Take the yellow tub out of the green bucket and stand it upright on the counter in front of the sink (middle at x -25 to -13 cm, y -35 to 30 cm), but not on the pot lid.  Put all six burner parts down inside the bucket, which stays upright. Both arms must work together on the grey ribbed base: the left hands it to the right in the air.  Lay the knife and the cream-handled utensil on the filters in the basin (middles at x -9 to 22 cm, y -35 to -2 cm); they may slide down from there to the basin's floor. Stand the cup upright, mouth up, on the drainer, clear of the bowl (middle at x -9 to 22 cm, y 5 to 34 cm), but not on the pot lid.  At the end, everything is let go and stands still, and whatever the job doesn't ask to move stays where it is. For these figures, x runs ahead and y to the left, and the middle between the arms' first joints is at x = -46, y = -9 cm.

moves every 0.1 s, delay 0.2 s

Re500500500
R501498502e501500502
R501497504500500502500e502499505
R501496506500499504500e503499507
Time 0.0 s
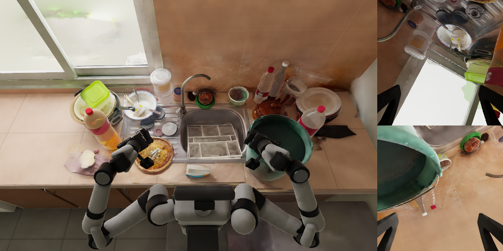C559 R571714368500563577411464530089e609740277 L444713368499563578416542466089e411741275

R501494508500499504500e503499509
R502491509500499505500e504498511
R501490511500499505500e505497513
R501489513500499506500e505496514
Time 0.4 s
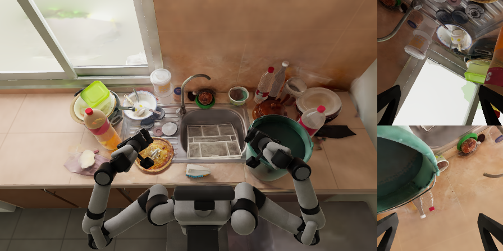C559 R571713370495564577413460528089e610740280 L444713368499563578416542466089e411741275

R500488514500499507500e506495516
R501487515500499507500e506495517
R500486516500498507500e506493518
R499485518500498508500e506491520
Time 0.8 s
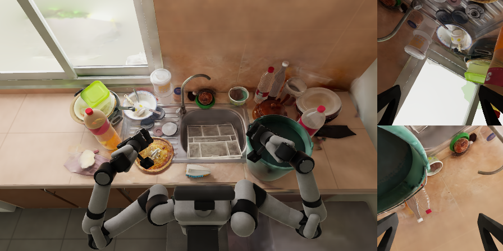C559 R571710375488564576416453527089e612738286 L444713368499563578416542466089e411741275

R498484519499498508500e506490521
R497484519498498507500e506488522
R496482519498498507500e506486522
R496482520498498507500e505484521
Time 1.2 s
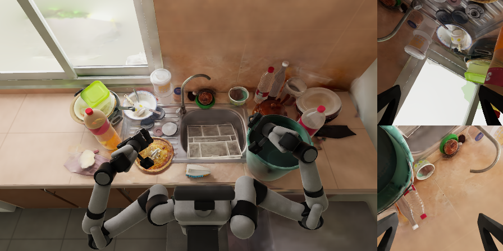C559 R570705382478565573421445525089e615735293 L444713368499563578416542466089e411741275

R496482520497499507500e505482521
R494483520497499507500e504481521
R493483520496499506500e503479521
R493483520496499505500e503476520
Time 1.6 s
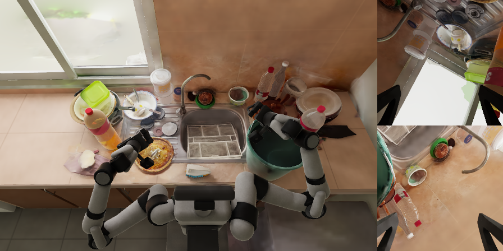C559 R568700390469566568426438526089e617728302 L444713368499563578416542466089e411741275

R493482519495500504500e502474518
R492483518495500504500e501473516
R492485517495501504500e500472514
R493486516494502503500e499471512
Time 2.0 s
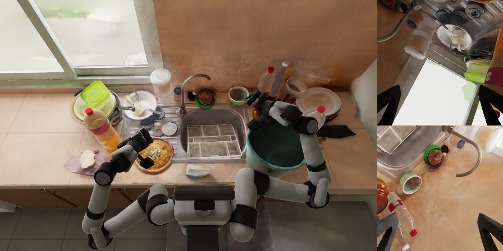C559 R564696398463570561430436531089e617719309 L444713368499563578416542466089e411741275

R494488515493503502500e498470511
R495488513494503501500e497469508
R496490512494504501500e496469505
R497492511493505501500e496469502
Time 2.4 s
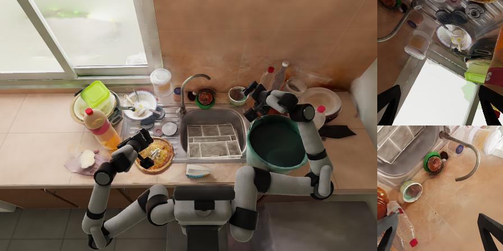C559 R561693404461575554433437539089e617708313 L444713368499563578416542466089e411741275

R499494509493506500500e495469500
R502494506494507499500e494470497
R504495504494507499500e494471494
R507498503493508499500e493471492
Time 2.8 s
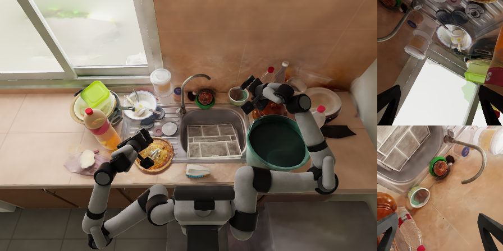C559 R559694407464581547436442551089e615697314 L444713368499563578416542466089e411741275

R510499501494509498500e493473490
R512499499495510498500e493474487
R514501497495511498500e492476485
R518504496494511498500e492478484
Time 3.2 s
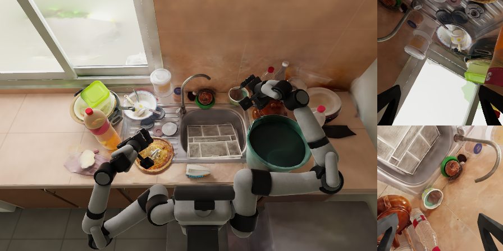C559 R562696407470586540441450564089e612687310 L444713368499563578416542466089e411741275

R520503494495511498500e492480482
R522503492496512497500e492482480
R523504489496512497500e493485479
R525506488496512498500e493487478
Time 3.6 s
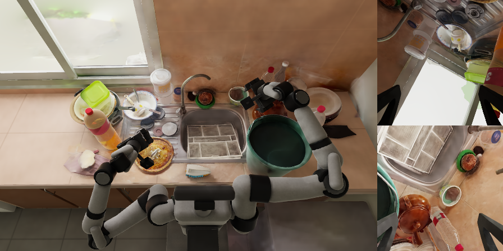C559 R569701404478591535450459577089e609679304 L444713368499563578416542466089e411741275

R528507487497513498500e493489478
R528507486497513498500e494491477
R527507485497512498500e494493478
R528510484497512498500e494495478
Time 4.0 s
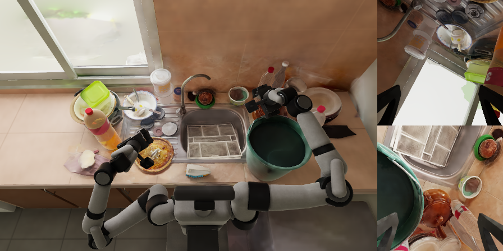C559 R578706399486594531462466586089e607675296 L444713368499563578416542466089e411741275

R528510483498511498500e494496478
R527508483499511499500e495498478
R526508483499511499500e495499480
R525510483498511499500e496500481
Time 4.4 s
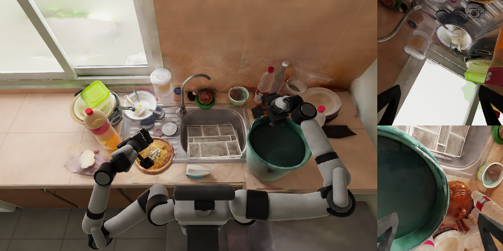C559 R588712392492596527475472593089e605674288 L444713368499563578416542466089e411741275

R524510483498510499500e496501483
R522508484499509499500e496502484
R521509485499508499500e497502485
R519508487499508499500e497503487
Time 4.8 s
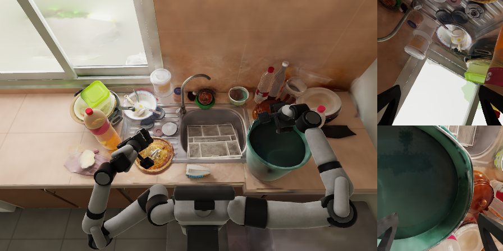C559 R596718385496597523486477596089e603674282 L444713368499563578416542466089e411741275

R518508488499507499500e498503489
R516507489500506499500e498503489
R514507491500506499500e498503491
R511505493500505500500e498502493
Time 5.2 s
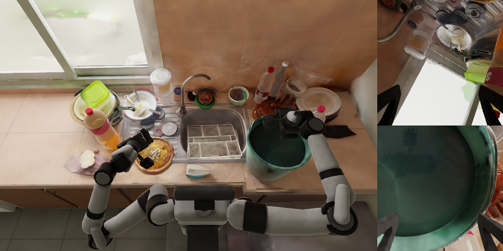C559 R601721380498598521494479597089e602675278 L444713368499563578416542466089e411741275

R508502495500503500500e499501495
R506500498e499501497
R503501499e500501498
R503501499
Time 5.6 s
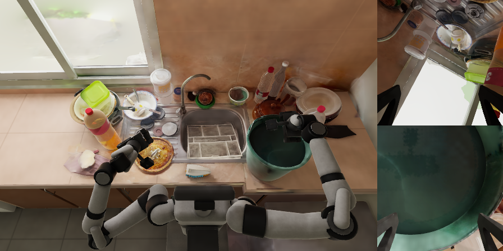C559 R604723378500598521498479598089e602675275 L444713368499563578416542466089e411741275

R502502499
hold
hold
hold
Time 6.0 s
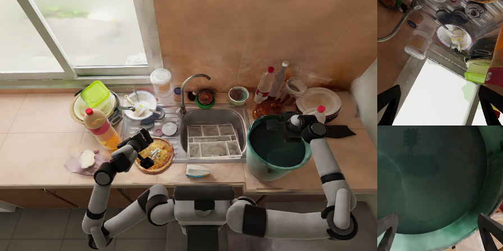C559 R605723377500598521498479598089e602676275 L444713368499563578416542466089e412742274

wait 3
R501503500 L489505502503502498500
R501506499498501500500 L477511504507503496500
R500509498497501500492 L466516505509502494500
R500510498497500500492 L465515504509503494500e519534495
R500510498497499500495 L465515504509503494500e517533503
R499508498 L478503502508501496500
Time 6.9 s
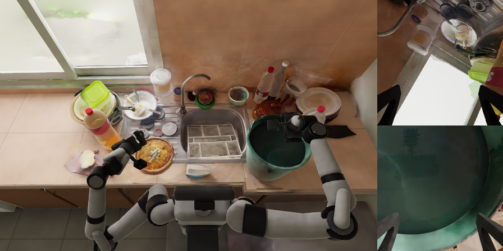C559 R606725377500598520500480598081e602676276 L434719370508555583416549475089e416749272

R498508499497500500493 L481506505507501496500
R499510499496500500493 L480515512507503496500
R499513498496499500500 L472521515506502494500
R500510498497500500500 L481510508505501496500
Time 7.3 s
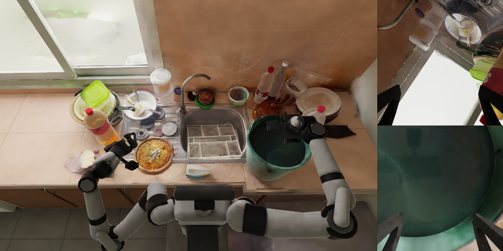C559 R606727377500599517499483599074e602676276 L426724374514546588419556483089e420758273

R501510498497500500491 L488511513503501496500
R501512498496500500491 L490517520503501496500
R501515497495500500495 L487525524502501495500
R500511498496500500500 L490512514502500496500
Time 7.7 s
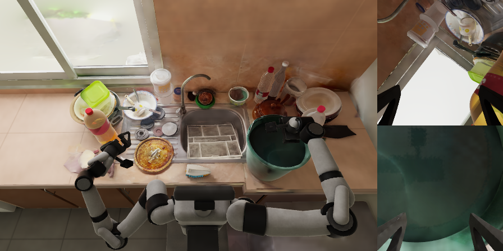C559 R606731376499599514499486599065e602675278 L420732380518542589422561487089e423763278

R500511499497500499491 L497512517500500497500
R500513498497500499491 L501516523498499498500
R500516497496500500495 L503522529496499496500
R500511499497500500500 L500511518
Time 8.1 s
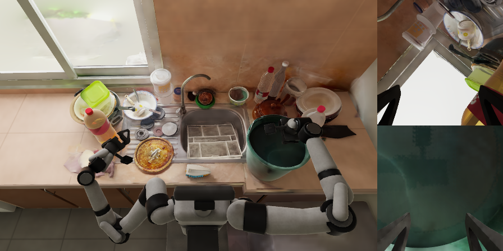C559 R606735376500600510499490600055e603675280 L418740388521542588425565487089e424766283

R500511500497500500491 L504510519498499499500
R501513499497500500491 L505514525496497499500
R501516498497500500495 L511520530493498499500
R500512499 L506511519496498500500
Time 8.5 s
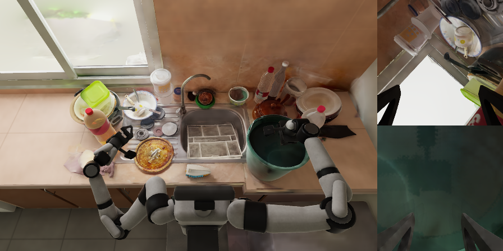C559 R606739375500600506499494600046e603676281 L420746397521545587428567482089e423766287

R500511499498500500500 L508509519496498501500
R500513499 L510514525493497501500
R501516499497500500500 L516518529491498501500
R501511499 L508507519495498502500
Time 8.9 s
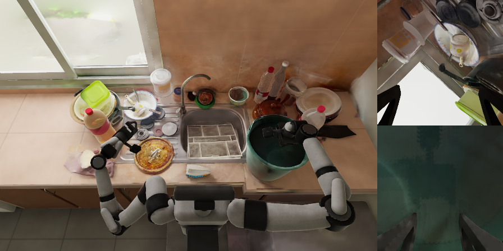C559 R606744375500600505499495600046e603676283 L424753407519553583430566474089e420765291

R500511499 L508507519495498502473
R500513499 L511512524492496501473
R499516498497500500500 L517516528490497501486
R499511499 L506507519494497502500
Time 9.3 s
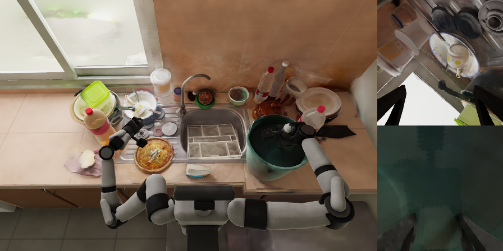C559 R607748375500600503499497600046e603676284 L430759415517561577430563466060e417761298

R499511500 L506506520494496503483
R501513500 L510511525492495503483
R501517498 L517514527490496503491
R500512499 L506503520494496502500
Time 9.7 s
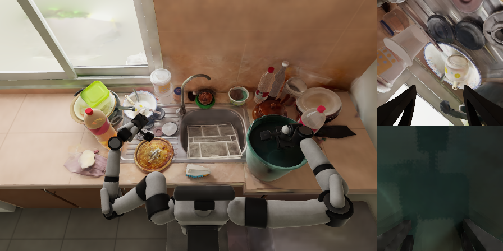C559 R606752375500600502499498600046e604676286 L436765424513570570431557456043e415757307

R500511499 L506502521494495503500
R500513500 L510509525491494503500
R500516499 L520512527489495502500
R500517499 L516506530489493503500
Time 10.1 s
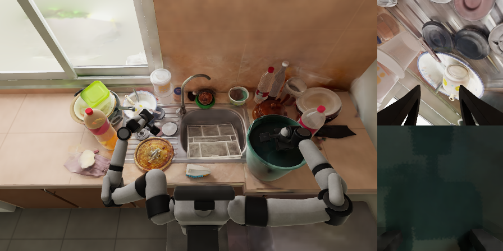C559 R606756375500600502499498600046e604677287 L441771432506579561432548445043e416752319

R501516500 L516505531488493505500
R501513499 L515502525491495503500
R500512499 L514501521492495503500
R500510499 L510503519491494505500
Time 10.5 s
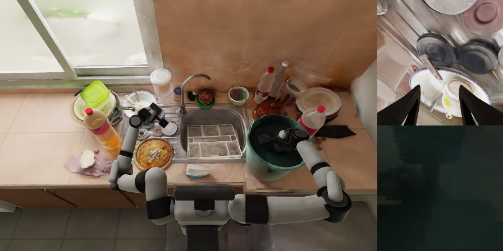C559 R606762375499600501499499600046e604677289 L447776443498589546435534432043e423747334

R500510499 L511504517491495505500
R501508499 L511500512495497502500e510482518
R501507499 L505499510495496503500e508479516
R501507499 L501501509494495505500
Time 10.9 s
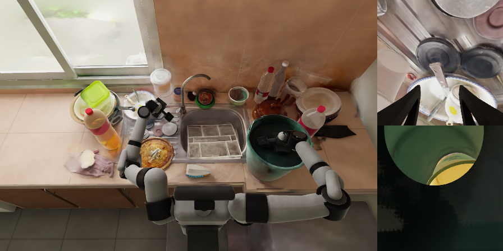C559 R606765375499600501499499600046e605678290 L451778448489593535438522424043e431742344

R500507499 L501501509494495504500
R500506499 L506500508495497504500
R501505499 L506501506496498503500e510481512
R501505499 L504501505495498504500e512477513
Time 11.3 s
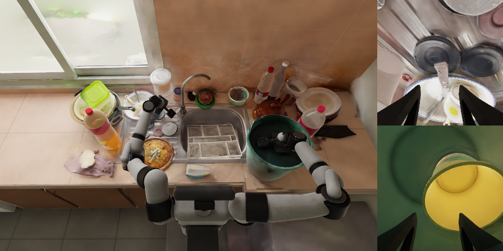C559 R606766375499600501499499600046e605678291 L450779452482595527443512419043e436736350

R500506499 L501499507494496505500
R500507499 L501497508495495505500
R500505499 L505497505497498503500
R501503499 L505497502e505492504
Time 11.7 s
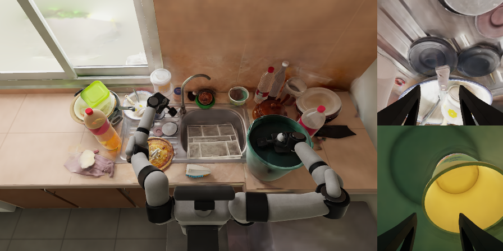C559 R606768375499600501499499600046e605678292 L450781453474595517447501415043e441729355

R501502500 L500498500
L499498500
hold
hold
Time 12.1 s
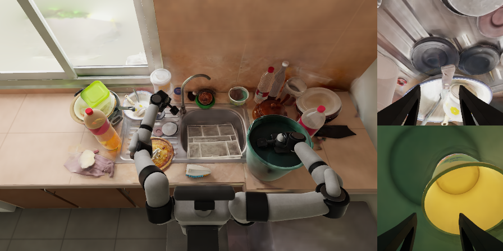C559 R606768375499600501499499600046e605678292 L452780454473595516446499416043e445727357

hold
hold
hold
hold
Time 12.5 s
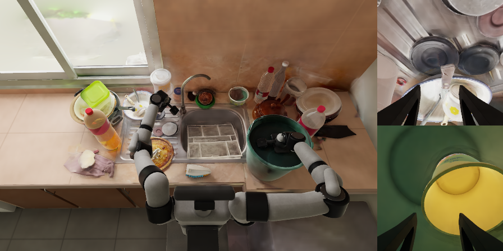C559 R606768375500600501499499600046e605678293 L451780454473595516446499416043e444727357

hold
R499504496495500500500 L496508498500498499500
R499508492490500500500 L492516496500496499500
R497515492490500500500 L491521496500497500500
R497519494493500501500 L492525496499498501500
R497521495496500501500 L495521499e504498502
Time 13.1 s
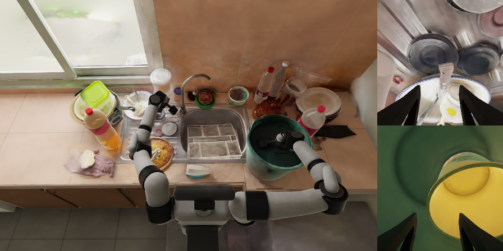C559 R607772373501600492499508600046e605679296 L449784453474595516450501413043e444728356

R498522496 L497518501e507495504
R498520497 L503509502
R499518497 L507498504
R499510498500500500460 L505495504502501500463
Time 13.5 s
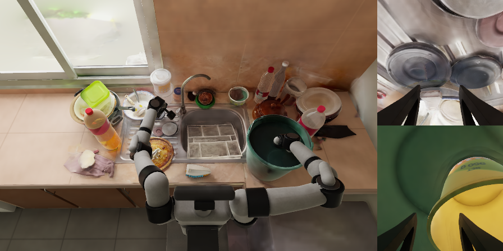C559 R606780371500599488499512599046e606681300 L446793452473595513452498412043e445728356

R499503499500500500460 L504497503501501500463
R499499501500500500468 L503499502501501500478
R499499501500500500488 L502499501500501500490
R499502497499500501494 L501500500500501500491
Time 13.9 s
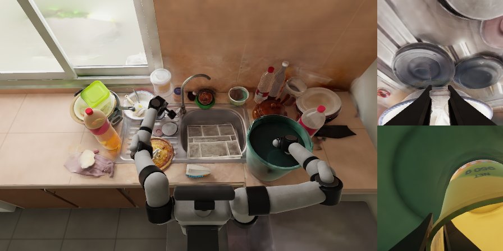C559 R606782371500599489499511599007e606681302 L447792453473595515451500413017e445728357

R499502497499500501494 L502499501500501500491
R499502497499500501494
R500501498
R500501498
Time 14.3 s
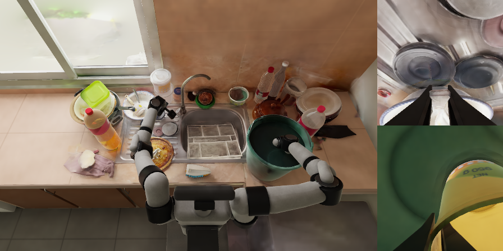C559 R606782371500599489499511599007e606681302 L447791453473595515451500413017e445728357

R500501498
R500501498
R500501498
R500501498
R500489498 L501498499501501502490
R499477498 L502496498502502504490
R499465499 L506493495502502503490
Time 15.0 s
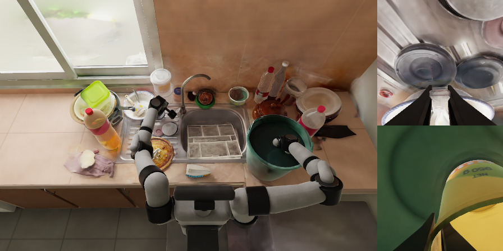C559 R606782371500599488499512599006e606681300 L447791453473595516450500413017e445728356

R497458504 L507493491501501502490
R497466505503499500495 L504496492e490493495
R497465505504499500495 L505496491e492490497
R495461502503499500495 L507493492
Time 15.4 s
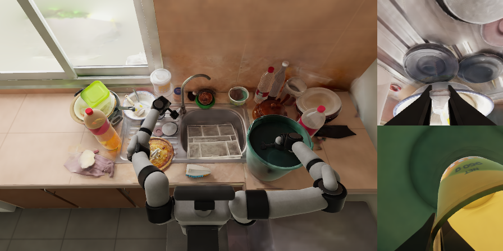C559 R607771368500599486500514599005e605679294 L452788451470593519447500415017e441729354

R495455503504500500495 L509487493
R497467506504500500495 L506491495
R496469503503499500495 L506491493
R496464500 L508489491e494485498
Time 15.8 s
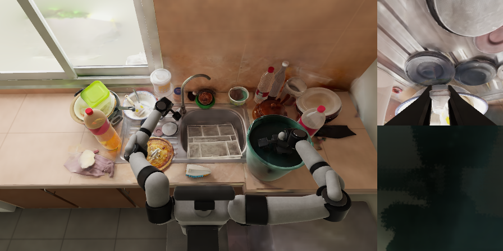C559 R606759368500599486500514599005e604677288 L456786449470593520447501415017e439726353

R496455502504500500495 L512484490e494481498
R496468505504500500495 L506486496
R496473502503499500495 L502486498
R496472500 L501489495
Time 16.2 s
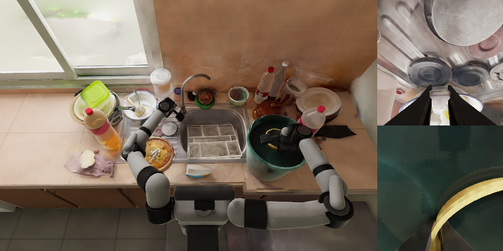C559 R605747366501599487500513599005e603676284 L460782446470593519446500416017e438723353

R496469501504500500495 L504490494e498484499
R496472503504500500495 L504491495e499481500
R496478501 L503490498
R497481502 L497494500
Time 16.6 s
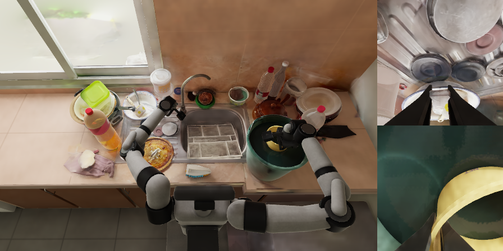C559 R604740365501599486500514599005e603675281 L463779444470594519446499416017e437719353

R497483503503499500495 L496498499
R497484503 L498500498e501489500
R498485502 L498500498e502487500
R498485502 L497498500
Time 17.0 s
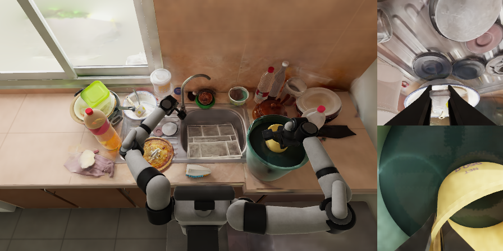C559 R604736364501599485499515599005e602675280 L463777444470594519447500415017e437716353

R498484502 L498498501
R498486503 L498500499
R498489504503500500495 L498501498
R498492503 L498500499e502492500
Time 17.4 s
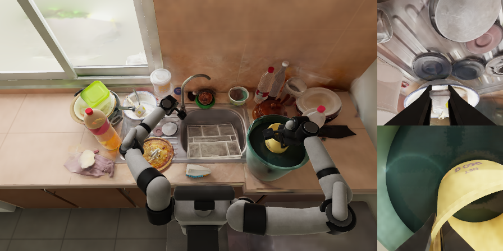C559 R604733364501599486499514599005e602675280 L462777444470593519447500415017e438714353

R498493503 Le503492501
R498493503
R498492503 L502500501
R499494503 L502500500
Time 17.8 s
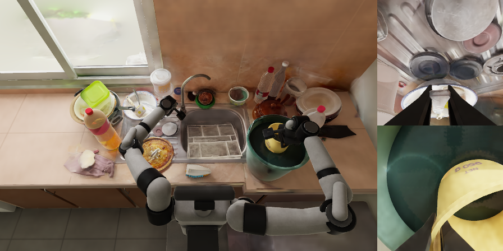C559 R603733364501599486499514599005e602675279 L461777444469593518448499415017e438713353

R500497502
hold
hold
L501502499
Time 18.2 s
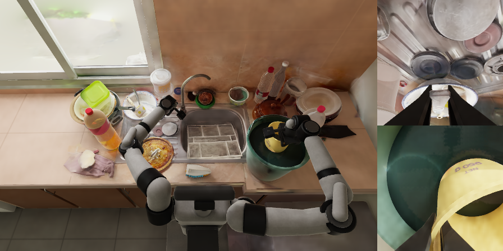C559 R603731365501599487499513599005e602675279 L461776444470593519448500415017e438712353

hold
hold
hold
hold
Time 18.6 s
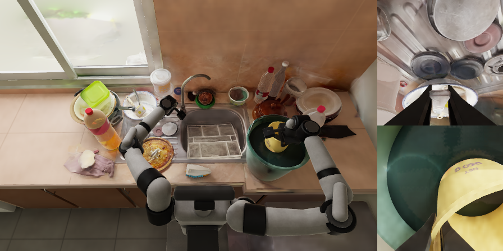C559 R603731365501599487499513599005e602675278 L461777444470593519447500415017e437712352

R494490502506498501495 L508495492500506502490
R489481503512496502495 L517490483499511503490
R485475504515494503495 L523486477499515503490
R484476504514494503495 L519483476499515503490
R486482503512495502495 L512487479498512504490
R480481503510495503495 L512491477498511504490e495481492
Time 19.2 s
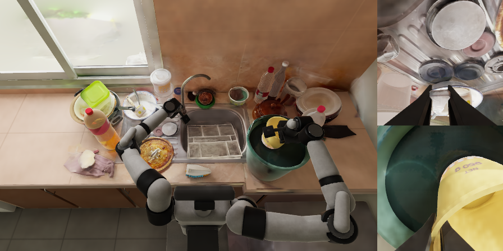C559 R598723366497600505493495600005e601676272 L471773437471593524433498426017e435708350

R474478502509494504495 L516492474498512503490e495480491
R471476503509493503495 L520489474499513502490
R470481501507493503495 L520489476499513501490
R468485500504493503495 L519494474498513501490
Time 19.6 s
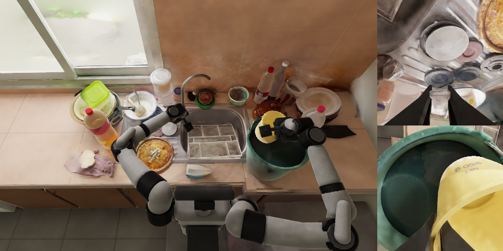C559 R589714367491598518486481597005e601678268 L479770426472592525422493438017e433702347

R466486500503494503495 L520500471497513501490
R478491501502496501495 L512500481498508501490
R476498499499495500495 L513502483498508499490
R470501497498495501495 L517507478496510499490e501493498
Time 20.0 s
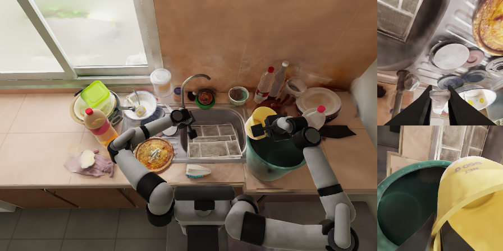C559 R577709366486597521479476595005e600677267 L487769416475593527413491452017e431699345

R462501496497493501495 L522511471495512499490e502494499
R475500499499495500495 L516506481497509499490
R478508498498495499495 L520508487497509497490
R473516495496495499495 L522515487495510497490
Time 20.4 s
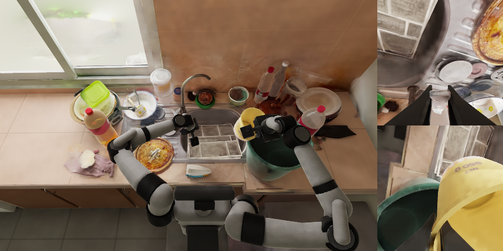C559 R566709365483597517472479594005e600675270 L493773408480595525407490464017e432699345

R467521493494493498495 L527521483494513496490
R473528493494493497495 L525526488493512496490
R479533494495495497495 L522528495493511496490
R482536493495495496495 L521530498493511496490
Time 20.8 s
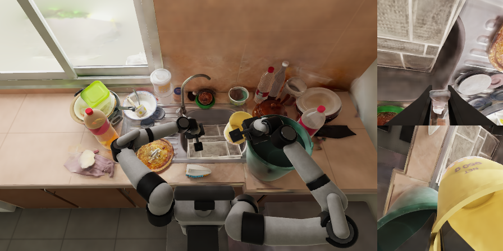C559 R555714363484598512464483592005e600674273 L503779403489597520402493479017e434702348

R490522496497497497495 L515517499496507497490
R494523496498497497495 L514515503497506497490
R495532496498497496495 L515520507496508497490
R493541492497497495495 L518526509495509496490
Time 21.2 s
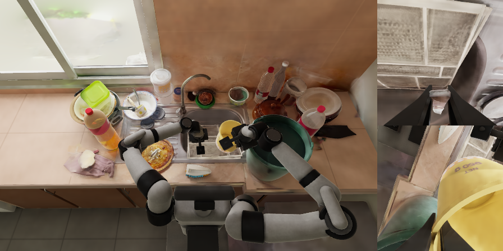C559 R551724361488599507460488591005e600673277 L509788402495599513401496490017e439710352

R495525495498498496495 L513519501496507498490e511522506
R498524496499498496495e495495506 L508514500499504499490e505518503
R500532497499497495495e494494508 L503516501499503500490
R500537495499496494495 L504519501499503500490
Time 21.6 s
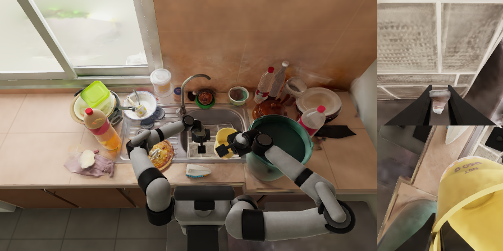C559 R548737359492600504457493590005e600672280 L513796405499600508400499498017e444717355

R499519499501497496495 L502513501
R500523496500498497495 L502511499
R503533495500498496495 L501513500
R503541492499497495495 L500516500
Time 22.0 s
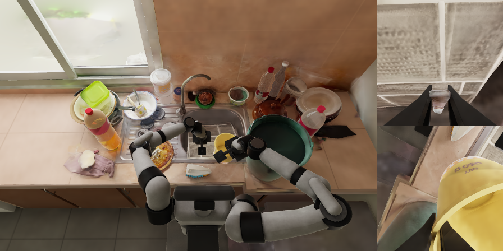C559 R549747358497600505453495588005e598671283 L515802405500600507400500500017e446721355

R500524495499498496495 L499512499
R500524496499498497495e495494517 L500505499500501500523
R501532497500498497495 L500501500500501500523
R503540495499498496495 L499501500500501500517
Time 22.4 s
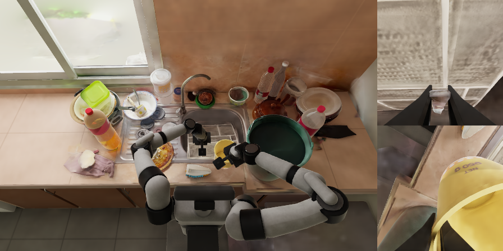C559 R549758356502600504451497587005e598670289 L515805405500600507400500499021e447723355

R503524499500499497495
R502525497
R502532500
R502530496
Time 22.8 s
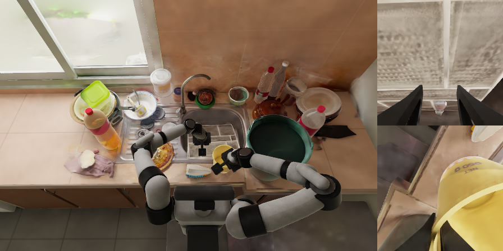C559 R549769356504600505450498587005e597670298 L515805405500600507400500500038e447723355

R501523496
R501520501
R501522500 L500488499
R501522498e504513519 L500475499
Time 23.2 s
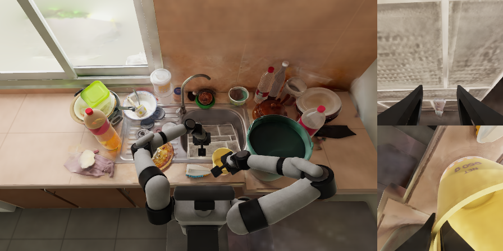C559 R549779355504600504450499587005e597672306 L515806405500600507400500501038e446722355

R502514498e505511511 L492467501500494499500e483489494
R500507498 L484464505500489498500e476489491
R501504497 L474480505499483497500
R501503497 L468494505498480497500
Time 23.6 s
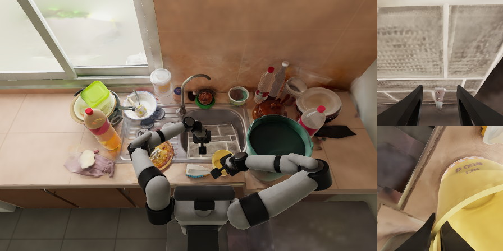C559 R549784355505600504450499587005e597674311 L514794406503600508400503495038e442720354

R501503497 L469499504497480495500
R501503498 L472499504497480494500
R501502499 L473498505498480494500
R501502498 L474497505498480495500
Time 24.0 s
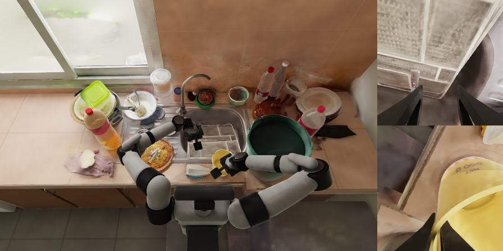C559 R549784355505600504450499587005e597675311 L501793408506600506406508468038e433718349

R500502498e504505500 L473497504497480495500e480503485
R501502498e505506500 L473497504498480494500e481504485
R502503497 L472499503497480495500
R501502498 L472500503497480495500
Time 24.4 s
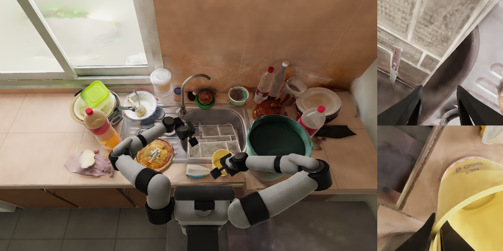C559 R549784355504600505450498586005e598675311 L492791411512599507419514443038e426717344

R501501498 L475498504497480495500
R501501498 L475495505498480495500
R501501498 L475496505498480495500
R501501498 L474497504498480495500
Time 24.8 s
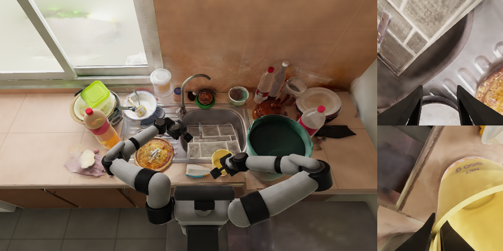C559 R549784355504600505450498586005e598676311 L481791413517598507439516423038e420716339

R501501498 L475497504498480495513e488502488
R501501498 L476497504498481495513e489503488
R501501498 L476500502497481495513
R501501498 L475500502497480495507
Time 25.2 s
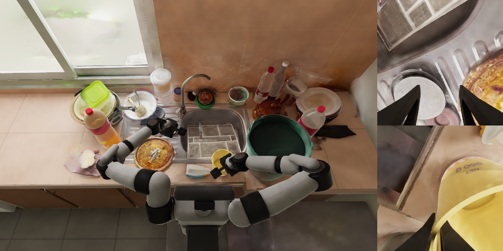C559 R549784355504600505450498586005e598676311 L471790416521597511463518409050e416716334

R501501498 L476499503498480495500
R500501498 L476496505499480495500
L477498504498480495500
L477500503497481496500
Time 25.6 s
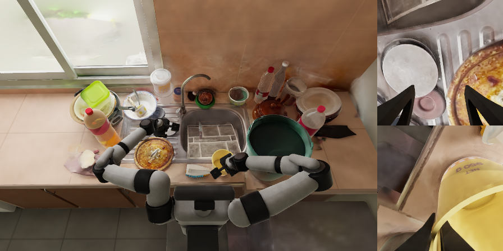C559 R549784355505600504450498586005e598676311 L461790418524596515491517402056e414716331

L477500503497481496500
L476500504498480496500
L473502504498479496500e495507494
L474503503497479496500e496509495
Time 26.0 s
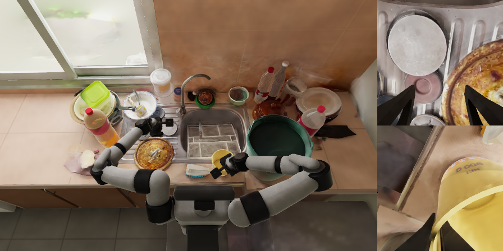C559 R549784355505600504449499586005e598676311 L453789419525595519518515403056e412716330

L477505500497480496500
Re503504499 L481505500497481496500
Re504504499 L478505501497480496500
L476502504497479497500
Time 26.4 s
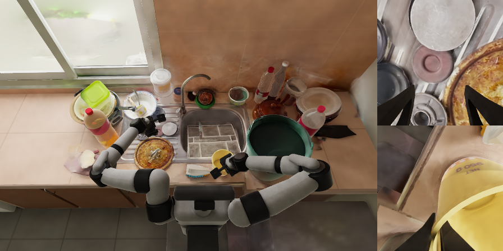C559 R549784355505600504449499586005e599676311 L444791421525594523545510411056e411719329

L479504503497480496500
L484505502498482496500
L492505500498489497500
L494505500498490497500
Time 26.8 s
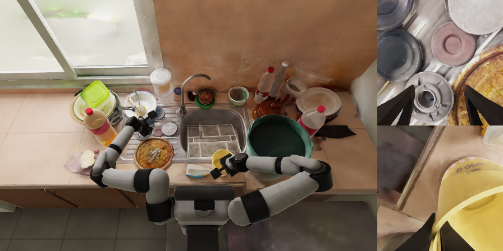C559 R549784355505600504449499586005e599677311 L434791423520594528569507428056e411721329

L493503501498489497500
L491503501498489497500
L495504500498492497500e501512501
L497504500499493498500e501512500
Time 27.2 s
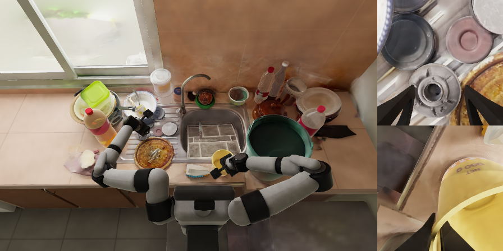C559 R549784355505600504449499586005e599677311 L429793424519594529578504438056e412723329

L497505499499494498500
L498503500499494498500
L498502500498493498500
L498501500499494498500
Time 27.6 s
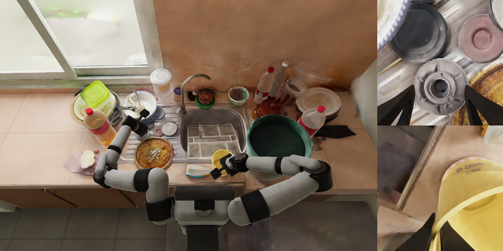C559 R549785355505600504449499586005e599677311 L427794424517594530584502445056e412726329

L501501500499498498500
L503501499
L504499499
L504499499
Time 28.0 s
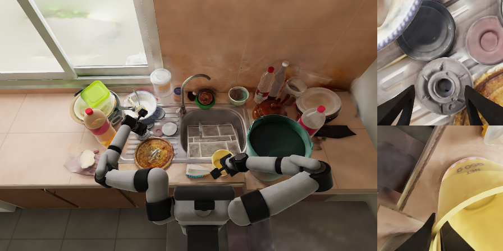C559 R549785355505600504449499586005e599677311 L425794425516594530586501450056e413728330

L504500499
L503500499
L503500499
hold
hold
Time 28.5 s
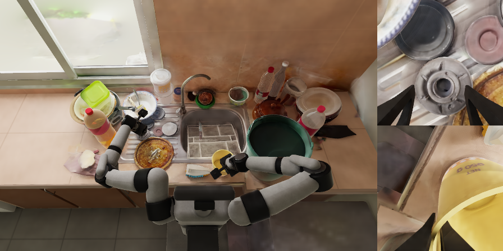C559 R549785355505600504449499586005e599677311 L425794424517594530586500450056e413728330

R500500501500500500535 L501507498
R500500501500500500535 L501514497
R499498504502499500526 L501516498
R499496507503499500507 L501517499
R499496506 L499514501
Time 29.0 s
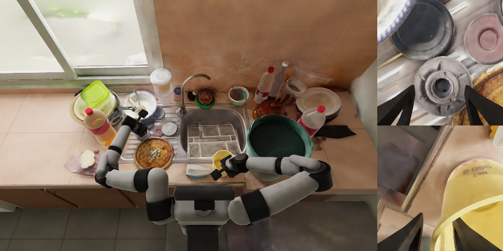C559 R550786353505600502450501586038e599677311 L427797424518594529586499449056e413729330

R499497505 L497513502
R498487502 L497509501
R498475501 L498505501
R497465501 L497502501
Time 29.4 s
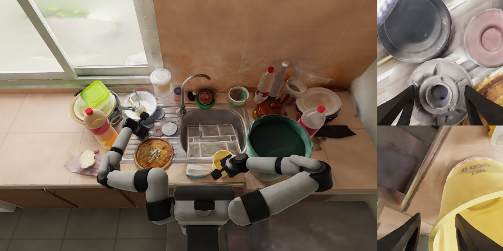C559 R550784354506600503450500586038e599676308 L427802424519594529586499449056e414731330

R495462500 L497501501
R496473500 L497501502
R494473501 L497501502501499501491
R491469501 L498501501501499501491
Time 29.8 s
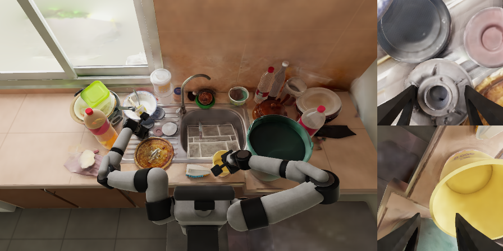C559 R549771356506600505450499586038e599673300 L427802424518594529586499449056e414731330

R490468504 L498502500500500500495
R491473504 L500503498500500500494
R490477502e490488494 L499502498500500500494
R490478504e489487495 L500501498
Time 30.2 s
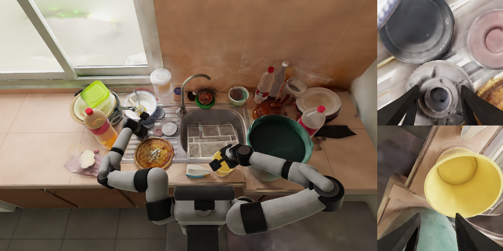C559 R547760356506600504450500587038e598670295 L426802424518594530586500450046e414732330

R494482505 L500502498
R495487502 L500502498
R495489502 L500502498499500500491
R496491502 L499502498499500500491
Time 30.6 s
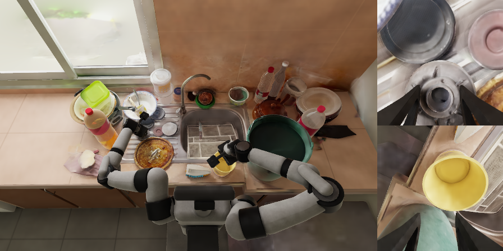C559 R544753358506600504450499587038e596667293 L426802424517594531586500450044e414732330

R496492501e492493498 L501501499500500500492
R496492501e491492497
R497493501 L499502499
R496494501
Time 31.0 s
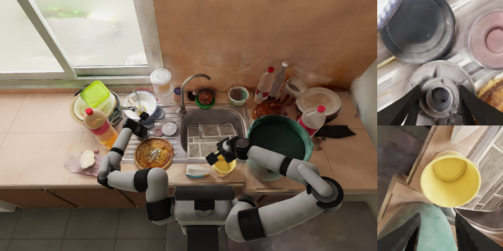C559 R542749359506600504450500587038e595666293 L426802424517594531586501450044e414732330

R497495500
R498497500
hold
hold
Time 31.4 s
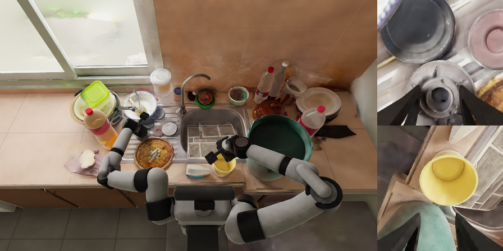C559 R542748359506600504450499587038e593665293 L426802424517594531586501450044e413732330

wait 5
R495494509500496503500 L500489498
R490488517501492506500 L500478497
R487484526501489508500 L503467497500501498490
R484484528501487510500 L507458502503502496490
R486486526501488509500 L517456505505504493490
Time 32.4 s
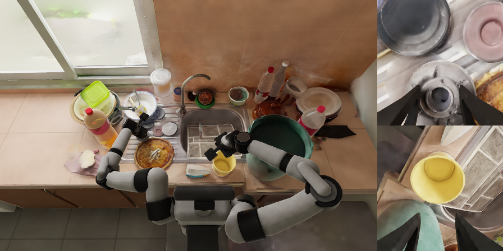C559 R538743365498600506441494580038e594665295 L427800420519594527586497449044e412730328

R488490520500490508500 L522458506506505492490
R489491518501491507500 L526464503505506491490
R489489519501491507511 L528465502505507490490
R489490518501491507511 L527464502506507490490
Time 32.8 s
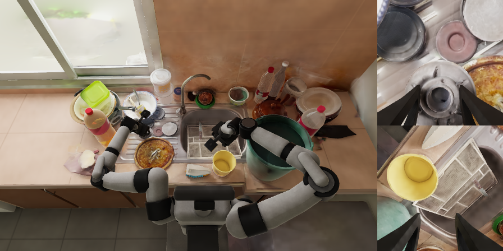C559 R533736375486599506429486570038e594665302 L436788420531590529582489444044e409726326

R489490518501491507507 L527465501506507491490e496498495
R493496510500494505500 L516474503504504495490e498501498
R493496510501494505500 L517476501503505494490
R490493513501492506500 L524472498504506491490
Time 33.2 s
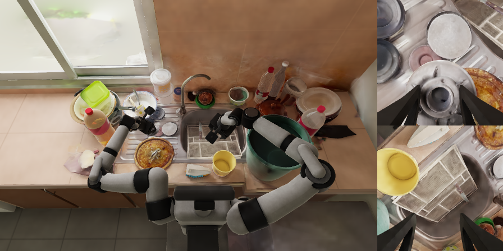C559 R529731382478597506423479560049e593666308 L446777419544584531576484437044e408724324

R489489518502491507500 L529465499505508490490
R494496510500495504500 L515474503505505495490
R494498509500495505500 L516473502505505495490
R492494512501492506500 L522466500506506492490
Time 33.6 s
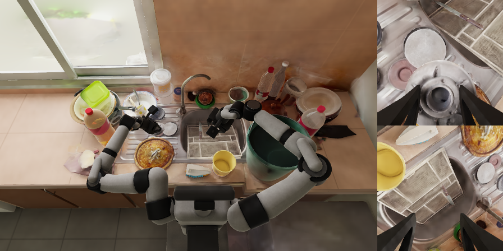C559 R526728387470595505419472551049e593668314 L455773416556579527568475431044e407724323

R490491516502491508500 L529462498506508490490
R490493514501491507500 L527464498506508491490
R491494514501491507500 L528466497505508491490
R491493514501490507500 L528464497506508490490e501505502
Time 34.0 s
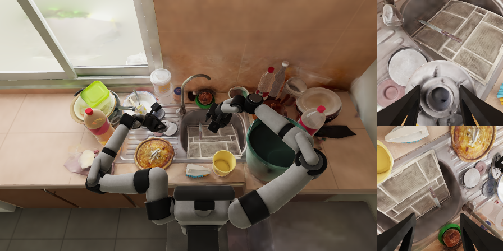C559 R522723392461592503416463540049e592670320 L464763415567570525558471424044e407724322

R491494513501490507500 L529463496506508490490e502507503
R491496512501491507500 L532463495506508489490
R491497512501491507500 L532464494506508489490
R495499507500495504500 L519473498505505494490
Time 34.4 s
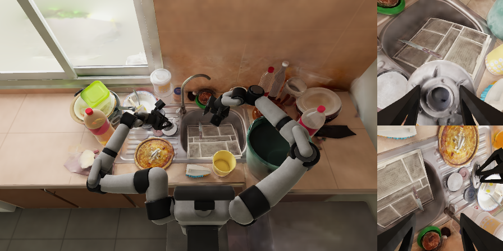C559 R518719397451587499416453527049e591674327 L475753412578559521547467418044e407726323

R495500507500495504500 L518472498505505494490
R493497509501492506500 L524468495506506491490
R492496512501491507500 L531461493507508489490
R495501506499494504500 L519472497506505493490
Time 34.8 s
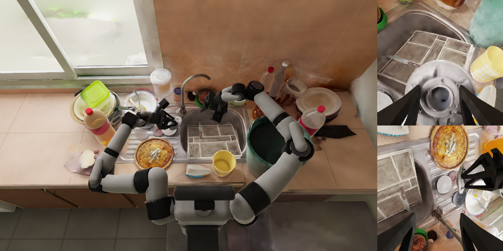C559 R516716401445583496417446517049e589678334 L483746409585550517537466414044e408728324

R494502504499495504500 L516476497505504494490
R493500505501494505500 L518473495505504494490
R493500507501495505500 L520471495505505493490
R495503505500496503500 L515475498505503494490
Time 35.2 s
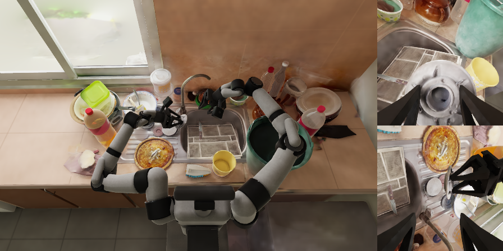C559 R513715404440579492420440509049e587682340 L490739407590541513529465411044e409730325

R496504504500496502500 L512477499505503496490
R495504502500497502500 L510479499505502497490
R495506500 L509480499505502497490
R495507499 L509482498504502497490
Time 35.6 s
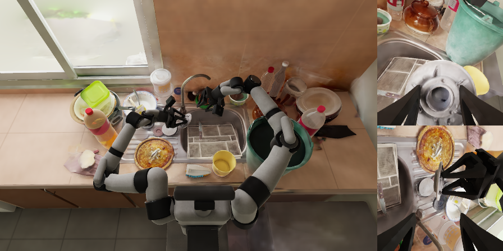C559 R512715406438577490422438505049e585684343 L494735406593536511524465409044e410732326

R496507500 L507482500504501497490
R495507499500499501500 L508482499504501497490
R494507499 L508482499505501497490
R496506500 L505484500504501498490
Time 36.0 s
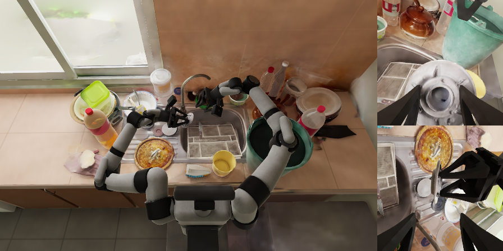C559 R510717406437577489422437504049e584685344 L497732404594532509521465409044e411733327

R498503500 L503486502504501499490
R499502500 L502488502503500500490
R499502500 L501489502503500500490
R500502500 L501489502503500500490
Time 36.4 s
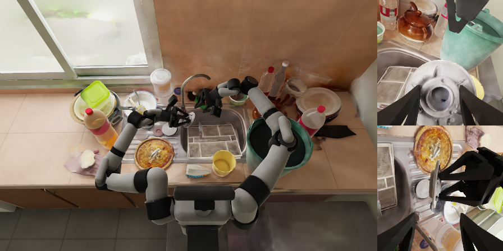C559 R509717406437577489423437503049e584686344 L498731404595531509520466408044e411733327

R499502500 L501489502503500500490
R499502499 L501492501
L500495501
L500497501
hold
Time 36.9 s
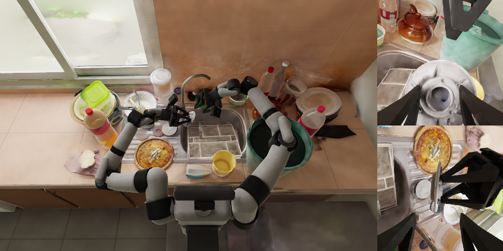C559 R509718405437576489423436503049e584686344 L499729404595531509519468407044e411732328

hold
hold
hold
R495508499
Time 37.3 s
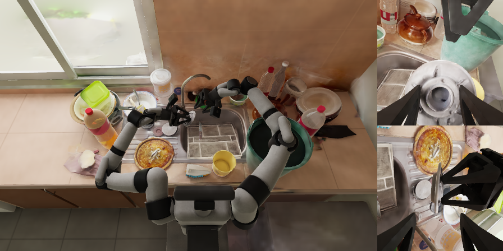C559 R509718406437577489423436503049e584686345 L499728404595531509519468407044e412732328

R491514498
R493511497
R494510498
R493510498
R492511497
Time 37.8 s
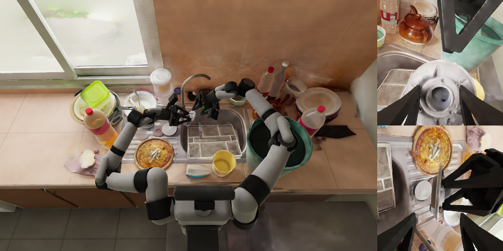C559 R506721405436576490423436503049e584688345 L499728404595531509519469407044e412732328

R493509497
R494507498499499500495
R495506498499500500495
R495507499499500500493
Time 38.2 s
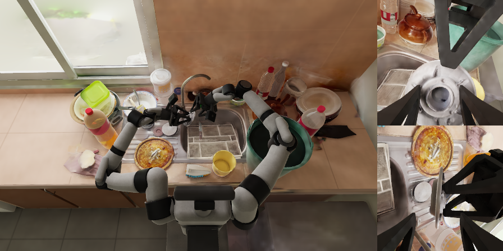C559 R504724405436576489423436503048e584689346 L499728404595531509519469407044e412732328

R495507498499499499493
R495507499500500500493
R497505499500500500493
R500503499499500500493
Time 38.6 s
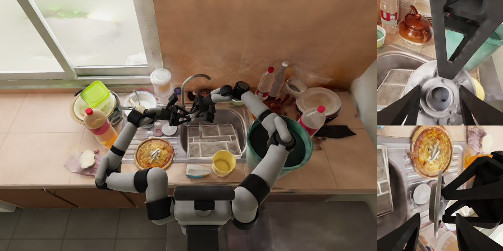C559 R502727405436576489423436504037e584689346 L499728404595531509519469407044e412732328

R500501499499500499493
R500501499500499499493
R501501499500500500493
R500500499500500500493
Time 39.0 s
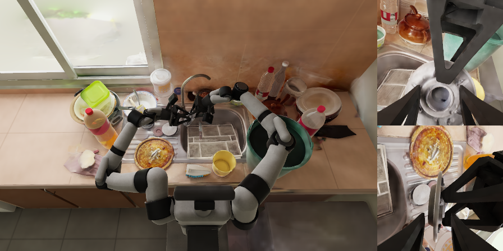C559 R501727404436576489423436504026e584690346 L499728404595531509519469407044e412732328

R501500500500500500493
R500500500500500500493
R500500500500500500493
R500500500500500500493
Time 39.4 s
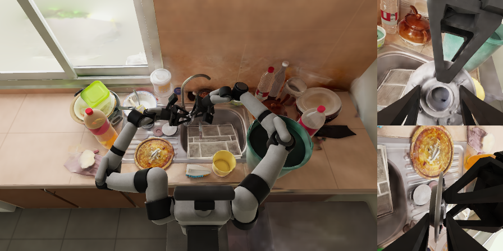C559 R501728404436576489423436504016e584690346 L499728405595531510520469407044e412732328

R500500500500500500495
R500500500500500500495 L500501499500500500519
R500500500500500500507 L500501499500500500519
L499501500500500500513
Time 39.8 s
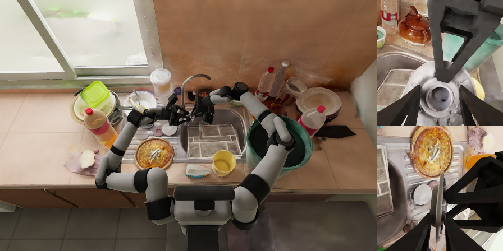C559 R501728404436576489423436504015e584690346 L499728405595531510520469407047e412732328

hold
hold
hold
hold
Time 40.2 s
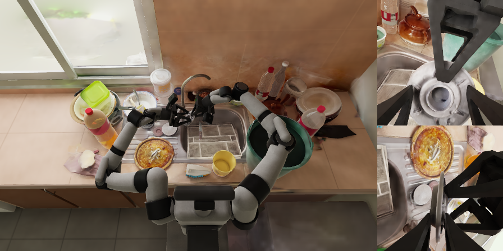C559 R501728404436576489423436504015e584690346 L499728405595531510520469407061e411732327

L495498499
L490497499
R511494499499501496500 L485496497
R522488498497503492500 L482497497
R531480498498506492500 L483498498
R535479497500507493500 L485500498
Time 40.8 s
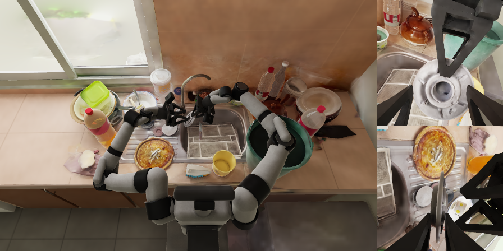C559 R504727403441579486419441506015e584687344 L493725404595531510520470407061e410730325

R536482495500507492500 L486501498
R534484492501507492500 L487506501499499502500
R534484492502507493500 L488511503499498503500
R535484492502508494500 L488514504499497504500
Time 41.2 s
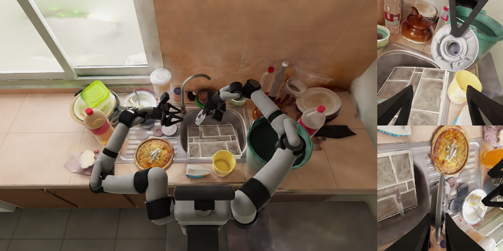C559 R518720401449585492415450514015e588680336 L488725404594531510520470407061e408729323

R523489495501506496500 L491511503499497503500
R523491493501505496500 L492513504499497504500
R528491490502506495500 L492518506500496505500
R536489490502508495500 L491522507500496506500
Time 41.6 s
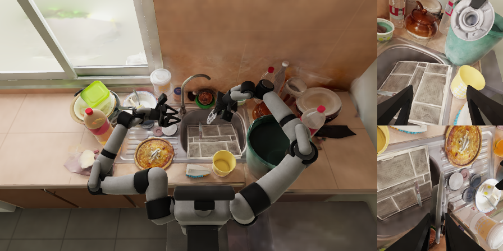C559 R529716398454589497413456520015e593675327 L486728404593534512523470407061e407728321

R526490495502506496500 L493517505499497504500
R524493493502506496500 L494516505499497504500
R527495489501506495500 L493519506500496505500
R537493488502508494500 L492523506499496506500
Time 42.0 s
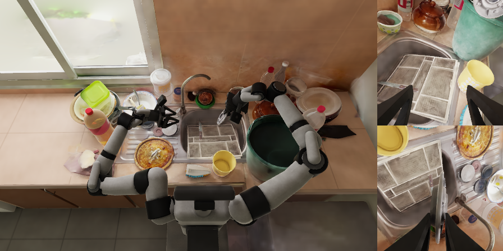C559 R540713395460592503412461527015e596672318 L483734407590539517529472408061e407729320

R527493494502506496500 L494517504499497505500
R525496492501505496500 L494516504499497504500
R529499490501506494500 L491519506500496505500
R537499488501508493500 L491524507499495506500
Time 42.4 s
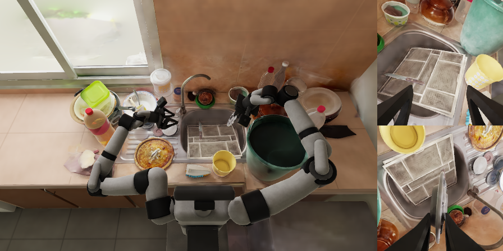C559 R551712392466594507412466533015e598671310 L481739409587544520534473410061e406729320

R526497493501506496500 L494518504499497504500
R524500492501505496500 L494516504499497504509
R530504489500505494500 L492519505500496505509
R538505487499507493500 L492522506499496506505
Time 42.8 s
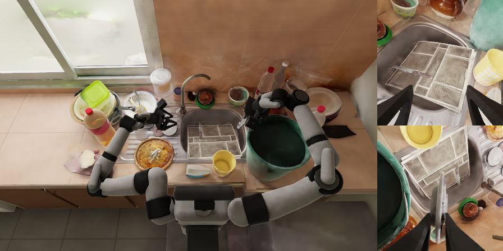C559 R562712388473596510413471540015e600671303 L479745411584549524540475412064e406730319

R526501492500505495500 L494517503499497504500
R524505492499505495500 L494515504499497504519
R528509490498505494500 L491517506500496505519
R536512488497507493500e498499487 L490521507500496506511
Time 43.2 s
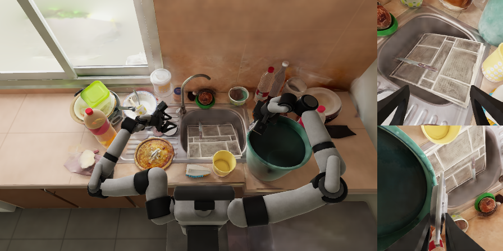C559 R573714384481598511414478547015e601671298 L477752412580553527544477413077e407731319

R524507492499504496500e497497491 L493515505500497504500
R521507495499503495500 L494516505499496503500
R521511494497503494500 L493518506500496504500
R528519490495504493500 L492523506499496505500
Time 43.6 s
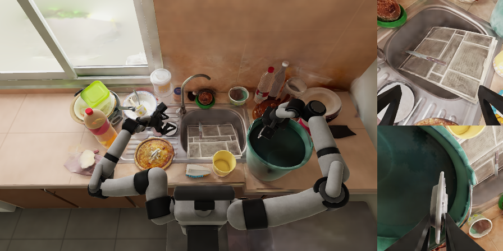C559 R585719380489599508417487554015e601671294 L474757414576558531549481415087e407731319

R522514493496504496500 L494517504499497503500
R520517493495504496500 L494515504499497503500
R521523493494503495500 L493518506500496504500
R526529491492504494500 L492522506499496505500
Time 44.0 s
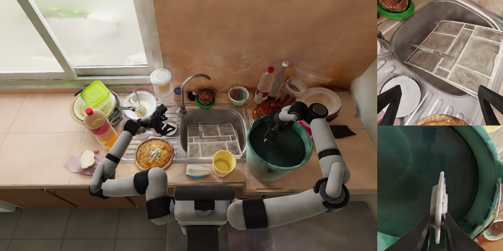C559 R592725378496600503419495558015e601672294 L472763416572561533553483417087e407733319

R518520494494503496500 L495516504499497503500
R513520496494502496500e496498511 L494516504500497503500
R515527496492502495500e495499516 L492518506500497505500
R516531496491501494500 L491523506499496505500
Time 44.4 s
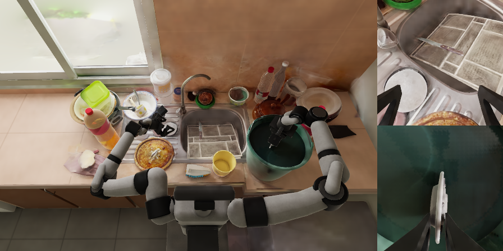C559 R601735375502600493422506562015e602673297 L470769418567565536558486419087e408735320

R507518500494500497500 L495515504499497503500
R506521500495501498500 L495513504500497503500
R508530498494501498500 L493518505500497505500
R510538496493501497500 L492523505500496505500
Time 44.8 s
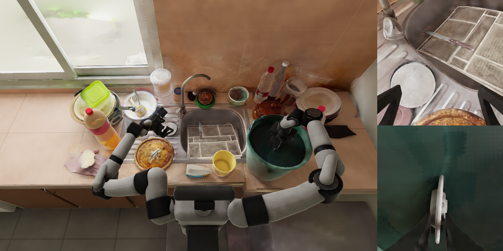C559 R605744374508598483423517562015e601674303 L468774420563568539561488422087e409736320

R506526497495501498500 L495515503500497503500
R502524500 L495512504500498503500
R502530502e498504512 L494515504499498504500
R501538500499501499500e498507516 L494518504499497504500
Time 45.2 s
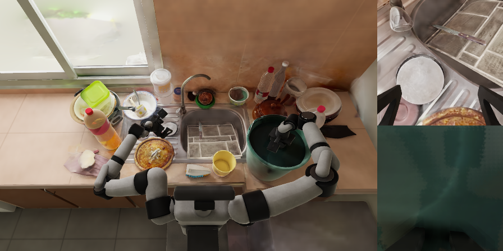C559 R608756372510597477424523561015e601676308 L465780421558570541564492424087e410738321

R501525500 L496511503500498502500
R499522503 L495510504500498503500
R499527503 L494514504500498504500
R499531500 L495515504500498503500
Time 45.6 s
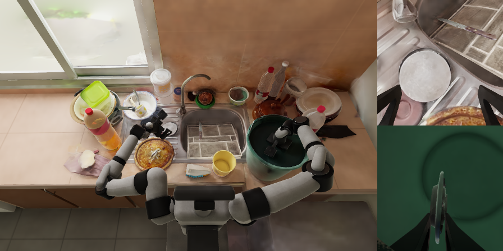C559 R608768372510596476425524562015e601679312 L464785423554573542566494426087e411740321

R499519500 L497509503
R500515501 L496509503501498503500
R500515501 L496512503501498503500
R499516501 L497513503500498503500
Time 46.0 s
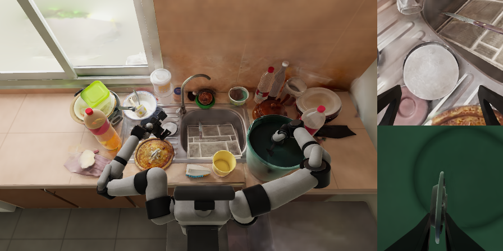C559 R608777372510596476425524562015e601681315 L462789424550574544568497427087e412741322

R500512500 L497510502
R500510501 L499507501
R501509501 L497506501
R501509501 L498507501500499502500
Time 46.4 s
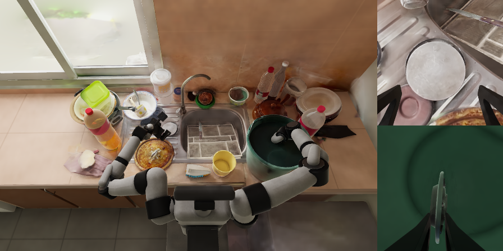C559 R608782372510596475425523562015e602683317 L461791425548575545570498428087e412742322

R501508500 L499507501
R501508500 L499507501
R501507500 L498506501
R501505501 L499504500
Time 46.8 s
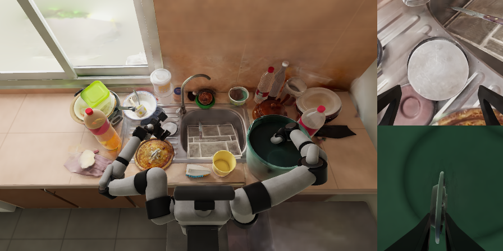C559 R608785372510596475425524562015e602684318 L460793425547576545570499429087e413742322

R501502501 L501503500
L501503500
L500503500
L500503499
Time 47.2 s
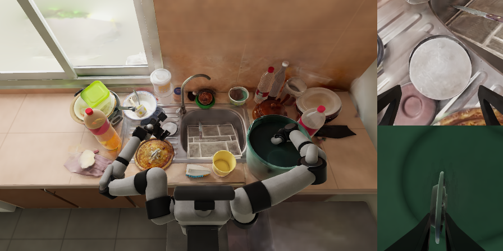C559 R608786372510596475425524562015e602685319 L460793425547576546570499429087e413743322

L500502500
hold
hold
hold
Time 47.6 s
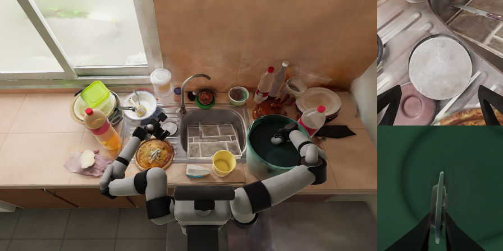C559 R608786372510596475425524562015e602685319 L460794425546576545570500429087e413743322

hold
R497502503500500500517 L500508499
R494504506500500501517 L500516499500499501500
R490508508501499503530 L500519498
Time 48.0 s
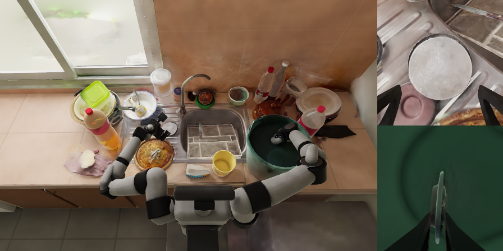C559 R608786373510596476425524562021e602685319 L460794426546576546570500429087e413743322

R488510508503500504521 L501518498
R486511511505500506523 L500514500
R486512512506500507514 L499512501
R489501509507499507514 L500508500
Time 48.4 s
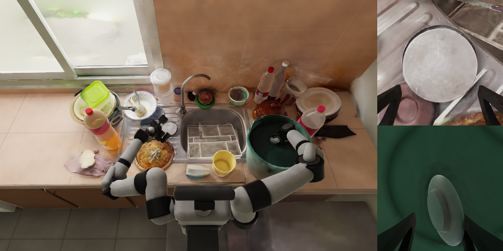C559 R604790376506598479424518563055e601686321 L460801425546576546571500429087e414745322

R493488505508500505508 L500504498
R499472503509500502500 L502501501
R504462502509500500500 L503500503
R506460501508501499500 L505500504
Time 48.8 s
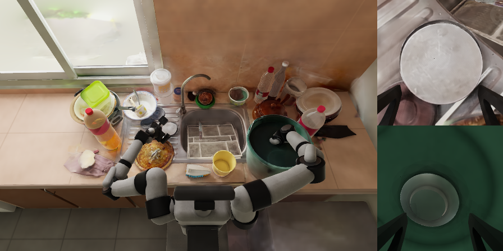C559 R600787379499599489423506563068e602685318 L460803426546576546571500429087e415747322

R505461499507501500500 L505499505
R504462498506500500500 L504498506
R503462497506500500500 L503499505
R501476498503500500500 L502500502
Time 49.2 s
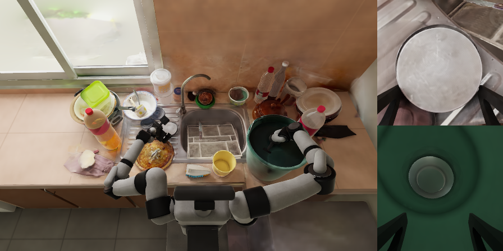C559 R603772380500600500423500564068e603679308 L462803427546576546571500429087e416748324

R500476498503500501495 L502500502
R500470497503500501495 L503500503
R501460499505500501494 L504500504
R500474500504500500500 L502500502
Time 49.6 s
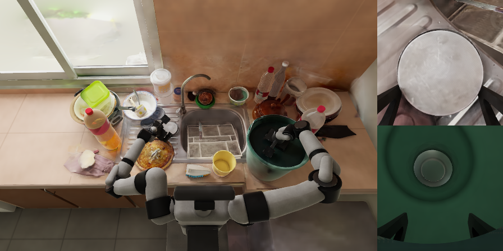C559 R604761379500600505423497564064e602676301 L463803428546576546571500429088e417748325

R499474500503500500493
R499469498503500501495
R500459500506500501500
R500472501504500500500
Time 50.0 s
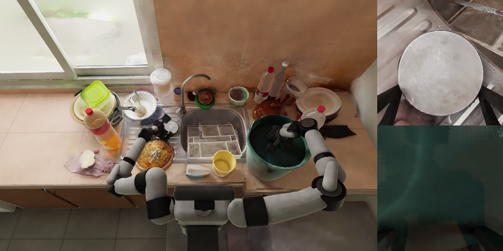C559 R604750379500600509423494564056e602674295 L464803429546576546571500429088e418748326

R501475499503500500495
R500470498503499501495
R501465499505500501500
R502468500505500500500 L500500500500500500495
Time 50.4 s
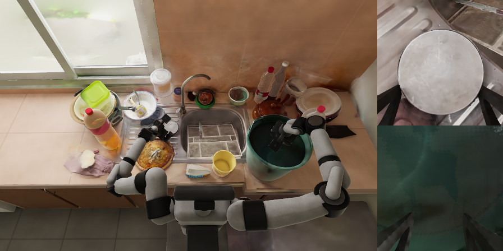C559 R604739379500599514423491563052e601673290 L464803429546576546571500429088e418748326

R501474498503500500500 L500500500500500500495
R501483499 L500500500500500500493
R500491500 L500500500500500500495
R500498499 L499492499500500500495
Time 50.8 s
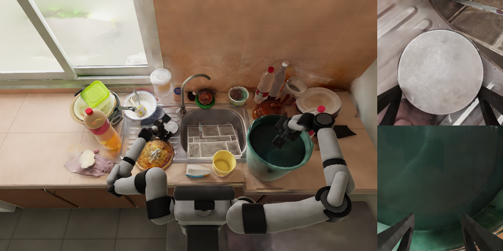C559 R604729379500598519423488563052e601672287 L464803429546576546571500429086e418748326

R500498498 L498486498500500500506
R500498498 L497484497
R500498498 L496485500
L497487500
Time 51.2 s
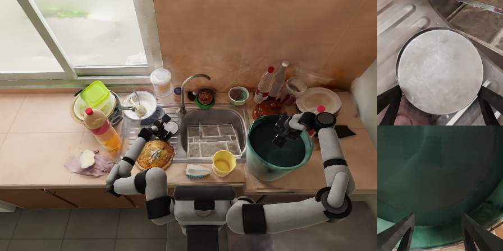C559 R605729379500598519423488563052e601672287 L464801428545577545571499429086e417747325

L498489499
L498488499
L497488500
L498488500
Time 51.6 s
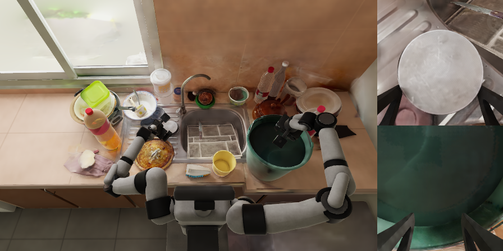C559 R605729379500598519423488563052e601672287 L463798427545577545571500429086e416745325

L499488499
L499491500
L499494501
L499496501
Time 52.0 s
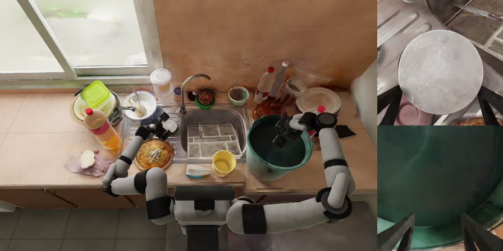C559 R605729379500598519423488563052e601672287 L462795427545577545571500429086e415744325

L499496501
L499497501
L500497501
L501497500
L501498500
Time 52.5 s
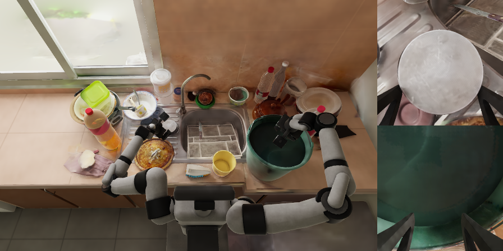C559 R605729379500598519423488563052e601672287 L462795427545577545571500429086e415744324

hold
hold
hold
R490498507502498504500 L507491499499502498500
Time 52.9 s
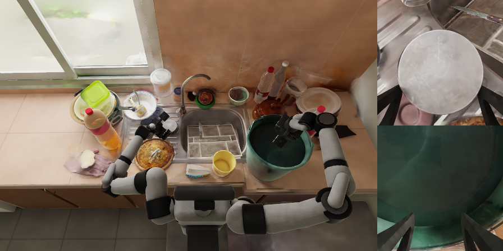C559 R605729379500598519423488563052e601672287 L462794427546577545571500429086e415743325

R480496514503496509500 L516482497498504497500
R473495518504495511500 L524473496498506495500
R471497519503495511500 L528470495499507494500
R471497518503495511500 L527473494498507494500
R473497516504495511495 L527472495498506494500
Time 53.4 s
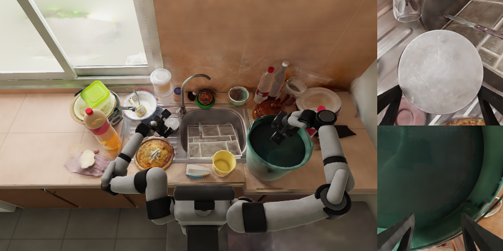C559 R596726384486596524423474558052e601672290 L469786426552575541566495425086e415741327

R473497514504495511495 L528470496499506494500
R473496514504496511500 L531469495499507493500
R482498510502497507500 L520480496499505496500
R481498509502497507500 L520480496499505496500
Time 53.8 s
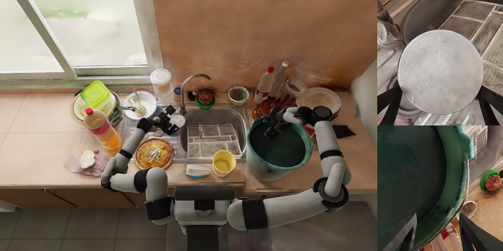C559 R586724390470591529425459551047e601672295 L478775424560572535560489421086e415739329

R476496511504497509500 L524477494498505494500e507502508
R471495513505496511500 L530470493498507492500e509502511
R480498508503497507500 L521479496500505495500
R480499507503497506500 L520479496499505495500
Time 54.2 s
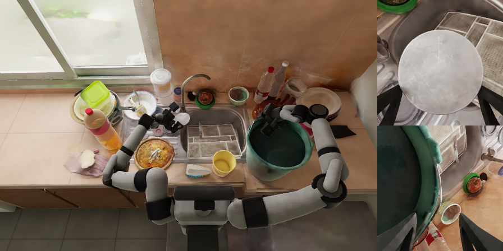C559 R578721394458585532429447546047e601672298 L486766422566569530555484418086e417737332

R475496509504497509500 L524476494498505494500
R470495512505496510500 L529468494499506493500
R480500508503497506500 L519479496499504496500
R480500507503497506500 L518480495499505495500
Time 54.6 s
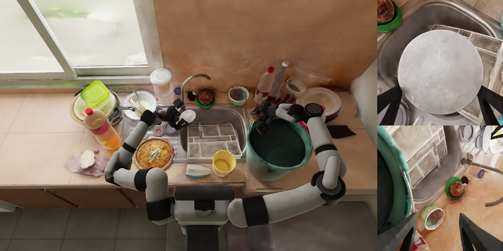C559 R570719397447577535434436540047e601672300 L493757421572565526549480415086e419737336

R475496509504498509500 L523476493498506494500
R469495510505497510500 L528470493498506493500
R479499506503497506500 L519479496499504495500
R479499506503498506500 L517480495499504495500
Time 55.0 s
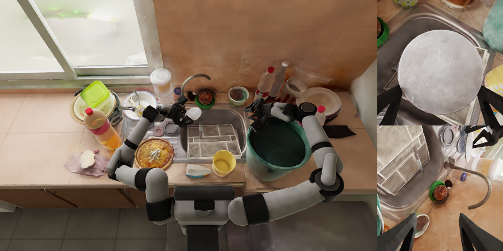C559 R561716401437568537441427534047e601673302 L501748418577560520542476412086e422735339

R473495508504498509500 L521477494498505495500
R466493509505497511500 L527470492498507494500
R477498506503498506500 L519478494499505495500
R480501505502498504500 L517483494498505496500
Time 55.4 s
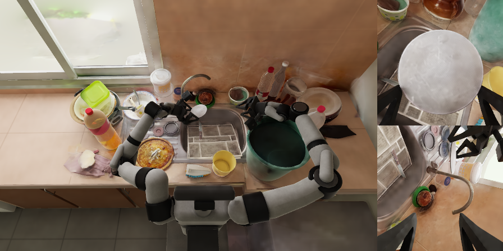C559 R552713404428558539450418528047e601674305 L508739417581556515536473411086e425733343

R479499506503499505500 L516485495497505496500
R477499506503499506500 L518482494498505496500
R479500504502498505500 L517483493499505496500
R485500504502499503500 L513489495498504497500
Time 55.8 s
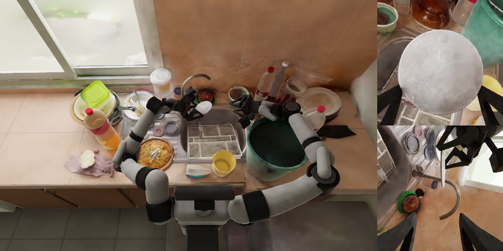C559 R544712406424551541456414525047e601674308 L513732416585552511530471409086e428731346

R487502504 L510492496498503498500e502491504
R489504503 L510493496498503498500e501490503
R490505503 L508493498
R490504502500499501500 L504495501500500499500
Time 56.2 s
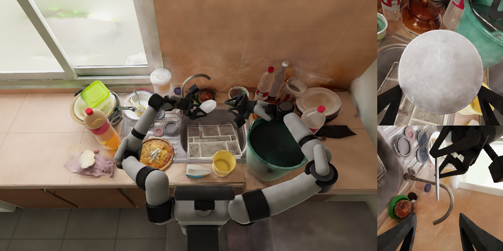C559 R540712407422548541458412523047e600674310 L518728413587550505524467409086e430729348

R490504502 L506495498499501498500
R490504503 L507494498499502498500
R491503502 L505495499e500493502
R493502500 L503497499e499493501
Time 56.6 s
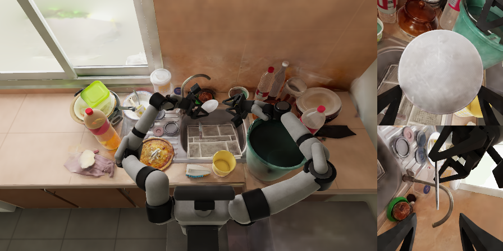C559 R538713408422547541459412524047e600675311 L519726413587549505524467409086e430727349

R496502500 L502500499
R497502500 L500502501
R497502500 L501502501
R497502500 L501502501
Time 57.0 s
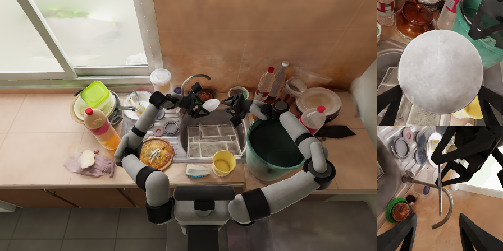C559 R537713408422547541459412523047e600675312 L519724413587548504523467408086e430726349

R497502500
R498501500
hold
hold
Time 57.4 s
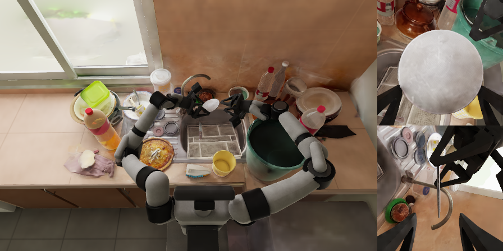C559 R537714409422547540459412523047e600675313 L519725413587548504523467408086e430726349

hold
R493505504
R487509507
R488508504
R489506504500499501500
R491505506
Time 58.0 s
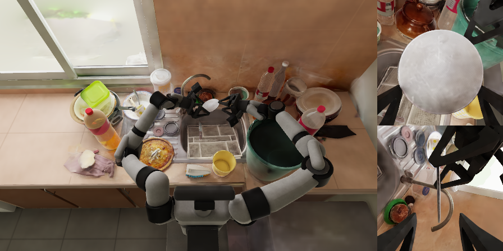C559 R533716410421547540459412523047e599675315 L519725413587548504523467409086e430726349

R491506505
R493504504
R495503503500500500495
R495503504500500500495
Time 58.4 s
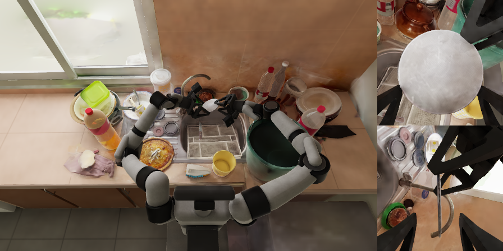C559 R530718412421547540459411523047e598676318 L519725413587548504523467409086e430726349

R494502504500500500493
R494502504501500500493
R495502504501500500493
R498501502500500500493
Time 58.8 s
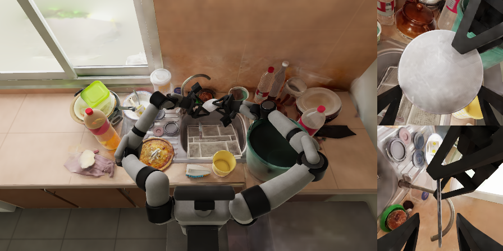C559 R527719413421546540459411523037e598677319 L519725413587548504523467409086e430726349

R500500501500500500493
R501499501500500500493
R501499501500500500493
R501499501500500500493
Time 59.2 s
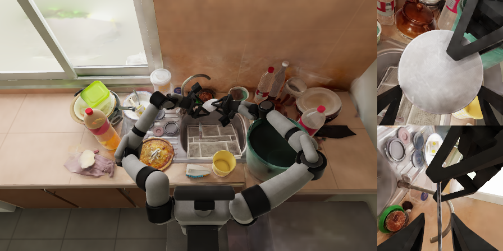C559 R526720413421546540459411522027e597677320 L520725413587548504523467409086e430726349

R500499500500500500493
R500499500500500500493
R501499500500500500493
R501499501500500500493
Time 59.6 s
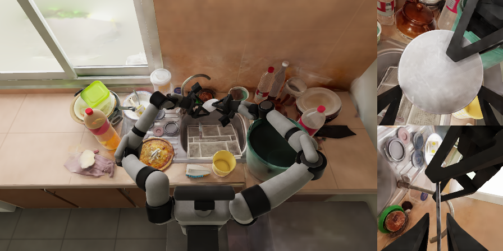C559 R526720414421546540459411522016e597677320 L520725413587548504523467409086e430726349

R501499501500501500495
R500500500500500500495
R500501499500500500495
hold
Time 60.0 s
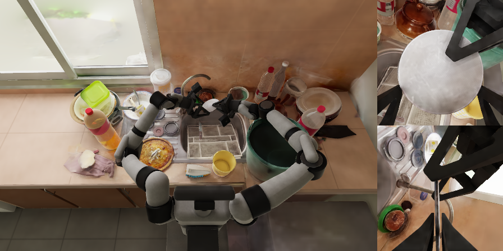C559 R527720414421546540459411522004e597677320 L520725413587548504523467409086e430726349

hold
hold
L500500500500500500514
R500500500500500500506
hold
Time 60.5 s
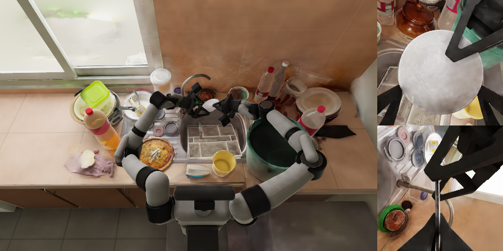C559 R527720414421546540459411522003e597677320 L519725413587548504523467409086e430726349

hold
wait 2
L493497500
L487493499
R510494495497501495500 L480490499
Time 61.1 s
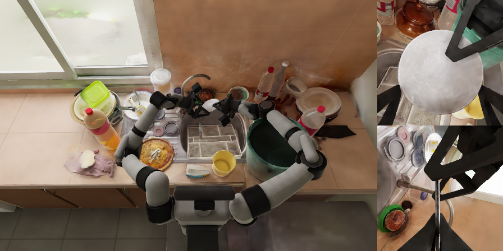C559 R527720414421546540459411522003e597676320 L519725413587548504523467409089e430725349

R521488489494501490500 L475487499
R529481485494502489500 L477495500501501501500
R534482486495504489500 L480503501
R535486485495504489500 L481507503501501502500
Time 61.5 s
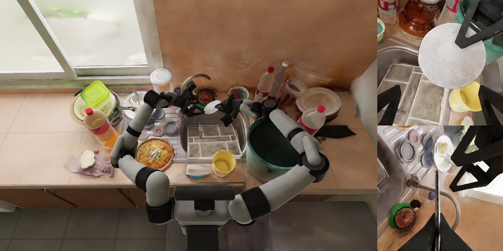C559 R532717410427557537450418528003e598674316 L511721413588548503522466408089e426722347

R522491491497502493500 L487506502
R522492490497502494500 L489514502501501503500
R527493485495502492500 L488520503502502503500
R534490483495504490500 L485525504501502504500
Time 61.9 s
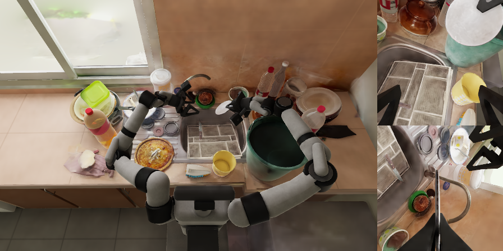C559 R542714405436568536441427535003e598671307 L507723414587549503520469407089e423720344

R526490490497504493500 L488519503500501503500
R524494488496502494500 L488519504500501503500
R529498484494502492500 L487520505502502503500
R535497483494504490500 L485525505501502504500
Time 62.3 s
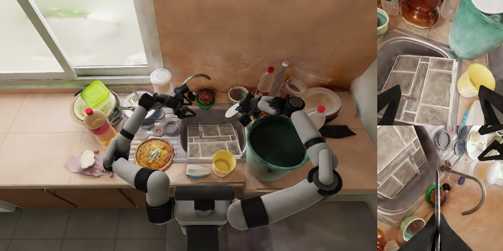C559 R553711400446577533435437542003e599670302 L503729415585552502519472406089e421720342

R525495489497503493500 L488519503500501503500
R523498488496502494500 L488519503500501503500
R529502484494502492500 L487522504502503504500
R535503482493503490500 L484527505501503505500
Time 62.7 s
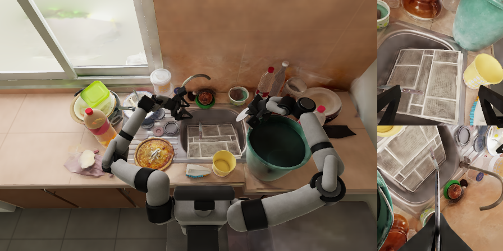C559 R564711394457586529429448548003e599670297 L499736417583555501517476404089e420721341

R524500489496503494500 L488519503500501503500
R521503490495502494500 L488518503500501503500
R527508486493502491500 L487522504502503504500
R532511484492502490500 L484527505501503505500
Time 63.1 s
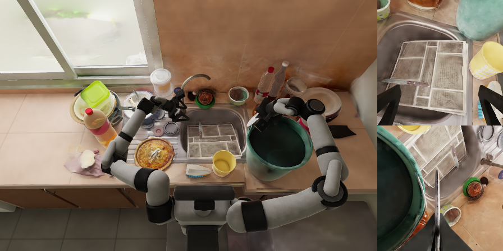C559 R575712389468592523426460555003e599670295 L495743419581559499514479403089e419721340

R531513484491502491500 L484527504501503505495
R531516484491502491500 L484527505501503505495
R528518485491502491500 L485526504501503505493
R527522486490501491500 L485527504501503505493
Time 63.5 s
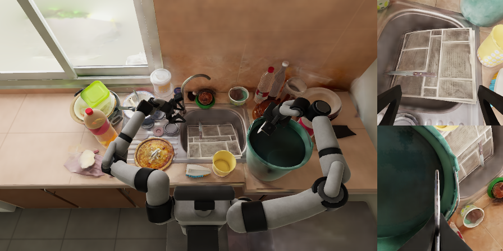C559 R587717383482598512423478560003e600670295 L490752421577564497511483402084e419722340

R527526487489501491500 L487526504501504505493
R525527487489501491500 L488526504501504505493
R521530489489500491500 L489525503501504504493
R519531491489500492500 L490525503501504504493
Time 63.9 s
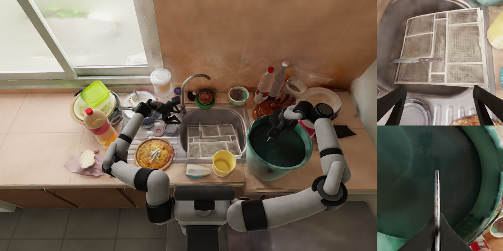C559 R597727378494600499423496564003e600671296 L484762424572569496508487401073e420724340

R519533490488500492500 L488526504501503505493
R512521493492500495500 L494517501501503503493
R509522495494499496500e494498513 L494516501501503503493
R511528496494499495500e493499516 L491520502501504505493
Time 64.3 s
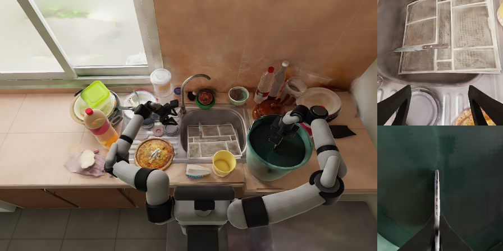C559 R603738374503599485424512564003e600672301 L479770426568573495505490401062e421726341

R511533496493499494500 L488525503501503506493
R504521500496499497500 L493518501500502503493
R503524500497500498500 L494517501501503503493
R504532499 L492520502502504504495
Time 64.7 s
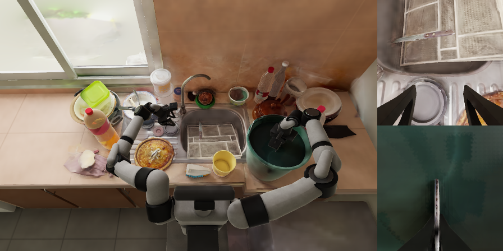C559 R607749373509597478424521561003e599673306 L476777427563577495502492400051e423728342

R503540497 L490524503501504505500
R502528497 L494518500500502503500
R499526499 L495516500500502503500
R499529501 L493517502501503504500
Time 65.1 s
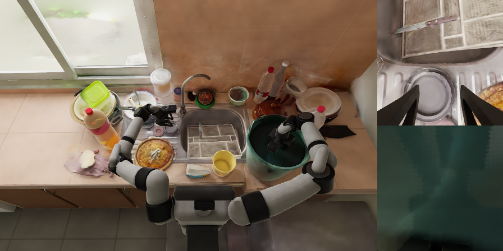C559 R608761372509597476425523562003e600676310 L472783429559581495498495400046e424729343

R498532499 L492517502501503504500
R499522498 L496511500501502502500
R499517499 L496512500501502502500
R500516500 L494515502501502503500e504498503
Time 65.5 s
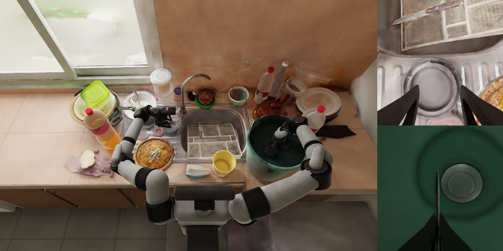C559 R608771372509597476425523562003e600679313 L469788430556583495495498400046e426730344

R500517499 L493516501501501504500e504498504
R499514498 L495511501501501503500
R499510499 L497504503
R499509500 L498504504501501501500
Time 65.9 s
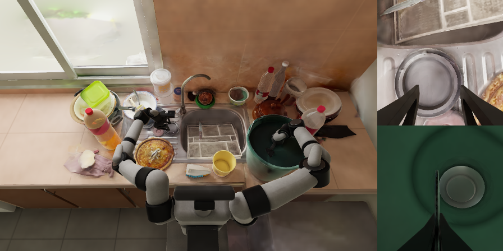C559 R608776373509597476425523562003e601680315 L467794430552585494492498400046e427731344

R500509500 L497505502
R500509499 L498504502501501502500
R500509499 L498504502
R501508499 L497504501
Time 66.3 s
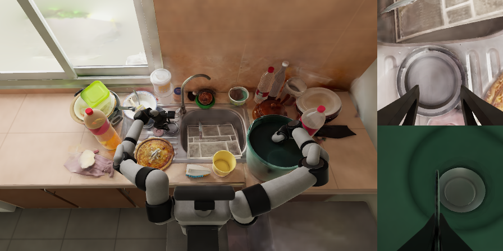C559 R608779373509597476425522562003e601682317 L466796431551586494491499400046e428731345

R501506499 L498503501
R501503499 L499501501
hold
hold
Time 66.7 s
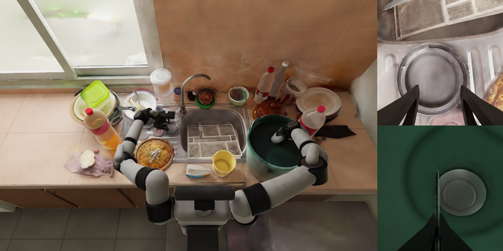C559 R608781373509597476425522562003e601682317 L466796431550586495491499400046e428731345

hold
hold
hold
hold
R497502503499500500528 L504507503
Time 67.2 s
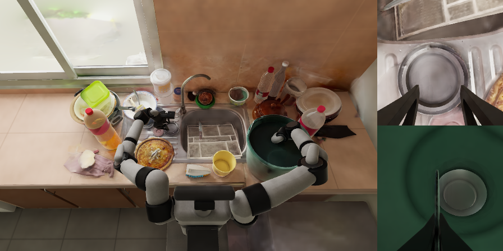C559 R608782373509597476425523562003e601682318 L466796431550586495491499400046e428732346

R493504505500500500528 L508513506
R490507508501500501539 L510515504
R489507509502500503523 L509514502
R487511510504500506523 L504514501
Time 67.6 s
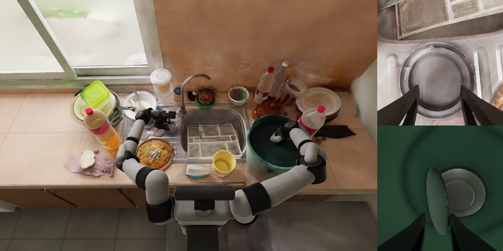C559 R607783374510597476425523562039e601683319 L468800433550587495491499400046e431733347

R486511512506500507513 L502514501
R490503509507500506515 L502509500
R492494507508500505509 L501505499
R497477505509500503505 L500504498
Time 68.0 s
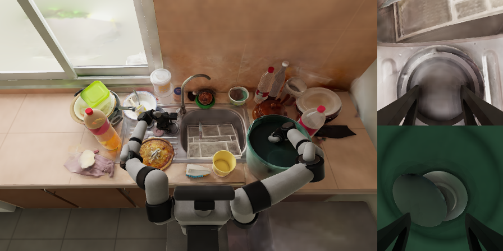C559 R602787377502598482423513563064e601684319 L469803434550586495491500400046e433735348

R505464503509501500500 L500504498
R507461503508501500500 L500504498
R506463500507500500500 L500504498500500500504
R504463498506500499500 L500503498
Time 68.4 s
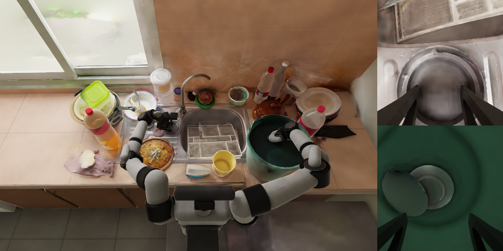C559 R601776380499600495423503564068e602680312 L469803434550586495491500400046e434735348

R503463498506500499500 L499503498
R503462499506500500495 L499503498500500500507
R502461498506500501495 L500503498500500500507
R502461499506500501495 L499502498
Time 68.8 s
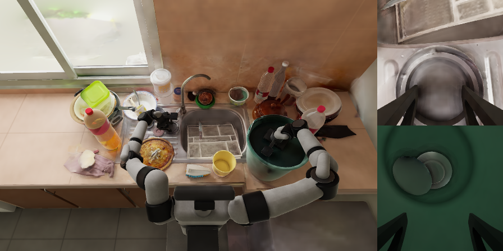C559 R603763379501600503423499564067e602676303 L469803434550586496491501400052e434735348

R502461499506500501493 L499502498499500501507e500495501
R501460500506500500495 L499502498499500501507e500494501
R500460500505500500500 L498501499499500500506
R500460500505500501494 L498502499500499500510
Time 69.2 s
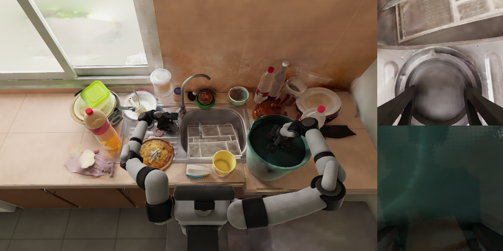C559 R604749379501599510423494564057e601673295 L470803434550587496490501400056e434735348

R501460500506500501495 L499502500500499500510
R504467500505500500500 L499501499500500500510
R503472500504500500500 L499501499499500500510
R501475499504500500500 L499502499499500501510
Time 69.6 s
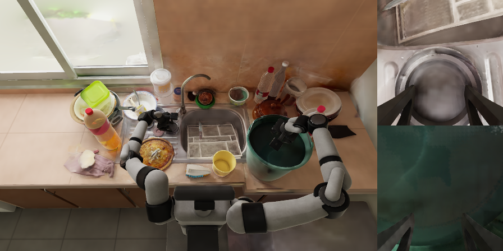C559 R604735379500599516423490563052e601672290 L470803434550586496490501400056e433734348

R501483499503500500500 L498494500500500501509
R501491500 L497487500500500500509
R500497499 L496483500500500500509
R500498499 L497483502501500500509
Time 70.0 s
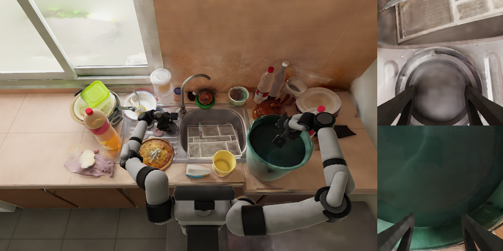C559 R604729379501598520423488562052e600672287 L469803433550586496491500400057e433734348

R500498499 L499482504501501500507
R500498499 L502480506502501499507
R500498499 L503480506502501499507
R501498500 L502478507503501499507
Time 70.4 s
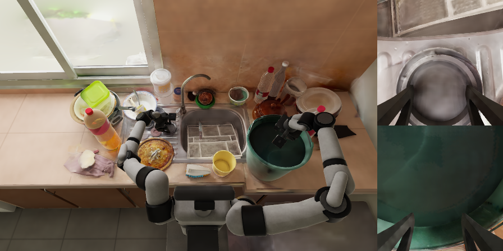C559 R604729379501598519423488562052e600672287 L467802432549587494492498400059e431732347

L503477507503501499507
L504477507503501499507
L504480507503501499507
L505483507502501499507
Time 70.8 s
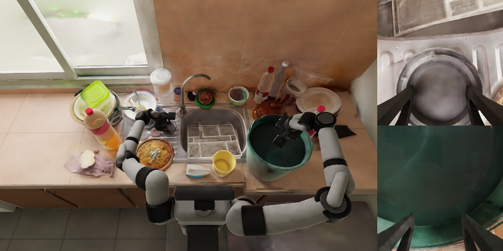C559 R605729379501598520423488562052e600672287 L466799432549587494492498400059e430731347

L505485507502501499507
L505485507503501499507
L506485508503501499507
L505486507503501499507
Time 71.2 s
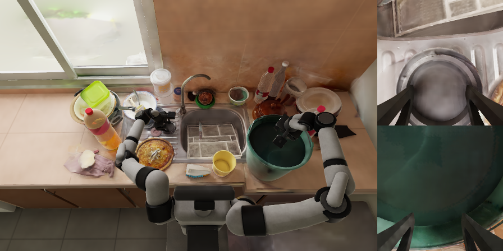C559 R604729379500598520423488562052e600672287 L466799432549587494492498400059e430731347

L505489506502501499507
L504493503501501499507
L502496502501500499507
L501498501501500499507
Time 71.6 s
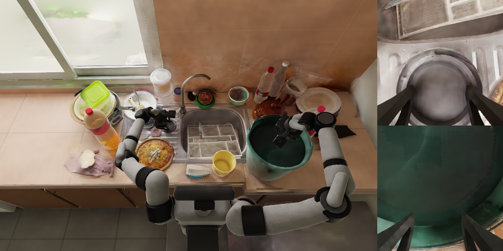C559 R604729379500598520423488562052e600672287 L466796433549587495491499400059e430730347

L501498501501500500507
L500500501500500500507
L500500500500500500507
L499500501500500500507
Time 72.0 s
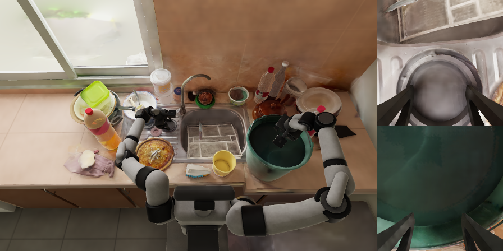C559 R604729379500598520423488562052e600672287 L467795433549587495491500400059e430730347

L499501500500500500507
L500501500500500500507
L500501500500500500507
L500501499500500500507
R489499505499506502500 L508492497502501498507
R479498511497511503500 L514483495505502497507
R473497514496512503500 L519474494507503496507
R471498514496511502500 L518473493507503495507
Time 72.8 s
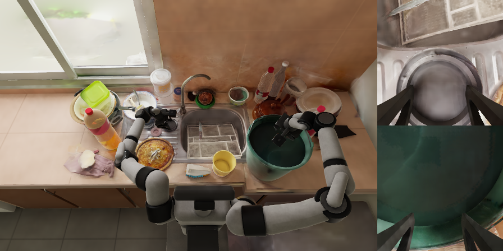C559 R602727381499598519429486569052e600671288 L471792433552585497489504401059e428729346

R475499512497510502500 L516475493507502496507
R477499511496510503500 L517476493507502496507
R479499511495510503500 L519475492507502496507
R477499512496510503500 L521473492508502495507
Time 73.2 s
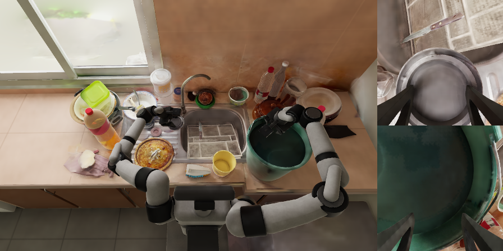C559 R592726386497599514442487581052e598669292 L479781430558582504485515402059e423726342

R485500508498506501500 L511484495505501497507e493501493
R485500507497505502500 L510484495505501497507e494502494
R483499509496508503500 L514480493506501497507
R479498512495510504500 L521475491508502496507
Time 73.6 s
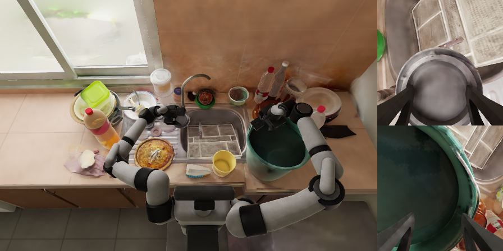C559 R586726389495599510453489587052e597668296 L486771428563577509483525405059e420725339

R486500508497506502500 L513484494505501497507
R489500507497506502500 L511484495505501497507
R486500509496509504500 L516478494507501496507
R482499511495510505500 L522471491508502495507
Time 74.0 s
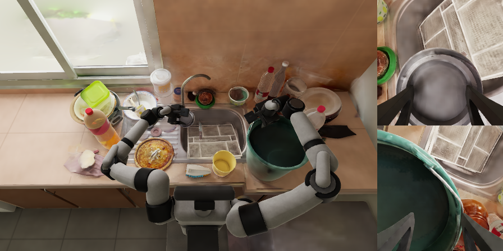C559 R580725392491599506463491593052e595667301 L493764425567573514482534408059e418724337

R487500507497505502500 L514481495505501497507
R489500507497505502500 L510481497505500498507e498503498
R487499508495509504500 L515476495507501497507e498504498
R484499510494510505500 L523471492510503495507
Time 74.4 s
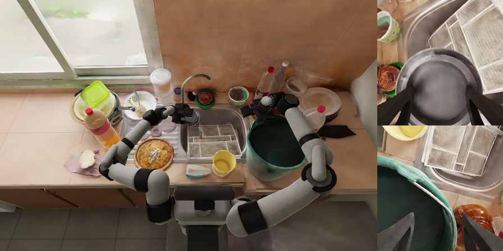C559 R575725396486599502474494596052e593666305 L500755423571568518482543411059e417723336

R488501506496505503500 L513485495506501497507
R490501506497505503500 L512484496506501498507
R488500507495508505500 L516477495507501497507
R486499509494510505500 L522471492509502496507
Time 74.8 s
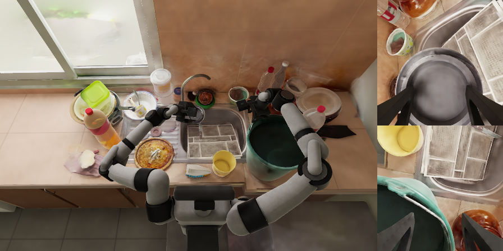C559 R570724399479598498485499599052e592666310 L507747420575562522481552417059e417724336

R489501506496505503500 L513480496506501498507
R489501506496506503500 L514480496506501497507
R487499508495509506500e490498512 L518476495508501496507
R486499508495509506500e489498513 L522472493509502496507
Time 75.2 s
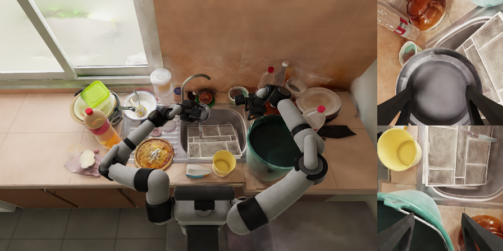C559 R566723401472596495496504600052e590666314 L513739418578557526482559422059e417723337

R485500508493510506500 L519475494507502497507e505504506
R484499510492512508500 L515479496507501498507e505505505
R483499511491513509500 L510488497504501499507
R482500509491513509500 L505497498501500499507
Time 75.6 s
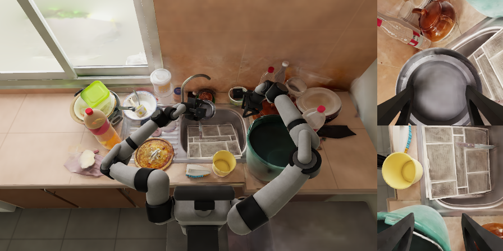C559 R561721405460591492510513599052e587666319 L521728415581551529483569429059e418723338

R482500509491512510500 L500501500500499500507
R483499509491512510500 L500500500500499500507
R485500508490513510500 L500500500500500500507
R484500508490513510500 L500500500500500500507
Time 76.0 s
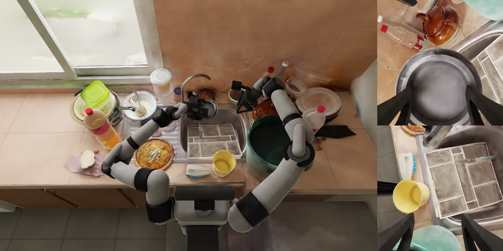C559 R554720409445583490525528593052e585667325 L522728415581550529483569430059e419724339

R484499508491512510500 L500500500500500500507
R485499507491512510500 L500500500500500500507
R487500507491512510500 L500500500500500500507
R488500508491513510500 L500500500500500500507
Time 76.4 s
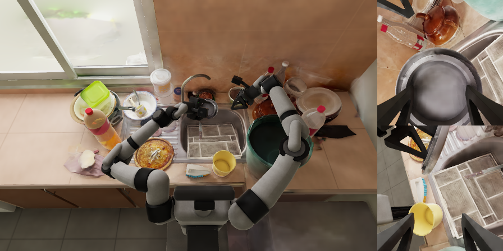C559 R548719412431572490535545582052e583670329 L522728415581550529483569430059e419724339

R488500507491513510500 L500500500500500500507
R488499506491512510500 L500500500500500500507
R487501506491511509500 L500500500500500500507e499494499
R487503505492510507500 L500500500500500500507e499494499
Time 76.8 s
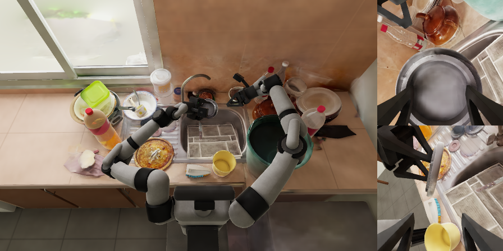C559 R544717414419559496540561569052e583672332 L522728415581550529483569430059e419724339

R489504503494507505500 L500500500500500500507
R491504501497503502500 L499500500500500500507
R492505501 L499501500500500500507
R492506500499501500500 L499501500500500500507
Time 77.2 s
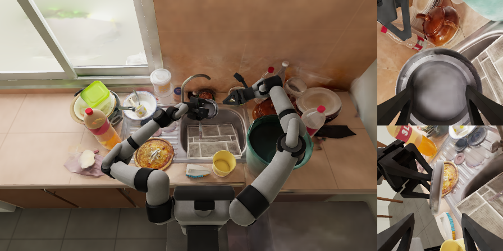C559 R540717416414551501541569559052e583673334 L522728414581550529483569430059e419723339

R490506499 L500500501500500500507
R491506498 L500499501500500500507
R494506499 L500499500500500500507
R496505499 L501500499500500500507
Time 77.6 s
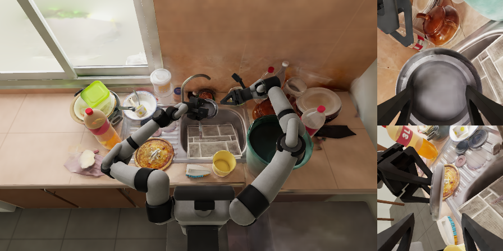C559 R537718417414550502541570559052e583674334 L522727415581550530483570430059e419723338

R498504499 L501500500500500500507
R499504499 L500500500500500500507
R499504499 L500500500500500500507
R499504499 L500500500500500500507
R499503499 L500500500500500500507
R498503499 L500500500500500500507
R498502500 L500500500500500500507
L500500500500500500507
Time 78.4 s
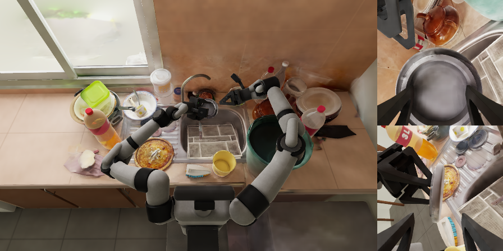C559 R536719417414550501542569559052e583674334 L522727415581550530483569430059e419723339

L500500500500500500507
L500500500500500500507
L500500500500500500507
R493505500499501500500 L500500500500500500507
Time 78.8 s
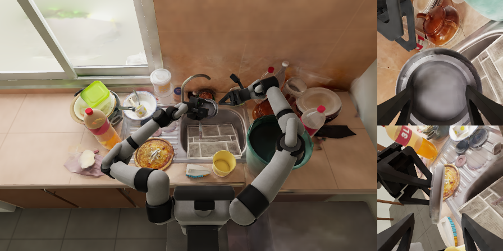C559 R536719417414551501541569559052e583674335 L522727415581550530483569430059e419723339

R486509500 L500500500500500500507
R487508499 L500500500500500500507
R489508499 L500500500500500500507
R490507500 L500500500500500500507
R489507500 L500500500500500500507
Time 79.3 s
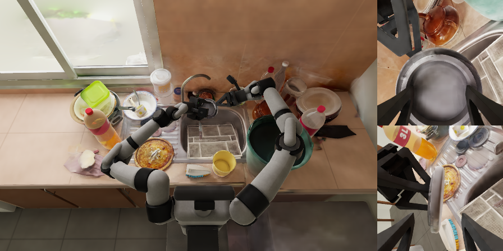C559 R532721417414551501542570557052e583675335 L522727415581550530483569430059e419723339

R491505500 L500500500500500500507
R493504499500499501460 L500500500500500500507
R493504500500499501460 L500500500500500500507
R493505500500500500462 L500500500500500500507
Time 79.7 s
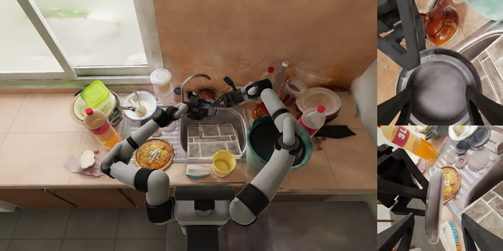C559 R528723417414550501542570558038e582675336 L522727415581550530483569430059e419723338

R492506500500500500480 L500500500500500500507
R492506500500499500480 L501500499500500500507
R493505499500499500480 L501500499500500500507
R493504498 L501499499500500500507
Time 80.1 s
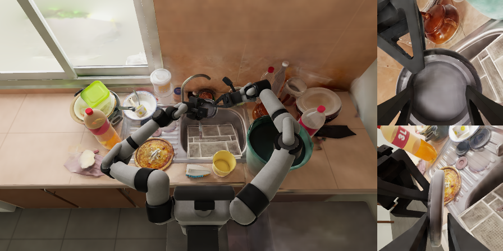C559 R527724417413550502542570557021e582676336 L521728415581550530483569430059e419723338

R494502498 L502499499500501499507
R494502498 L502498498501501499507
R494502498 L502498498501501499507
R494501498 L502498499501501500507
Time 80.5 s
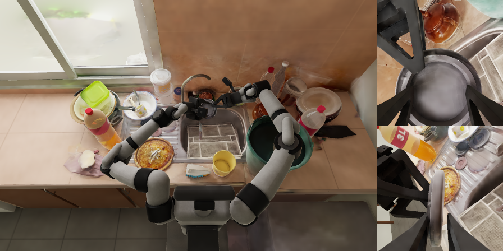C559 R527725417414550502543570557021e582676336 L521729415581551530483569429059e418723338

R495501498 L502497499501501500507
R495501498 L502497499500501500507
R495501498 L502498499500501500507
R495501498 L502498499500500500507
R495501498 L502497499501500500507
R495501498 L502498499500501500507
R495501498 L502498499500501500507
R495501498 L502498499500500499507
R495501498 L502498499501500499507
R495501498 L502498499500500499507
R495501498 L502498499500500499507
R495501498 L500495497500500499507
R495501498 L499493495500500499507
R495501498 L498491493501501499507
R497502499 L498489492501501499507
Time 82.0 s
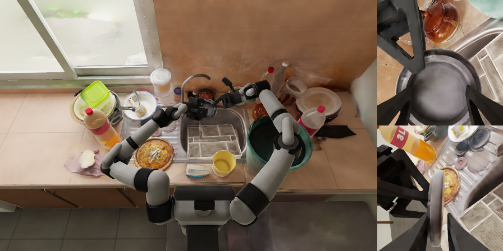C559 R527725417414550502542570558021e582676336 L521729415581551530483568429059e418722338

R498503500 L489485490501501499507
R500503500 L480481489501501499507
R511502497500500496490 L471487495500496499506
R519494492501499495490 L456508511496488501500
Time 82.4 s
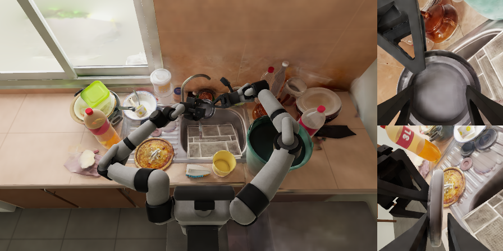C559 R524725416413549500540571558021e582675336 L519721410583547528483571431065e415720334

R516489493501499496490 L462518514495489501500
R520482491502499495490 L467525518494487500500
R526481486502499493490 L468526522495484498500e493496488
R528481487503500494490 L468528521494485499500e494495489
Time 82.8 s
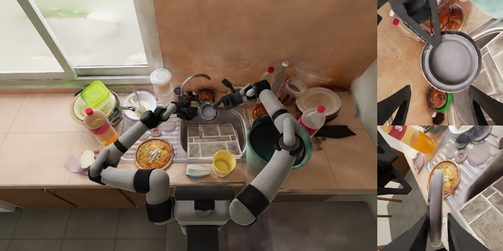C559 R529724413417556498543568560021e583673333 L509721413581546537492570429066e410716329

R529480488503500494490 L468531520493486499500
R529482485503499493490 L465532522493485498500
R529482484503499493490 L462535523492484498500
R530481485503500493490 L462536521491485498500
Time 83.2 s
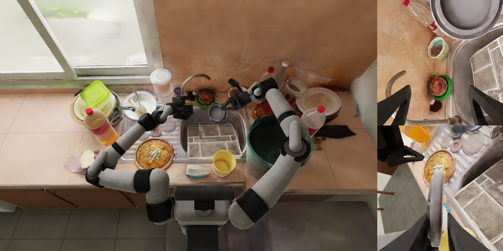C559 R540719407423564498549561563021e585669327 L501727420577543548508567426066e409716326

R530483486503501493490 L462536519491486498500
R530483485503500494490 L461537519491486498500
R520486490502500496490 L470529513493490499500
R521488490502501496490 L470528511493491499505
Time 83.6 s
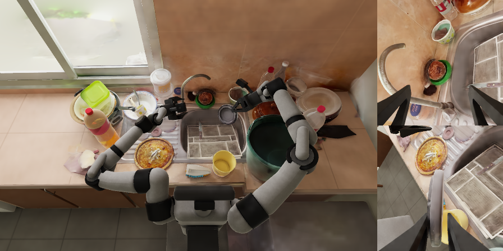C559 R551714401430572499554554565021e586665319 L491736426571543555524559423066e408718324

R525489486502500494490 L466531513492489498505
R531487484503500493490 L459537516491486497500
R522488490503501496490 L469531509493490499500
R520490489503500496490 L469529507493490499517
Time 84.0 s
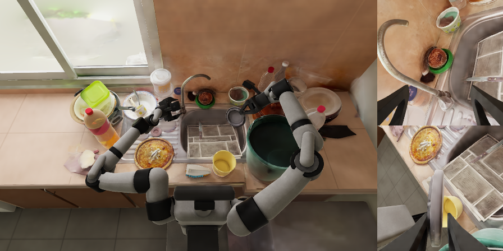C559 R560711396437577499558548566021e587663313 L483744431568543560536552422070e408721323

R526493485503499494490 L465532509492488498517
R531491483503500493490 L460536511491487497510
R534493482503500493490 L461541508489487497500
R533498481503499492490 L463538506490486497500
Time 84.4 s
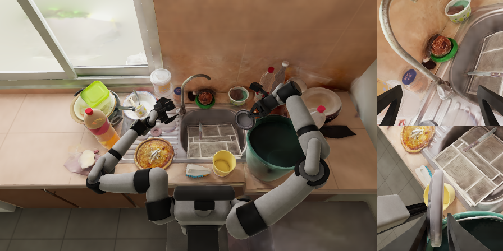C559 R569710391443582501561541568021e589662306 L474751434563544564547544424086e407724322

R529500482502499493490 L466533506491487497500e499513495
R529504482502499493490 L468533504491487497500e500514495
R529508481502498493490 L469535502491486497500
R527510482501499494490 L472534501491487497500
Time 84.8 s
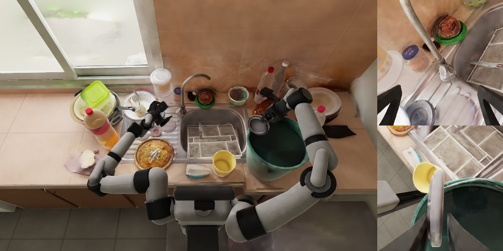C559 R581712384453588501563532570021e591663298 L464760437555546570562534429087e408728321

R524514484500499494490 L473533500491487497500
R521519484499498493490 L472530500492486498500
R519520485499497494490 L474528499492487498500
R518522488499498495490 L474529498492486498500
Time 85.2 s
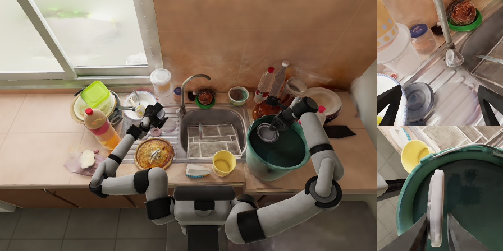C559 R590720377462593498564528572021e593665293 L457768439547548574574524438087e408731321

R516525489499498495490 L475528498492485498500
R513526489498498495490 L477527497492487498500
R512529490498498496490 L477526496493487499500
R511531491498498496490 L477525496493485499500e504515497
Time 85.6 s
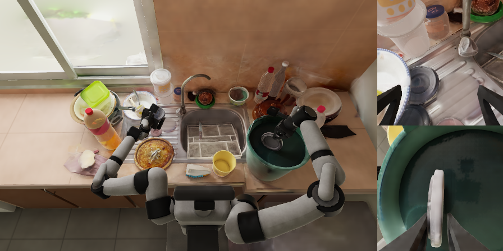C559 R596730372469595494563525574021e595667290 L451775439536551578585516450087e409735320

R510531491498498497490 L479525495492486499500e505517498
R507531494499499498490 L483525494492487498500
R506533497500500498490 L483525494493487498500
R504532496 L481524494493487499500
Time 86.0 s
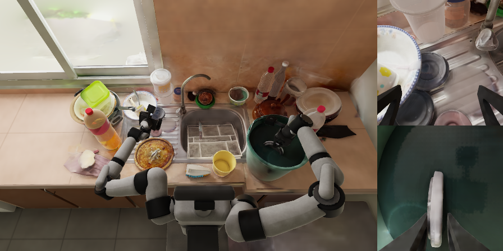C559 R599743369474596490561524575021e597669291 L446779439524555580593510466087e411740321

R502533496 L481524493492486500500
R502534499 L482522493493486499500e511523499
R501533499 L484521494493487499500e513526499
R501531498 L486524492493486499500
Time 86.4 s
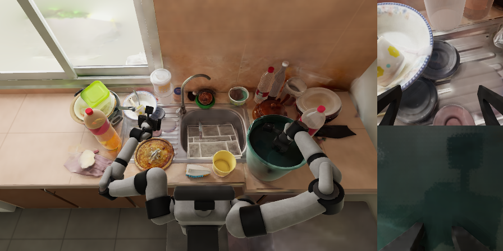C559 R600757369476597490561523576021e599671294 L441783439510558580598506483087e415747321

R500526499 L490524491492487499500
R500521499 L489523491493488499500
R500517500e506508506 L496521492494489498500e549542503
R501514501e506508505 L493519493494488499500
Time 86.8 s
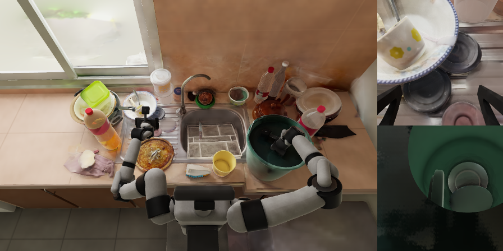C559 R600768368475596490562524575021e600674298 L436787439497563577600503501087e427761322

R502511501 L495519493494489498500
R505507500 L496517493494493499500
R504504502 L493515493495494500500
R503504503 L491515493495494501500
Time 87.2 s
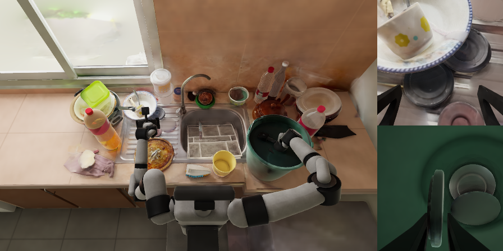C559 R599774367475596488561525575021e602676301 L435789438489566574599500515087e441771325

R502505503 L493517492495494500500
R503504503 L494518492494494500500
R503504504 L492518491494494500500
R502501504 L494515493495497500500
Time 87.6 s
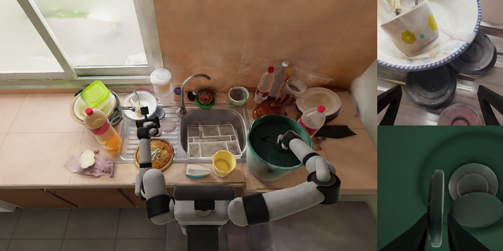C559 R599777367475596488561525575021e602676302 L433790438483567572597500523087e448774327

R502498504 L495514493496499501500e506503499
R502497504 L495514493495499502500e504503498
R502497504 L498513493496500500500
R502496504 L498512494496500500500
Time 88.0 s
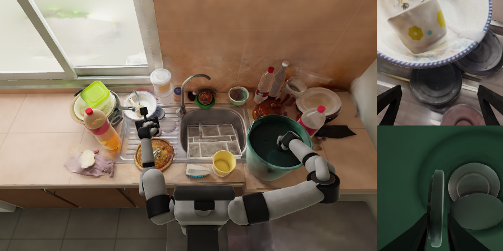C559 R599778367475596488561525575021e602677302 L432791438480568571597501526087e452774328

R502496504 L497512494496500501500
R502497503 L497510495497500501500
R501498502 L498506496
R501499501 L498504497
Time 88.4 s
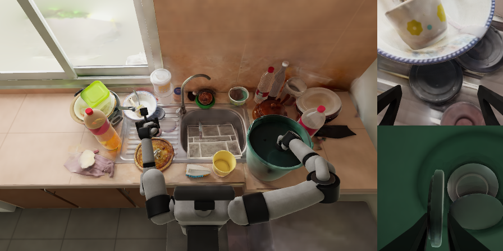C559 R600778367475596489561525575021e602677302 L432793437481569570597501526087e452775328

L499502499
hold
hold
hold
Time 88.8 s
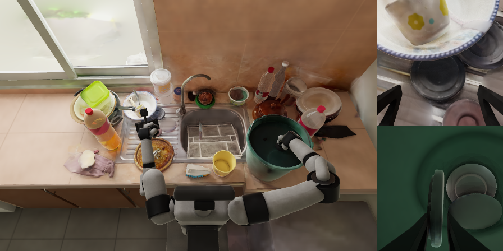C559 R600778368475596489562524575021e602677303 L432794436480570569597502526087e452775327

hold
R503502504499500500514 L498508502
R506504507500500500513 L497515505
R507508509501499498531 L498517506
R506513507502499497522 L501513506e511502503
R509515510505499495524 L500510507e515502504
R510516510506500494514 L504511507
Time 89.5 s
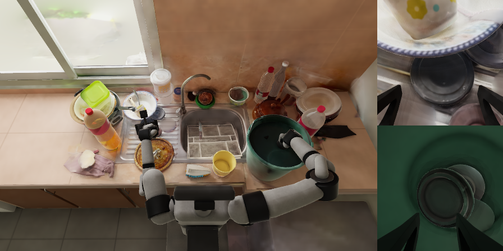C559 R603779372477597493562520576050e602678305 L429800437479570568596504526087e452775327

R508502505504500492512 L503507505
R505487501503499491507 L502500503
R501472499502499491500 L503498505e514501504
R499467495500500492500 L502498506e516500506
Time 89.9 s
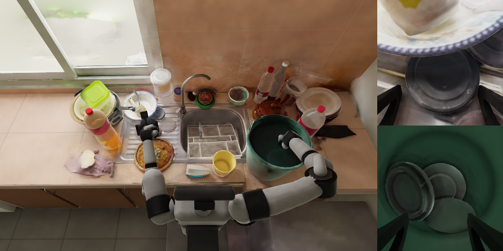C559 R606779376487599501564507577068e602677305 L430804438479571567596503526087e455775328

R501465492499500493500 L504499507
R500479494499500496500 L504499505
R500479494501500497496 L501501504
R500474491501500497500 L501500506
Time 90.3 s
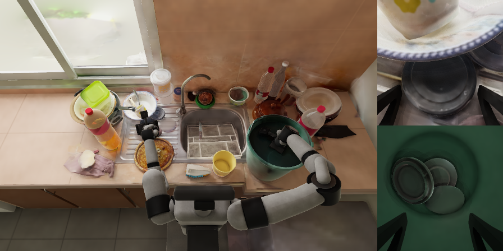C559 R606765377496600504564500577069e600673298 L430804440479571568597503526087e458775329

R500464493502500497500 L501502506e509498506
R501477496 L501501504e511499505
R500479495502500499495 L503500503
R500475492503500500495 L503500502
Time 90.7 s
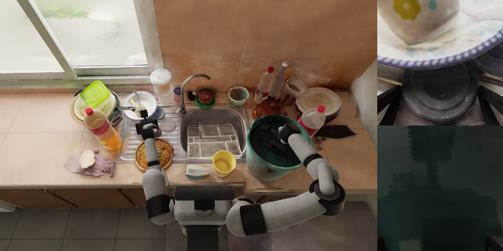C559 R605754375500600507563495577065e599671291 L429804441479570568596504526087e459775331

R501464495506501500495 L503500502
R501477496503501500500 L503500502
R499479495502500500495 L503499502
R499474494503500500494e502505482 L503499501
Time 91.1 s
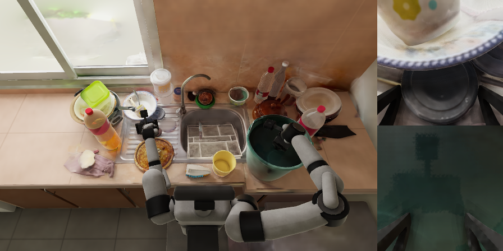C559 R605743374500599513564490576059e598671283 L429805441479570568596503526087e460775331

R500468496505500499495e502506480 L502500501
R501474496504501500500 L501499501500500499495
R500480494502501500500 L501499501500500499495
R500489495 L500500500500500500493e506501501
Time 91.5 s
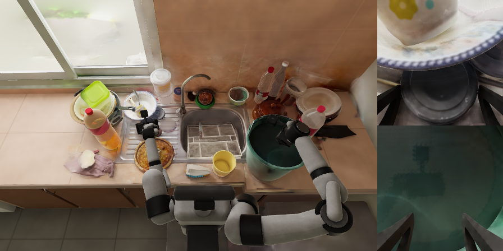C559 R605731373500598519563485576053e598672278 L430805442480570568597502526086e461775331

R499496498 L500501500500500500495e505501500
R500502498 L503497494500500499495
R500504497 L505495487500500500506
R500504497 L507492481
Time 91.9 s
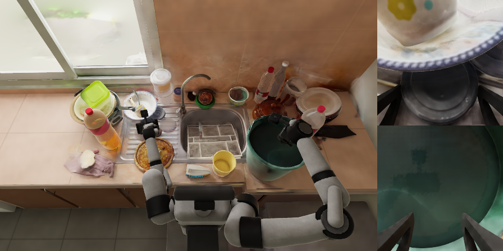C559 R605727373500598521564484575053e598672276 L430805441481571568597501526086e462775330

R500503497 L507489481
R500503498 L504490490
R500503499 L502489492
R500502499 L503488490
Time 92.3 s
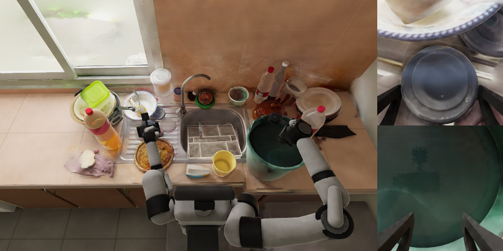C559 R605728372500598520564484576053e598672276 L432803434481571567596501526086e463778326

L504486490
L502490491
L501494495
L500494496
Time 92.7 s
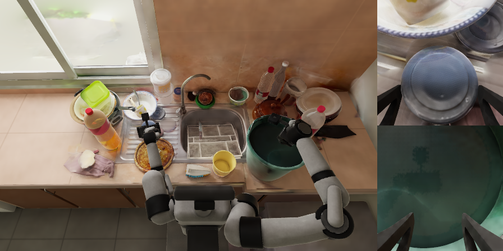C559 R605728372500598520564485576053e598672276 L434799431481571568597501526086e464779324

L501493495
L501491495
L501492495
L501492494
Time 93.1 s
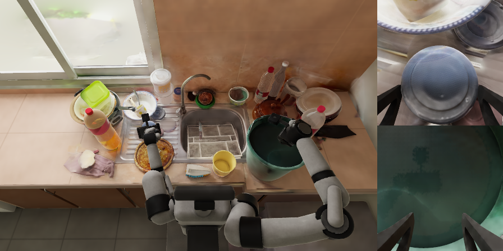C559 R605728372500598520564485576053e598672276 L435797429481571568596501526086e464780323

L500494496
L499496498
L499497499e505501500
L499497499e505500500
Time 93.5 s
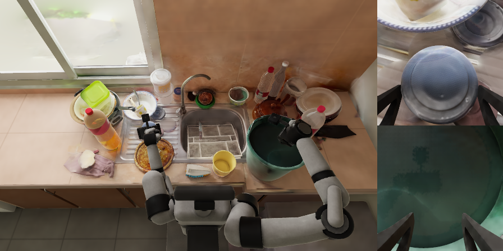C559 R605728372500598520564485576053e598672276 L435796428481571568597501526086e465780323

L500497500
L501496501
L500497500
hold
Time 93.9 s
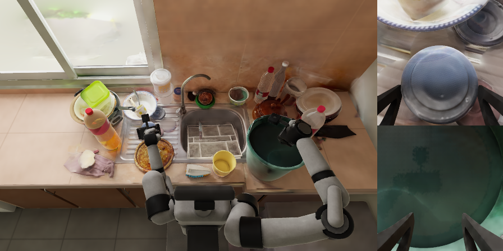C559 R605728372500598520564485576053e598672276 L435796428480571568596502526086e465780322

hold
hold
hold
R492495509498502504500 L510491503503504500500
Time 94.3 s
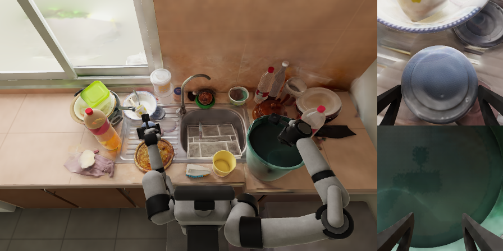C559 R605728372500598520564485576053e598672277 L435795428480571568596502526086e465780322

R484491518495504507500 L519482506507507501500
R476489526493504509500 L524477508509510502500
R473492526493503510500 L522478508509510502500
R474493526493504510500 L524477508508510502500
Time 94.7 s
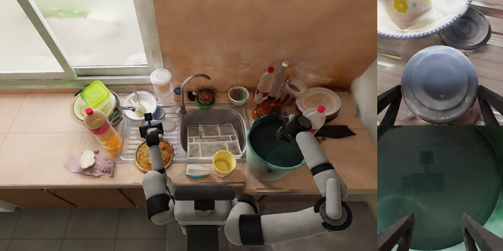C559 R600725378493599515568493573053e597669284 L442789430485565574598501519086e465781321

R484497515495502506500 L515487505505506501500
R483497517496501507500 L515486505506506501500
R478494523496503511500 L520481507507508501500
R474493530496504511500 L527476508509510501500
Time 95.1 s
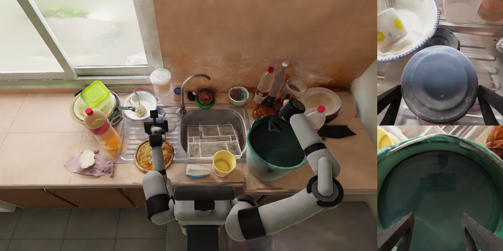C559 R593722385483598509571506570053e594665297 L449783432492558581600502509086e463781320

R479498519497501508500 L517484506506507501500
R480500518498501509500 L516482505506507501500
R478497524498502512500 L522479506508509501500
R474496529498502513500 L530472508510511501500
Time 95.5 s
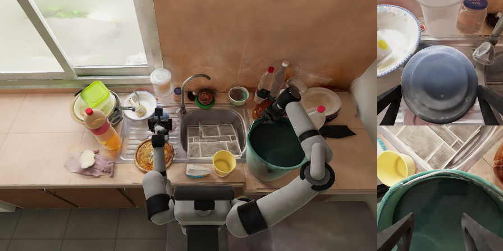C559 R585720394471595506572518567053e592665308 L457777434500552586600503499086e462781319

R479500518498500508500 L518482506506507501500e488497502
R481500517499500509500 L517483505506507501500e487496502
R478497523500501512500 L520478506508508502500
R475498527500501514500 L528474506510510501500
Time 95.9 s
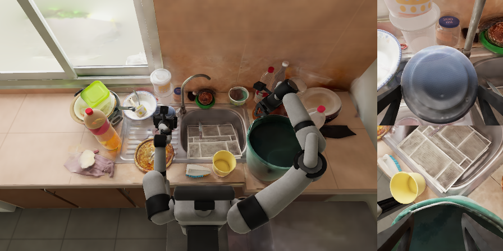C559 R577718403458591506570528565053e589666317 L466769436510543590599504487086e459781319

R480502516499500509500 L518481504507506501500
R482501516499499509500 L518483503506506501500
R479497521501499512500 L523480504508508501500
R475497525501500514500 L529474505510511501500
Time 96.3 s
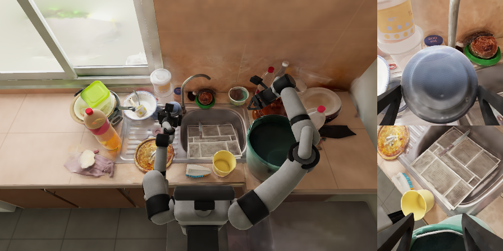C559 R570718411446584506567538564053e588669324 L475762438518534592597506478086e456779320

R481502515500499509500 L517483503506507501500e489494506
R481501515500498509500 L516484503505506501500e488493506
R479496520502498512500 L522481503507508502500
R475496524502498514500 L530475503509510501500
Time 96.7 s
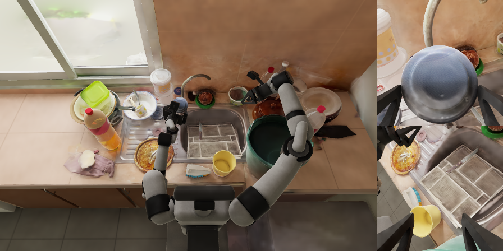C559 R563717418435575507561547564053e585672331 L485753439529525592594510468086e454778322

R481501513500498509500 L517486502505506501500
R482501513500498509500 L517488502505506501500
R479496518502498512500 L523483501507509502500
R475496522502497514500 L530477500509511502500
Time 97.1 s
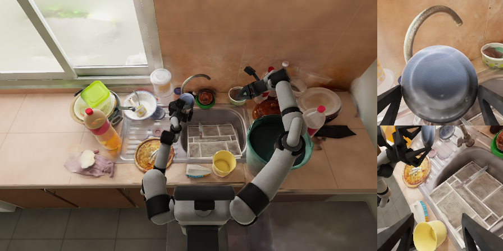C559 R557715425425565507553554566053e582676338 L494745439538517591590514459086e452776325

R481501512500497509500 L516485501506506501500
R482502511501498507500 L515488501505505502500
R480498515502498510500 L522485500507508503500e490489510
R475496518502497512500 L529477499509511502500e490486514
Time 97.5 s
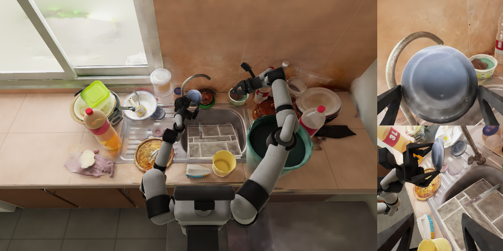C559 R550714431416554507544559568053e578679344 L503739439548509587585519451086e451773328

R476505512500497508500e493514515 L525477499508510502500
R480507506500498504500e501511507 L522483498506508502500
R488507502 L519487498505507502500
R494505503 L513489499505505502500
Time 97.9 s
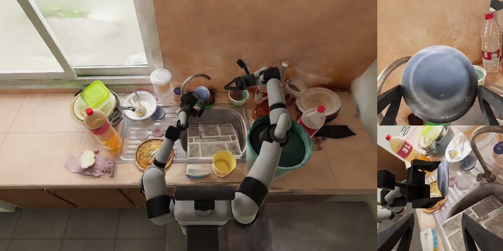C559 R540713436410543504533562571053e575683348 L515730437560501580577527442086e449770332

R495503502 L509491500504504502500
R496503501 L508493500503503501500
R496501501 L506495501503502501500
R497501500 L505496501502502501500
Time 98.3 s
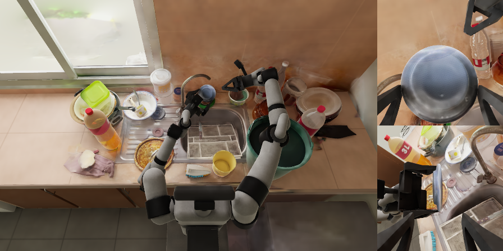C559 R540714437410544506535562571053e576684349 L519726436565498576573531439086e449768334

R497501500e505505501 L505496501502502501500
R498501500e506506501 L505495501502502501500
R500502501 L506495500502502501500e495493505
R503502501 L504495501502502501500e495493505
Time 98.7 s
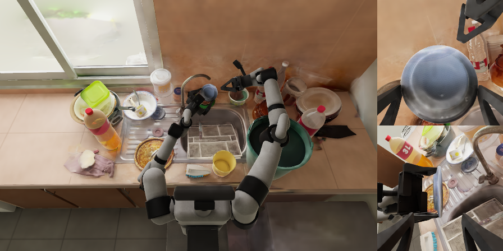C559 R537714436410543504533562571053e576685349 L522725436567497574570533437086e449767335

L501497501
L498501502
L497502502
L498502502
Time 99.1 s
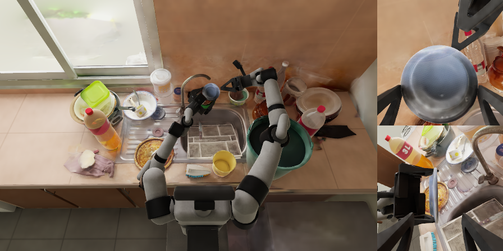C559 R539715437410543505534562570053e577685349 L524723436569496572569535436086e448765336

L498501502
L498501502
hold
hold
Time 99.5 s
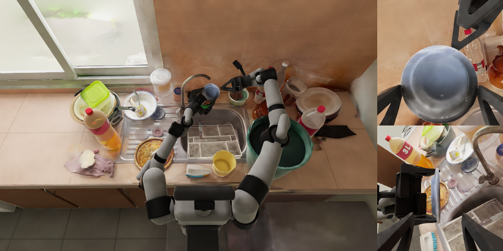C559 R538715437410543505534562570053e577685349 L524724436569497572569535436086e448765336

hold
R492505500500500501500
R485509500
R486506499
R489507499
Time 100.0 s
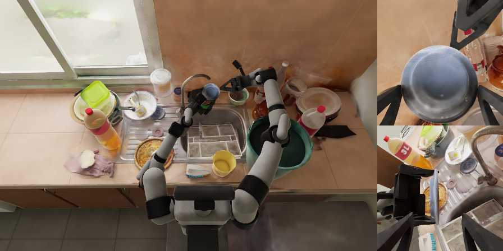C559 R536715437410542506534562571053e578686349 L524724436569497572569535436086e448765336

R488506500
R487507499
R490506499
R492504499499500501495
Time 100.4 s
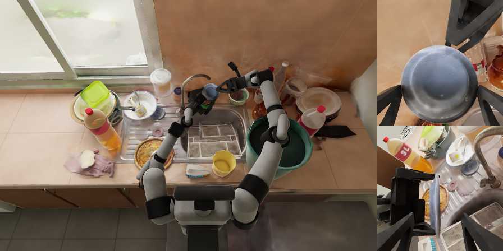C559 R532718437410543506534562571053e578687349 L524724436569497572569535436086e448765336

R491504499499500501495
R491504499499499501493
R491505499500499500493
R491505499500499500493
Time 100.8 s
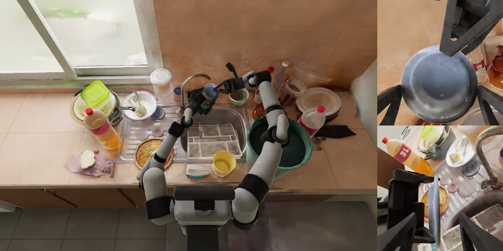C559 R530719437409542506534562570046e578688350 L524724436569497572569535436086e448765336

R492503499500499501493
R496502500499500501493
R497501499499499501493
R497500499500499500493
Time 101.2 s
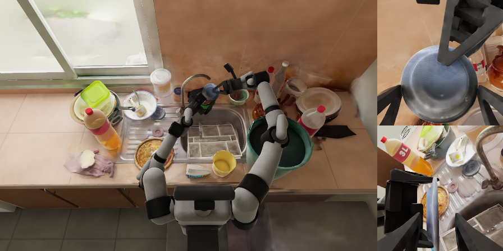C559 R528720437410542506534563570035e578689350 L523724436569497572569535436086e448765336

R497499500500499500493
R498500500500500500493
R498500499500500500493
R499499499500500500493
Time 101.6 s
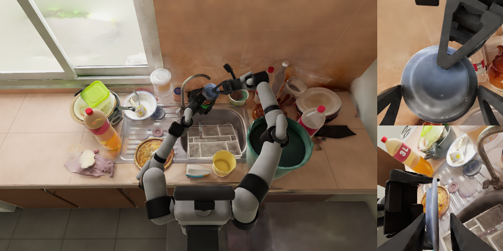C559 R528720437410542506534563570024e578689350 L523724436569497572569535436086e448765336

R499499500500500500493
R500499501500500500493
R500500500500500500493
R501500500500500500494
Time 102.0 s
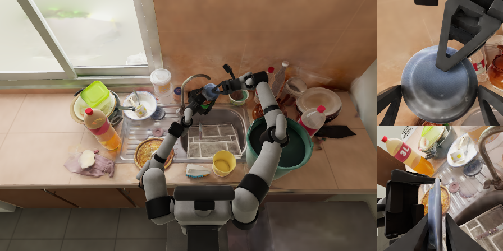C559 R527720437409542505533563570014e578689350 L523724436569497572569535436086e447765336

R501500500500500500495
R500500500500500500495
R500500500500500500495
R500500500500500500506
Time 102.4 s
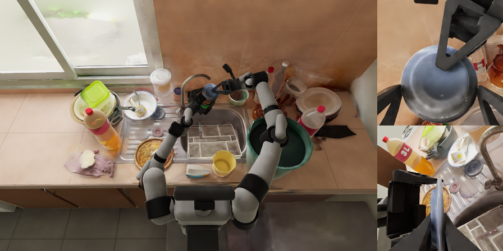C559 R527720437409542505533563570011e578689350 L523724436569497572569535436086e447765336

L501499499500500500514
hold
hold
hold
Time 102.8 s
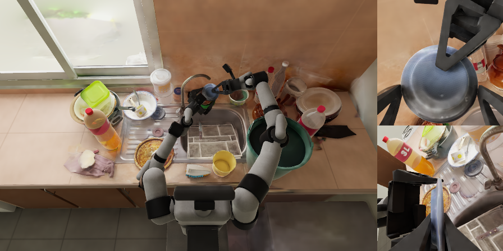C559 R527720437409542505533563570011e578689350 L523724436569497572569535436088e447765336

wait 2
L493501493
L486502486
R509496492501499497500 L477508482498499500500
R517492485501498493500 L474517483496499501500
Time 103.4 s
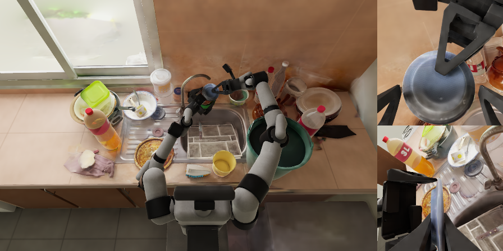C559 R527720437409542505533563570011e579688349 L521721433569494572569536437089e446766334

R526487480502498491500 L477524493492499503500
R528483477502498491500 L481529503489499504500e485496493
R527484477502498491500 L483527507489499503500e486494497
R528487477501499491500 L481528509490498504500
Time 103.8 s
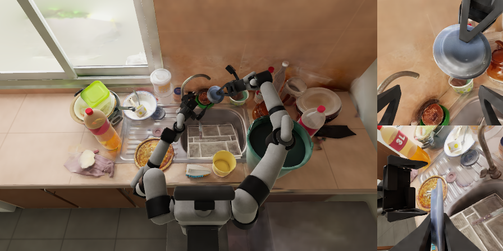C559 R535718430415552503538558572011e583684344 L512728429568502573569531435089e440768329

R528488476501500492500 L480529511490498504500
R528487476502500492500 L481531510489499503500
R519491485501500495500 L488522507492499502500
R519492484501500495500 L486521505493499502500
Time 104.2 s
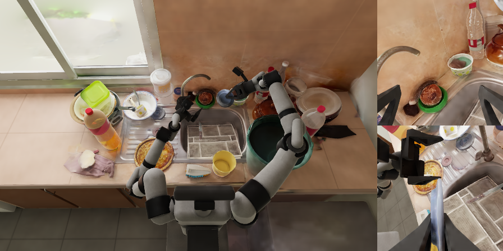C559 R546714421422563503544551574011e588678335 L505737433566514574570525433089e437766328

R522495478500499494500 L483526505492499502500
R528492474500500492500 L477532508491497503500
R521491485501501495500 L486525504493498502500e491495497
R519493484501500495500 L485523502493498501500e490495496
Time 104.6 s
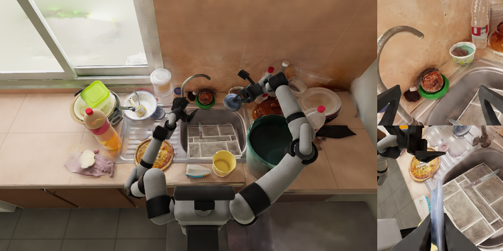C559 R554713413428570503548546574011e592674327 L499744436563522574571522433089e434765327

R520497478500499494500 L479525503493497502500
R526496474500500493500 L474529505492496502500
R520493484501501495500 L484523503493498502500
R518497484501500495500 L485524500493498502495
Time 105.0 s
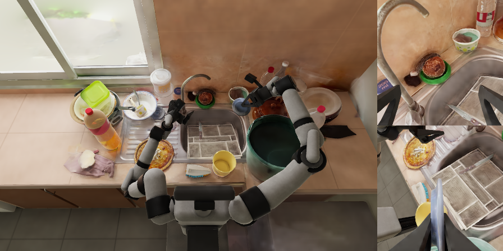C559 R563712406435576503553542574011e595671320 L492752437560529574573517434089e432764325

R520502478500498494500 L480525499492497502495
R527502473500499492500 L474530500490495502500
R520497484501501495500 L483523499493497501500
R517499484501500496500 L485521498493497501500
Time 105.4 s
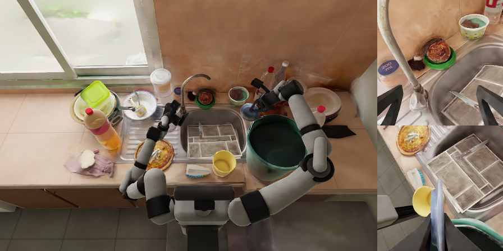C559 R572713398443582503556537574011e597670312 L485760437556537574576513436084e430764324

R518507478499498494500 L480524497491496502500
R525509473498499492500 L473529498490494503500
R518503484500500495500 L482521498493496502500
R514505485500499496500 L485519497493496502500
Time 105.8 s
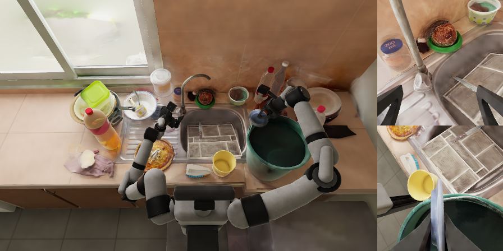C559 R580715390450587502559532574011e598669304 L478767437551545573579509439084e429764323

R516513480499498494500 L482519496491495502500
R522517474498499493500 L476522497490493503500
R516509484499500496500 L484515498494495502500
R512511487499499496500 L486514498494496502500e496495502
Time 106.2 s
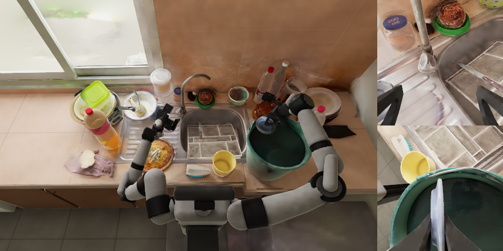C559 R588720383458591500561528574011e600670297 L472774435545554571582505443084e428764322

R512519483498498495500 L483516497491495503500e496494503
R516525478497498494500 L478520496489493504500
R514515487499500496500 L488509498494496503500
R508515490499499496500 L489509499494496502500
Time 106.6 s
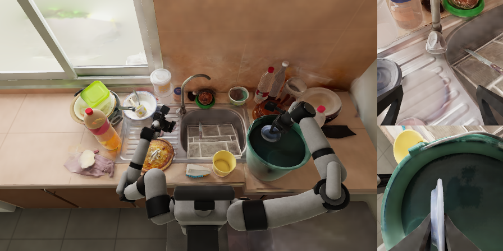C559 R593728376464593496561527574011e601671292 L466781434539563567586502449084e427763323

R508523488498498495500 L487512498492495502500
R509531484496497495500 L485514497491494503500
R509520490498499497500 L492508498494496501500
R505521493499499498500 L492507499494496501500
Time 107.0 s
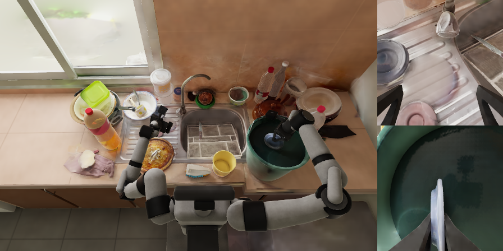C559 R597736371471595493562524575011e602673289 L461785433532571563589501454084e428762325

R504529493499499497500e499501502 L490511497492495502500
R505537490497499497500e499502504 L487512497491494503500
R502521494 L493507498494496501500
R498516503 L494507498494497501500
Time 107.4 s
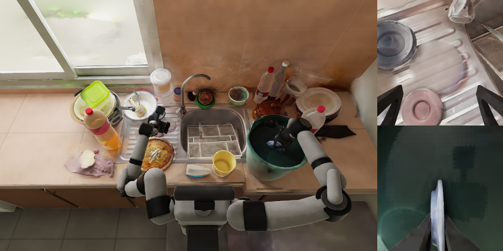C559 R600750366475596489563525574011e602674289 L457788432525578558592499460084e428760327

R498527503 L491510497491495502500e500492510
R498538499 L489512496490494503500e501490512
R497525498 L495505498494497502500
R497525498 L494506498493496502500
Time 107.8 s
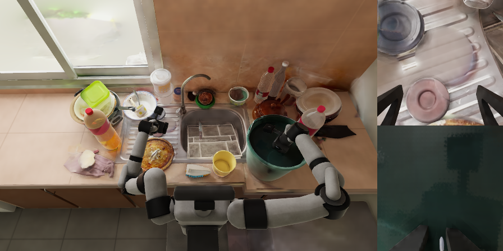C559 R600758368476597491562522575011e603675292 L453791430520584551594498466084e429759330

R498527501 L493510496491495502500
R497529499 L493510497491495502500
R498517499 L496505499495498502500
R499514500 L495506498494497503500e501491509
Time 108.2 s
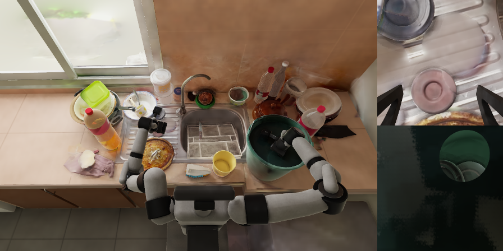C559 R600768368476597490562523575011e604677295 L450794429515589543596498472084e431756334

R499514501 L491508497492495503500
R498516500 L490508496491495502500
R498511500 L495505498494497502500
R498509500 L496503499496498502500
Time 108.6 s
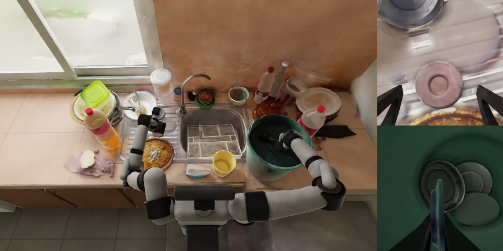C559 R600774368476597491562523575011e604678298 L447796428510593535597498477084e432754337

R499508500 L498504498495498501500
R499509499 L497505498495498501500
R499509499 L497504498496498501500
R499509499 L498504498496498501500
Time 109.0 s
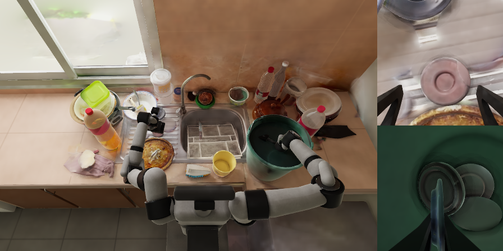C559 R600777368476597490562523575011e605679300 L445797428506595530598500481084e432751340

R499507500 L499505498496499500500
R499504500 L501503498
R499502500 L501501499
L501501499
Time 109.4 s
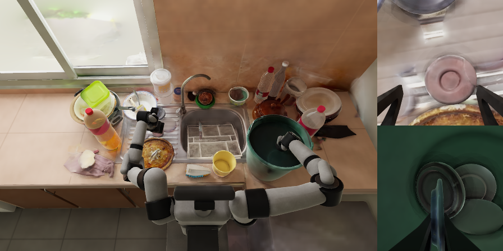C559 R600779368476596490562523575011e605680301 L444798428504596527598500483084e433749341

L501501499
L502501499
L501502499
L501502499
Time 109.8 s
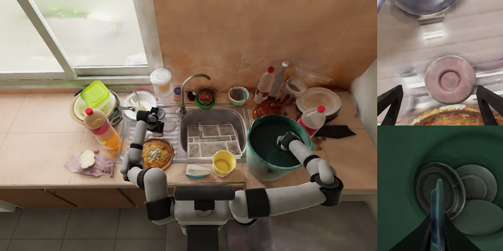C559 R599779368475596490562524575011e605680301 L444798428504596527598500483084e433749341

hold
hold
hold
R503502503500500500523 L507504499500504500500
R505504506500500500523 L513507498500509500500
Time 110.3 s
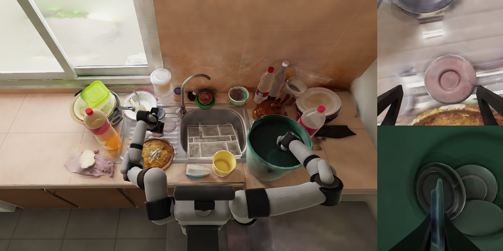C559 R599779368475596490562524575011e605680301 L444799427505596526598500483084e432749341

R508508509502500498534 L507511500501507501500
R508509512504499496521 L494510503502501503500
R509511514506499495524 L491512504501499503500
R510512515508500494515 L494515502
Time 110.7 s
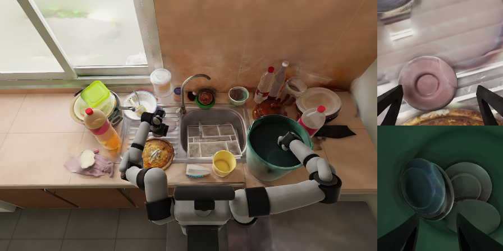C559 R602783370477597492563520575051e605681303 L450803427509596525596498473084e431747341

R508496509506500492512 L496510501
R505478504503500490505 L496508499
R501463503502499491500 L496508497
R501460501502499492500 L496507497
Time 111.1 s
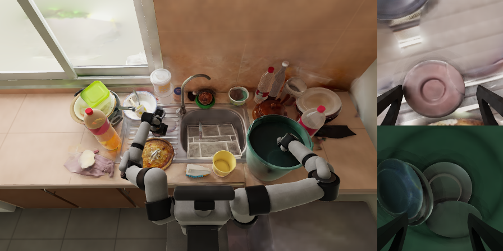C559 R605782374488599499564509576068e605681303 L449804428507596526596500473084e431746342

R502461496501500493500 L496507497
R501475496500500496500 L496507497e496496499
R501473498502500497496 L497507496499499500495e495495499
R501468496503500497500 L497507495499499500495
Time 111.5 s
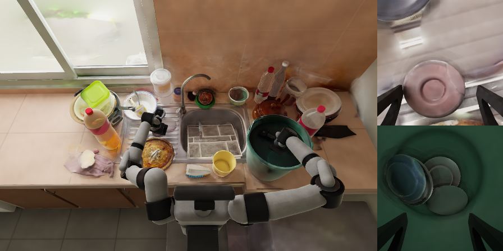C559 R605768375496600502563500577068e603676297 L449804429507596527596500473084e431745342

R500460497505500498500 L498507495499500500493
R501472498503501498500 L499506495499500500493
R501474497503501499495 L500506495498500500493
R500469497504500500495 L501506495498500500493
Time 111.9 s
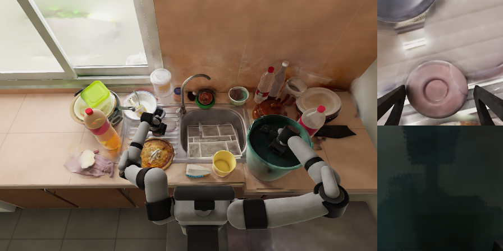C559 R605756374499600507564495577065e602674290 L448804429507596528597501474074e430744342

R501460499507500500495 L501506495498500500493
R502472498504501499500 L501506495498500500493
R500465498505500499495 L501495494498500499493
R499455497507500500494 L501484493498500499493
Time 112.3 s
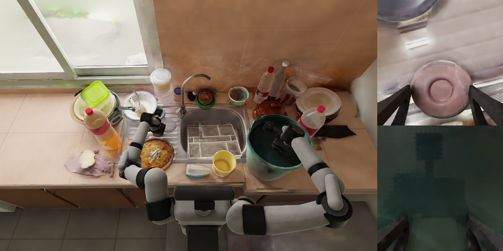C559 R606745373499599512564491576058e601674283 L447804429506596528597501474064e430744342

R500453499508501499493 L500477496500500500493
R501464499506501499500 L497471502502500501493e494492500
R499484498 L497475506503500501493e495490501
R500495498 L495482508504500502493
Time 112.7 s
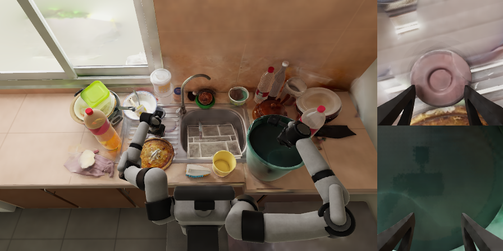C559 R605730372500598519564485576050e600674277 L449802424508597522597497474052e429745341

R500498499 L497487508504500501493
R500498499 L497488508503499501493
R500498499 L498488507503499501493
R500498499 L499489507503500501493
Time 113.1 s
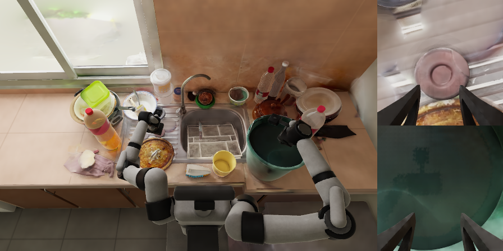C559 R605729372499598520564485576050e600674276 L448800425507597523597499474041e428744341

R500497500 L500492505502500500493
R501498500 L500494504502500500493
L501497502501500500493
L501498501500500500493
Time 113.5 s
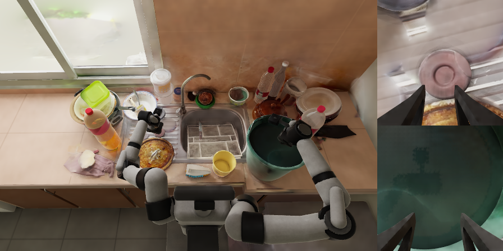C559 R605729372500598520564485575050e600674275 L448798425507597524597500474030e428743341

L499499501500500500493
L499499502501500500493
L500500500500500500493
L499501499500500500493
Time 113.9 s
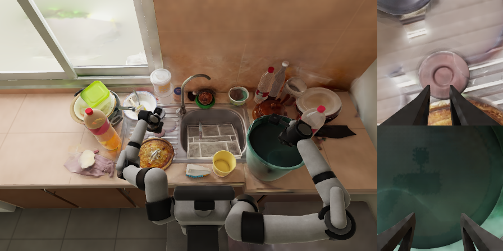C559 R605729372500598520564485575050e600674275 L448797426507597525597500474019e428743341

L500501499500500500493
L499501500500500500495
L499500500500500500495
L499500500500500500495
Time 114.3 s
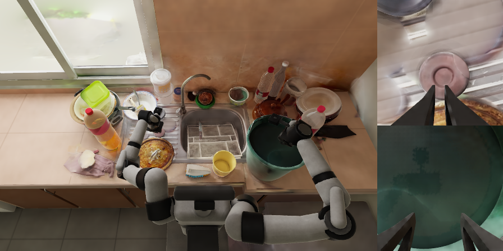C559 R605729372500598520564485575050e600674275 L448797426507597525597500474008e428743341

hold
hold
hold
hold
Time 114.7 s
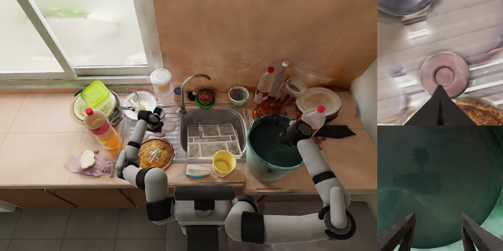C559 R605729372500598520564485575050e600674275 L448797426507597525597500474000e428743341

L501502501500500500529
L503504501500500500529
L504505501500500500540
L504506501500500500532
L506507502500500500540
L506507502500500500536
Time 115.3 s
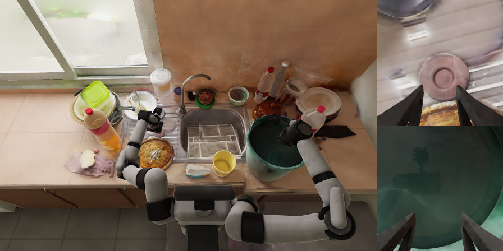C559 R605729372500598520564485575050e600674275 L448797427507596526597500474051e429743342

L505505501499500501522
L503502500500500500507
L502506500
L501511500
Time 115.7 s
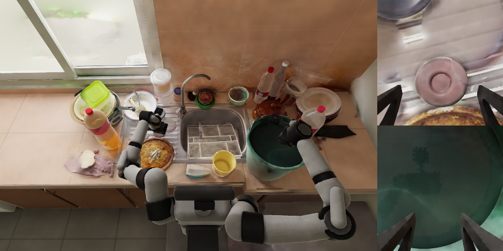C559 R605729372500598520564485575050e600674275 L450799427508596526597499475086e429744342

L501509499
L500509498e499496501
L500509500e499495502
L498509499
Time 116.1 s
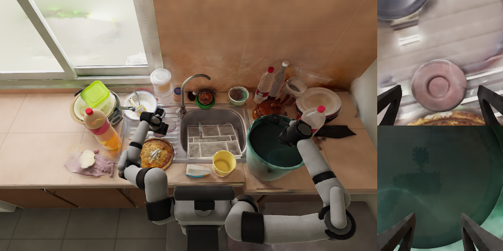C559 R605729372500598520564485575050e600674275 L451802427508596527597499474086e430744342

L497505501
L498505501
L498509500
L499507499
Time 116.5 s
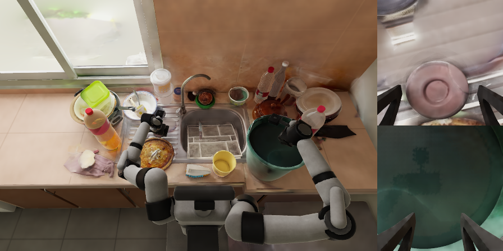C559 R605729372500598520564485575050e600674275 L451805427508596526597499474086e429743342

L499504499
L500503499
L500503499
L499502499
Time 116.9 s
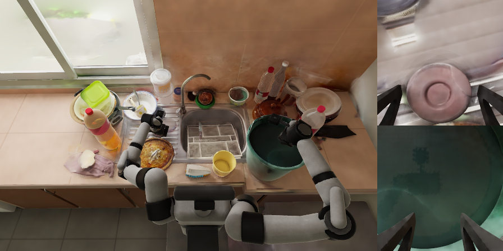C559 R605729372500598520564485575050e600674275 L450806428508596527597499474086e430743342

L499502499
L500502499
L500502499
L499502499
L499502499
L499502499
L499502499
L499502499
L499502499
L499502499499500501495
L499502499499500501495
L499502500499500501493
L498502500500500501493
L498502499500500501493
L498502499500500501493
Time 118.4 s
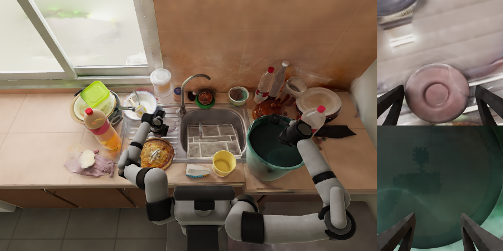C559 R605729372500598520564485575050e600674275 L451806428508596526596499474077e430743342

L497502499500500501493
L497502499500500501493
L497502499500500501495
L497502499500500501495
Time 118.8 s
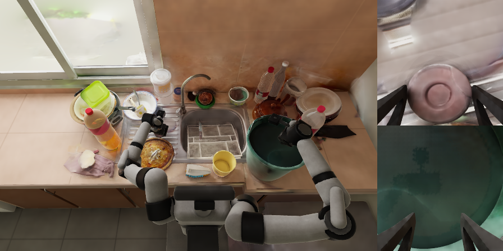C559 R605729372500598520564485575050e600674275 L451806428508596526596499473073e430743343

L497502499500500501506
L497502499
L497502499
L497502499
L497502499
L497502499
L497502499
L497502499
L497502499
L497502499
L497502499
L497502499
L497502499
R491498508498499502500 L498490500
R483495515497499504500 L498478501
R475494522495499506500 L504472503502502500500
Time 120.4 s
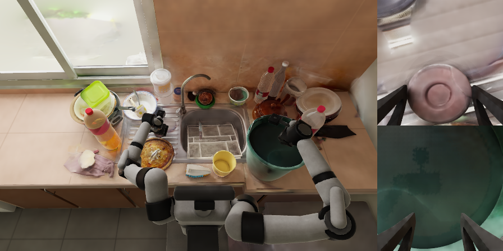C559 R605728372499598520564485575050e600673278 L451806428507596526596500473073e430743343

R471496523494499508500 L514469508506505497500
R474497522495498507500 L516471508507506497500
R474499522494499507500 L519476508508507497500
R473499523494500508500 L524480507509509496500
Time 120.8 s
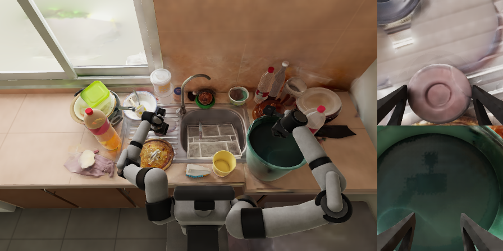C559 R595725381490598515563495577050e599669288 L453798428508596529595501469073e429742342

R471499524494500509500 L527482506510510497500
R470501524494500510500 L525482505510510497500
R471502524494501510500 L525481505510510497500
R470504523494501510500 L526482504510510497500
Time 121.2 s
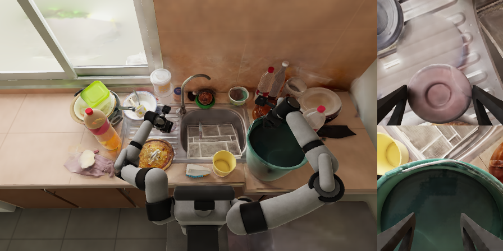C559 R585723391478597508564508577050e596667301 L463792431517591539591501458073e426740341

R469506524494502510500 L528480503510510497500
R470508524494503511500 L530480502510511497500
R470509523494502511500 L530481501510511498500
R470512523494502511500 L530479500509510498500
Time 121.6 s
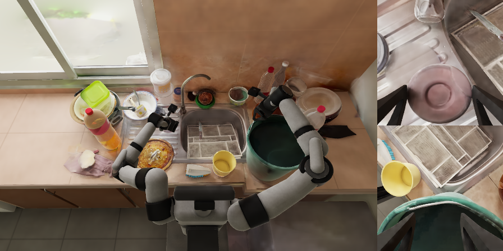C559 R574723401465594503564522574050e593668315 L473787432525584548584505446073e425739339

R470513523494503512500 L532477500510510497500
R470514522494503512500 L532476500510511497500
R471517521494502511500 L533476499510511497500
R471518522494502511500 L533475499511510497500e502504500
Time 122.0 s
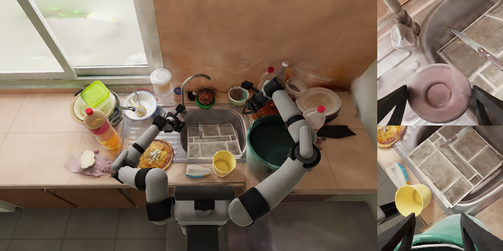C559 R564727410451587499563536569050e589673327 L486781431535577553576509436073e424739339

R471519521494502511500 L533475498510510497500e503505501
R471520520494501511500 L537476497510511496500
R470520520494501511500 L538475497510511496500
R471520520495501510500 L538475495510511496500
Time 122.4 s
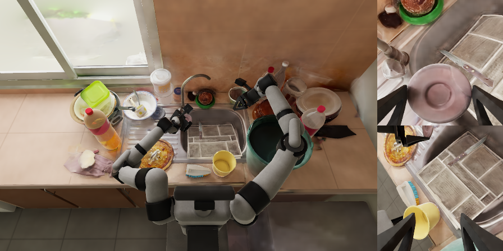C559 R554732419439579496559549564050e584679339 L496774431543569558568518429073e425740339

R473521517496500508500 L538471496511511496500
R475521515496500507500 L538470497511511496500
R477519514497499507500 L537472496510510496500
R480516507498499505500 L534473496510510496500
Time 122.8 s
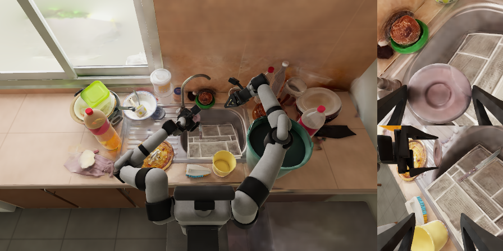C559 R544739427430571493554560560050e578686347 L509768430554560560559525423073e426740340

R485512502 L530474496510509496500
R489508501 L526477497508507497500e507504504
R491506501 L522480497507506497500
R490505500 L519483496505506497500
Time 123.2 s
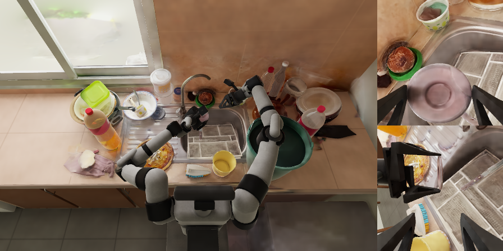C559 R540743429427568492551562559050e575689351 L519761429561551561552532421073e428740341

R492504500 L514486496504505498500
R495502500 L513488496503504498500
R496502500 L512488498503503498500
R497502500 L512488498504503498500
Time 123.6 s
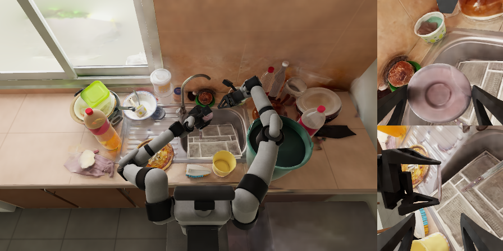C559 R538744429427568491551563559050e574690352 L524758429565546560548535420073e430741342

R497502500 L512488497504504498500
R497501500 L511487498503503498500
R497500500 L510488499502503499500
L508490499502502499500
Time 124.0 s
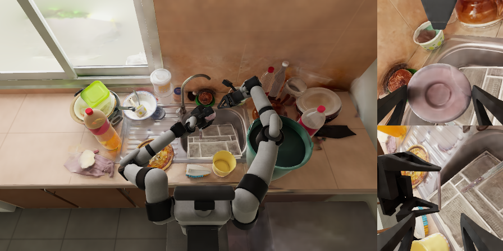C559 R538745429427567491551563559050e574690352 L527756428568543559546538420073e431742342

L504491499
L503492499
L504493499
L503493499
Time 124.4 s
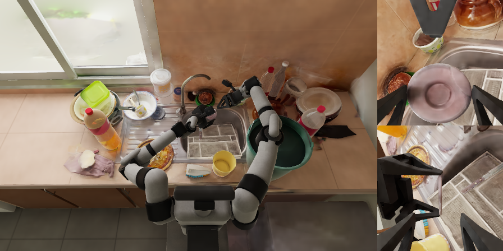C559 R538745429427567491551563559050e574690352 L528756428568543559545538420073e431741343

L503492499
L503494499
L502496499
L502496499
L501497499
L501498499
hold
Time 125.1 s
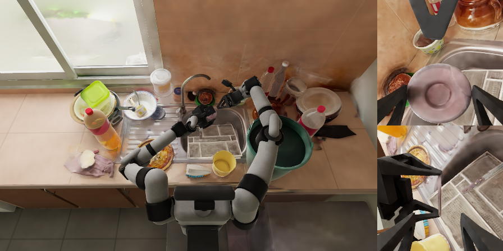C559 R538745429427567491551563559050e574690352 L529755428569542559545539420073e431741343

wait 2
R494507499
R488513499
R492511498
R495510499
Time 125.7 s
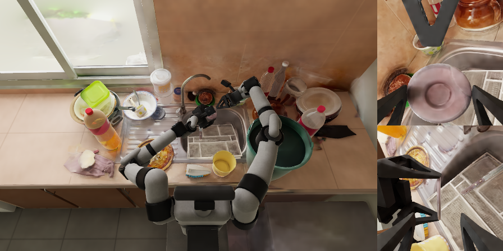C559 R534747429426567491550563560050e574691352 L529755428569542559545539420073e431741343

R494508499
R492508498
R495507499
R497507499500500500495
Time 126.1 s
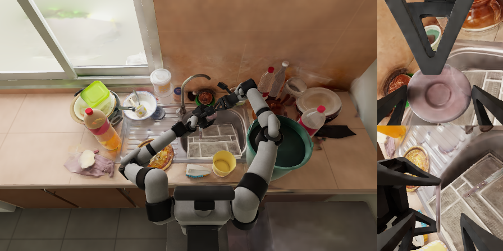C559 R531750429426567491550563559050e575693353 L529755428569542559545539420073e431741343

R496506499500500500495
R496506499500500500493
R497506500500500500493
R496506499500500500493
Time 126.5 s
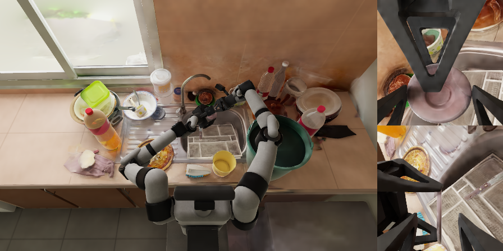C559 R529752429426567491550563559043e575694353 L529755428569542559545539420073e431741343

R498504499500500500493
R500501500500500500493
R502501500500500500493
R502501500500500500493
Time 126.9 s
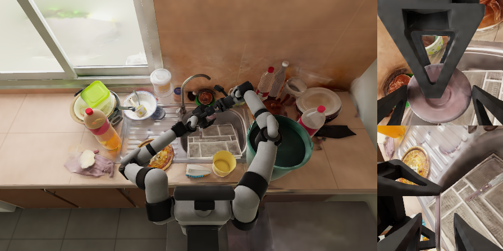C559 R528753428426567491550563559032e575695353 L529755428569542559545539420073e431741343

R502501500500500500493
R502501500500500500493
R502501501500500500493
R501500500500500500493
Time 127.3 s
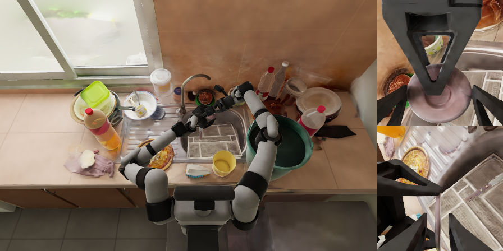C559 R528753428426567491550563559021e575695353 L529755428569542559545539420073e431741343

R501500500500500500493
R501500500500500500493
R500500500500500500495
R500500500500500500495
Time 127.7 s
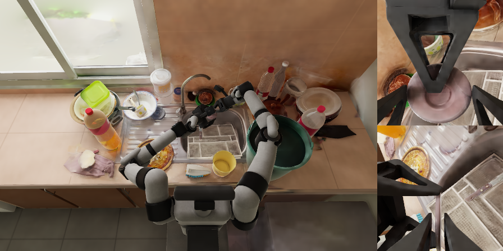C559 R528753428426566491550564559010e575695353 L529755428569542559545539420073e431741343

R500500500500500500495
R500500500500500500495
hold
L500501501500500500514
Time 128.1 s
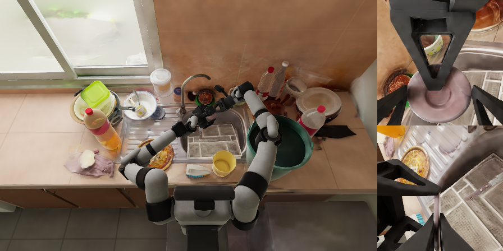C559 R528753428426567491550563559004e575695353 L529755428569542559545539419073e431741343

R500500500500500500506 L500501501500500500511
L500500500500500500506
L500500500
hold
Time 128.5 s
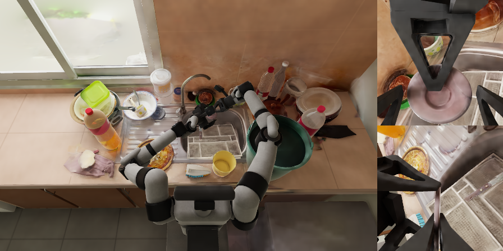C559 R528753428426567491550563559004e575695353 L529754428569542559545539419084e431741343

hold
L493496494
L487492488
R507489498501499497500 L477491486499499500500
R513479495502498494500 L470496488498497501500
R519469493504498492500 L468507498497494500500
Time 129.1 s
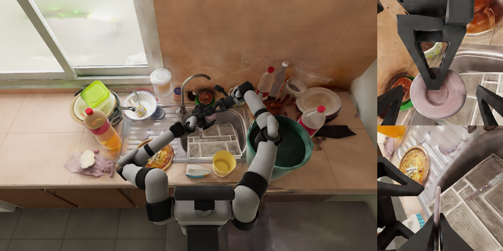C559 R528753428426567491550563559004e575693352 L526749424571540558544539419084e427740341

R523466491504499492500 L470515507497492498500
R525468489503499492500 L472519511496491497500
R525472486503500492500 L473520513496492498500
R524472484503499493500 L473520516497492498500
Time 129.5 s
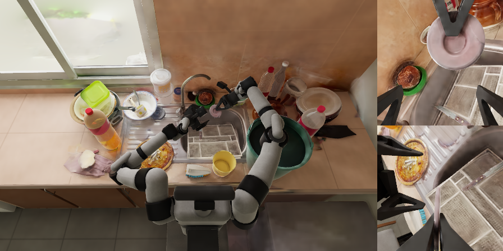C559 R536742424434575491554555563004e578686347 L516752424567540563552535422084e422740336

R524472483503499494500 L473521517497492498500
R518481489502500496500 L482517510497495499500
R519483488502501495500 L482515510497496499500
R522482482501500494500 L478515513498495498500
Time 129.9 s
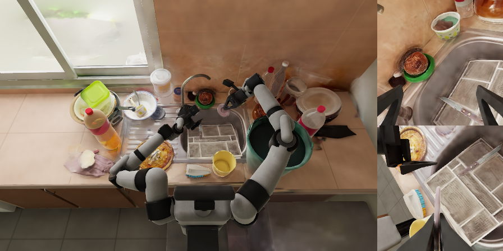C559 R544732419440580494557548566004e582678340 L508758430562541567559531426084e421743334

R525477479502499494500 L472521517497494498500
R519480488503500496500 L482518509497496499500
R519484486502500496500 L483516508497496499495
R522487480501499495500 L480516511498496499495
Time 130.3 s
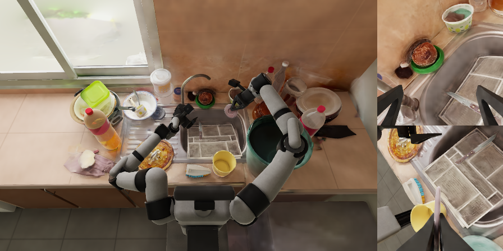C559 R552725412446584495560543568004e586673332 L500763436559541570565528429084e421744332

R526483476502499495500 L474520515497495498493
R520483486503500497500 L483517509497497499493
R519488485502500497500 L484515508498496499493
R522491479501499495500 L482515510498495498493
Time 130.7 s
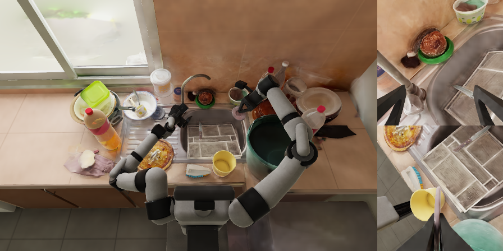C559 R560720405451587496562538569004e589669324 L492769440555542572569525432073e421746331

R527489474501499495500 L476519514498493498493
R521488484502500497500 L483516508498495499493
R519494483502499497500 L485514507498494498493
R522500477501498495500 L481515510498492498493
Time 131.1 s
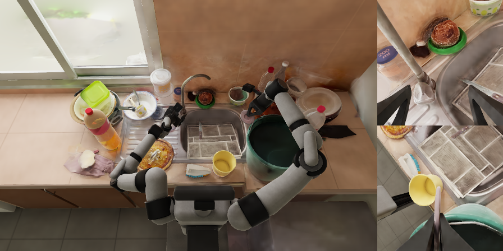C559 R568717397455589496563534570004e592667315 L485774444551542575574523436063e422748331

R528499473501499495500 L474519513497490498493
R520495484502500497500 L483515507497493498493e506511498
R518501483501500497500 L486511506498493498493e507512498
R520510478500498496500e502499478 L485513506498491498493
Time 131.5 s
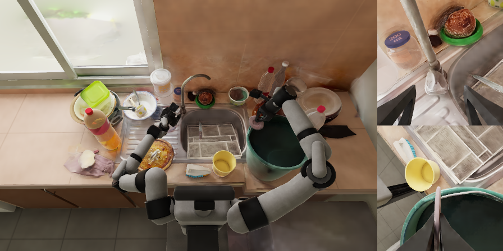C559 R577717388460592496563530571004e594666306 L478779448545543579581519444051e424750331

R526512474500498496500e503500473 L482516507497490498493
R519502485 L485515504497493499493
R514506488501499497500 L487512503497492499493
R516518484500498496500 L487511504497490498493
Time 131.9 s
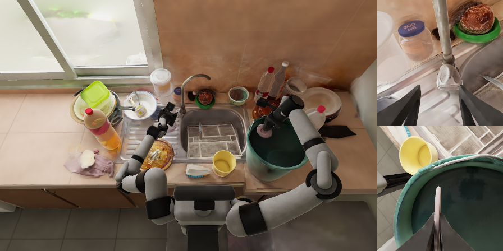C559 R585722380465593494563528572004e596667298 L473783451538543582586516452040e426754331

R521525479499499496500 L484513504497489498493
R518515487 L488512501497493499493
R512516491501499497500 L490511501497493498493
R512524491501498497500 L488510502497490498493
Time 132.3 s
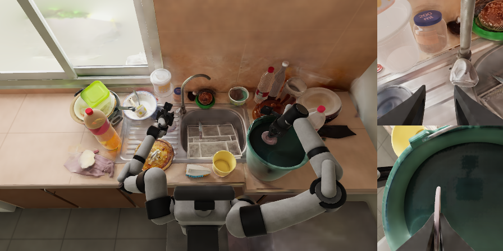C559 R591730373469595492563528572004e598669292 L468785453529545585591514462029e429757331

R515532486499498497500 L486512502496489498493e515516499
R514522490 L492511500497493498493e513515498
R508522493499500498500 L493510500498493499493
R508528495 L491510500497491499493
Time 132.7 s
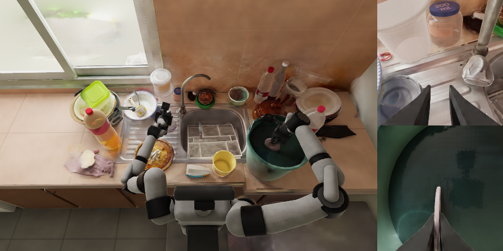C559 R595740369472596490562526574004e599671290 L463787454519546587596510473018e432760331

R508536492499498498500 L488511501496489498494
R508527492 L490509501497493499495e517514498
R503524496 L493509500498493498500e520516498
R501529500 L494511498497491498500
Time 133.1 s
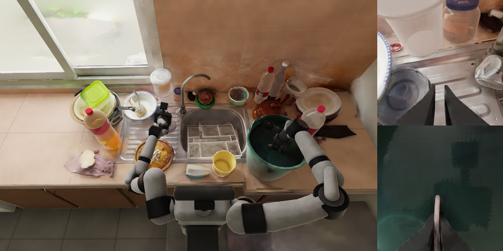C559 R598751367475596488562525575004e601673291 L459790455510548587598508484007e437763332

R500538498 L494510499497490498500
R500527496 L496506500498494498500e520511500
R499526497 L490508499497492498500e525513500
R499528501 L492511498496490498500
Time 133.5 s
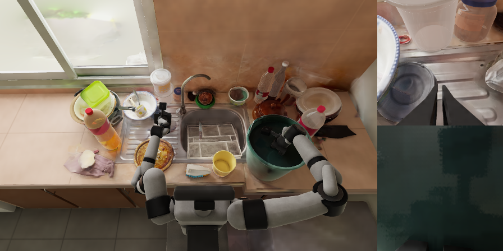C559 R599762366475596489562524575004e602675294 L457791456501550587600505495005e444768332

R499531500 L497508499497491498500
R499519500 L497506499498494499500
R501515500 L491507499498492499500e525507502
R501515501 L488508499497490499500e531508503
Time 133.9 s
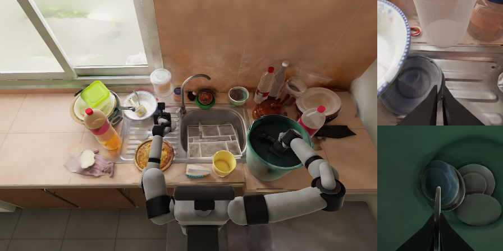C559 R598772367475596489561524575004e603677297 L456793456494552585600502505005e453771333

R500516500 L496510498497492497500
R500512500 L501509498497495498500
R500509500 L496507498497495500500
R500508500 L493506498498495500500e522502502
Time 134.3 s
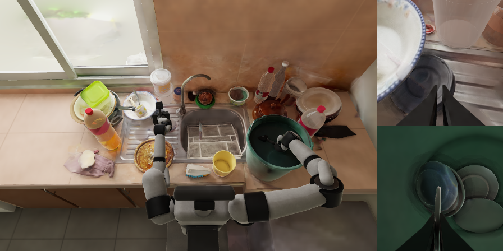C559 R598777367475596490561524575004e604678300 L453794456486554583599500516005e461772335

R500508500 L494506498498495500500e525502502
R501509500 L501507498498496498500
R501509500 L501506498498497498500
R502511500 L497505499498497500500
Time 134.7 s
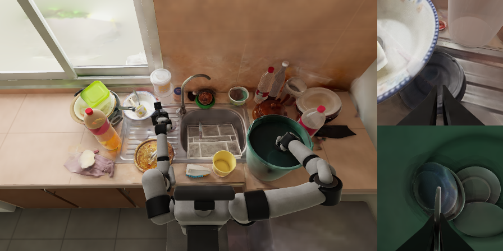C559 R598779367474596490561524575004e604679301 L450795456481555581597500523005e467772336

R502510498 L495505498498498500500e514500502
R503509497 L497504498e513500501
R503508496 L502502499
R503508496 L501503498
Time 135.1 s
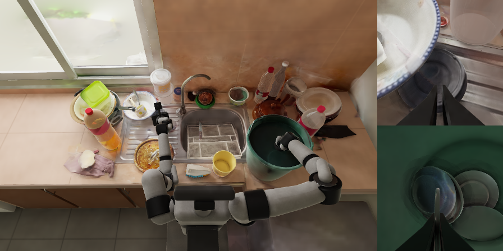C559 R597779368473596491561524576004e604679302 L449796456478556580597500526005e470772336

R503508496 L501503498
R503508496 L500503498
R503508496
R503508496
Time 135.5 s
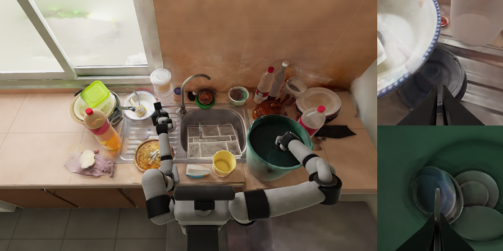C559 R597779368473596491561524576004e604679302 L449797456479557579597500526005e471772337

R503508496
R503508496
R503508496
R503508496
R503508496
R507509499499501498530 L499506507
R510510502499501498530 L497512513
R512510507502500497540 L496514514
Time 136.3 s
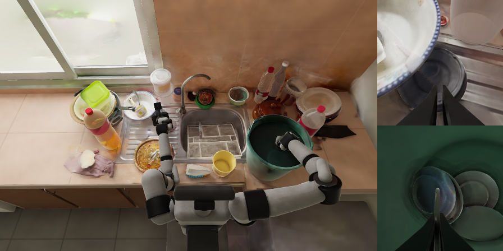C559 R598781368474596491561523575015e604679302 L449798456479557579597500525005e471771337

R512508513505499495524 L495508513e511489512
R513508514507500493527 L496505513e513489512
R513506516508500491517 L500507512
R509488510506500491509 L502505507
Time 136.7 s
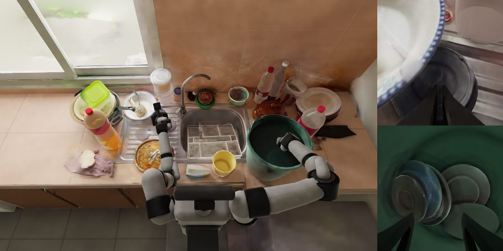C559 R603785371480598495563517576060e604680304 L446803461478557579596500526005e472768341

R503471503502499491500 L501503502
R500471502502499493500
R502470501502500494500 Le509498501
R503469495500501494500 Le510498502
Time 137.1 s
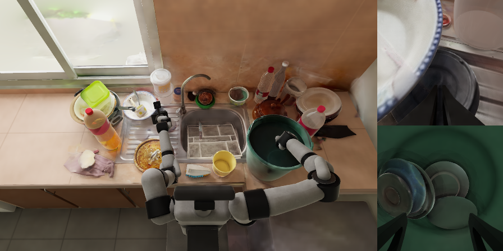C559 R605777375491600502563504577068e603678302 L447804463479557580597500525005e474766343

R502462497501500494500
R501459500504500496495 L505501499
R501461498505501498495 L507501499
R503463496505501498500 L510502498
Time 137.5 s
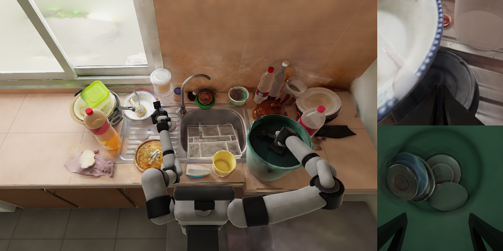C559 R604764374498600503563499578067e602675295 L447804463479557580597500526005e475766343

R503463497505500498493 L511502498
R501462498505500499495 L511503497e516499499
R501462498506501499500 L510503497e517499499
R501461499507501500494 L513503498
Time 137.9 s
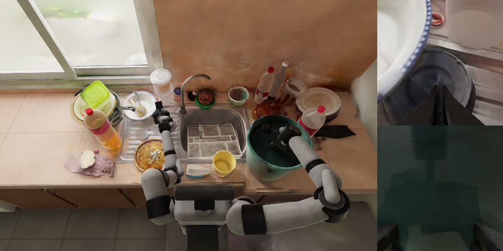C559 R605749373500600509563493577058e600673286 L450803463479556580597501525005e477766343

R501461498506501500495 L511503497
R502466499506501499500 L508504496
R500471500505500499500 L511503496
R500475499504500500500 L512502497
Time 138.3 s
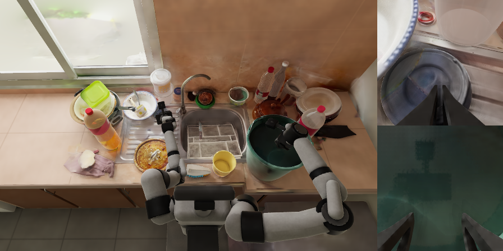C559 R605735372500599516564487576053e599673279 L454803463480556580597499525005e481766342

R501484500503500500500 L514504496
R502493500 L514503496e516498498
R502499499 L507496497497499500500e513496501
L503490498496500499500
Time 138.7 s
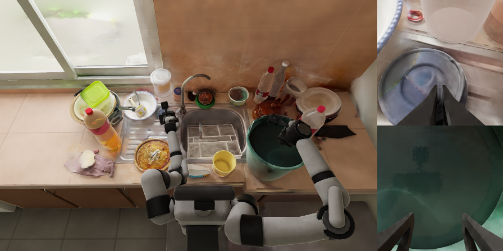C559 R605729372500598520563485576053e599673275 L459803462479556580597500526005e484766342

L499488499496501499500
L494487500494502499517
L493487501491503499517
L490485503492503500510
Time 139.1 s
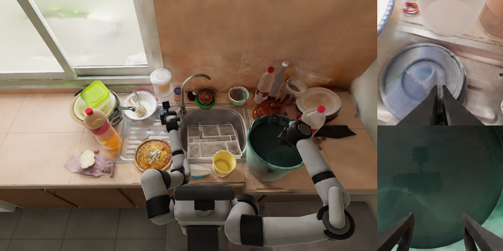C559 R605729372500598520563485576053e599674275 L462803460482564575597499524012e485764343

L490489502494502500500
L492495499492502499512
L491497498490503499512
L490494499492502500507
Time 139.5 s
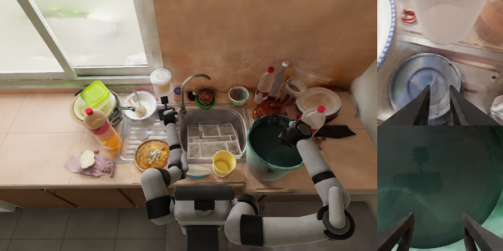C559 R605729372500598520563485576053e599674275 L460798461487571569598499520027e482760348

L492491502497501501500
L496496501
L496501499
L496502498
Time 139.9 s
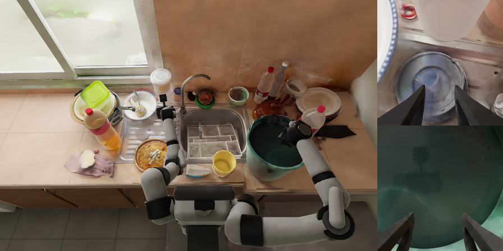C559 R605729372500598520563485576053e599674275 L458795462489575565599500517033e479756351

L496501498
L498501499
hold
hold
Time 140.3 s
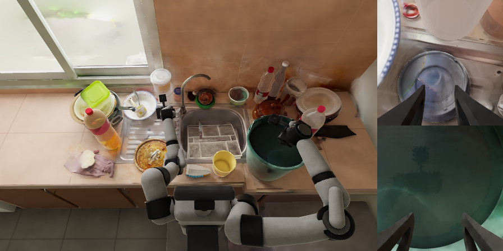C559 R605729372500598520563485576053e599674275 L457796461488576564599501517033e479756351

hold
hold
L498506504
L495512507
L495514508
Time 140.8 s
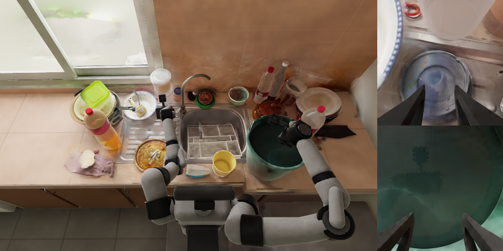C559 R605729372500598520563485576053e599674275 L457798461488576564598501517033e479756351

L495508508
L495506507
L496508505
L497505503
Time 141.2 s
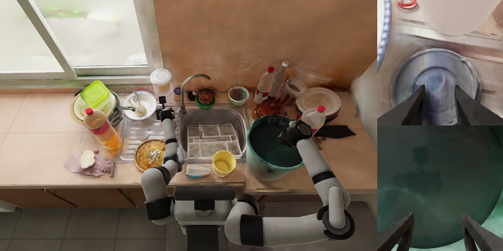C559 R605729372500598520563485576053e599674275 L456804463489577563599500517033e478753353

L497502501
L497501500
L497501499
L497501499
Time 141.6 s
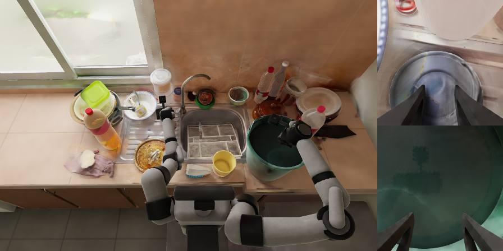C559 R605729372500598520563485576053e599674275 L456804465489576564599501516033e477751354

L497501499
L497502499
L498502499
L498501499
L499501499500500499508
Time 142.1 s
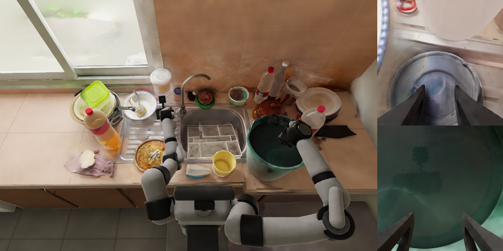C559 R605729372500598520563485576053e599674275 L455804465489576564599500517033e477751354

L500502499499500499508
L500502499499500500505
hold
hold
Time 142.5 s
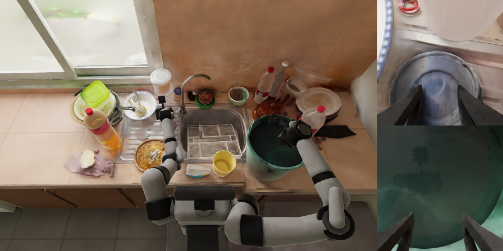C559 R605729372500598520563485576053e599674275 L455804465489576564599500517040e477751354

hold
L501501500500500500505
L500501500500500500505
hold
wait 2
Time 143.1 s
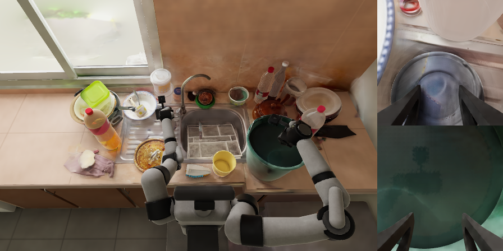C559 R605729372500598520563485576053e599674275 L455804465488576564598500517043e477751354

hold
L501501500500500500506
L501501500500500500506
hold
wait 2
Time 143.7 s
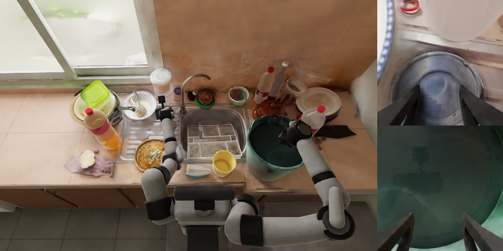C559 R605729372500598520563485576053e599674275 L455804465488576564598500517044e477752354

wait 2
L501495499
L501490499
L504484496
L508477496
L513472497
L514471497
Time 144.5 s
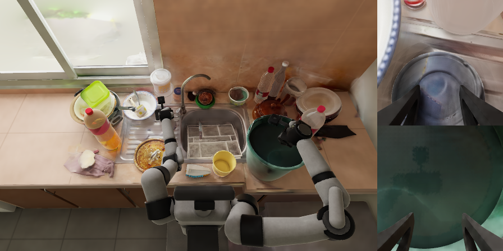C559 R605729372500598520563485576053e599674275 L455803461488578561598501518045e478754353

L509478500
L504486503
L500491503
L500491504
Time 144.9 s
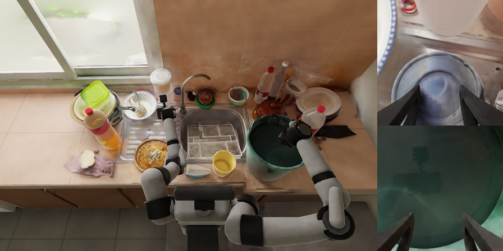C559 R605729372500598520563485576053e599674275 L459797460488577562598500518045e480756351

L500489504
L500491503
L501493503
L502497502
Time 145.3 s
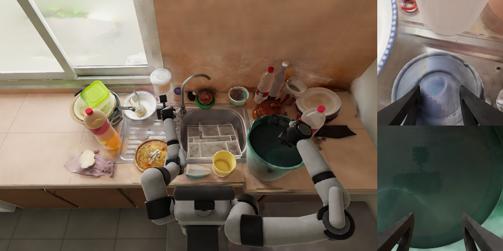C559 R605729372500598520563485576053e599674275 L458796460488577563598500518045e480756351

L502497502
L501498501
hold
hold
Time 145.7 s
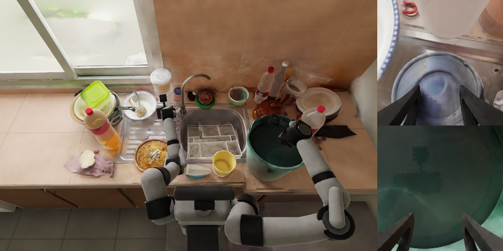C559 R605729372500598520563485576053e599673276 L459795460488577563598500518045e480757350

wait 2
R492498509500499504500 L502488497504504502500
R484496517499498508500 L504476493508508505500
R478496525499497510500 L501474490509509507500
R474498528498496511500 L495481487507508507500
R476499525498496511500 L495489487506507506500
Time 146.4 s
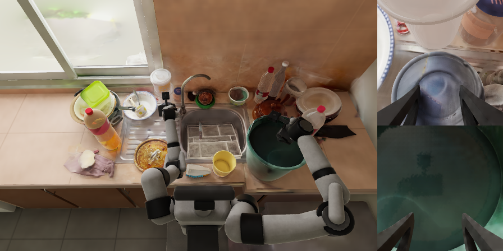C559 R600727377491598519564491576053e599672280 L463784460492568573600504508045e478762346

R476498525499496511500 L499487489507507506500
R474497526499496512500 L504484490507508505500
R474497526499495511500 L505483491507509505500
R472498526499495512500 L505484491508509506500
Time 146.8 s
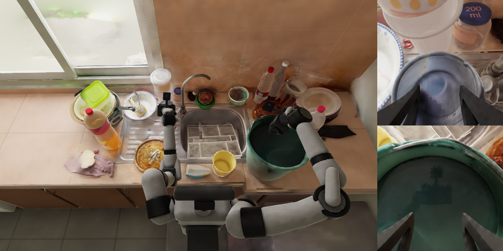C559 R591725387475595518561501579053e598669291 L464777456496560580599511497045e471768340

R472497526500495513500 L508484492508509506500
R473497525500496512500 L510487491507509505500
R473497525500496512500 L512486492508510504500
R471497526500495513500 L514485492508511505500
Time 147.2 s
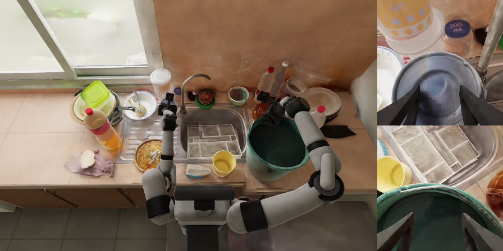C559 R582722398459590517556510583053e598669301 L468768453502551586597520486045e465772335

R472497524500495512500 L515488492507510505500
R472498523500496512500 L517488492508510504500
R471497525501496513500 L519487492508511504500
R473497523501496512500 L518490492507510504500
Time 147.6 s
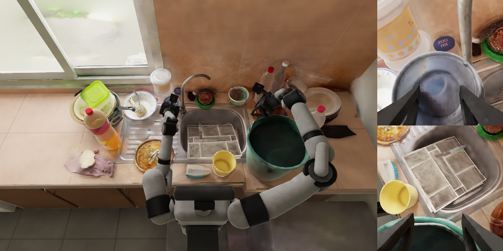C559 R571720407444581515549518585053e597670311 L474761451511540591593529476045e460774331

R472498522501496512500 L519489492508510504500
R470497523501496514500 L522489491508511505500
R474498520501496512500 L520492492507510504500
R474500519501496512500 L520490492508510504500
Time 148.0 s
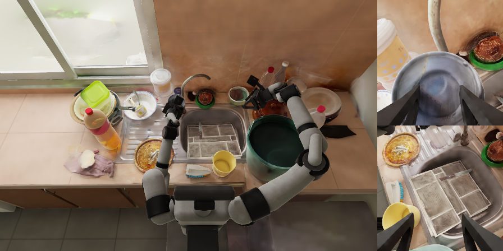C559 R561717417430570515541523588053e595673320 L483755448522531593586538467045e456775328

R471497522502496514500 L524489491509512505500
R474497518502497512500 L522492492507510504500
R472501516501497512500 L521491492507510504500
R471501519502498514500 L527487491509512505500
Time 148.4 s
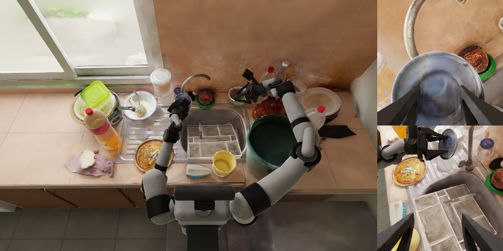C559 R551715424419557512533527591053e594678329 L492750445534522591579547460045e452775326

R478502515501498510500 L521491492507509504500
R482507508500499504500 L520490493507509504500
R482506506501500502500 L525485492510512506500
R485503505 L519489494508509505500
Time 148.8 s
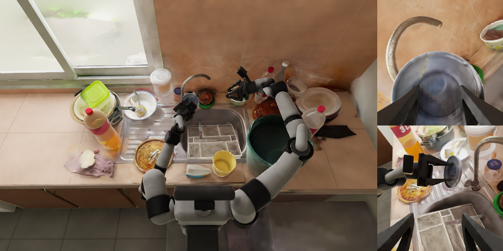C559 R543717429412547511527530591053e592682334 L501746442546514588570555454045e449774325

R490502502 L518490494508508504500
R495501501 L522489493509510506500
R497499501 L518490494507508505500e490492506
R497499501 L517486494508509505500
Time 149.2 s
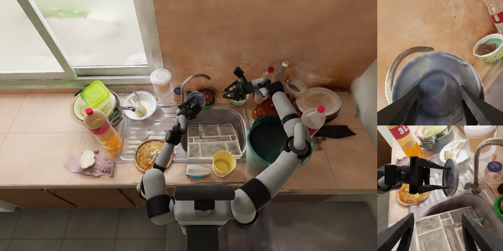C559 R541717430412546512527529592053e591682335 L511740439558506581559565453045e447772327

R498499501 L519484492510511505500
L515488493507508503500
L512488494506507503500
L511488494506507503500
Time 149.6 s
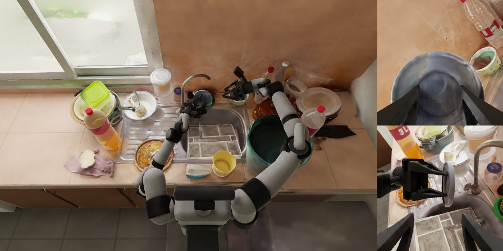C559 R540717430412546512527529592053e591683335 L519733436567500574549574455045e445769330

L510486494506507503500
L509489494505506503500
L504497497502504502500
L503498498502503501500
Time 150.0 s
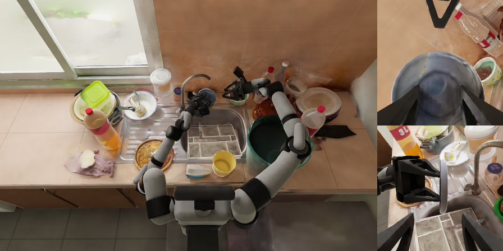C559 R540717430412545512527529592053e591683336 L523727434574497568542580458045e444767332

L503498498502503501500
L503495498502503501500
L503495498502503501500
L502496498502503501500
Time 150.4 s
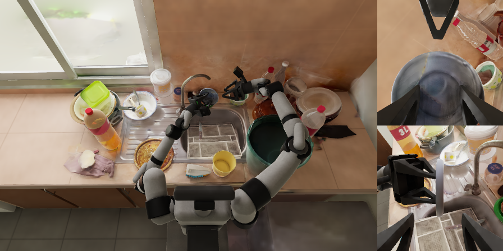C559 R540717430412545512527529592053e591683336 L525725432576496565539583459045e443765334

L502496498502503501500
L501497498
hold
hold
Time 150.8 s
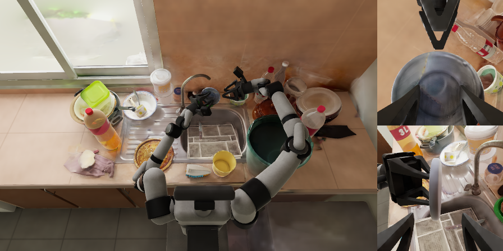C559 R540717430412545512527529592053e591683336 L526723431578495562536584460045e443764335

L499502500
L499502500
hold
hold
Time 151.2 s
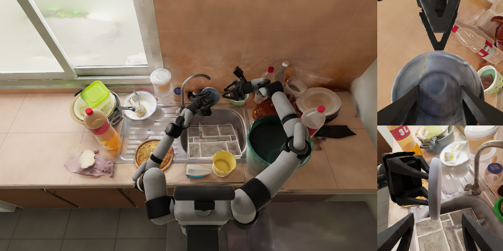C559 R540717430412545512527529592053e591683336 L526723431579496562536584460045e443764335

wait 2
R492504502
R485507504499500500500
R487506502
R489506501
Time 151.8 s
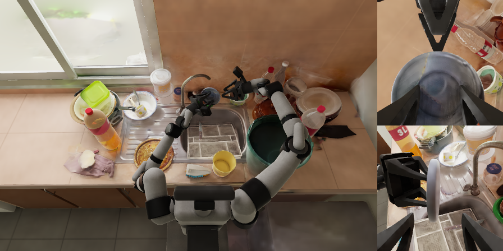C559 R538718431412545512527529592053e591683336 L526723431579496562536584460045e443764335

R491505502
R491506501
R491505500
R493505499499499500460
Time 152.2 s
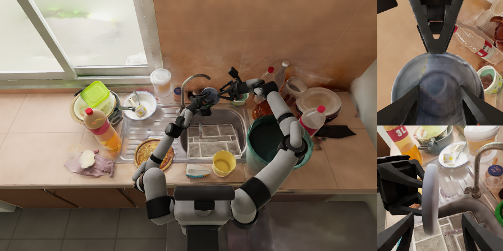C559 R534719432412545512527529592053e589684338 L526723431579496561536584460045e443764335

R494505500499500500460
R494505500500500500461
R493505499500499500482
R493504499499499500485
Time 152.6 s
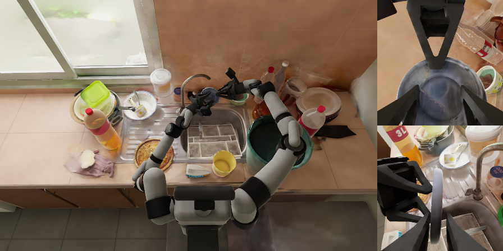C559 R531721433411545512527529592015e589685339 L526723431579496561536584460048e443764335

R495502499499499500485
R497502499499500500485
R498501499
R499500498
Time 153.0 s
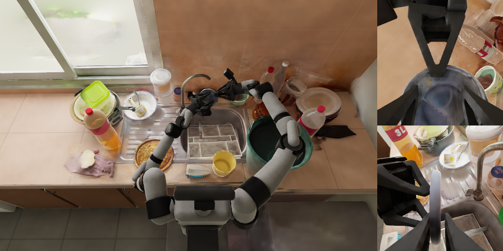C559 R530722433411545512527529592015e589685340 L526723431579496561536584460049e443764335

R499501498
R499501498
hold
hold
hold
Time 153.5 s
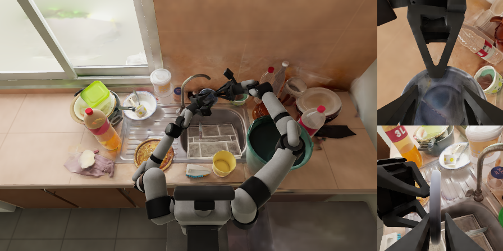C559 R530722433411545512527529592015e589685340 L526723431579496561536584460049e442764334

L499499497
L498498494
L497497492
R502500501 L497498492
R502500501 L487502489
L478504485
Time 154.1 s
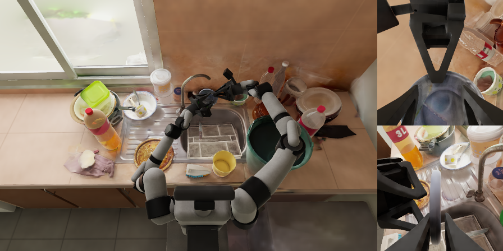C559 R529722432411545511527530592015e589685340 L526721429579495561536584460049e440765333

R509498495499499497490 L469512489499498506500
R517495489498499494490 L468518491497498511500
R515494493500501495490 L479513495498498508500
R521490490500502493490 L487513501498498509500
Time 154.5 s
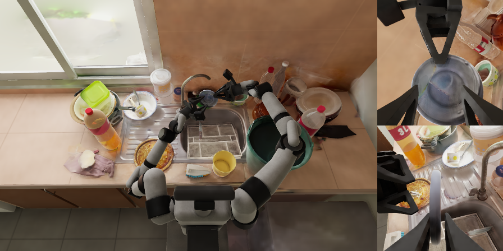C559 R531722430412548508526532591015e589684338 L515724424578501563531586460049e435765327

R525491483498501490490 L487518507497497512500
R524488483498501491490 L485516508497496512500
R527485485499502492490 L483512510498495513500e484482503
R527487480498502490490 L482514511498496514500e483480503
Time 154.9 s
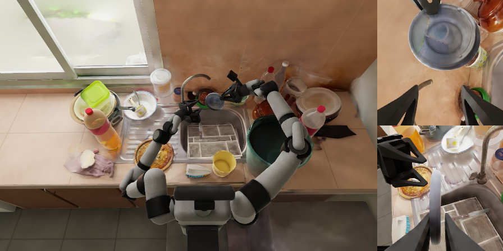C559 R539719425418557509531531590015e591679333 L510730425575513565522588457049e429761325

R526489480498503490490 L482513510498496514500
R527486481499503490490 L481516511497496513500
R528486479499503490490 L480517512497496514500
R527488480499503490490 L480515512498496514500
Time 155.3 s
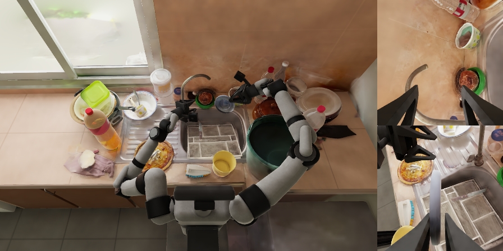C559 R549715417427567509537530588015e592673325 L504735428569528567508589455049e423755326

R527489479499503490490 L479514511498496514500
R528490477498503490490 L478516510497496514500
R526491478498503491490 L479517510497496513500
R527492479498503491490 L479516510497496513500
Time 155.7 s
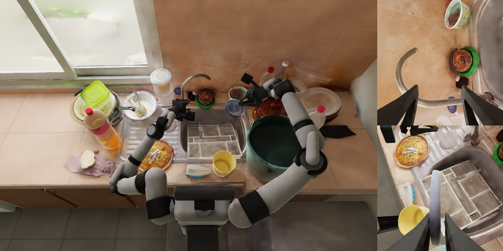C559 R559712408437577508545527585015e593669316 L496741432560542569494588452049e420750327

R528495477498503490490 L477516511497496514500
R527496478498503490490 L478514510497496513500
R526498477498503491490 L478514510497496513515
R527501476498502491490 L477515510497496514515
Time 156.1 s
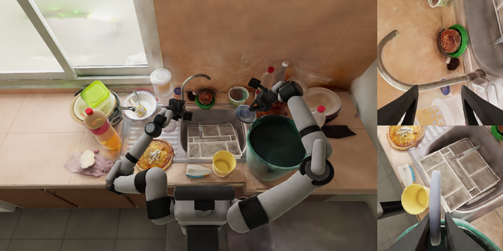C559 R570710399448585507551524582015e594666308 L489747436548554569481583448049e418745328

R526503477497502492490 L476514510497496514509
R526506478497503492490 L477512509497497514520
R524509476497502492490 L476513509497497514520
R523510477497502493490 L477512509498497513511
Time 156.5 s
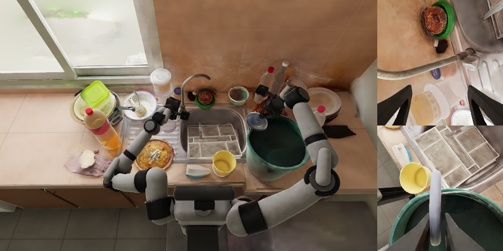C559 R580713390459591504556522580015e595665300 L481753439535565568470576443071e416740330

R523513479497502494490 L477513509498497513500
R522517480497501494490 L477514508497497514500
R519519481497501494490 L477512508497497513500
R518521482497500495490 L478511508497497513500
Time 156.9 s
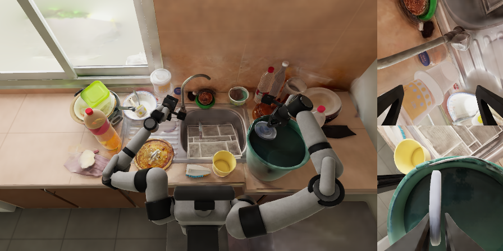C559 R589719380467594500560521577015e596667294 L472759442520572566459567438082e416736332

R517523484497500496490 L477511509497497514500
R516524485497500497490 L479511508497498513500
R515527487498500497490 L481510508498498512500
R513531488497499497490 L480510508497498513500
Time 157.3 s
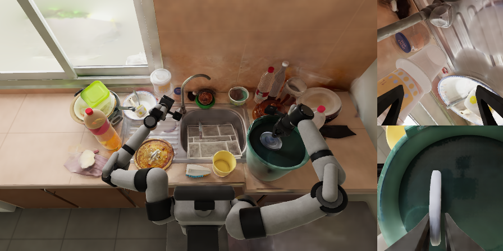C559 R595728373472596494562523575015e598669290 L462764445503578563450556434082e417734334

R512531489497499497490 L482510507497498512500
R509532493 L482509507498498512500
R506534496499499499490 L481510508497498513500
R505534495e501503507 L481511507497497513500
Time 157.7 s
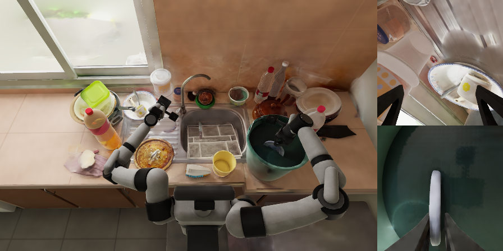C559 R599740369475596491562523575015e599671289 L454769448488579560444544430082e419732336

R502536496 L482509507497497513500e508504508
R501534502 L482508507497498513500
R500529505 L484509506497498512500
R499532501 L479509507497497514500
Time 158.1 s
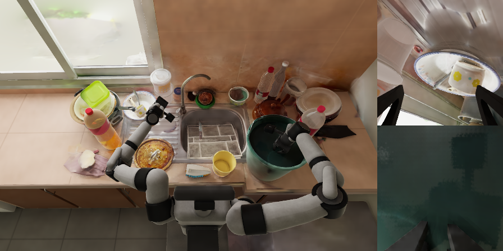C559 R600755367475596489562524575015e600673292 L445774450471579555440530426082e422732339

R500532501 L480511506497498515500
R500523501 L486508505498498511500
R500517500 L488506504498498510500
R501512502 L487504505498498511500
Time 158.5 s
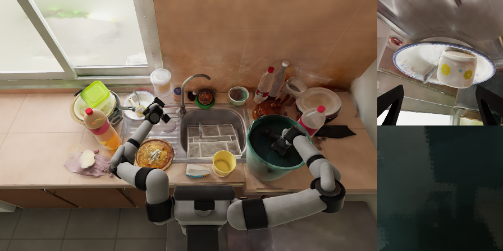C559 R600766367475596489561525575015e602674296 L437779452456574550439516422082e425732342

R501512502 L488505504498499511500
R501510502 L491505503498499508500
R501509502 L494503503498499507500
R501511500 L495501503499499506500
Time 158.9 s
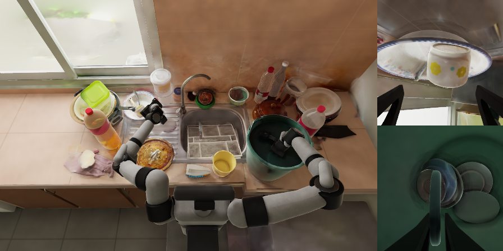C559 R600769368474596490561525575015e602675298 L431781453445569547439506421082e427732344

R502513498 L496501503499499505500
R502514497 L496502502499499505500
R502514497 L495502502499500506500
R502513497 L496502502499500505500
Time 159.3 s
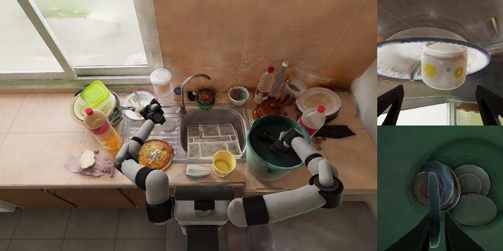C559 R600771369474596490561524575015e602676299 L428782454440566545441500419082e429733345

R502512497 L499501501499500503500
R502512496 L501499501
R501511496 L502498502
R502511496 L502498501
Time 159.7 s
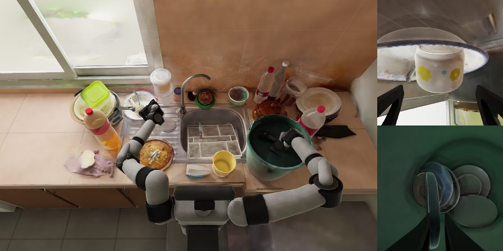C559 R600771369474596491562524575015e602676299 L427783454437565544441497419082e430733346

R502511496 L502499501
R502511496
R502511496
R502511496
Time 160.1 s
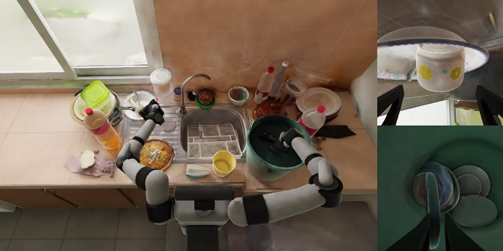C559 R600771369474596491562524575015e602676299 L427783454437564544441497419082e430733346

R502511496
R502511496
R502511496
R502511496
R503511496
R505514499499500498516 L494504503501499501507
R508516501499500498516 L489509506501498501507
R509519503500500497534 L487512508
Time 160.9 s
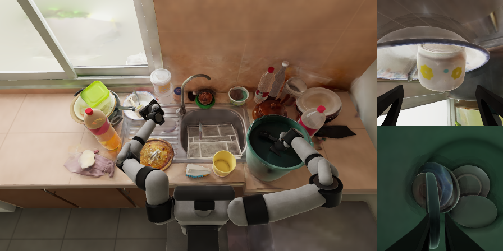C559 R600772370474596492562523575016e602676300 L426783454436563543441496419085e431733347

R511514509503500496524 L490511510
R512515512505499495524 L490511510
R512517511506499493513 L491512509
R511508510506499492514 L492509510
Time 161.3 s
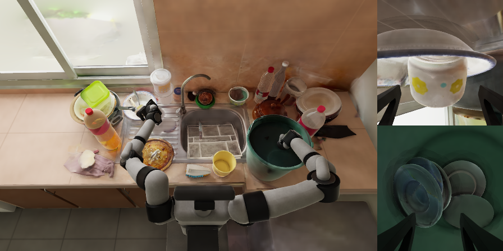C559 R604780371478597493563519575055e603678303 L421789457434563542443495418089e435734349

R508498509506499491509 L492507510
R504481505504499491505 L497503507
R500468500501499492500 L502500504
R499461500501499492500 L503498503
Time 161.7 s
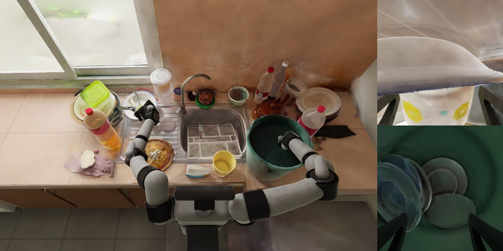C559 R607779374490599500564507576068e602677303 L417792460434563542443495418089e439734351

R500460499502500493500 L501498502502500500495
R500462498503500495500 L500498502502500500495
R501462498504500496500 L500499501501500500493
R502475499503500497500 L500500501501500499493
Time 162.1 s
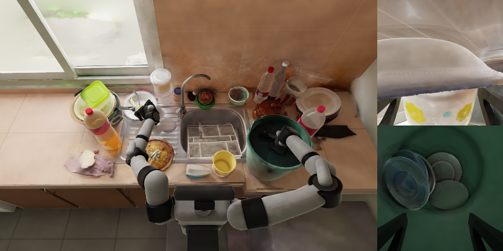C559 R606764373498600501564500577068e600673297 L417792460434562542443495418084e439734352

R501475500504500498495 L500500501501500500493
R500470498505500499495 L499500501501500500493
R500461499508500499493 L500499501500500500493
R502473500506500499495 L500499500500500500493
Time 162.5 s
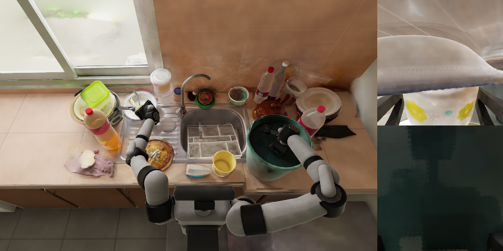C559 R605753372500600505564496577064e599672289 L417792460434562543442496418074e439734352

R501475499505500499493 L501500500500500500495
R500470498505500500493 L500501499500500500495
R500464500507500499495 L499501499500500500506
R501468500506500499495 L508496500497499496500
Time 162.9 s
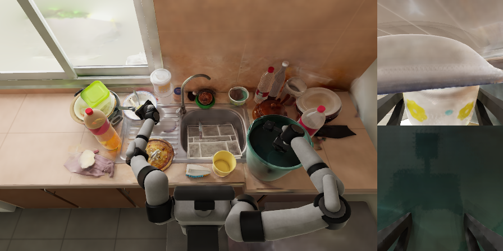C559 R605742371501599512564490576054e599672281 L418792460435562543442496418074e439734352

R499471500505499500500 L516492501494499492500
R501482501504500499500 L522489500491499488500
R502493502 L524483502491500487500
L518479501490501486500
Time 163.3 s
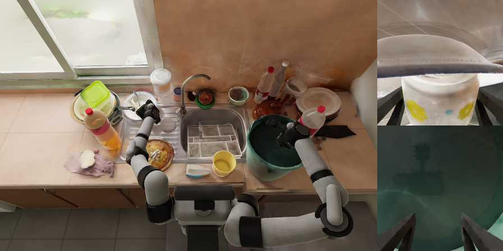C559 R605731371501598519564485576050e598672276 L422791460441571538443495418074e441731354

L515479500490501486500
L517479497490502486500
L521480495490504486500
L523485492492505488500
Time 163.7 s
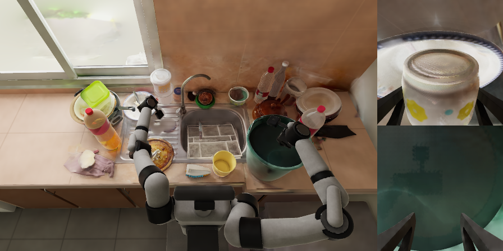C559 R605731371501598519564485576050e598673276 L428784459457586526441494419074e445724357

L521488489493505492500
L519495486495504495500
L512496485498502498500e473508486
L509498485e472510485
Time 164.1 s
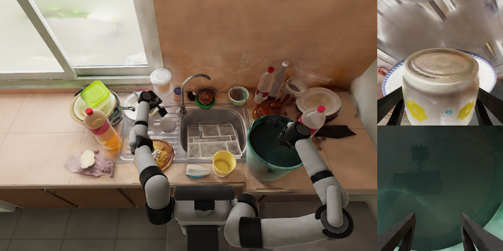C559 R605731371501598519564484576050e598673276 L438781454472594519435495424074e445719358

L508503484499500500500
L510507482
L513506483
L514506484
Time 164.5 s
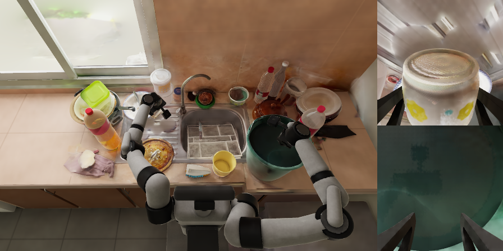C559 R605731371502598519564484575050e598673276 L444781449472594519434496425074e436722353

L513505485500500501500
L507503490e493493495
L506504490e495490497
L506500493
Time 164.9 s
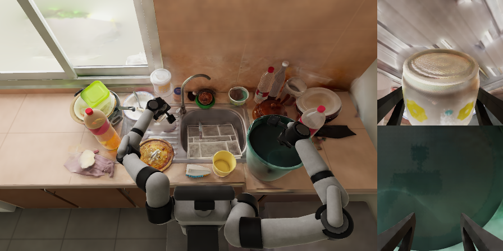C559 R605731371502598519564484575050e598673276 L451784443472594519433495426074e432723350

L505497495
L507497496
L505500495
L503502494500499501500e498491499
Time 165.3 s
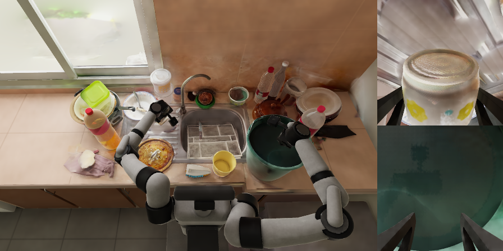C559 R605731371502598519564484575050e598673276 L454784441472594519433495426074e431721349

L503503493e499490499
L505499496
L503496499
L504496498
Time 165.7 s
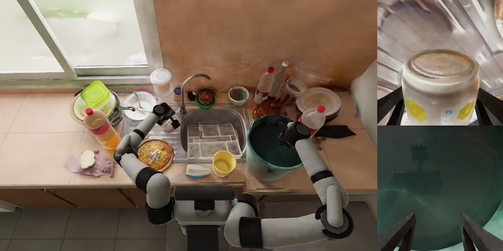C559 R605731371502598519564484575050e598673276 L455787438470594518434493425074e431720349

L502498498
hold
L499499499
hold
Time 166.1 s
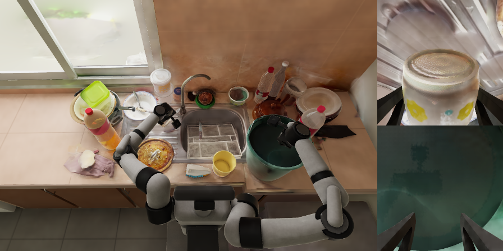C559 R605731371502598519564484575050e598673276 L457786438471594519434495425074e431720348

Le500494500
Le500494500
L499497502
L498498502
hold
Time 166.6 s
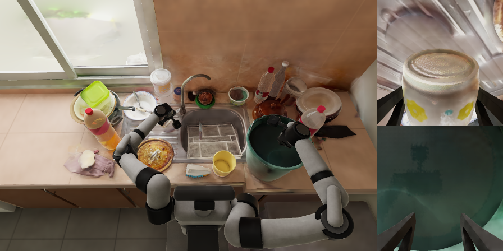C559 R605731371502598519564484575050e598673276 L457786437471594519433494426074e431719348

hold
hold
hold
hold
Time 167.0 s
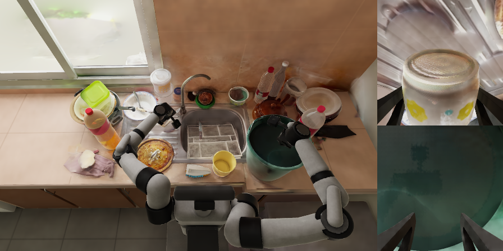C559 R605731371502598519564484575050e598673276 L457785438471594519434495425074e430718348

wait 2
R489496503497498499500 L502498498506504501500
R478493507495496498500 L503495497511508502500
R468490512494493497500 L501493496512509503500
R464491512493493497500 L498493497512507503500
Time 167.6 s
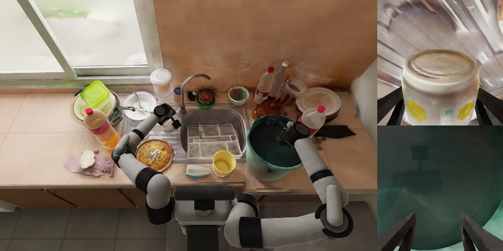C559 R602729373503598517562485577050e597671278 L458785437472592527430500429074e428717346

R465494510492494497500 L498494497511506503500
R465495511492494497500 L500495496510506503500
R465495512492495498500 L501495495510507502500
R465495513493495498500 L501494495511508502500
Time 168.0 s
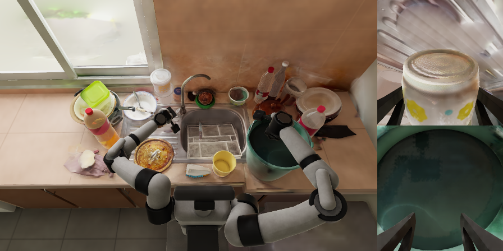C559 R589726377507599509554489583050e593665288 L458781437472585544423508436074e422715341

R478498507496497499500 L498497497507504502500
R477500507496498500500 L499497496506504501500
R472500510495499500500 L503495495509507501500
R462499514494496499500 L503493494511508502500
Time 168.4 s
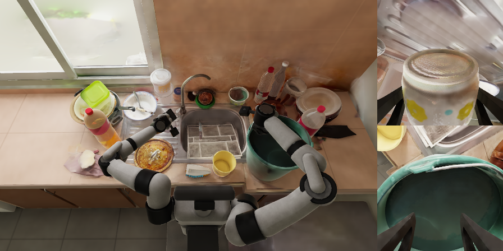C559 R579724381510599504551492586050e588660298 L459780435475580555418514444074e419713337

R475501508495497500500 L500496496506504501500
R478502508496499501495 L500496496506504501500
R473502511496500501495 L503494494508507501500
R463503514496498500493 L505493492510509501500
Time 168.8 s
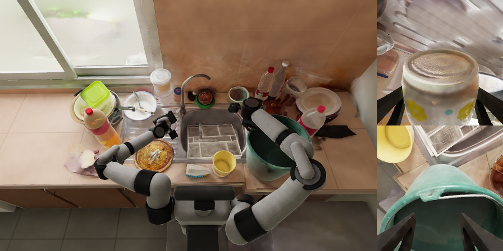C559 R569724386511599499548496588047e582658307 L459778434479573566414518453074e416712333

R474504507496498500493 L501495496506505501500e493503490
R477505507497499502495 L501495496506505501500e493504490
R473504511498500503500 L503493494509507501500
R464505514497499502500 L504492491510509500500
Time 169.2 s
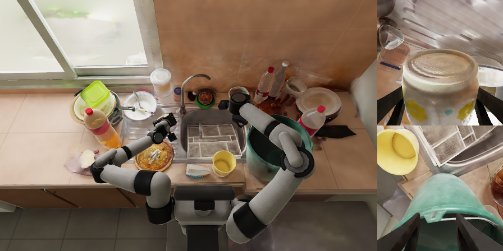C559 R558724390510599496546499589038e577658315 L460775432485565574410522463074e413711329

R475505508497498501500 L501496494506505500500
R477506508498499502500 L501496494506505501500
R472506511499500504500 L504492493509507501500
R464508513499499505500 L505491490510509500500
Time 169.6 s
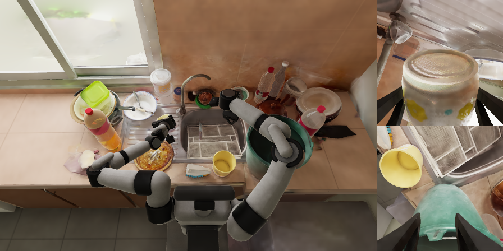C559 R548725395508599494545502589038e572659323 L461772430492557582407525474074e411710325

R475508506498499503500 L502494494506505500500
R479507507499500503500 L502495494506505500500
R472507511500501505500 L505491492508507500500
R463508513500499506500 L505490490510509500500
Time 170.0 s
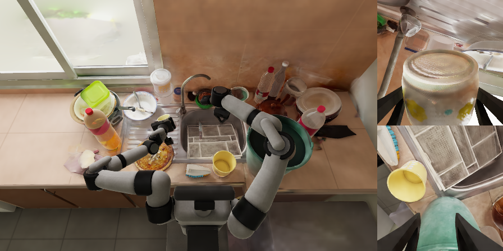C559 R537727399503600494544504589038e568661330 L462770427500548588405527485074e410709321

R475508506499499503500 L503494493506506500500
R477507506500499504500 L502494493506505500500
R471506510501500506500 L506491491508508500500
R464509511501499507500e484508515 L506489490510509500500
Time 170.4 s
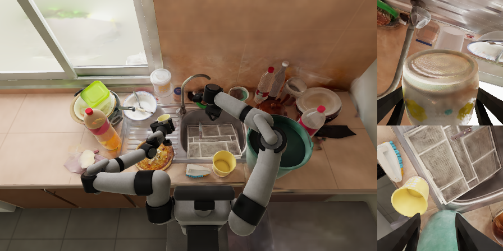C559 R527729404497600496543505590038e564664335 L463767425508539592404528497074e408708318

R475509504499498504500e486504508 L503494493506505500500
R476505505500498505500 L504494492506506500500
R471505509502498507500 L506490490508508500500
R464507511502498509500 L505488489509509500500
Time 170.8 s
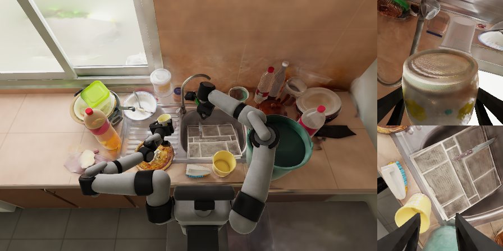C559 R516731407490599497542507591038e561667340 L464763422517529594404527509074e408707316

R474507504500497505500 L503493493506505500500
R475506504500497506500 L504492493506506500500
R468505507502497508500 L505490491508508500500
R462506509502497510500 L503488489510509500500
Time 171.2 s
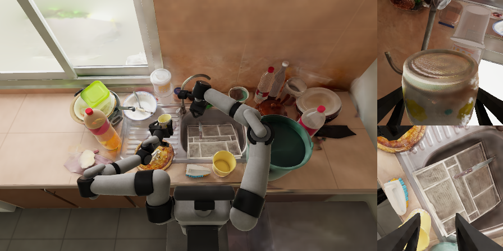C559 R505733410481598500539508592038e558671344 L466759419526519595406526521074e407706314

R473506502500497506500 L502494493506505500500
R474504503501497506500 L501496493506505500500
R468502506502496509500 L502491491508507500500
R461503506502495511500 L502489489509508500500
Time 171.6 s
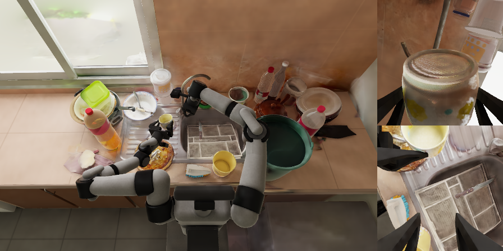C559 R494734413472596502535508593038e556675348 L467755416535509593408524533074e407706313

R474505501500496506500 L501494493506505500500
R477504501500497505500 L501496494505504500500
R477503503502497506500 L502495494505504500500
R476504503502497506500 L502494494505504500500
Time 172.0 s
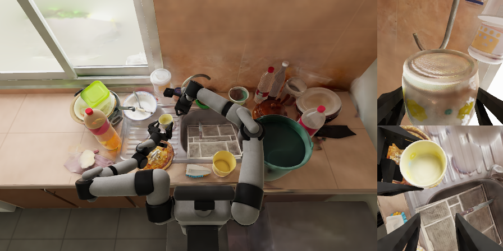C559 R483735415462593503530509595038e554678351 L468752413543500590412521542074e406706312

R480505501500497505500 L501495495505504500500
R482502501500497505500 L501496496504503501500
R489501500500499503500 L500498498502502501500
R493503500 L501498499
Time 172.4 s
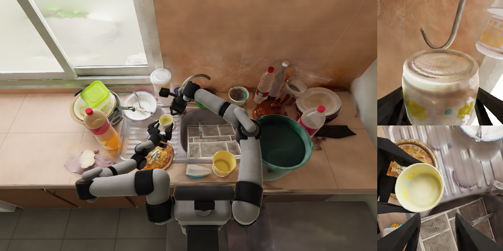C559 R476736417456590503525509596038e552681353 L468750411547496588414519547074e406706312

R493505500
R492506500500499501500
R492506500
R492506500
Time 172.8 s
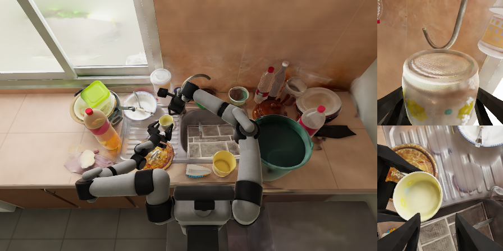C559 R474738417455589504525508596038e551682353 L468750411548495587414518548074e406706312

R493506500
R495504500
R497502500
hold
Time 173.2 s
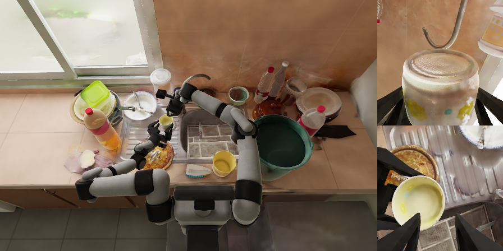C559 R472739417455589504525509596038e550683354 L468749411548495587414518548074e406706312

hold
hold
hold
hold
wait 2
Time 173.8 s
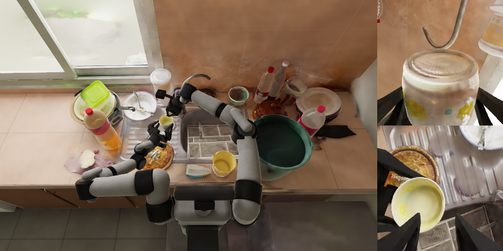C559 R472739417455589504525509596038e550684354 L468749411548495587414518548074e406706312

hold
R499509501500500501500
R499518502
R499516500
R497514499
R494511499
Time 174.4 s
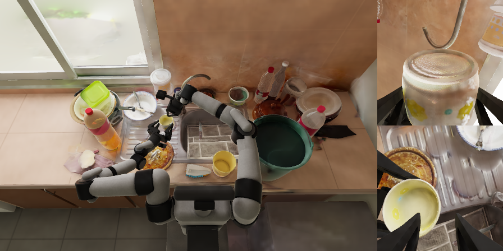C559 R472744418454588504526509596038e550686355 L468749411548495587414518548074e406706312

R494512499
R498511500
R499509501499500500492
R498508501500500500492
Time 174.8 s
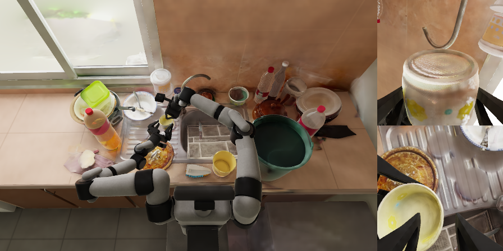C559 R469748418453588503525509596038e549688356 L468749411548495587414518548074e406706312

R497508500500500500485
R497508499500500499485
R498508500500500499485
R501507501500500499489
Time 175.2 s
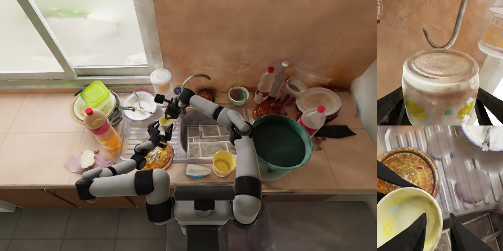C559 R467750418452588503524510596017e548690357 L468750411548495587414518548074e406706312

R503505501500500499491
R503504501500500499491
R503504501500500499492
R503504501
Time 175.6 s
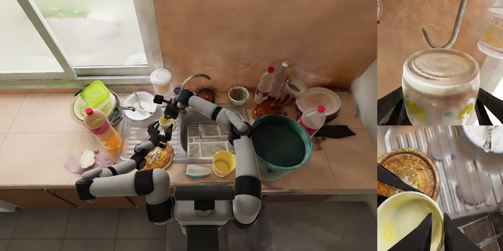C559 R467751418452588503525510596012e547690357 L468750411548495587414518548074e406706312

R503504500
R503504500
R502503499
R502503499
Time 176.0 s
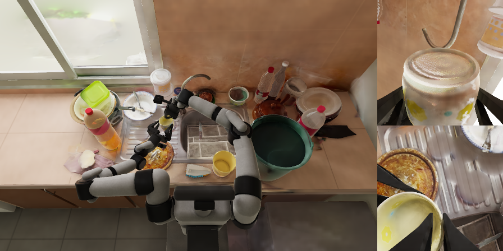C559 R467751418452588504524509597011e547690357 L468750411548496588414518548074e406706312

R502502500
R502502500 L499498501
R501502500 L499498501
R501502500 L500498500
L500498501
L499498501
hold
L500498500
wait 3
L500499500501500500516
L500499501501499500516
R500499499499500500494 L500503500499499500509
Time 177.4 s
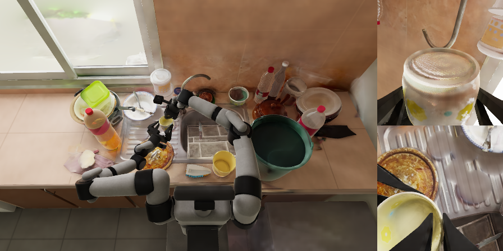C559 R467752418453588504524509597008e547691357 L468749411548494587414518549080e406706312

R497493501501500501495 L501514496496500500500
R497492501501500501495 L501512497497500501500
R498494500 L501509498
R499497501 L498505493
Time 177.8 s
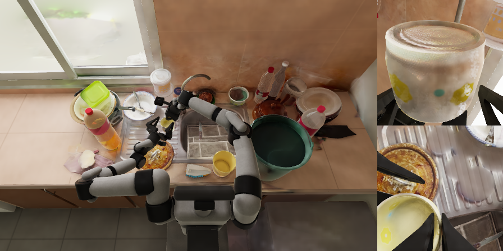C559 R468753418454589503524510597008e547691357 L468747412548493587414517549088e406706311

R499498501 L495504487
L490503481
L489499479
R500510505501503501493 L488500478
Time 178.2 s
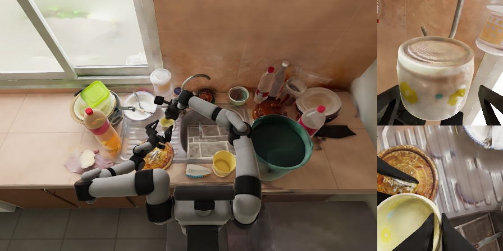C559 R468752418454588503524509597008e547691357 L465750408547495588414517547088e406704309

R499520510502505502493 L487501479500500500500
R497531513501507502493 L487502487498498500500
R495536514501508503493 L487502495497497500500
R492531511502507503493 L488501499498497500500
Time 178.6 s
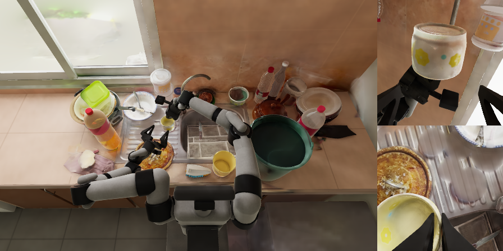C559 R469758423453588509531507595008e547695358 L460751401546496589413517546088e406700305

R491530511502507503493 L488502506497496500500
R492531514503508503493 L487503513495494500500
R492531514503508504493 L487503517495494501500
R493534513503508504493 L486499521496493501500
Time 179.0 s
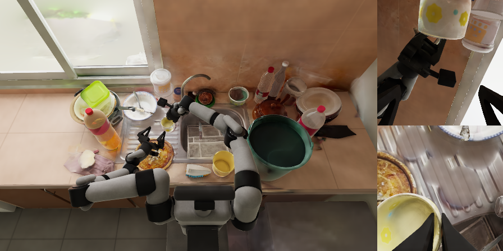C559 R467770429452586519542504591008e544704360 L456753402541501591411521540088e406699304

R494534514505509503493 L485502522496492500500
R494531512504508503493 L488503520496493500500
R493530506502505503493 L486506523495492500500
R494530504502504502493 L482506528495490500500
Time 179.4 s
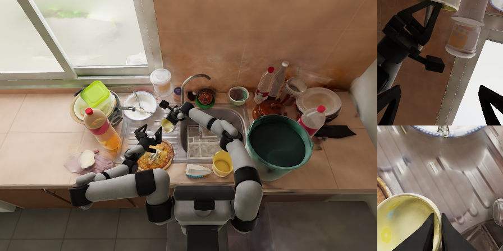C559 R466783435452583529553501585008e541713361 L450755409532508595407522529088e406699305

R495526501 L480508529495489500500
R494521498 L481509528495489499500
R494514498 L482511528496489498500
R494512497 L482512528496489499500
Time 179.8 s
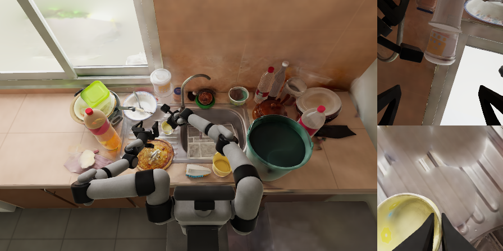C559 R466794437453582533557500582008e538719361 L442759419517516597404523513088e406702309

R494507497 L483514526496489498500
R496505497 L483514525496488498500e499522512
R498505496499499500529 L483516525496488498500e500524512
R498505496499499500529 L485522521495489497500
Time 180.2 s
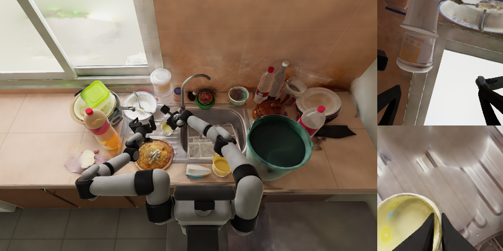C559 R465795438452581534557500582008e536720360 L433762431501520598403524496088e406708314

R498505496499499500522 L487525519494489496500
R498504497 L486519520495488496500
R504493494 L488514521496489496495
R510482492 L490514519496489495495
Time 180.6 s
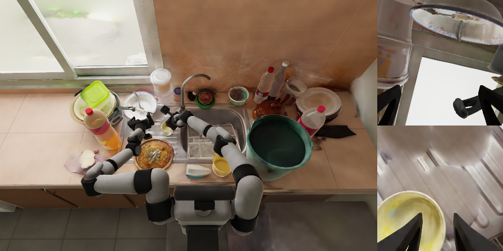C559 R465796437452581533557501582034e538720360 L426771438486528595406527478088e408716319

R519475492 L492515518496489495493
R526474495 L493515517496489495493
R529476493 L495513514496491495493
R530476492 L498511512496492495493
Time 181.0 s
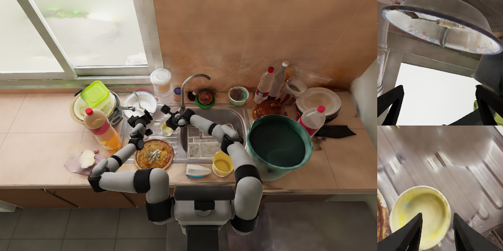C559 R468787432450580532556502583034e547718361 L422776446473534590412530462078e410722325

R528479493 L498508510496493496493
R529479493 L499506509496494496493
R529478491 L499506508496494496493e505511506
R531477490 L499503509497493496493e506511507
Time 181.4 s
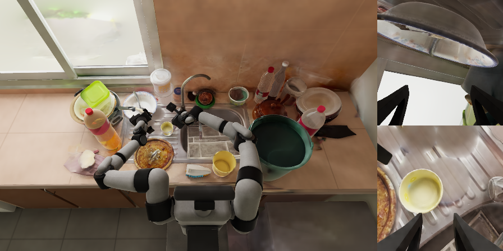C559 R477778429450580532556502583034e560712360 L420781449466541585418532452068e413726329

R523485496 L502502506499496497493
R523487495 L503507504497497497493
R526484490 L501508504496495496493
R532478489500502499500 L501507506495493495493
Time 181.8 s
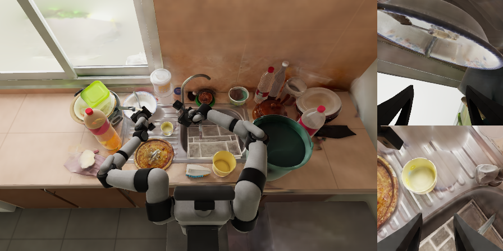C559 R486770426450580532556501583034e570707357 L420781451462545581423533446056e415729331

R525485496 L502501506498496496493
R524488494 L503498506498497497493
R526485490500502499500 L502500505497495496493
R533481489 L503501506496494495493
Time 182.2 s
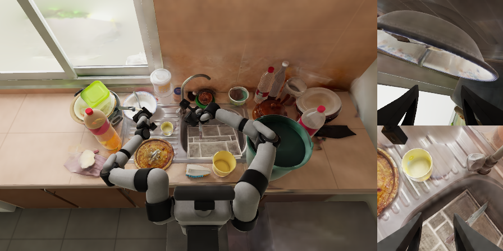C559 R495764423451580533557501582034e578701352 L420785452459551576428533439045e417730333

R526488495 L504499506498497496493
R525490493500502499500 L504499505497497496493
R526488488499502500500 L503500504496495496493
R532483487499503500500 L505499506496495495493
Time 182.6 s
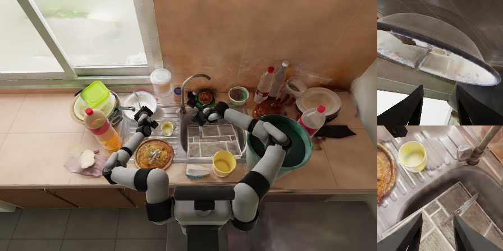C559 R505758420452580535559499581034e586696347 L420786453458557571433533433034e419731335

R525487495 L505497505498497496500
R523488492 L504498504498497496500
R525486488499501500500 L504499503496496496500
R534482489500503499500 L507498505495495495500
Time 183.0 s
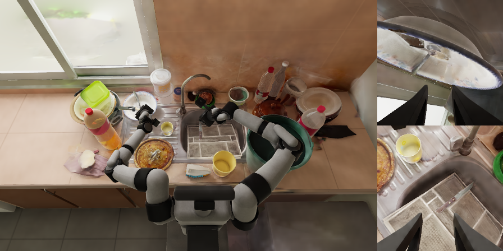C559 R514753416453581536561500579034e592691340 L421786454457562565439533428027e421731338

R524488494500503499500 L506496505498497496500
R522489491499502500500 L507496504498497496500
R524487487499502500500 L506499502496496495500
R534482487500503500500 L508498503495496494500
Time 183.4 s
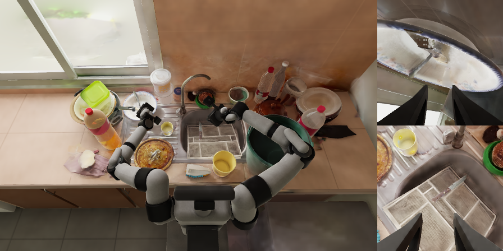C559 R524747413454581537563500578034e597686332 L422786455457567560444532423027e423731340

R524488492 L507496504497498496500
R522489492500502500500 L506495504497497496500
R525487489499502499500 L507498502496496495500
R534482488500503499500 L509496503496496495500
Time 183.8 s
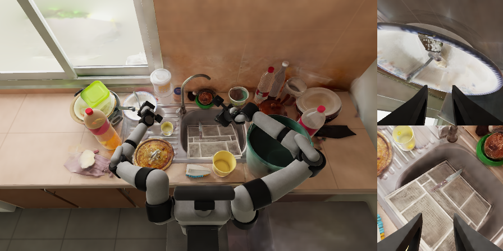C559 R533742409454580538565501576034e601682323 L424786456458573553450530419027e425730342

R524487493501503499500 L508496503497498496500
R520490493 L508496503497498496500
R518491491499501500500 L506497502497497496500
R522489492 L507497502497497496500
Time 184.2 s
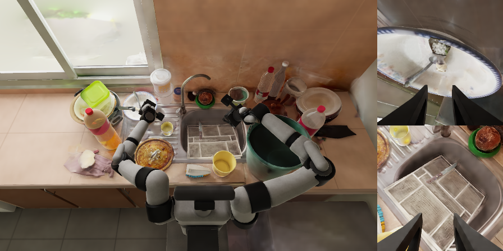C559 R543736406456581540567500574034e603679314 L426785456460578548455528415027e427730344

R520490494 L507496502497498496500
R514492494500501499500 L506497502498498497500
R511494494 L505497502498498497500
R508495495 L505498502498499497500
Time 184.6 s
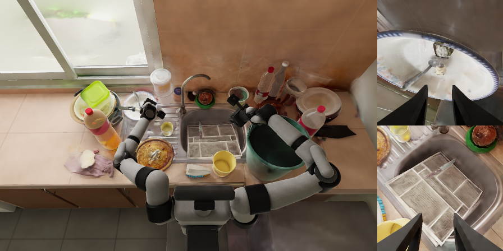C559 R550733404457581540568500573034e604678309 L428785456461581543459527413027e428730346

R507496496500501500500 L504497502
R507496496 L504496502499499498500
R507496496 L504498502498498498500
R507496496 L505497502499498498500
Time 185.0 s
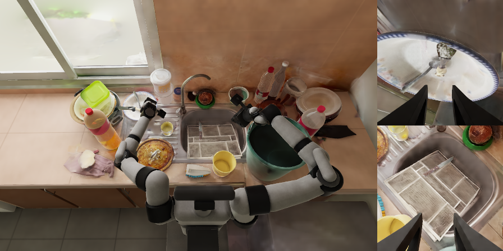C559 R553731403457581541569500572034e604677307 L429785456462583541460525412027e429729347

R506497497 L505497502
R503498498 L504497502
R501499498 L503498501
L503498501
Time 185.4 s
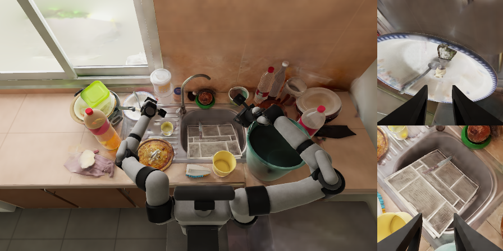C559 R555730402457581541569500572034e605676305 L429785456462584539462524411027e430729347

L502498501
L501498501
L502498501
L502498501
hold
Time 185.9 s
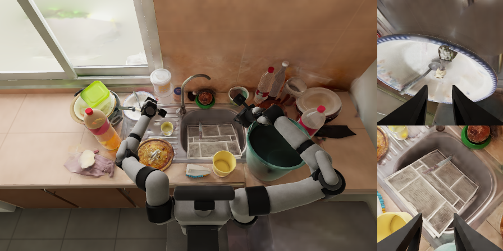C559 R555730402457581541569500572034e605676305 L430784456463584539462525411027e431729348

hold
L500505501495503501500
L500510502490506504500
L500514502489508505500
L502515503489509506500
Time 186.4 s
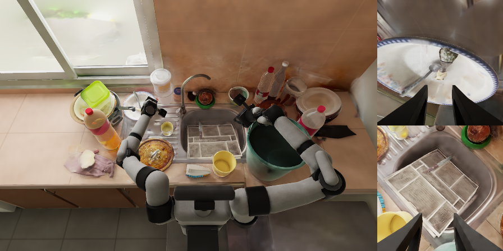C559 R555730402457581541569500572034e605676304 L429786457463586534459518411027e434728350

L499515505493506504500
L499514507498503501500
L498514507
L497516505
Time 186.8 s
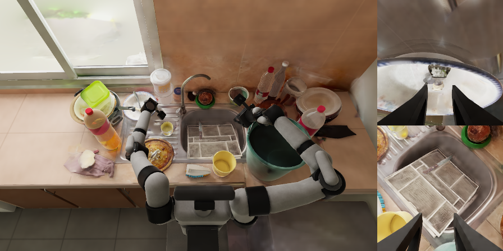C559 R555730402457581541569500572034e605676304 L428792458461588528453507412027e442726356

L500511503
L505505501
L504502501
L500501500
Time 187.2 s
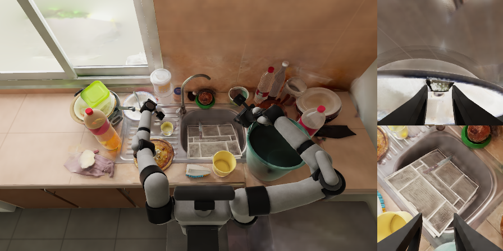C559 R555730402457581541569500572034e605676304 L427796459461588527453507412027e448726358

L500500501501501501472
L499500500501501501472
L498499501501500500485
L496500500500500500486
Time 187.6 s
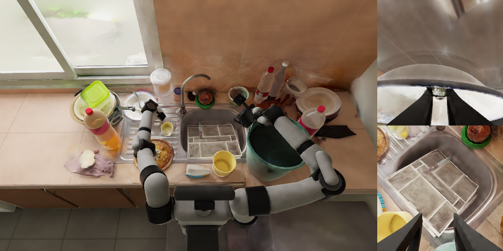C559 R555730402457581541569500572034e605676304 L428797459461588528451507413015e448726358

L498500500500500501486
L504503499
L503501500
L501491498
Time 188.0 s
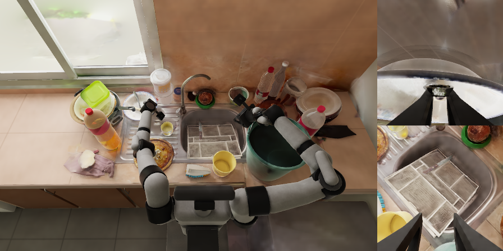C559 R555730402457581541569500572034e605676304 L427797459460587528451506413015e447726358

L503482497
L501473497
L496471497e478498490
L499471493e476499488
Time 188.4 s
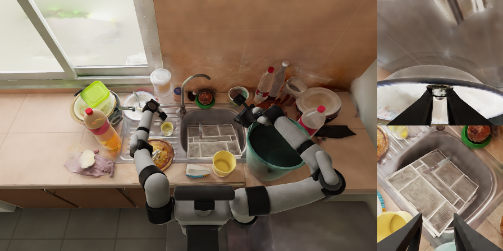C559 R555730402457581541569500572034e605676304 L431792458462588529451507413015e443724356

L505473491
L504479488
L503479490
L500487494
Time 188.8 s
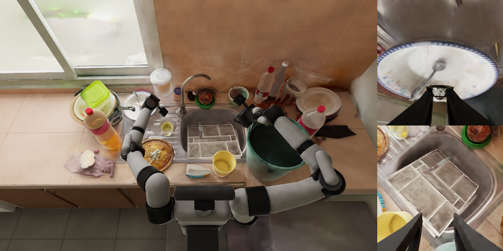C559 R555730402457581541569500572034e605676304 L434781456462588529451508413015e436723353

L497494498
L496500498
L497501497
L497501497
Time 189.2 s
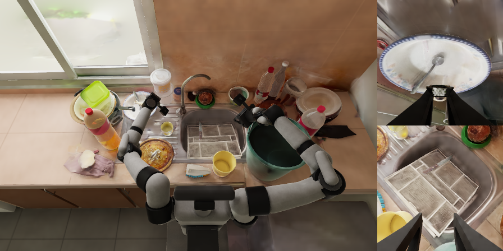C559 R555730402457581541569500572034e605676304 L434777455461587530451508413015e434721351

L497501497
L498501499
L500501499
hold
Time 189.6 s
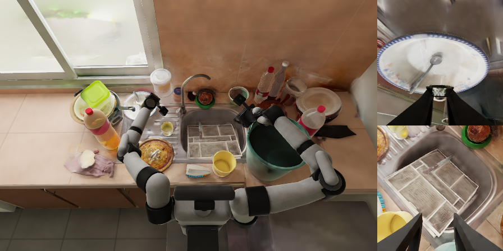C559 R555730402457581541569500572034e605676304 L433777455461587529452507413015e433721351

L512501494499503499490
L522501489499505499490
L530502485499506499490
L530506482498506499490
L528506482497507499490
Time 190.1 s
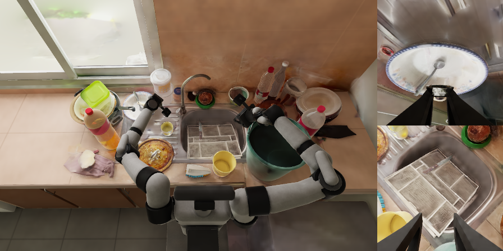C559 R555730402457581541569500572034e605676304 L442776452464588531446507416015e431721349

L528504483497507499490
L529502483497507499490
L531502482497508499490
L519502489498505499490
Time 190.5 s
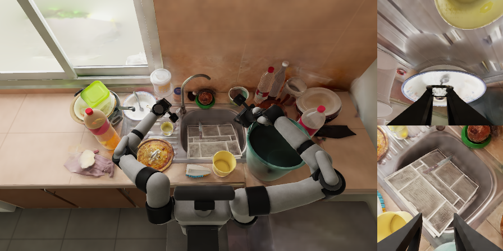C559 R555730402457581541569500572034e605676304 L455778444468590531438505422015e429722347

L519503489497506499490
L525503486496508499490e502492501
L534503482495510498490e503491502
L524498491498507498490
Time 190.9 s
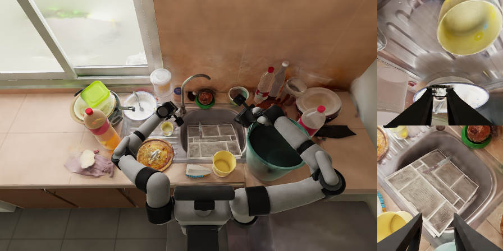C559 R555730402457581541569500572034e605676304 L464780438472592528431501427015e429721347

L524494495499507498490
L531498491497510498490
L541500486495513497490
L529500490497509498490e508492505
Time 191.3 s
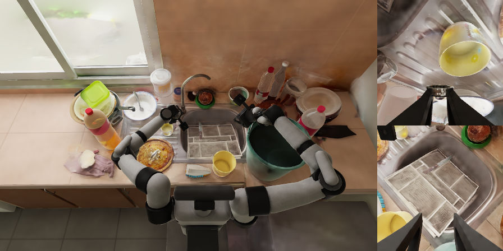C559 R555730402457581541569500572034e605676304 L473781433477594526424500435015e430719347

L527501492497508498490e509492506
L532500493497510497490
L538502491496512497490
L527502494497509498490
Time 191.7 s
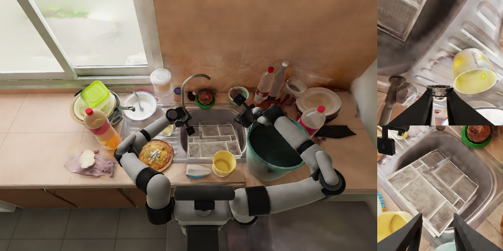C559 R555730402457581541569500572034e605676304 L485782428482596523416498445015e433719349

L526504495497508498490
L529508494496510498490e515499508
L538510491496512497490e519500510
L530504494498509497490
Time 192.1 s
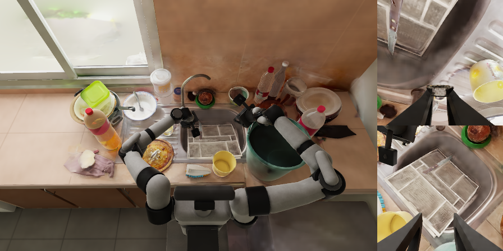C559 R555730402457581541569500572034e605676304 L495785425487597519410497456015e437720352

L529504497499508497490
L531509498498509497490
L539512497498511496490
L530508497499509497490
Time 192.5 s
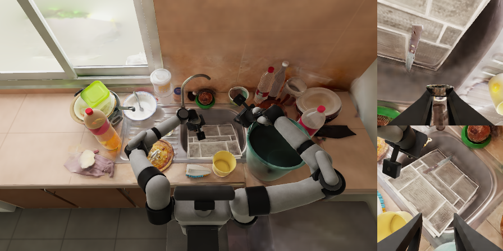C559 R555730402457581541569500572034e605676304 L506788422492598517405498468015e443721355

L527509499500508497490
L530512500500509497490
L537515499499510496490
L530509498499507497490
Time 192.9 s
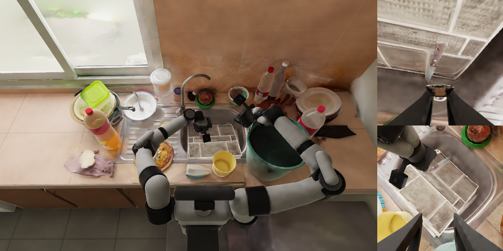C559 R555730402457581541569500572034e605676304 L517792421497599515402500479015e451724357

L528509500500507497490
L530514501501508497490
L533517499500508496490
L527520497499507497490
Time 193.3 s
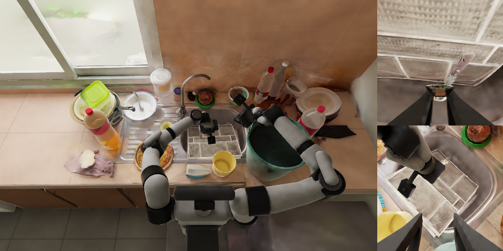C559 R555730402457581541569500572034e605676304 L527798421501599515401503489015e459727359

L518522500500504498490
L509525500
L506525498
L504514499500501499522
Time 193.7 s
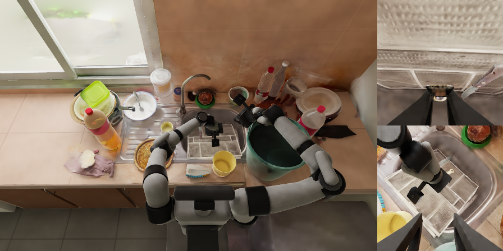C559 R555730402457581541569500572034e605676304 L534807421504599514400505495015e467731360

L504503500500501499522
L505498500500501499518
L504498501
L503499501
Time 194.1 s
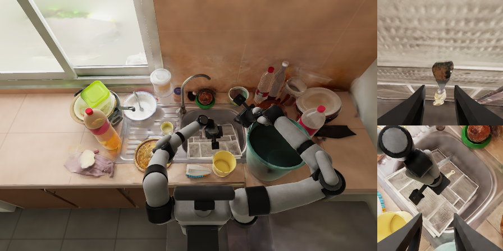C559 R555730402457581541569500572034e605676304 L534811420505599513400505495035e469733359

L502499501
L502499501
L502499501
hold
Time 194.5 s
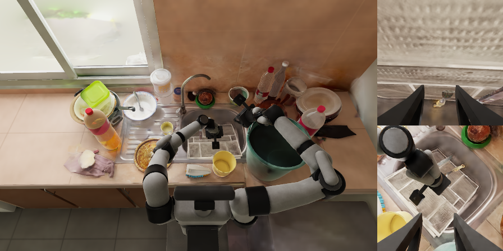C559 R555730402457581541569500572034e605676304 L535811420505599513400506496035e469733359

Le498504499
Le498504499
L499489498
L499477496
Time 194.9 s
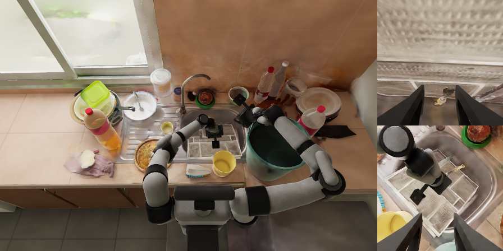C559 R555730402457581541569500572034e605676304 L535810422506599514400506495035e469733359

L498460497
L493449501
L493446501
L493448500e483482501
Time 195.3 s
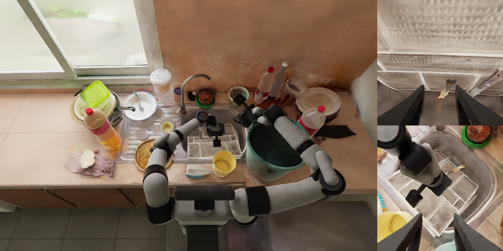C559 R555730402457581541569500572034e605676304 L536796419506599513400506497035e465729360

L493459501
L494469502
L495485501
L497495501e496492500
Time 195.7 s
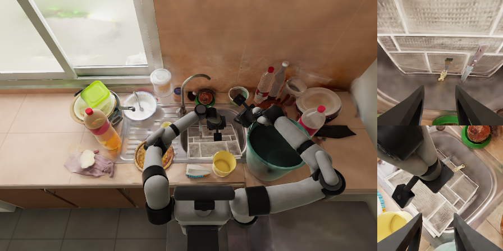C559 R555730402457581541569500572034e605676304 L535779418505599514400506497035e460723360

L496499502e497494500
L497498502
L497499502
L497500502
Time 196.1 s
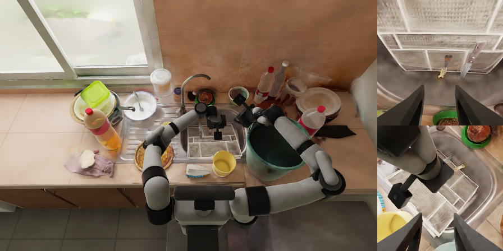C559 R555730402457581541569500572034e605676304 L535778418505599514400505497035e460721360

L498501501
hold
hold
hold
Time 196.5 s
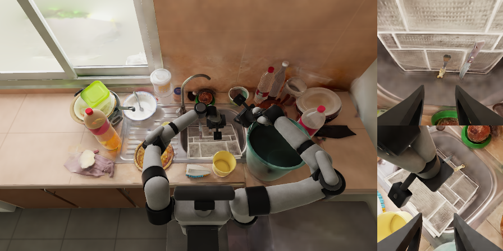C559 R555730402457581541569500572034e605676304 L534778418505599514400505497035e460721360

hold
hold
hold
hold
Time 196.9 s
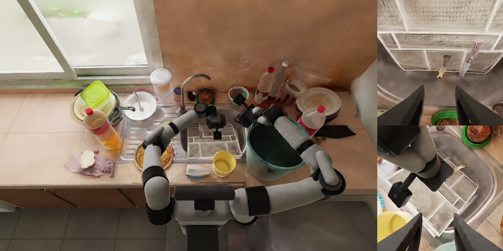C559 R555730402457581541569500572034e605676304 L534778418505599514400505496035e460721360

hold
hold
hold
hold
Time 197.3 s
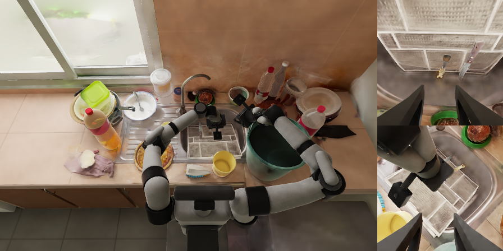C559 R555730402457581541569500572034e605676304 L534778418505599514400505496035e460721360

hold
hold
hold
hold
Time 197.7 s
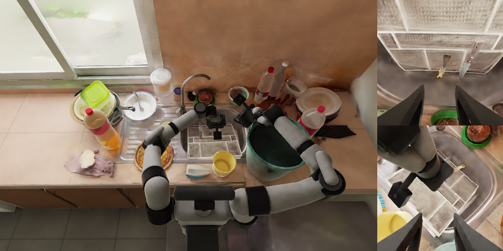C559 R555730402457581541569500572034e605676304 L534778418505599514400505496035e460721360

done
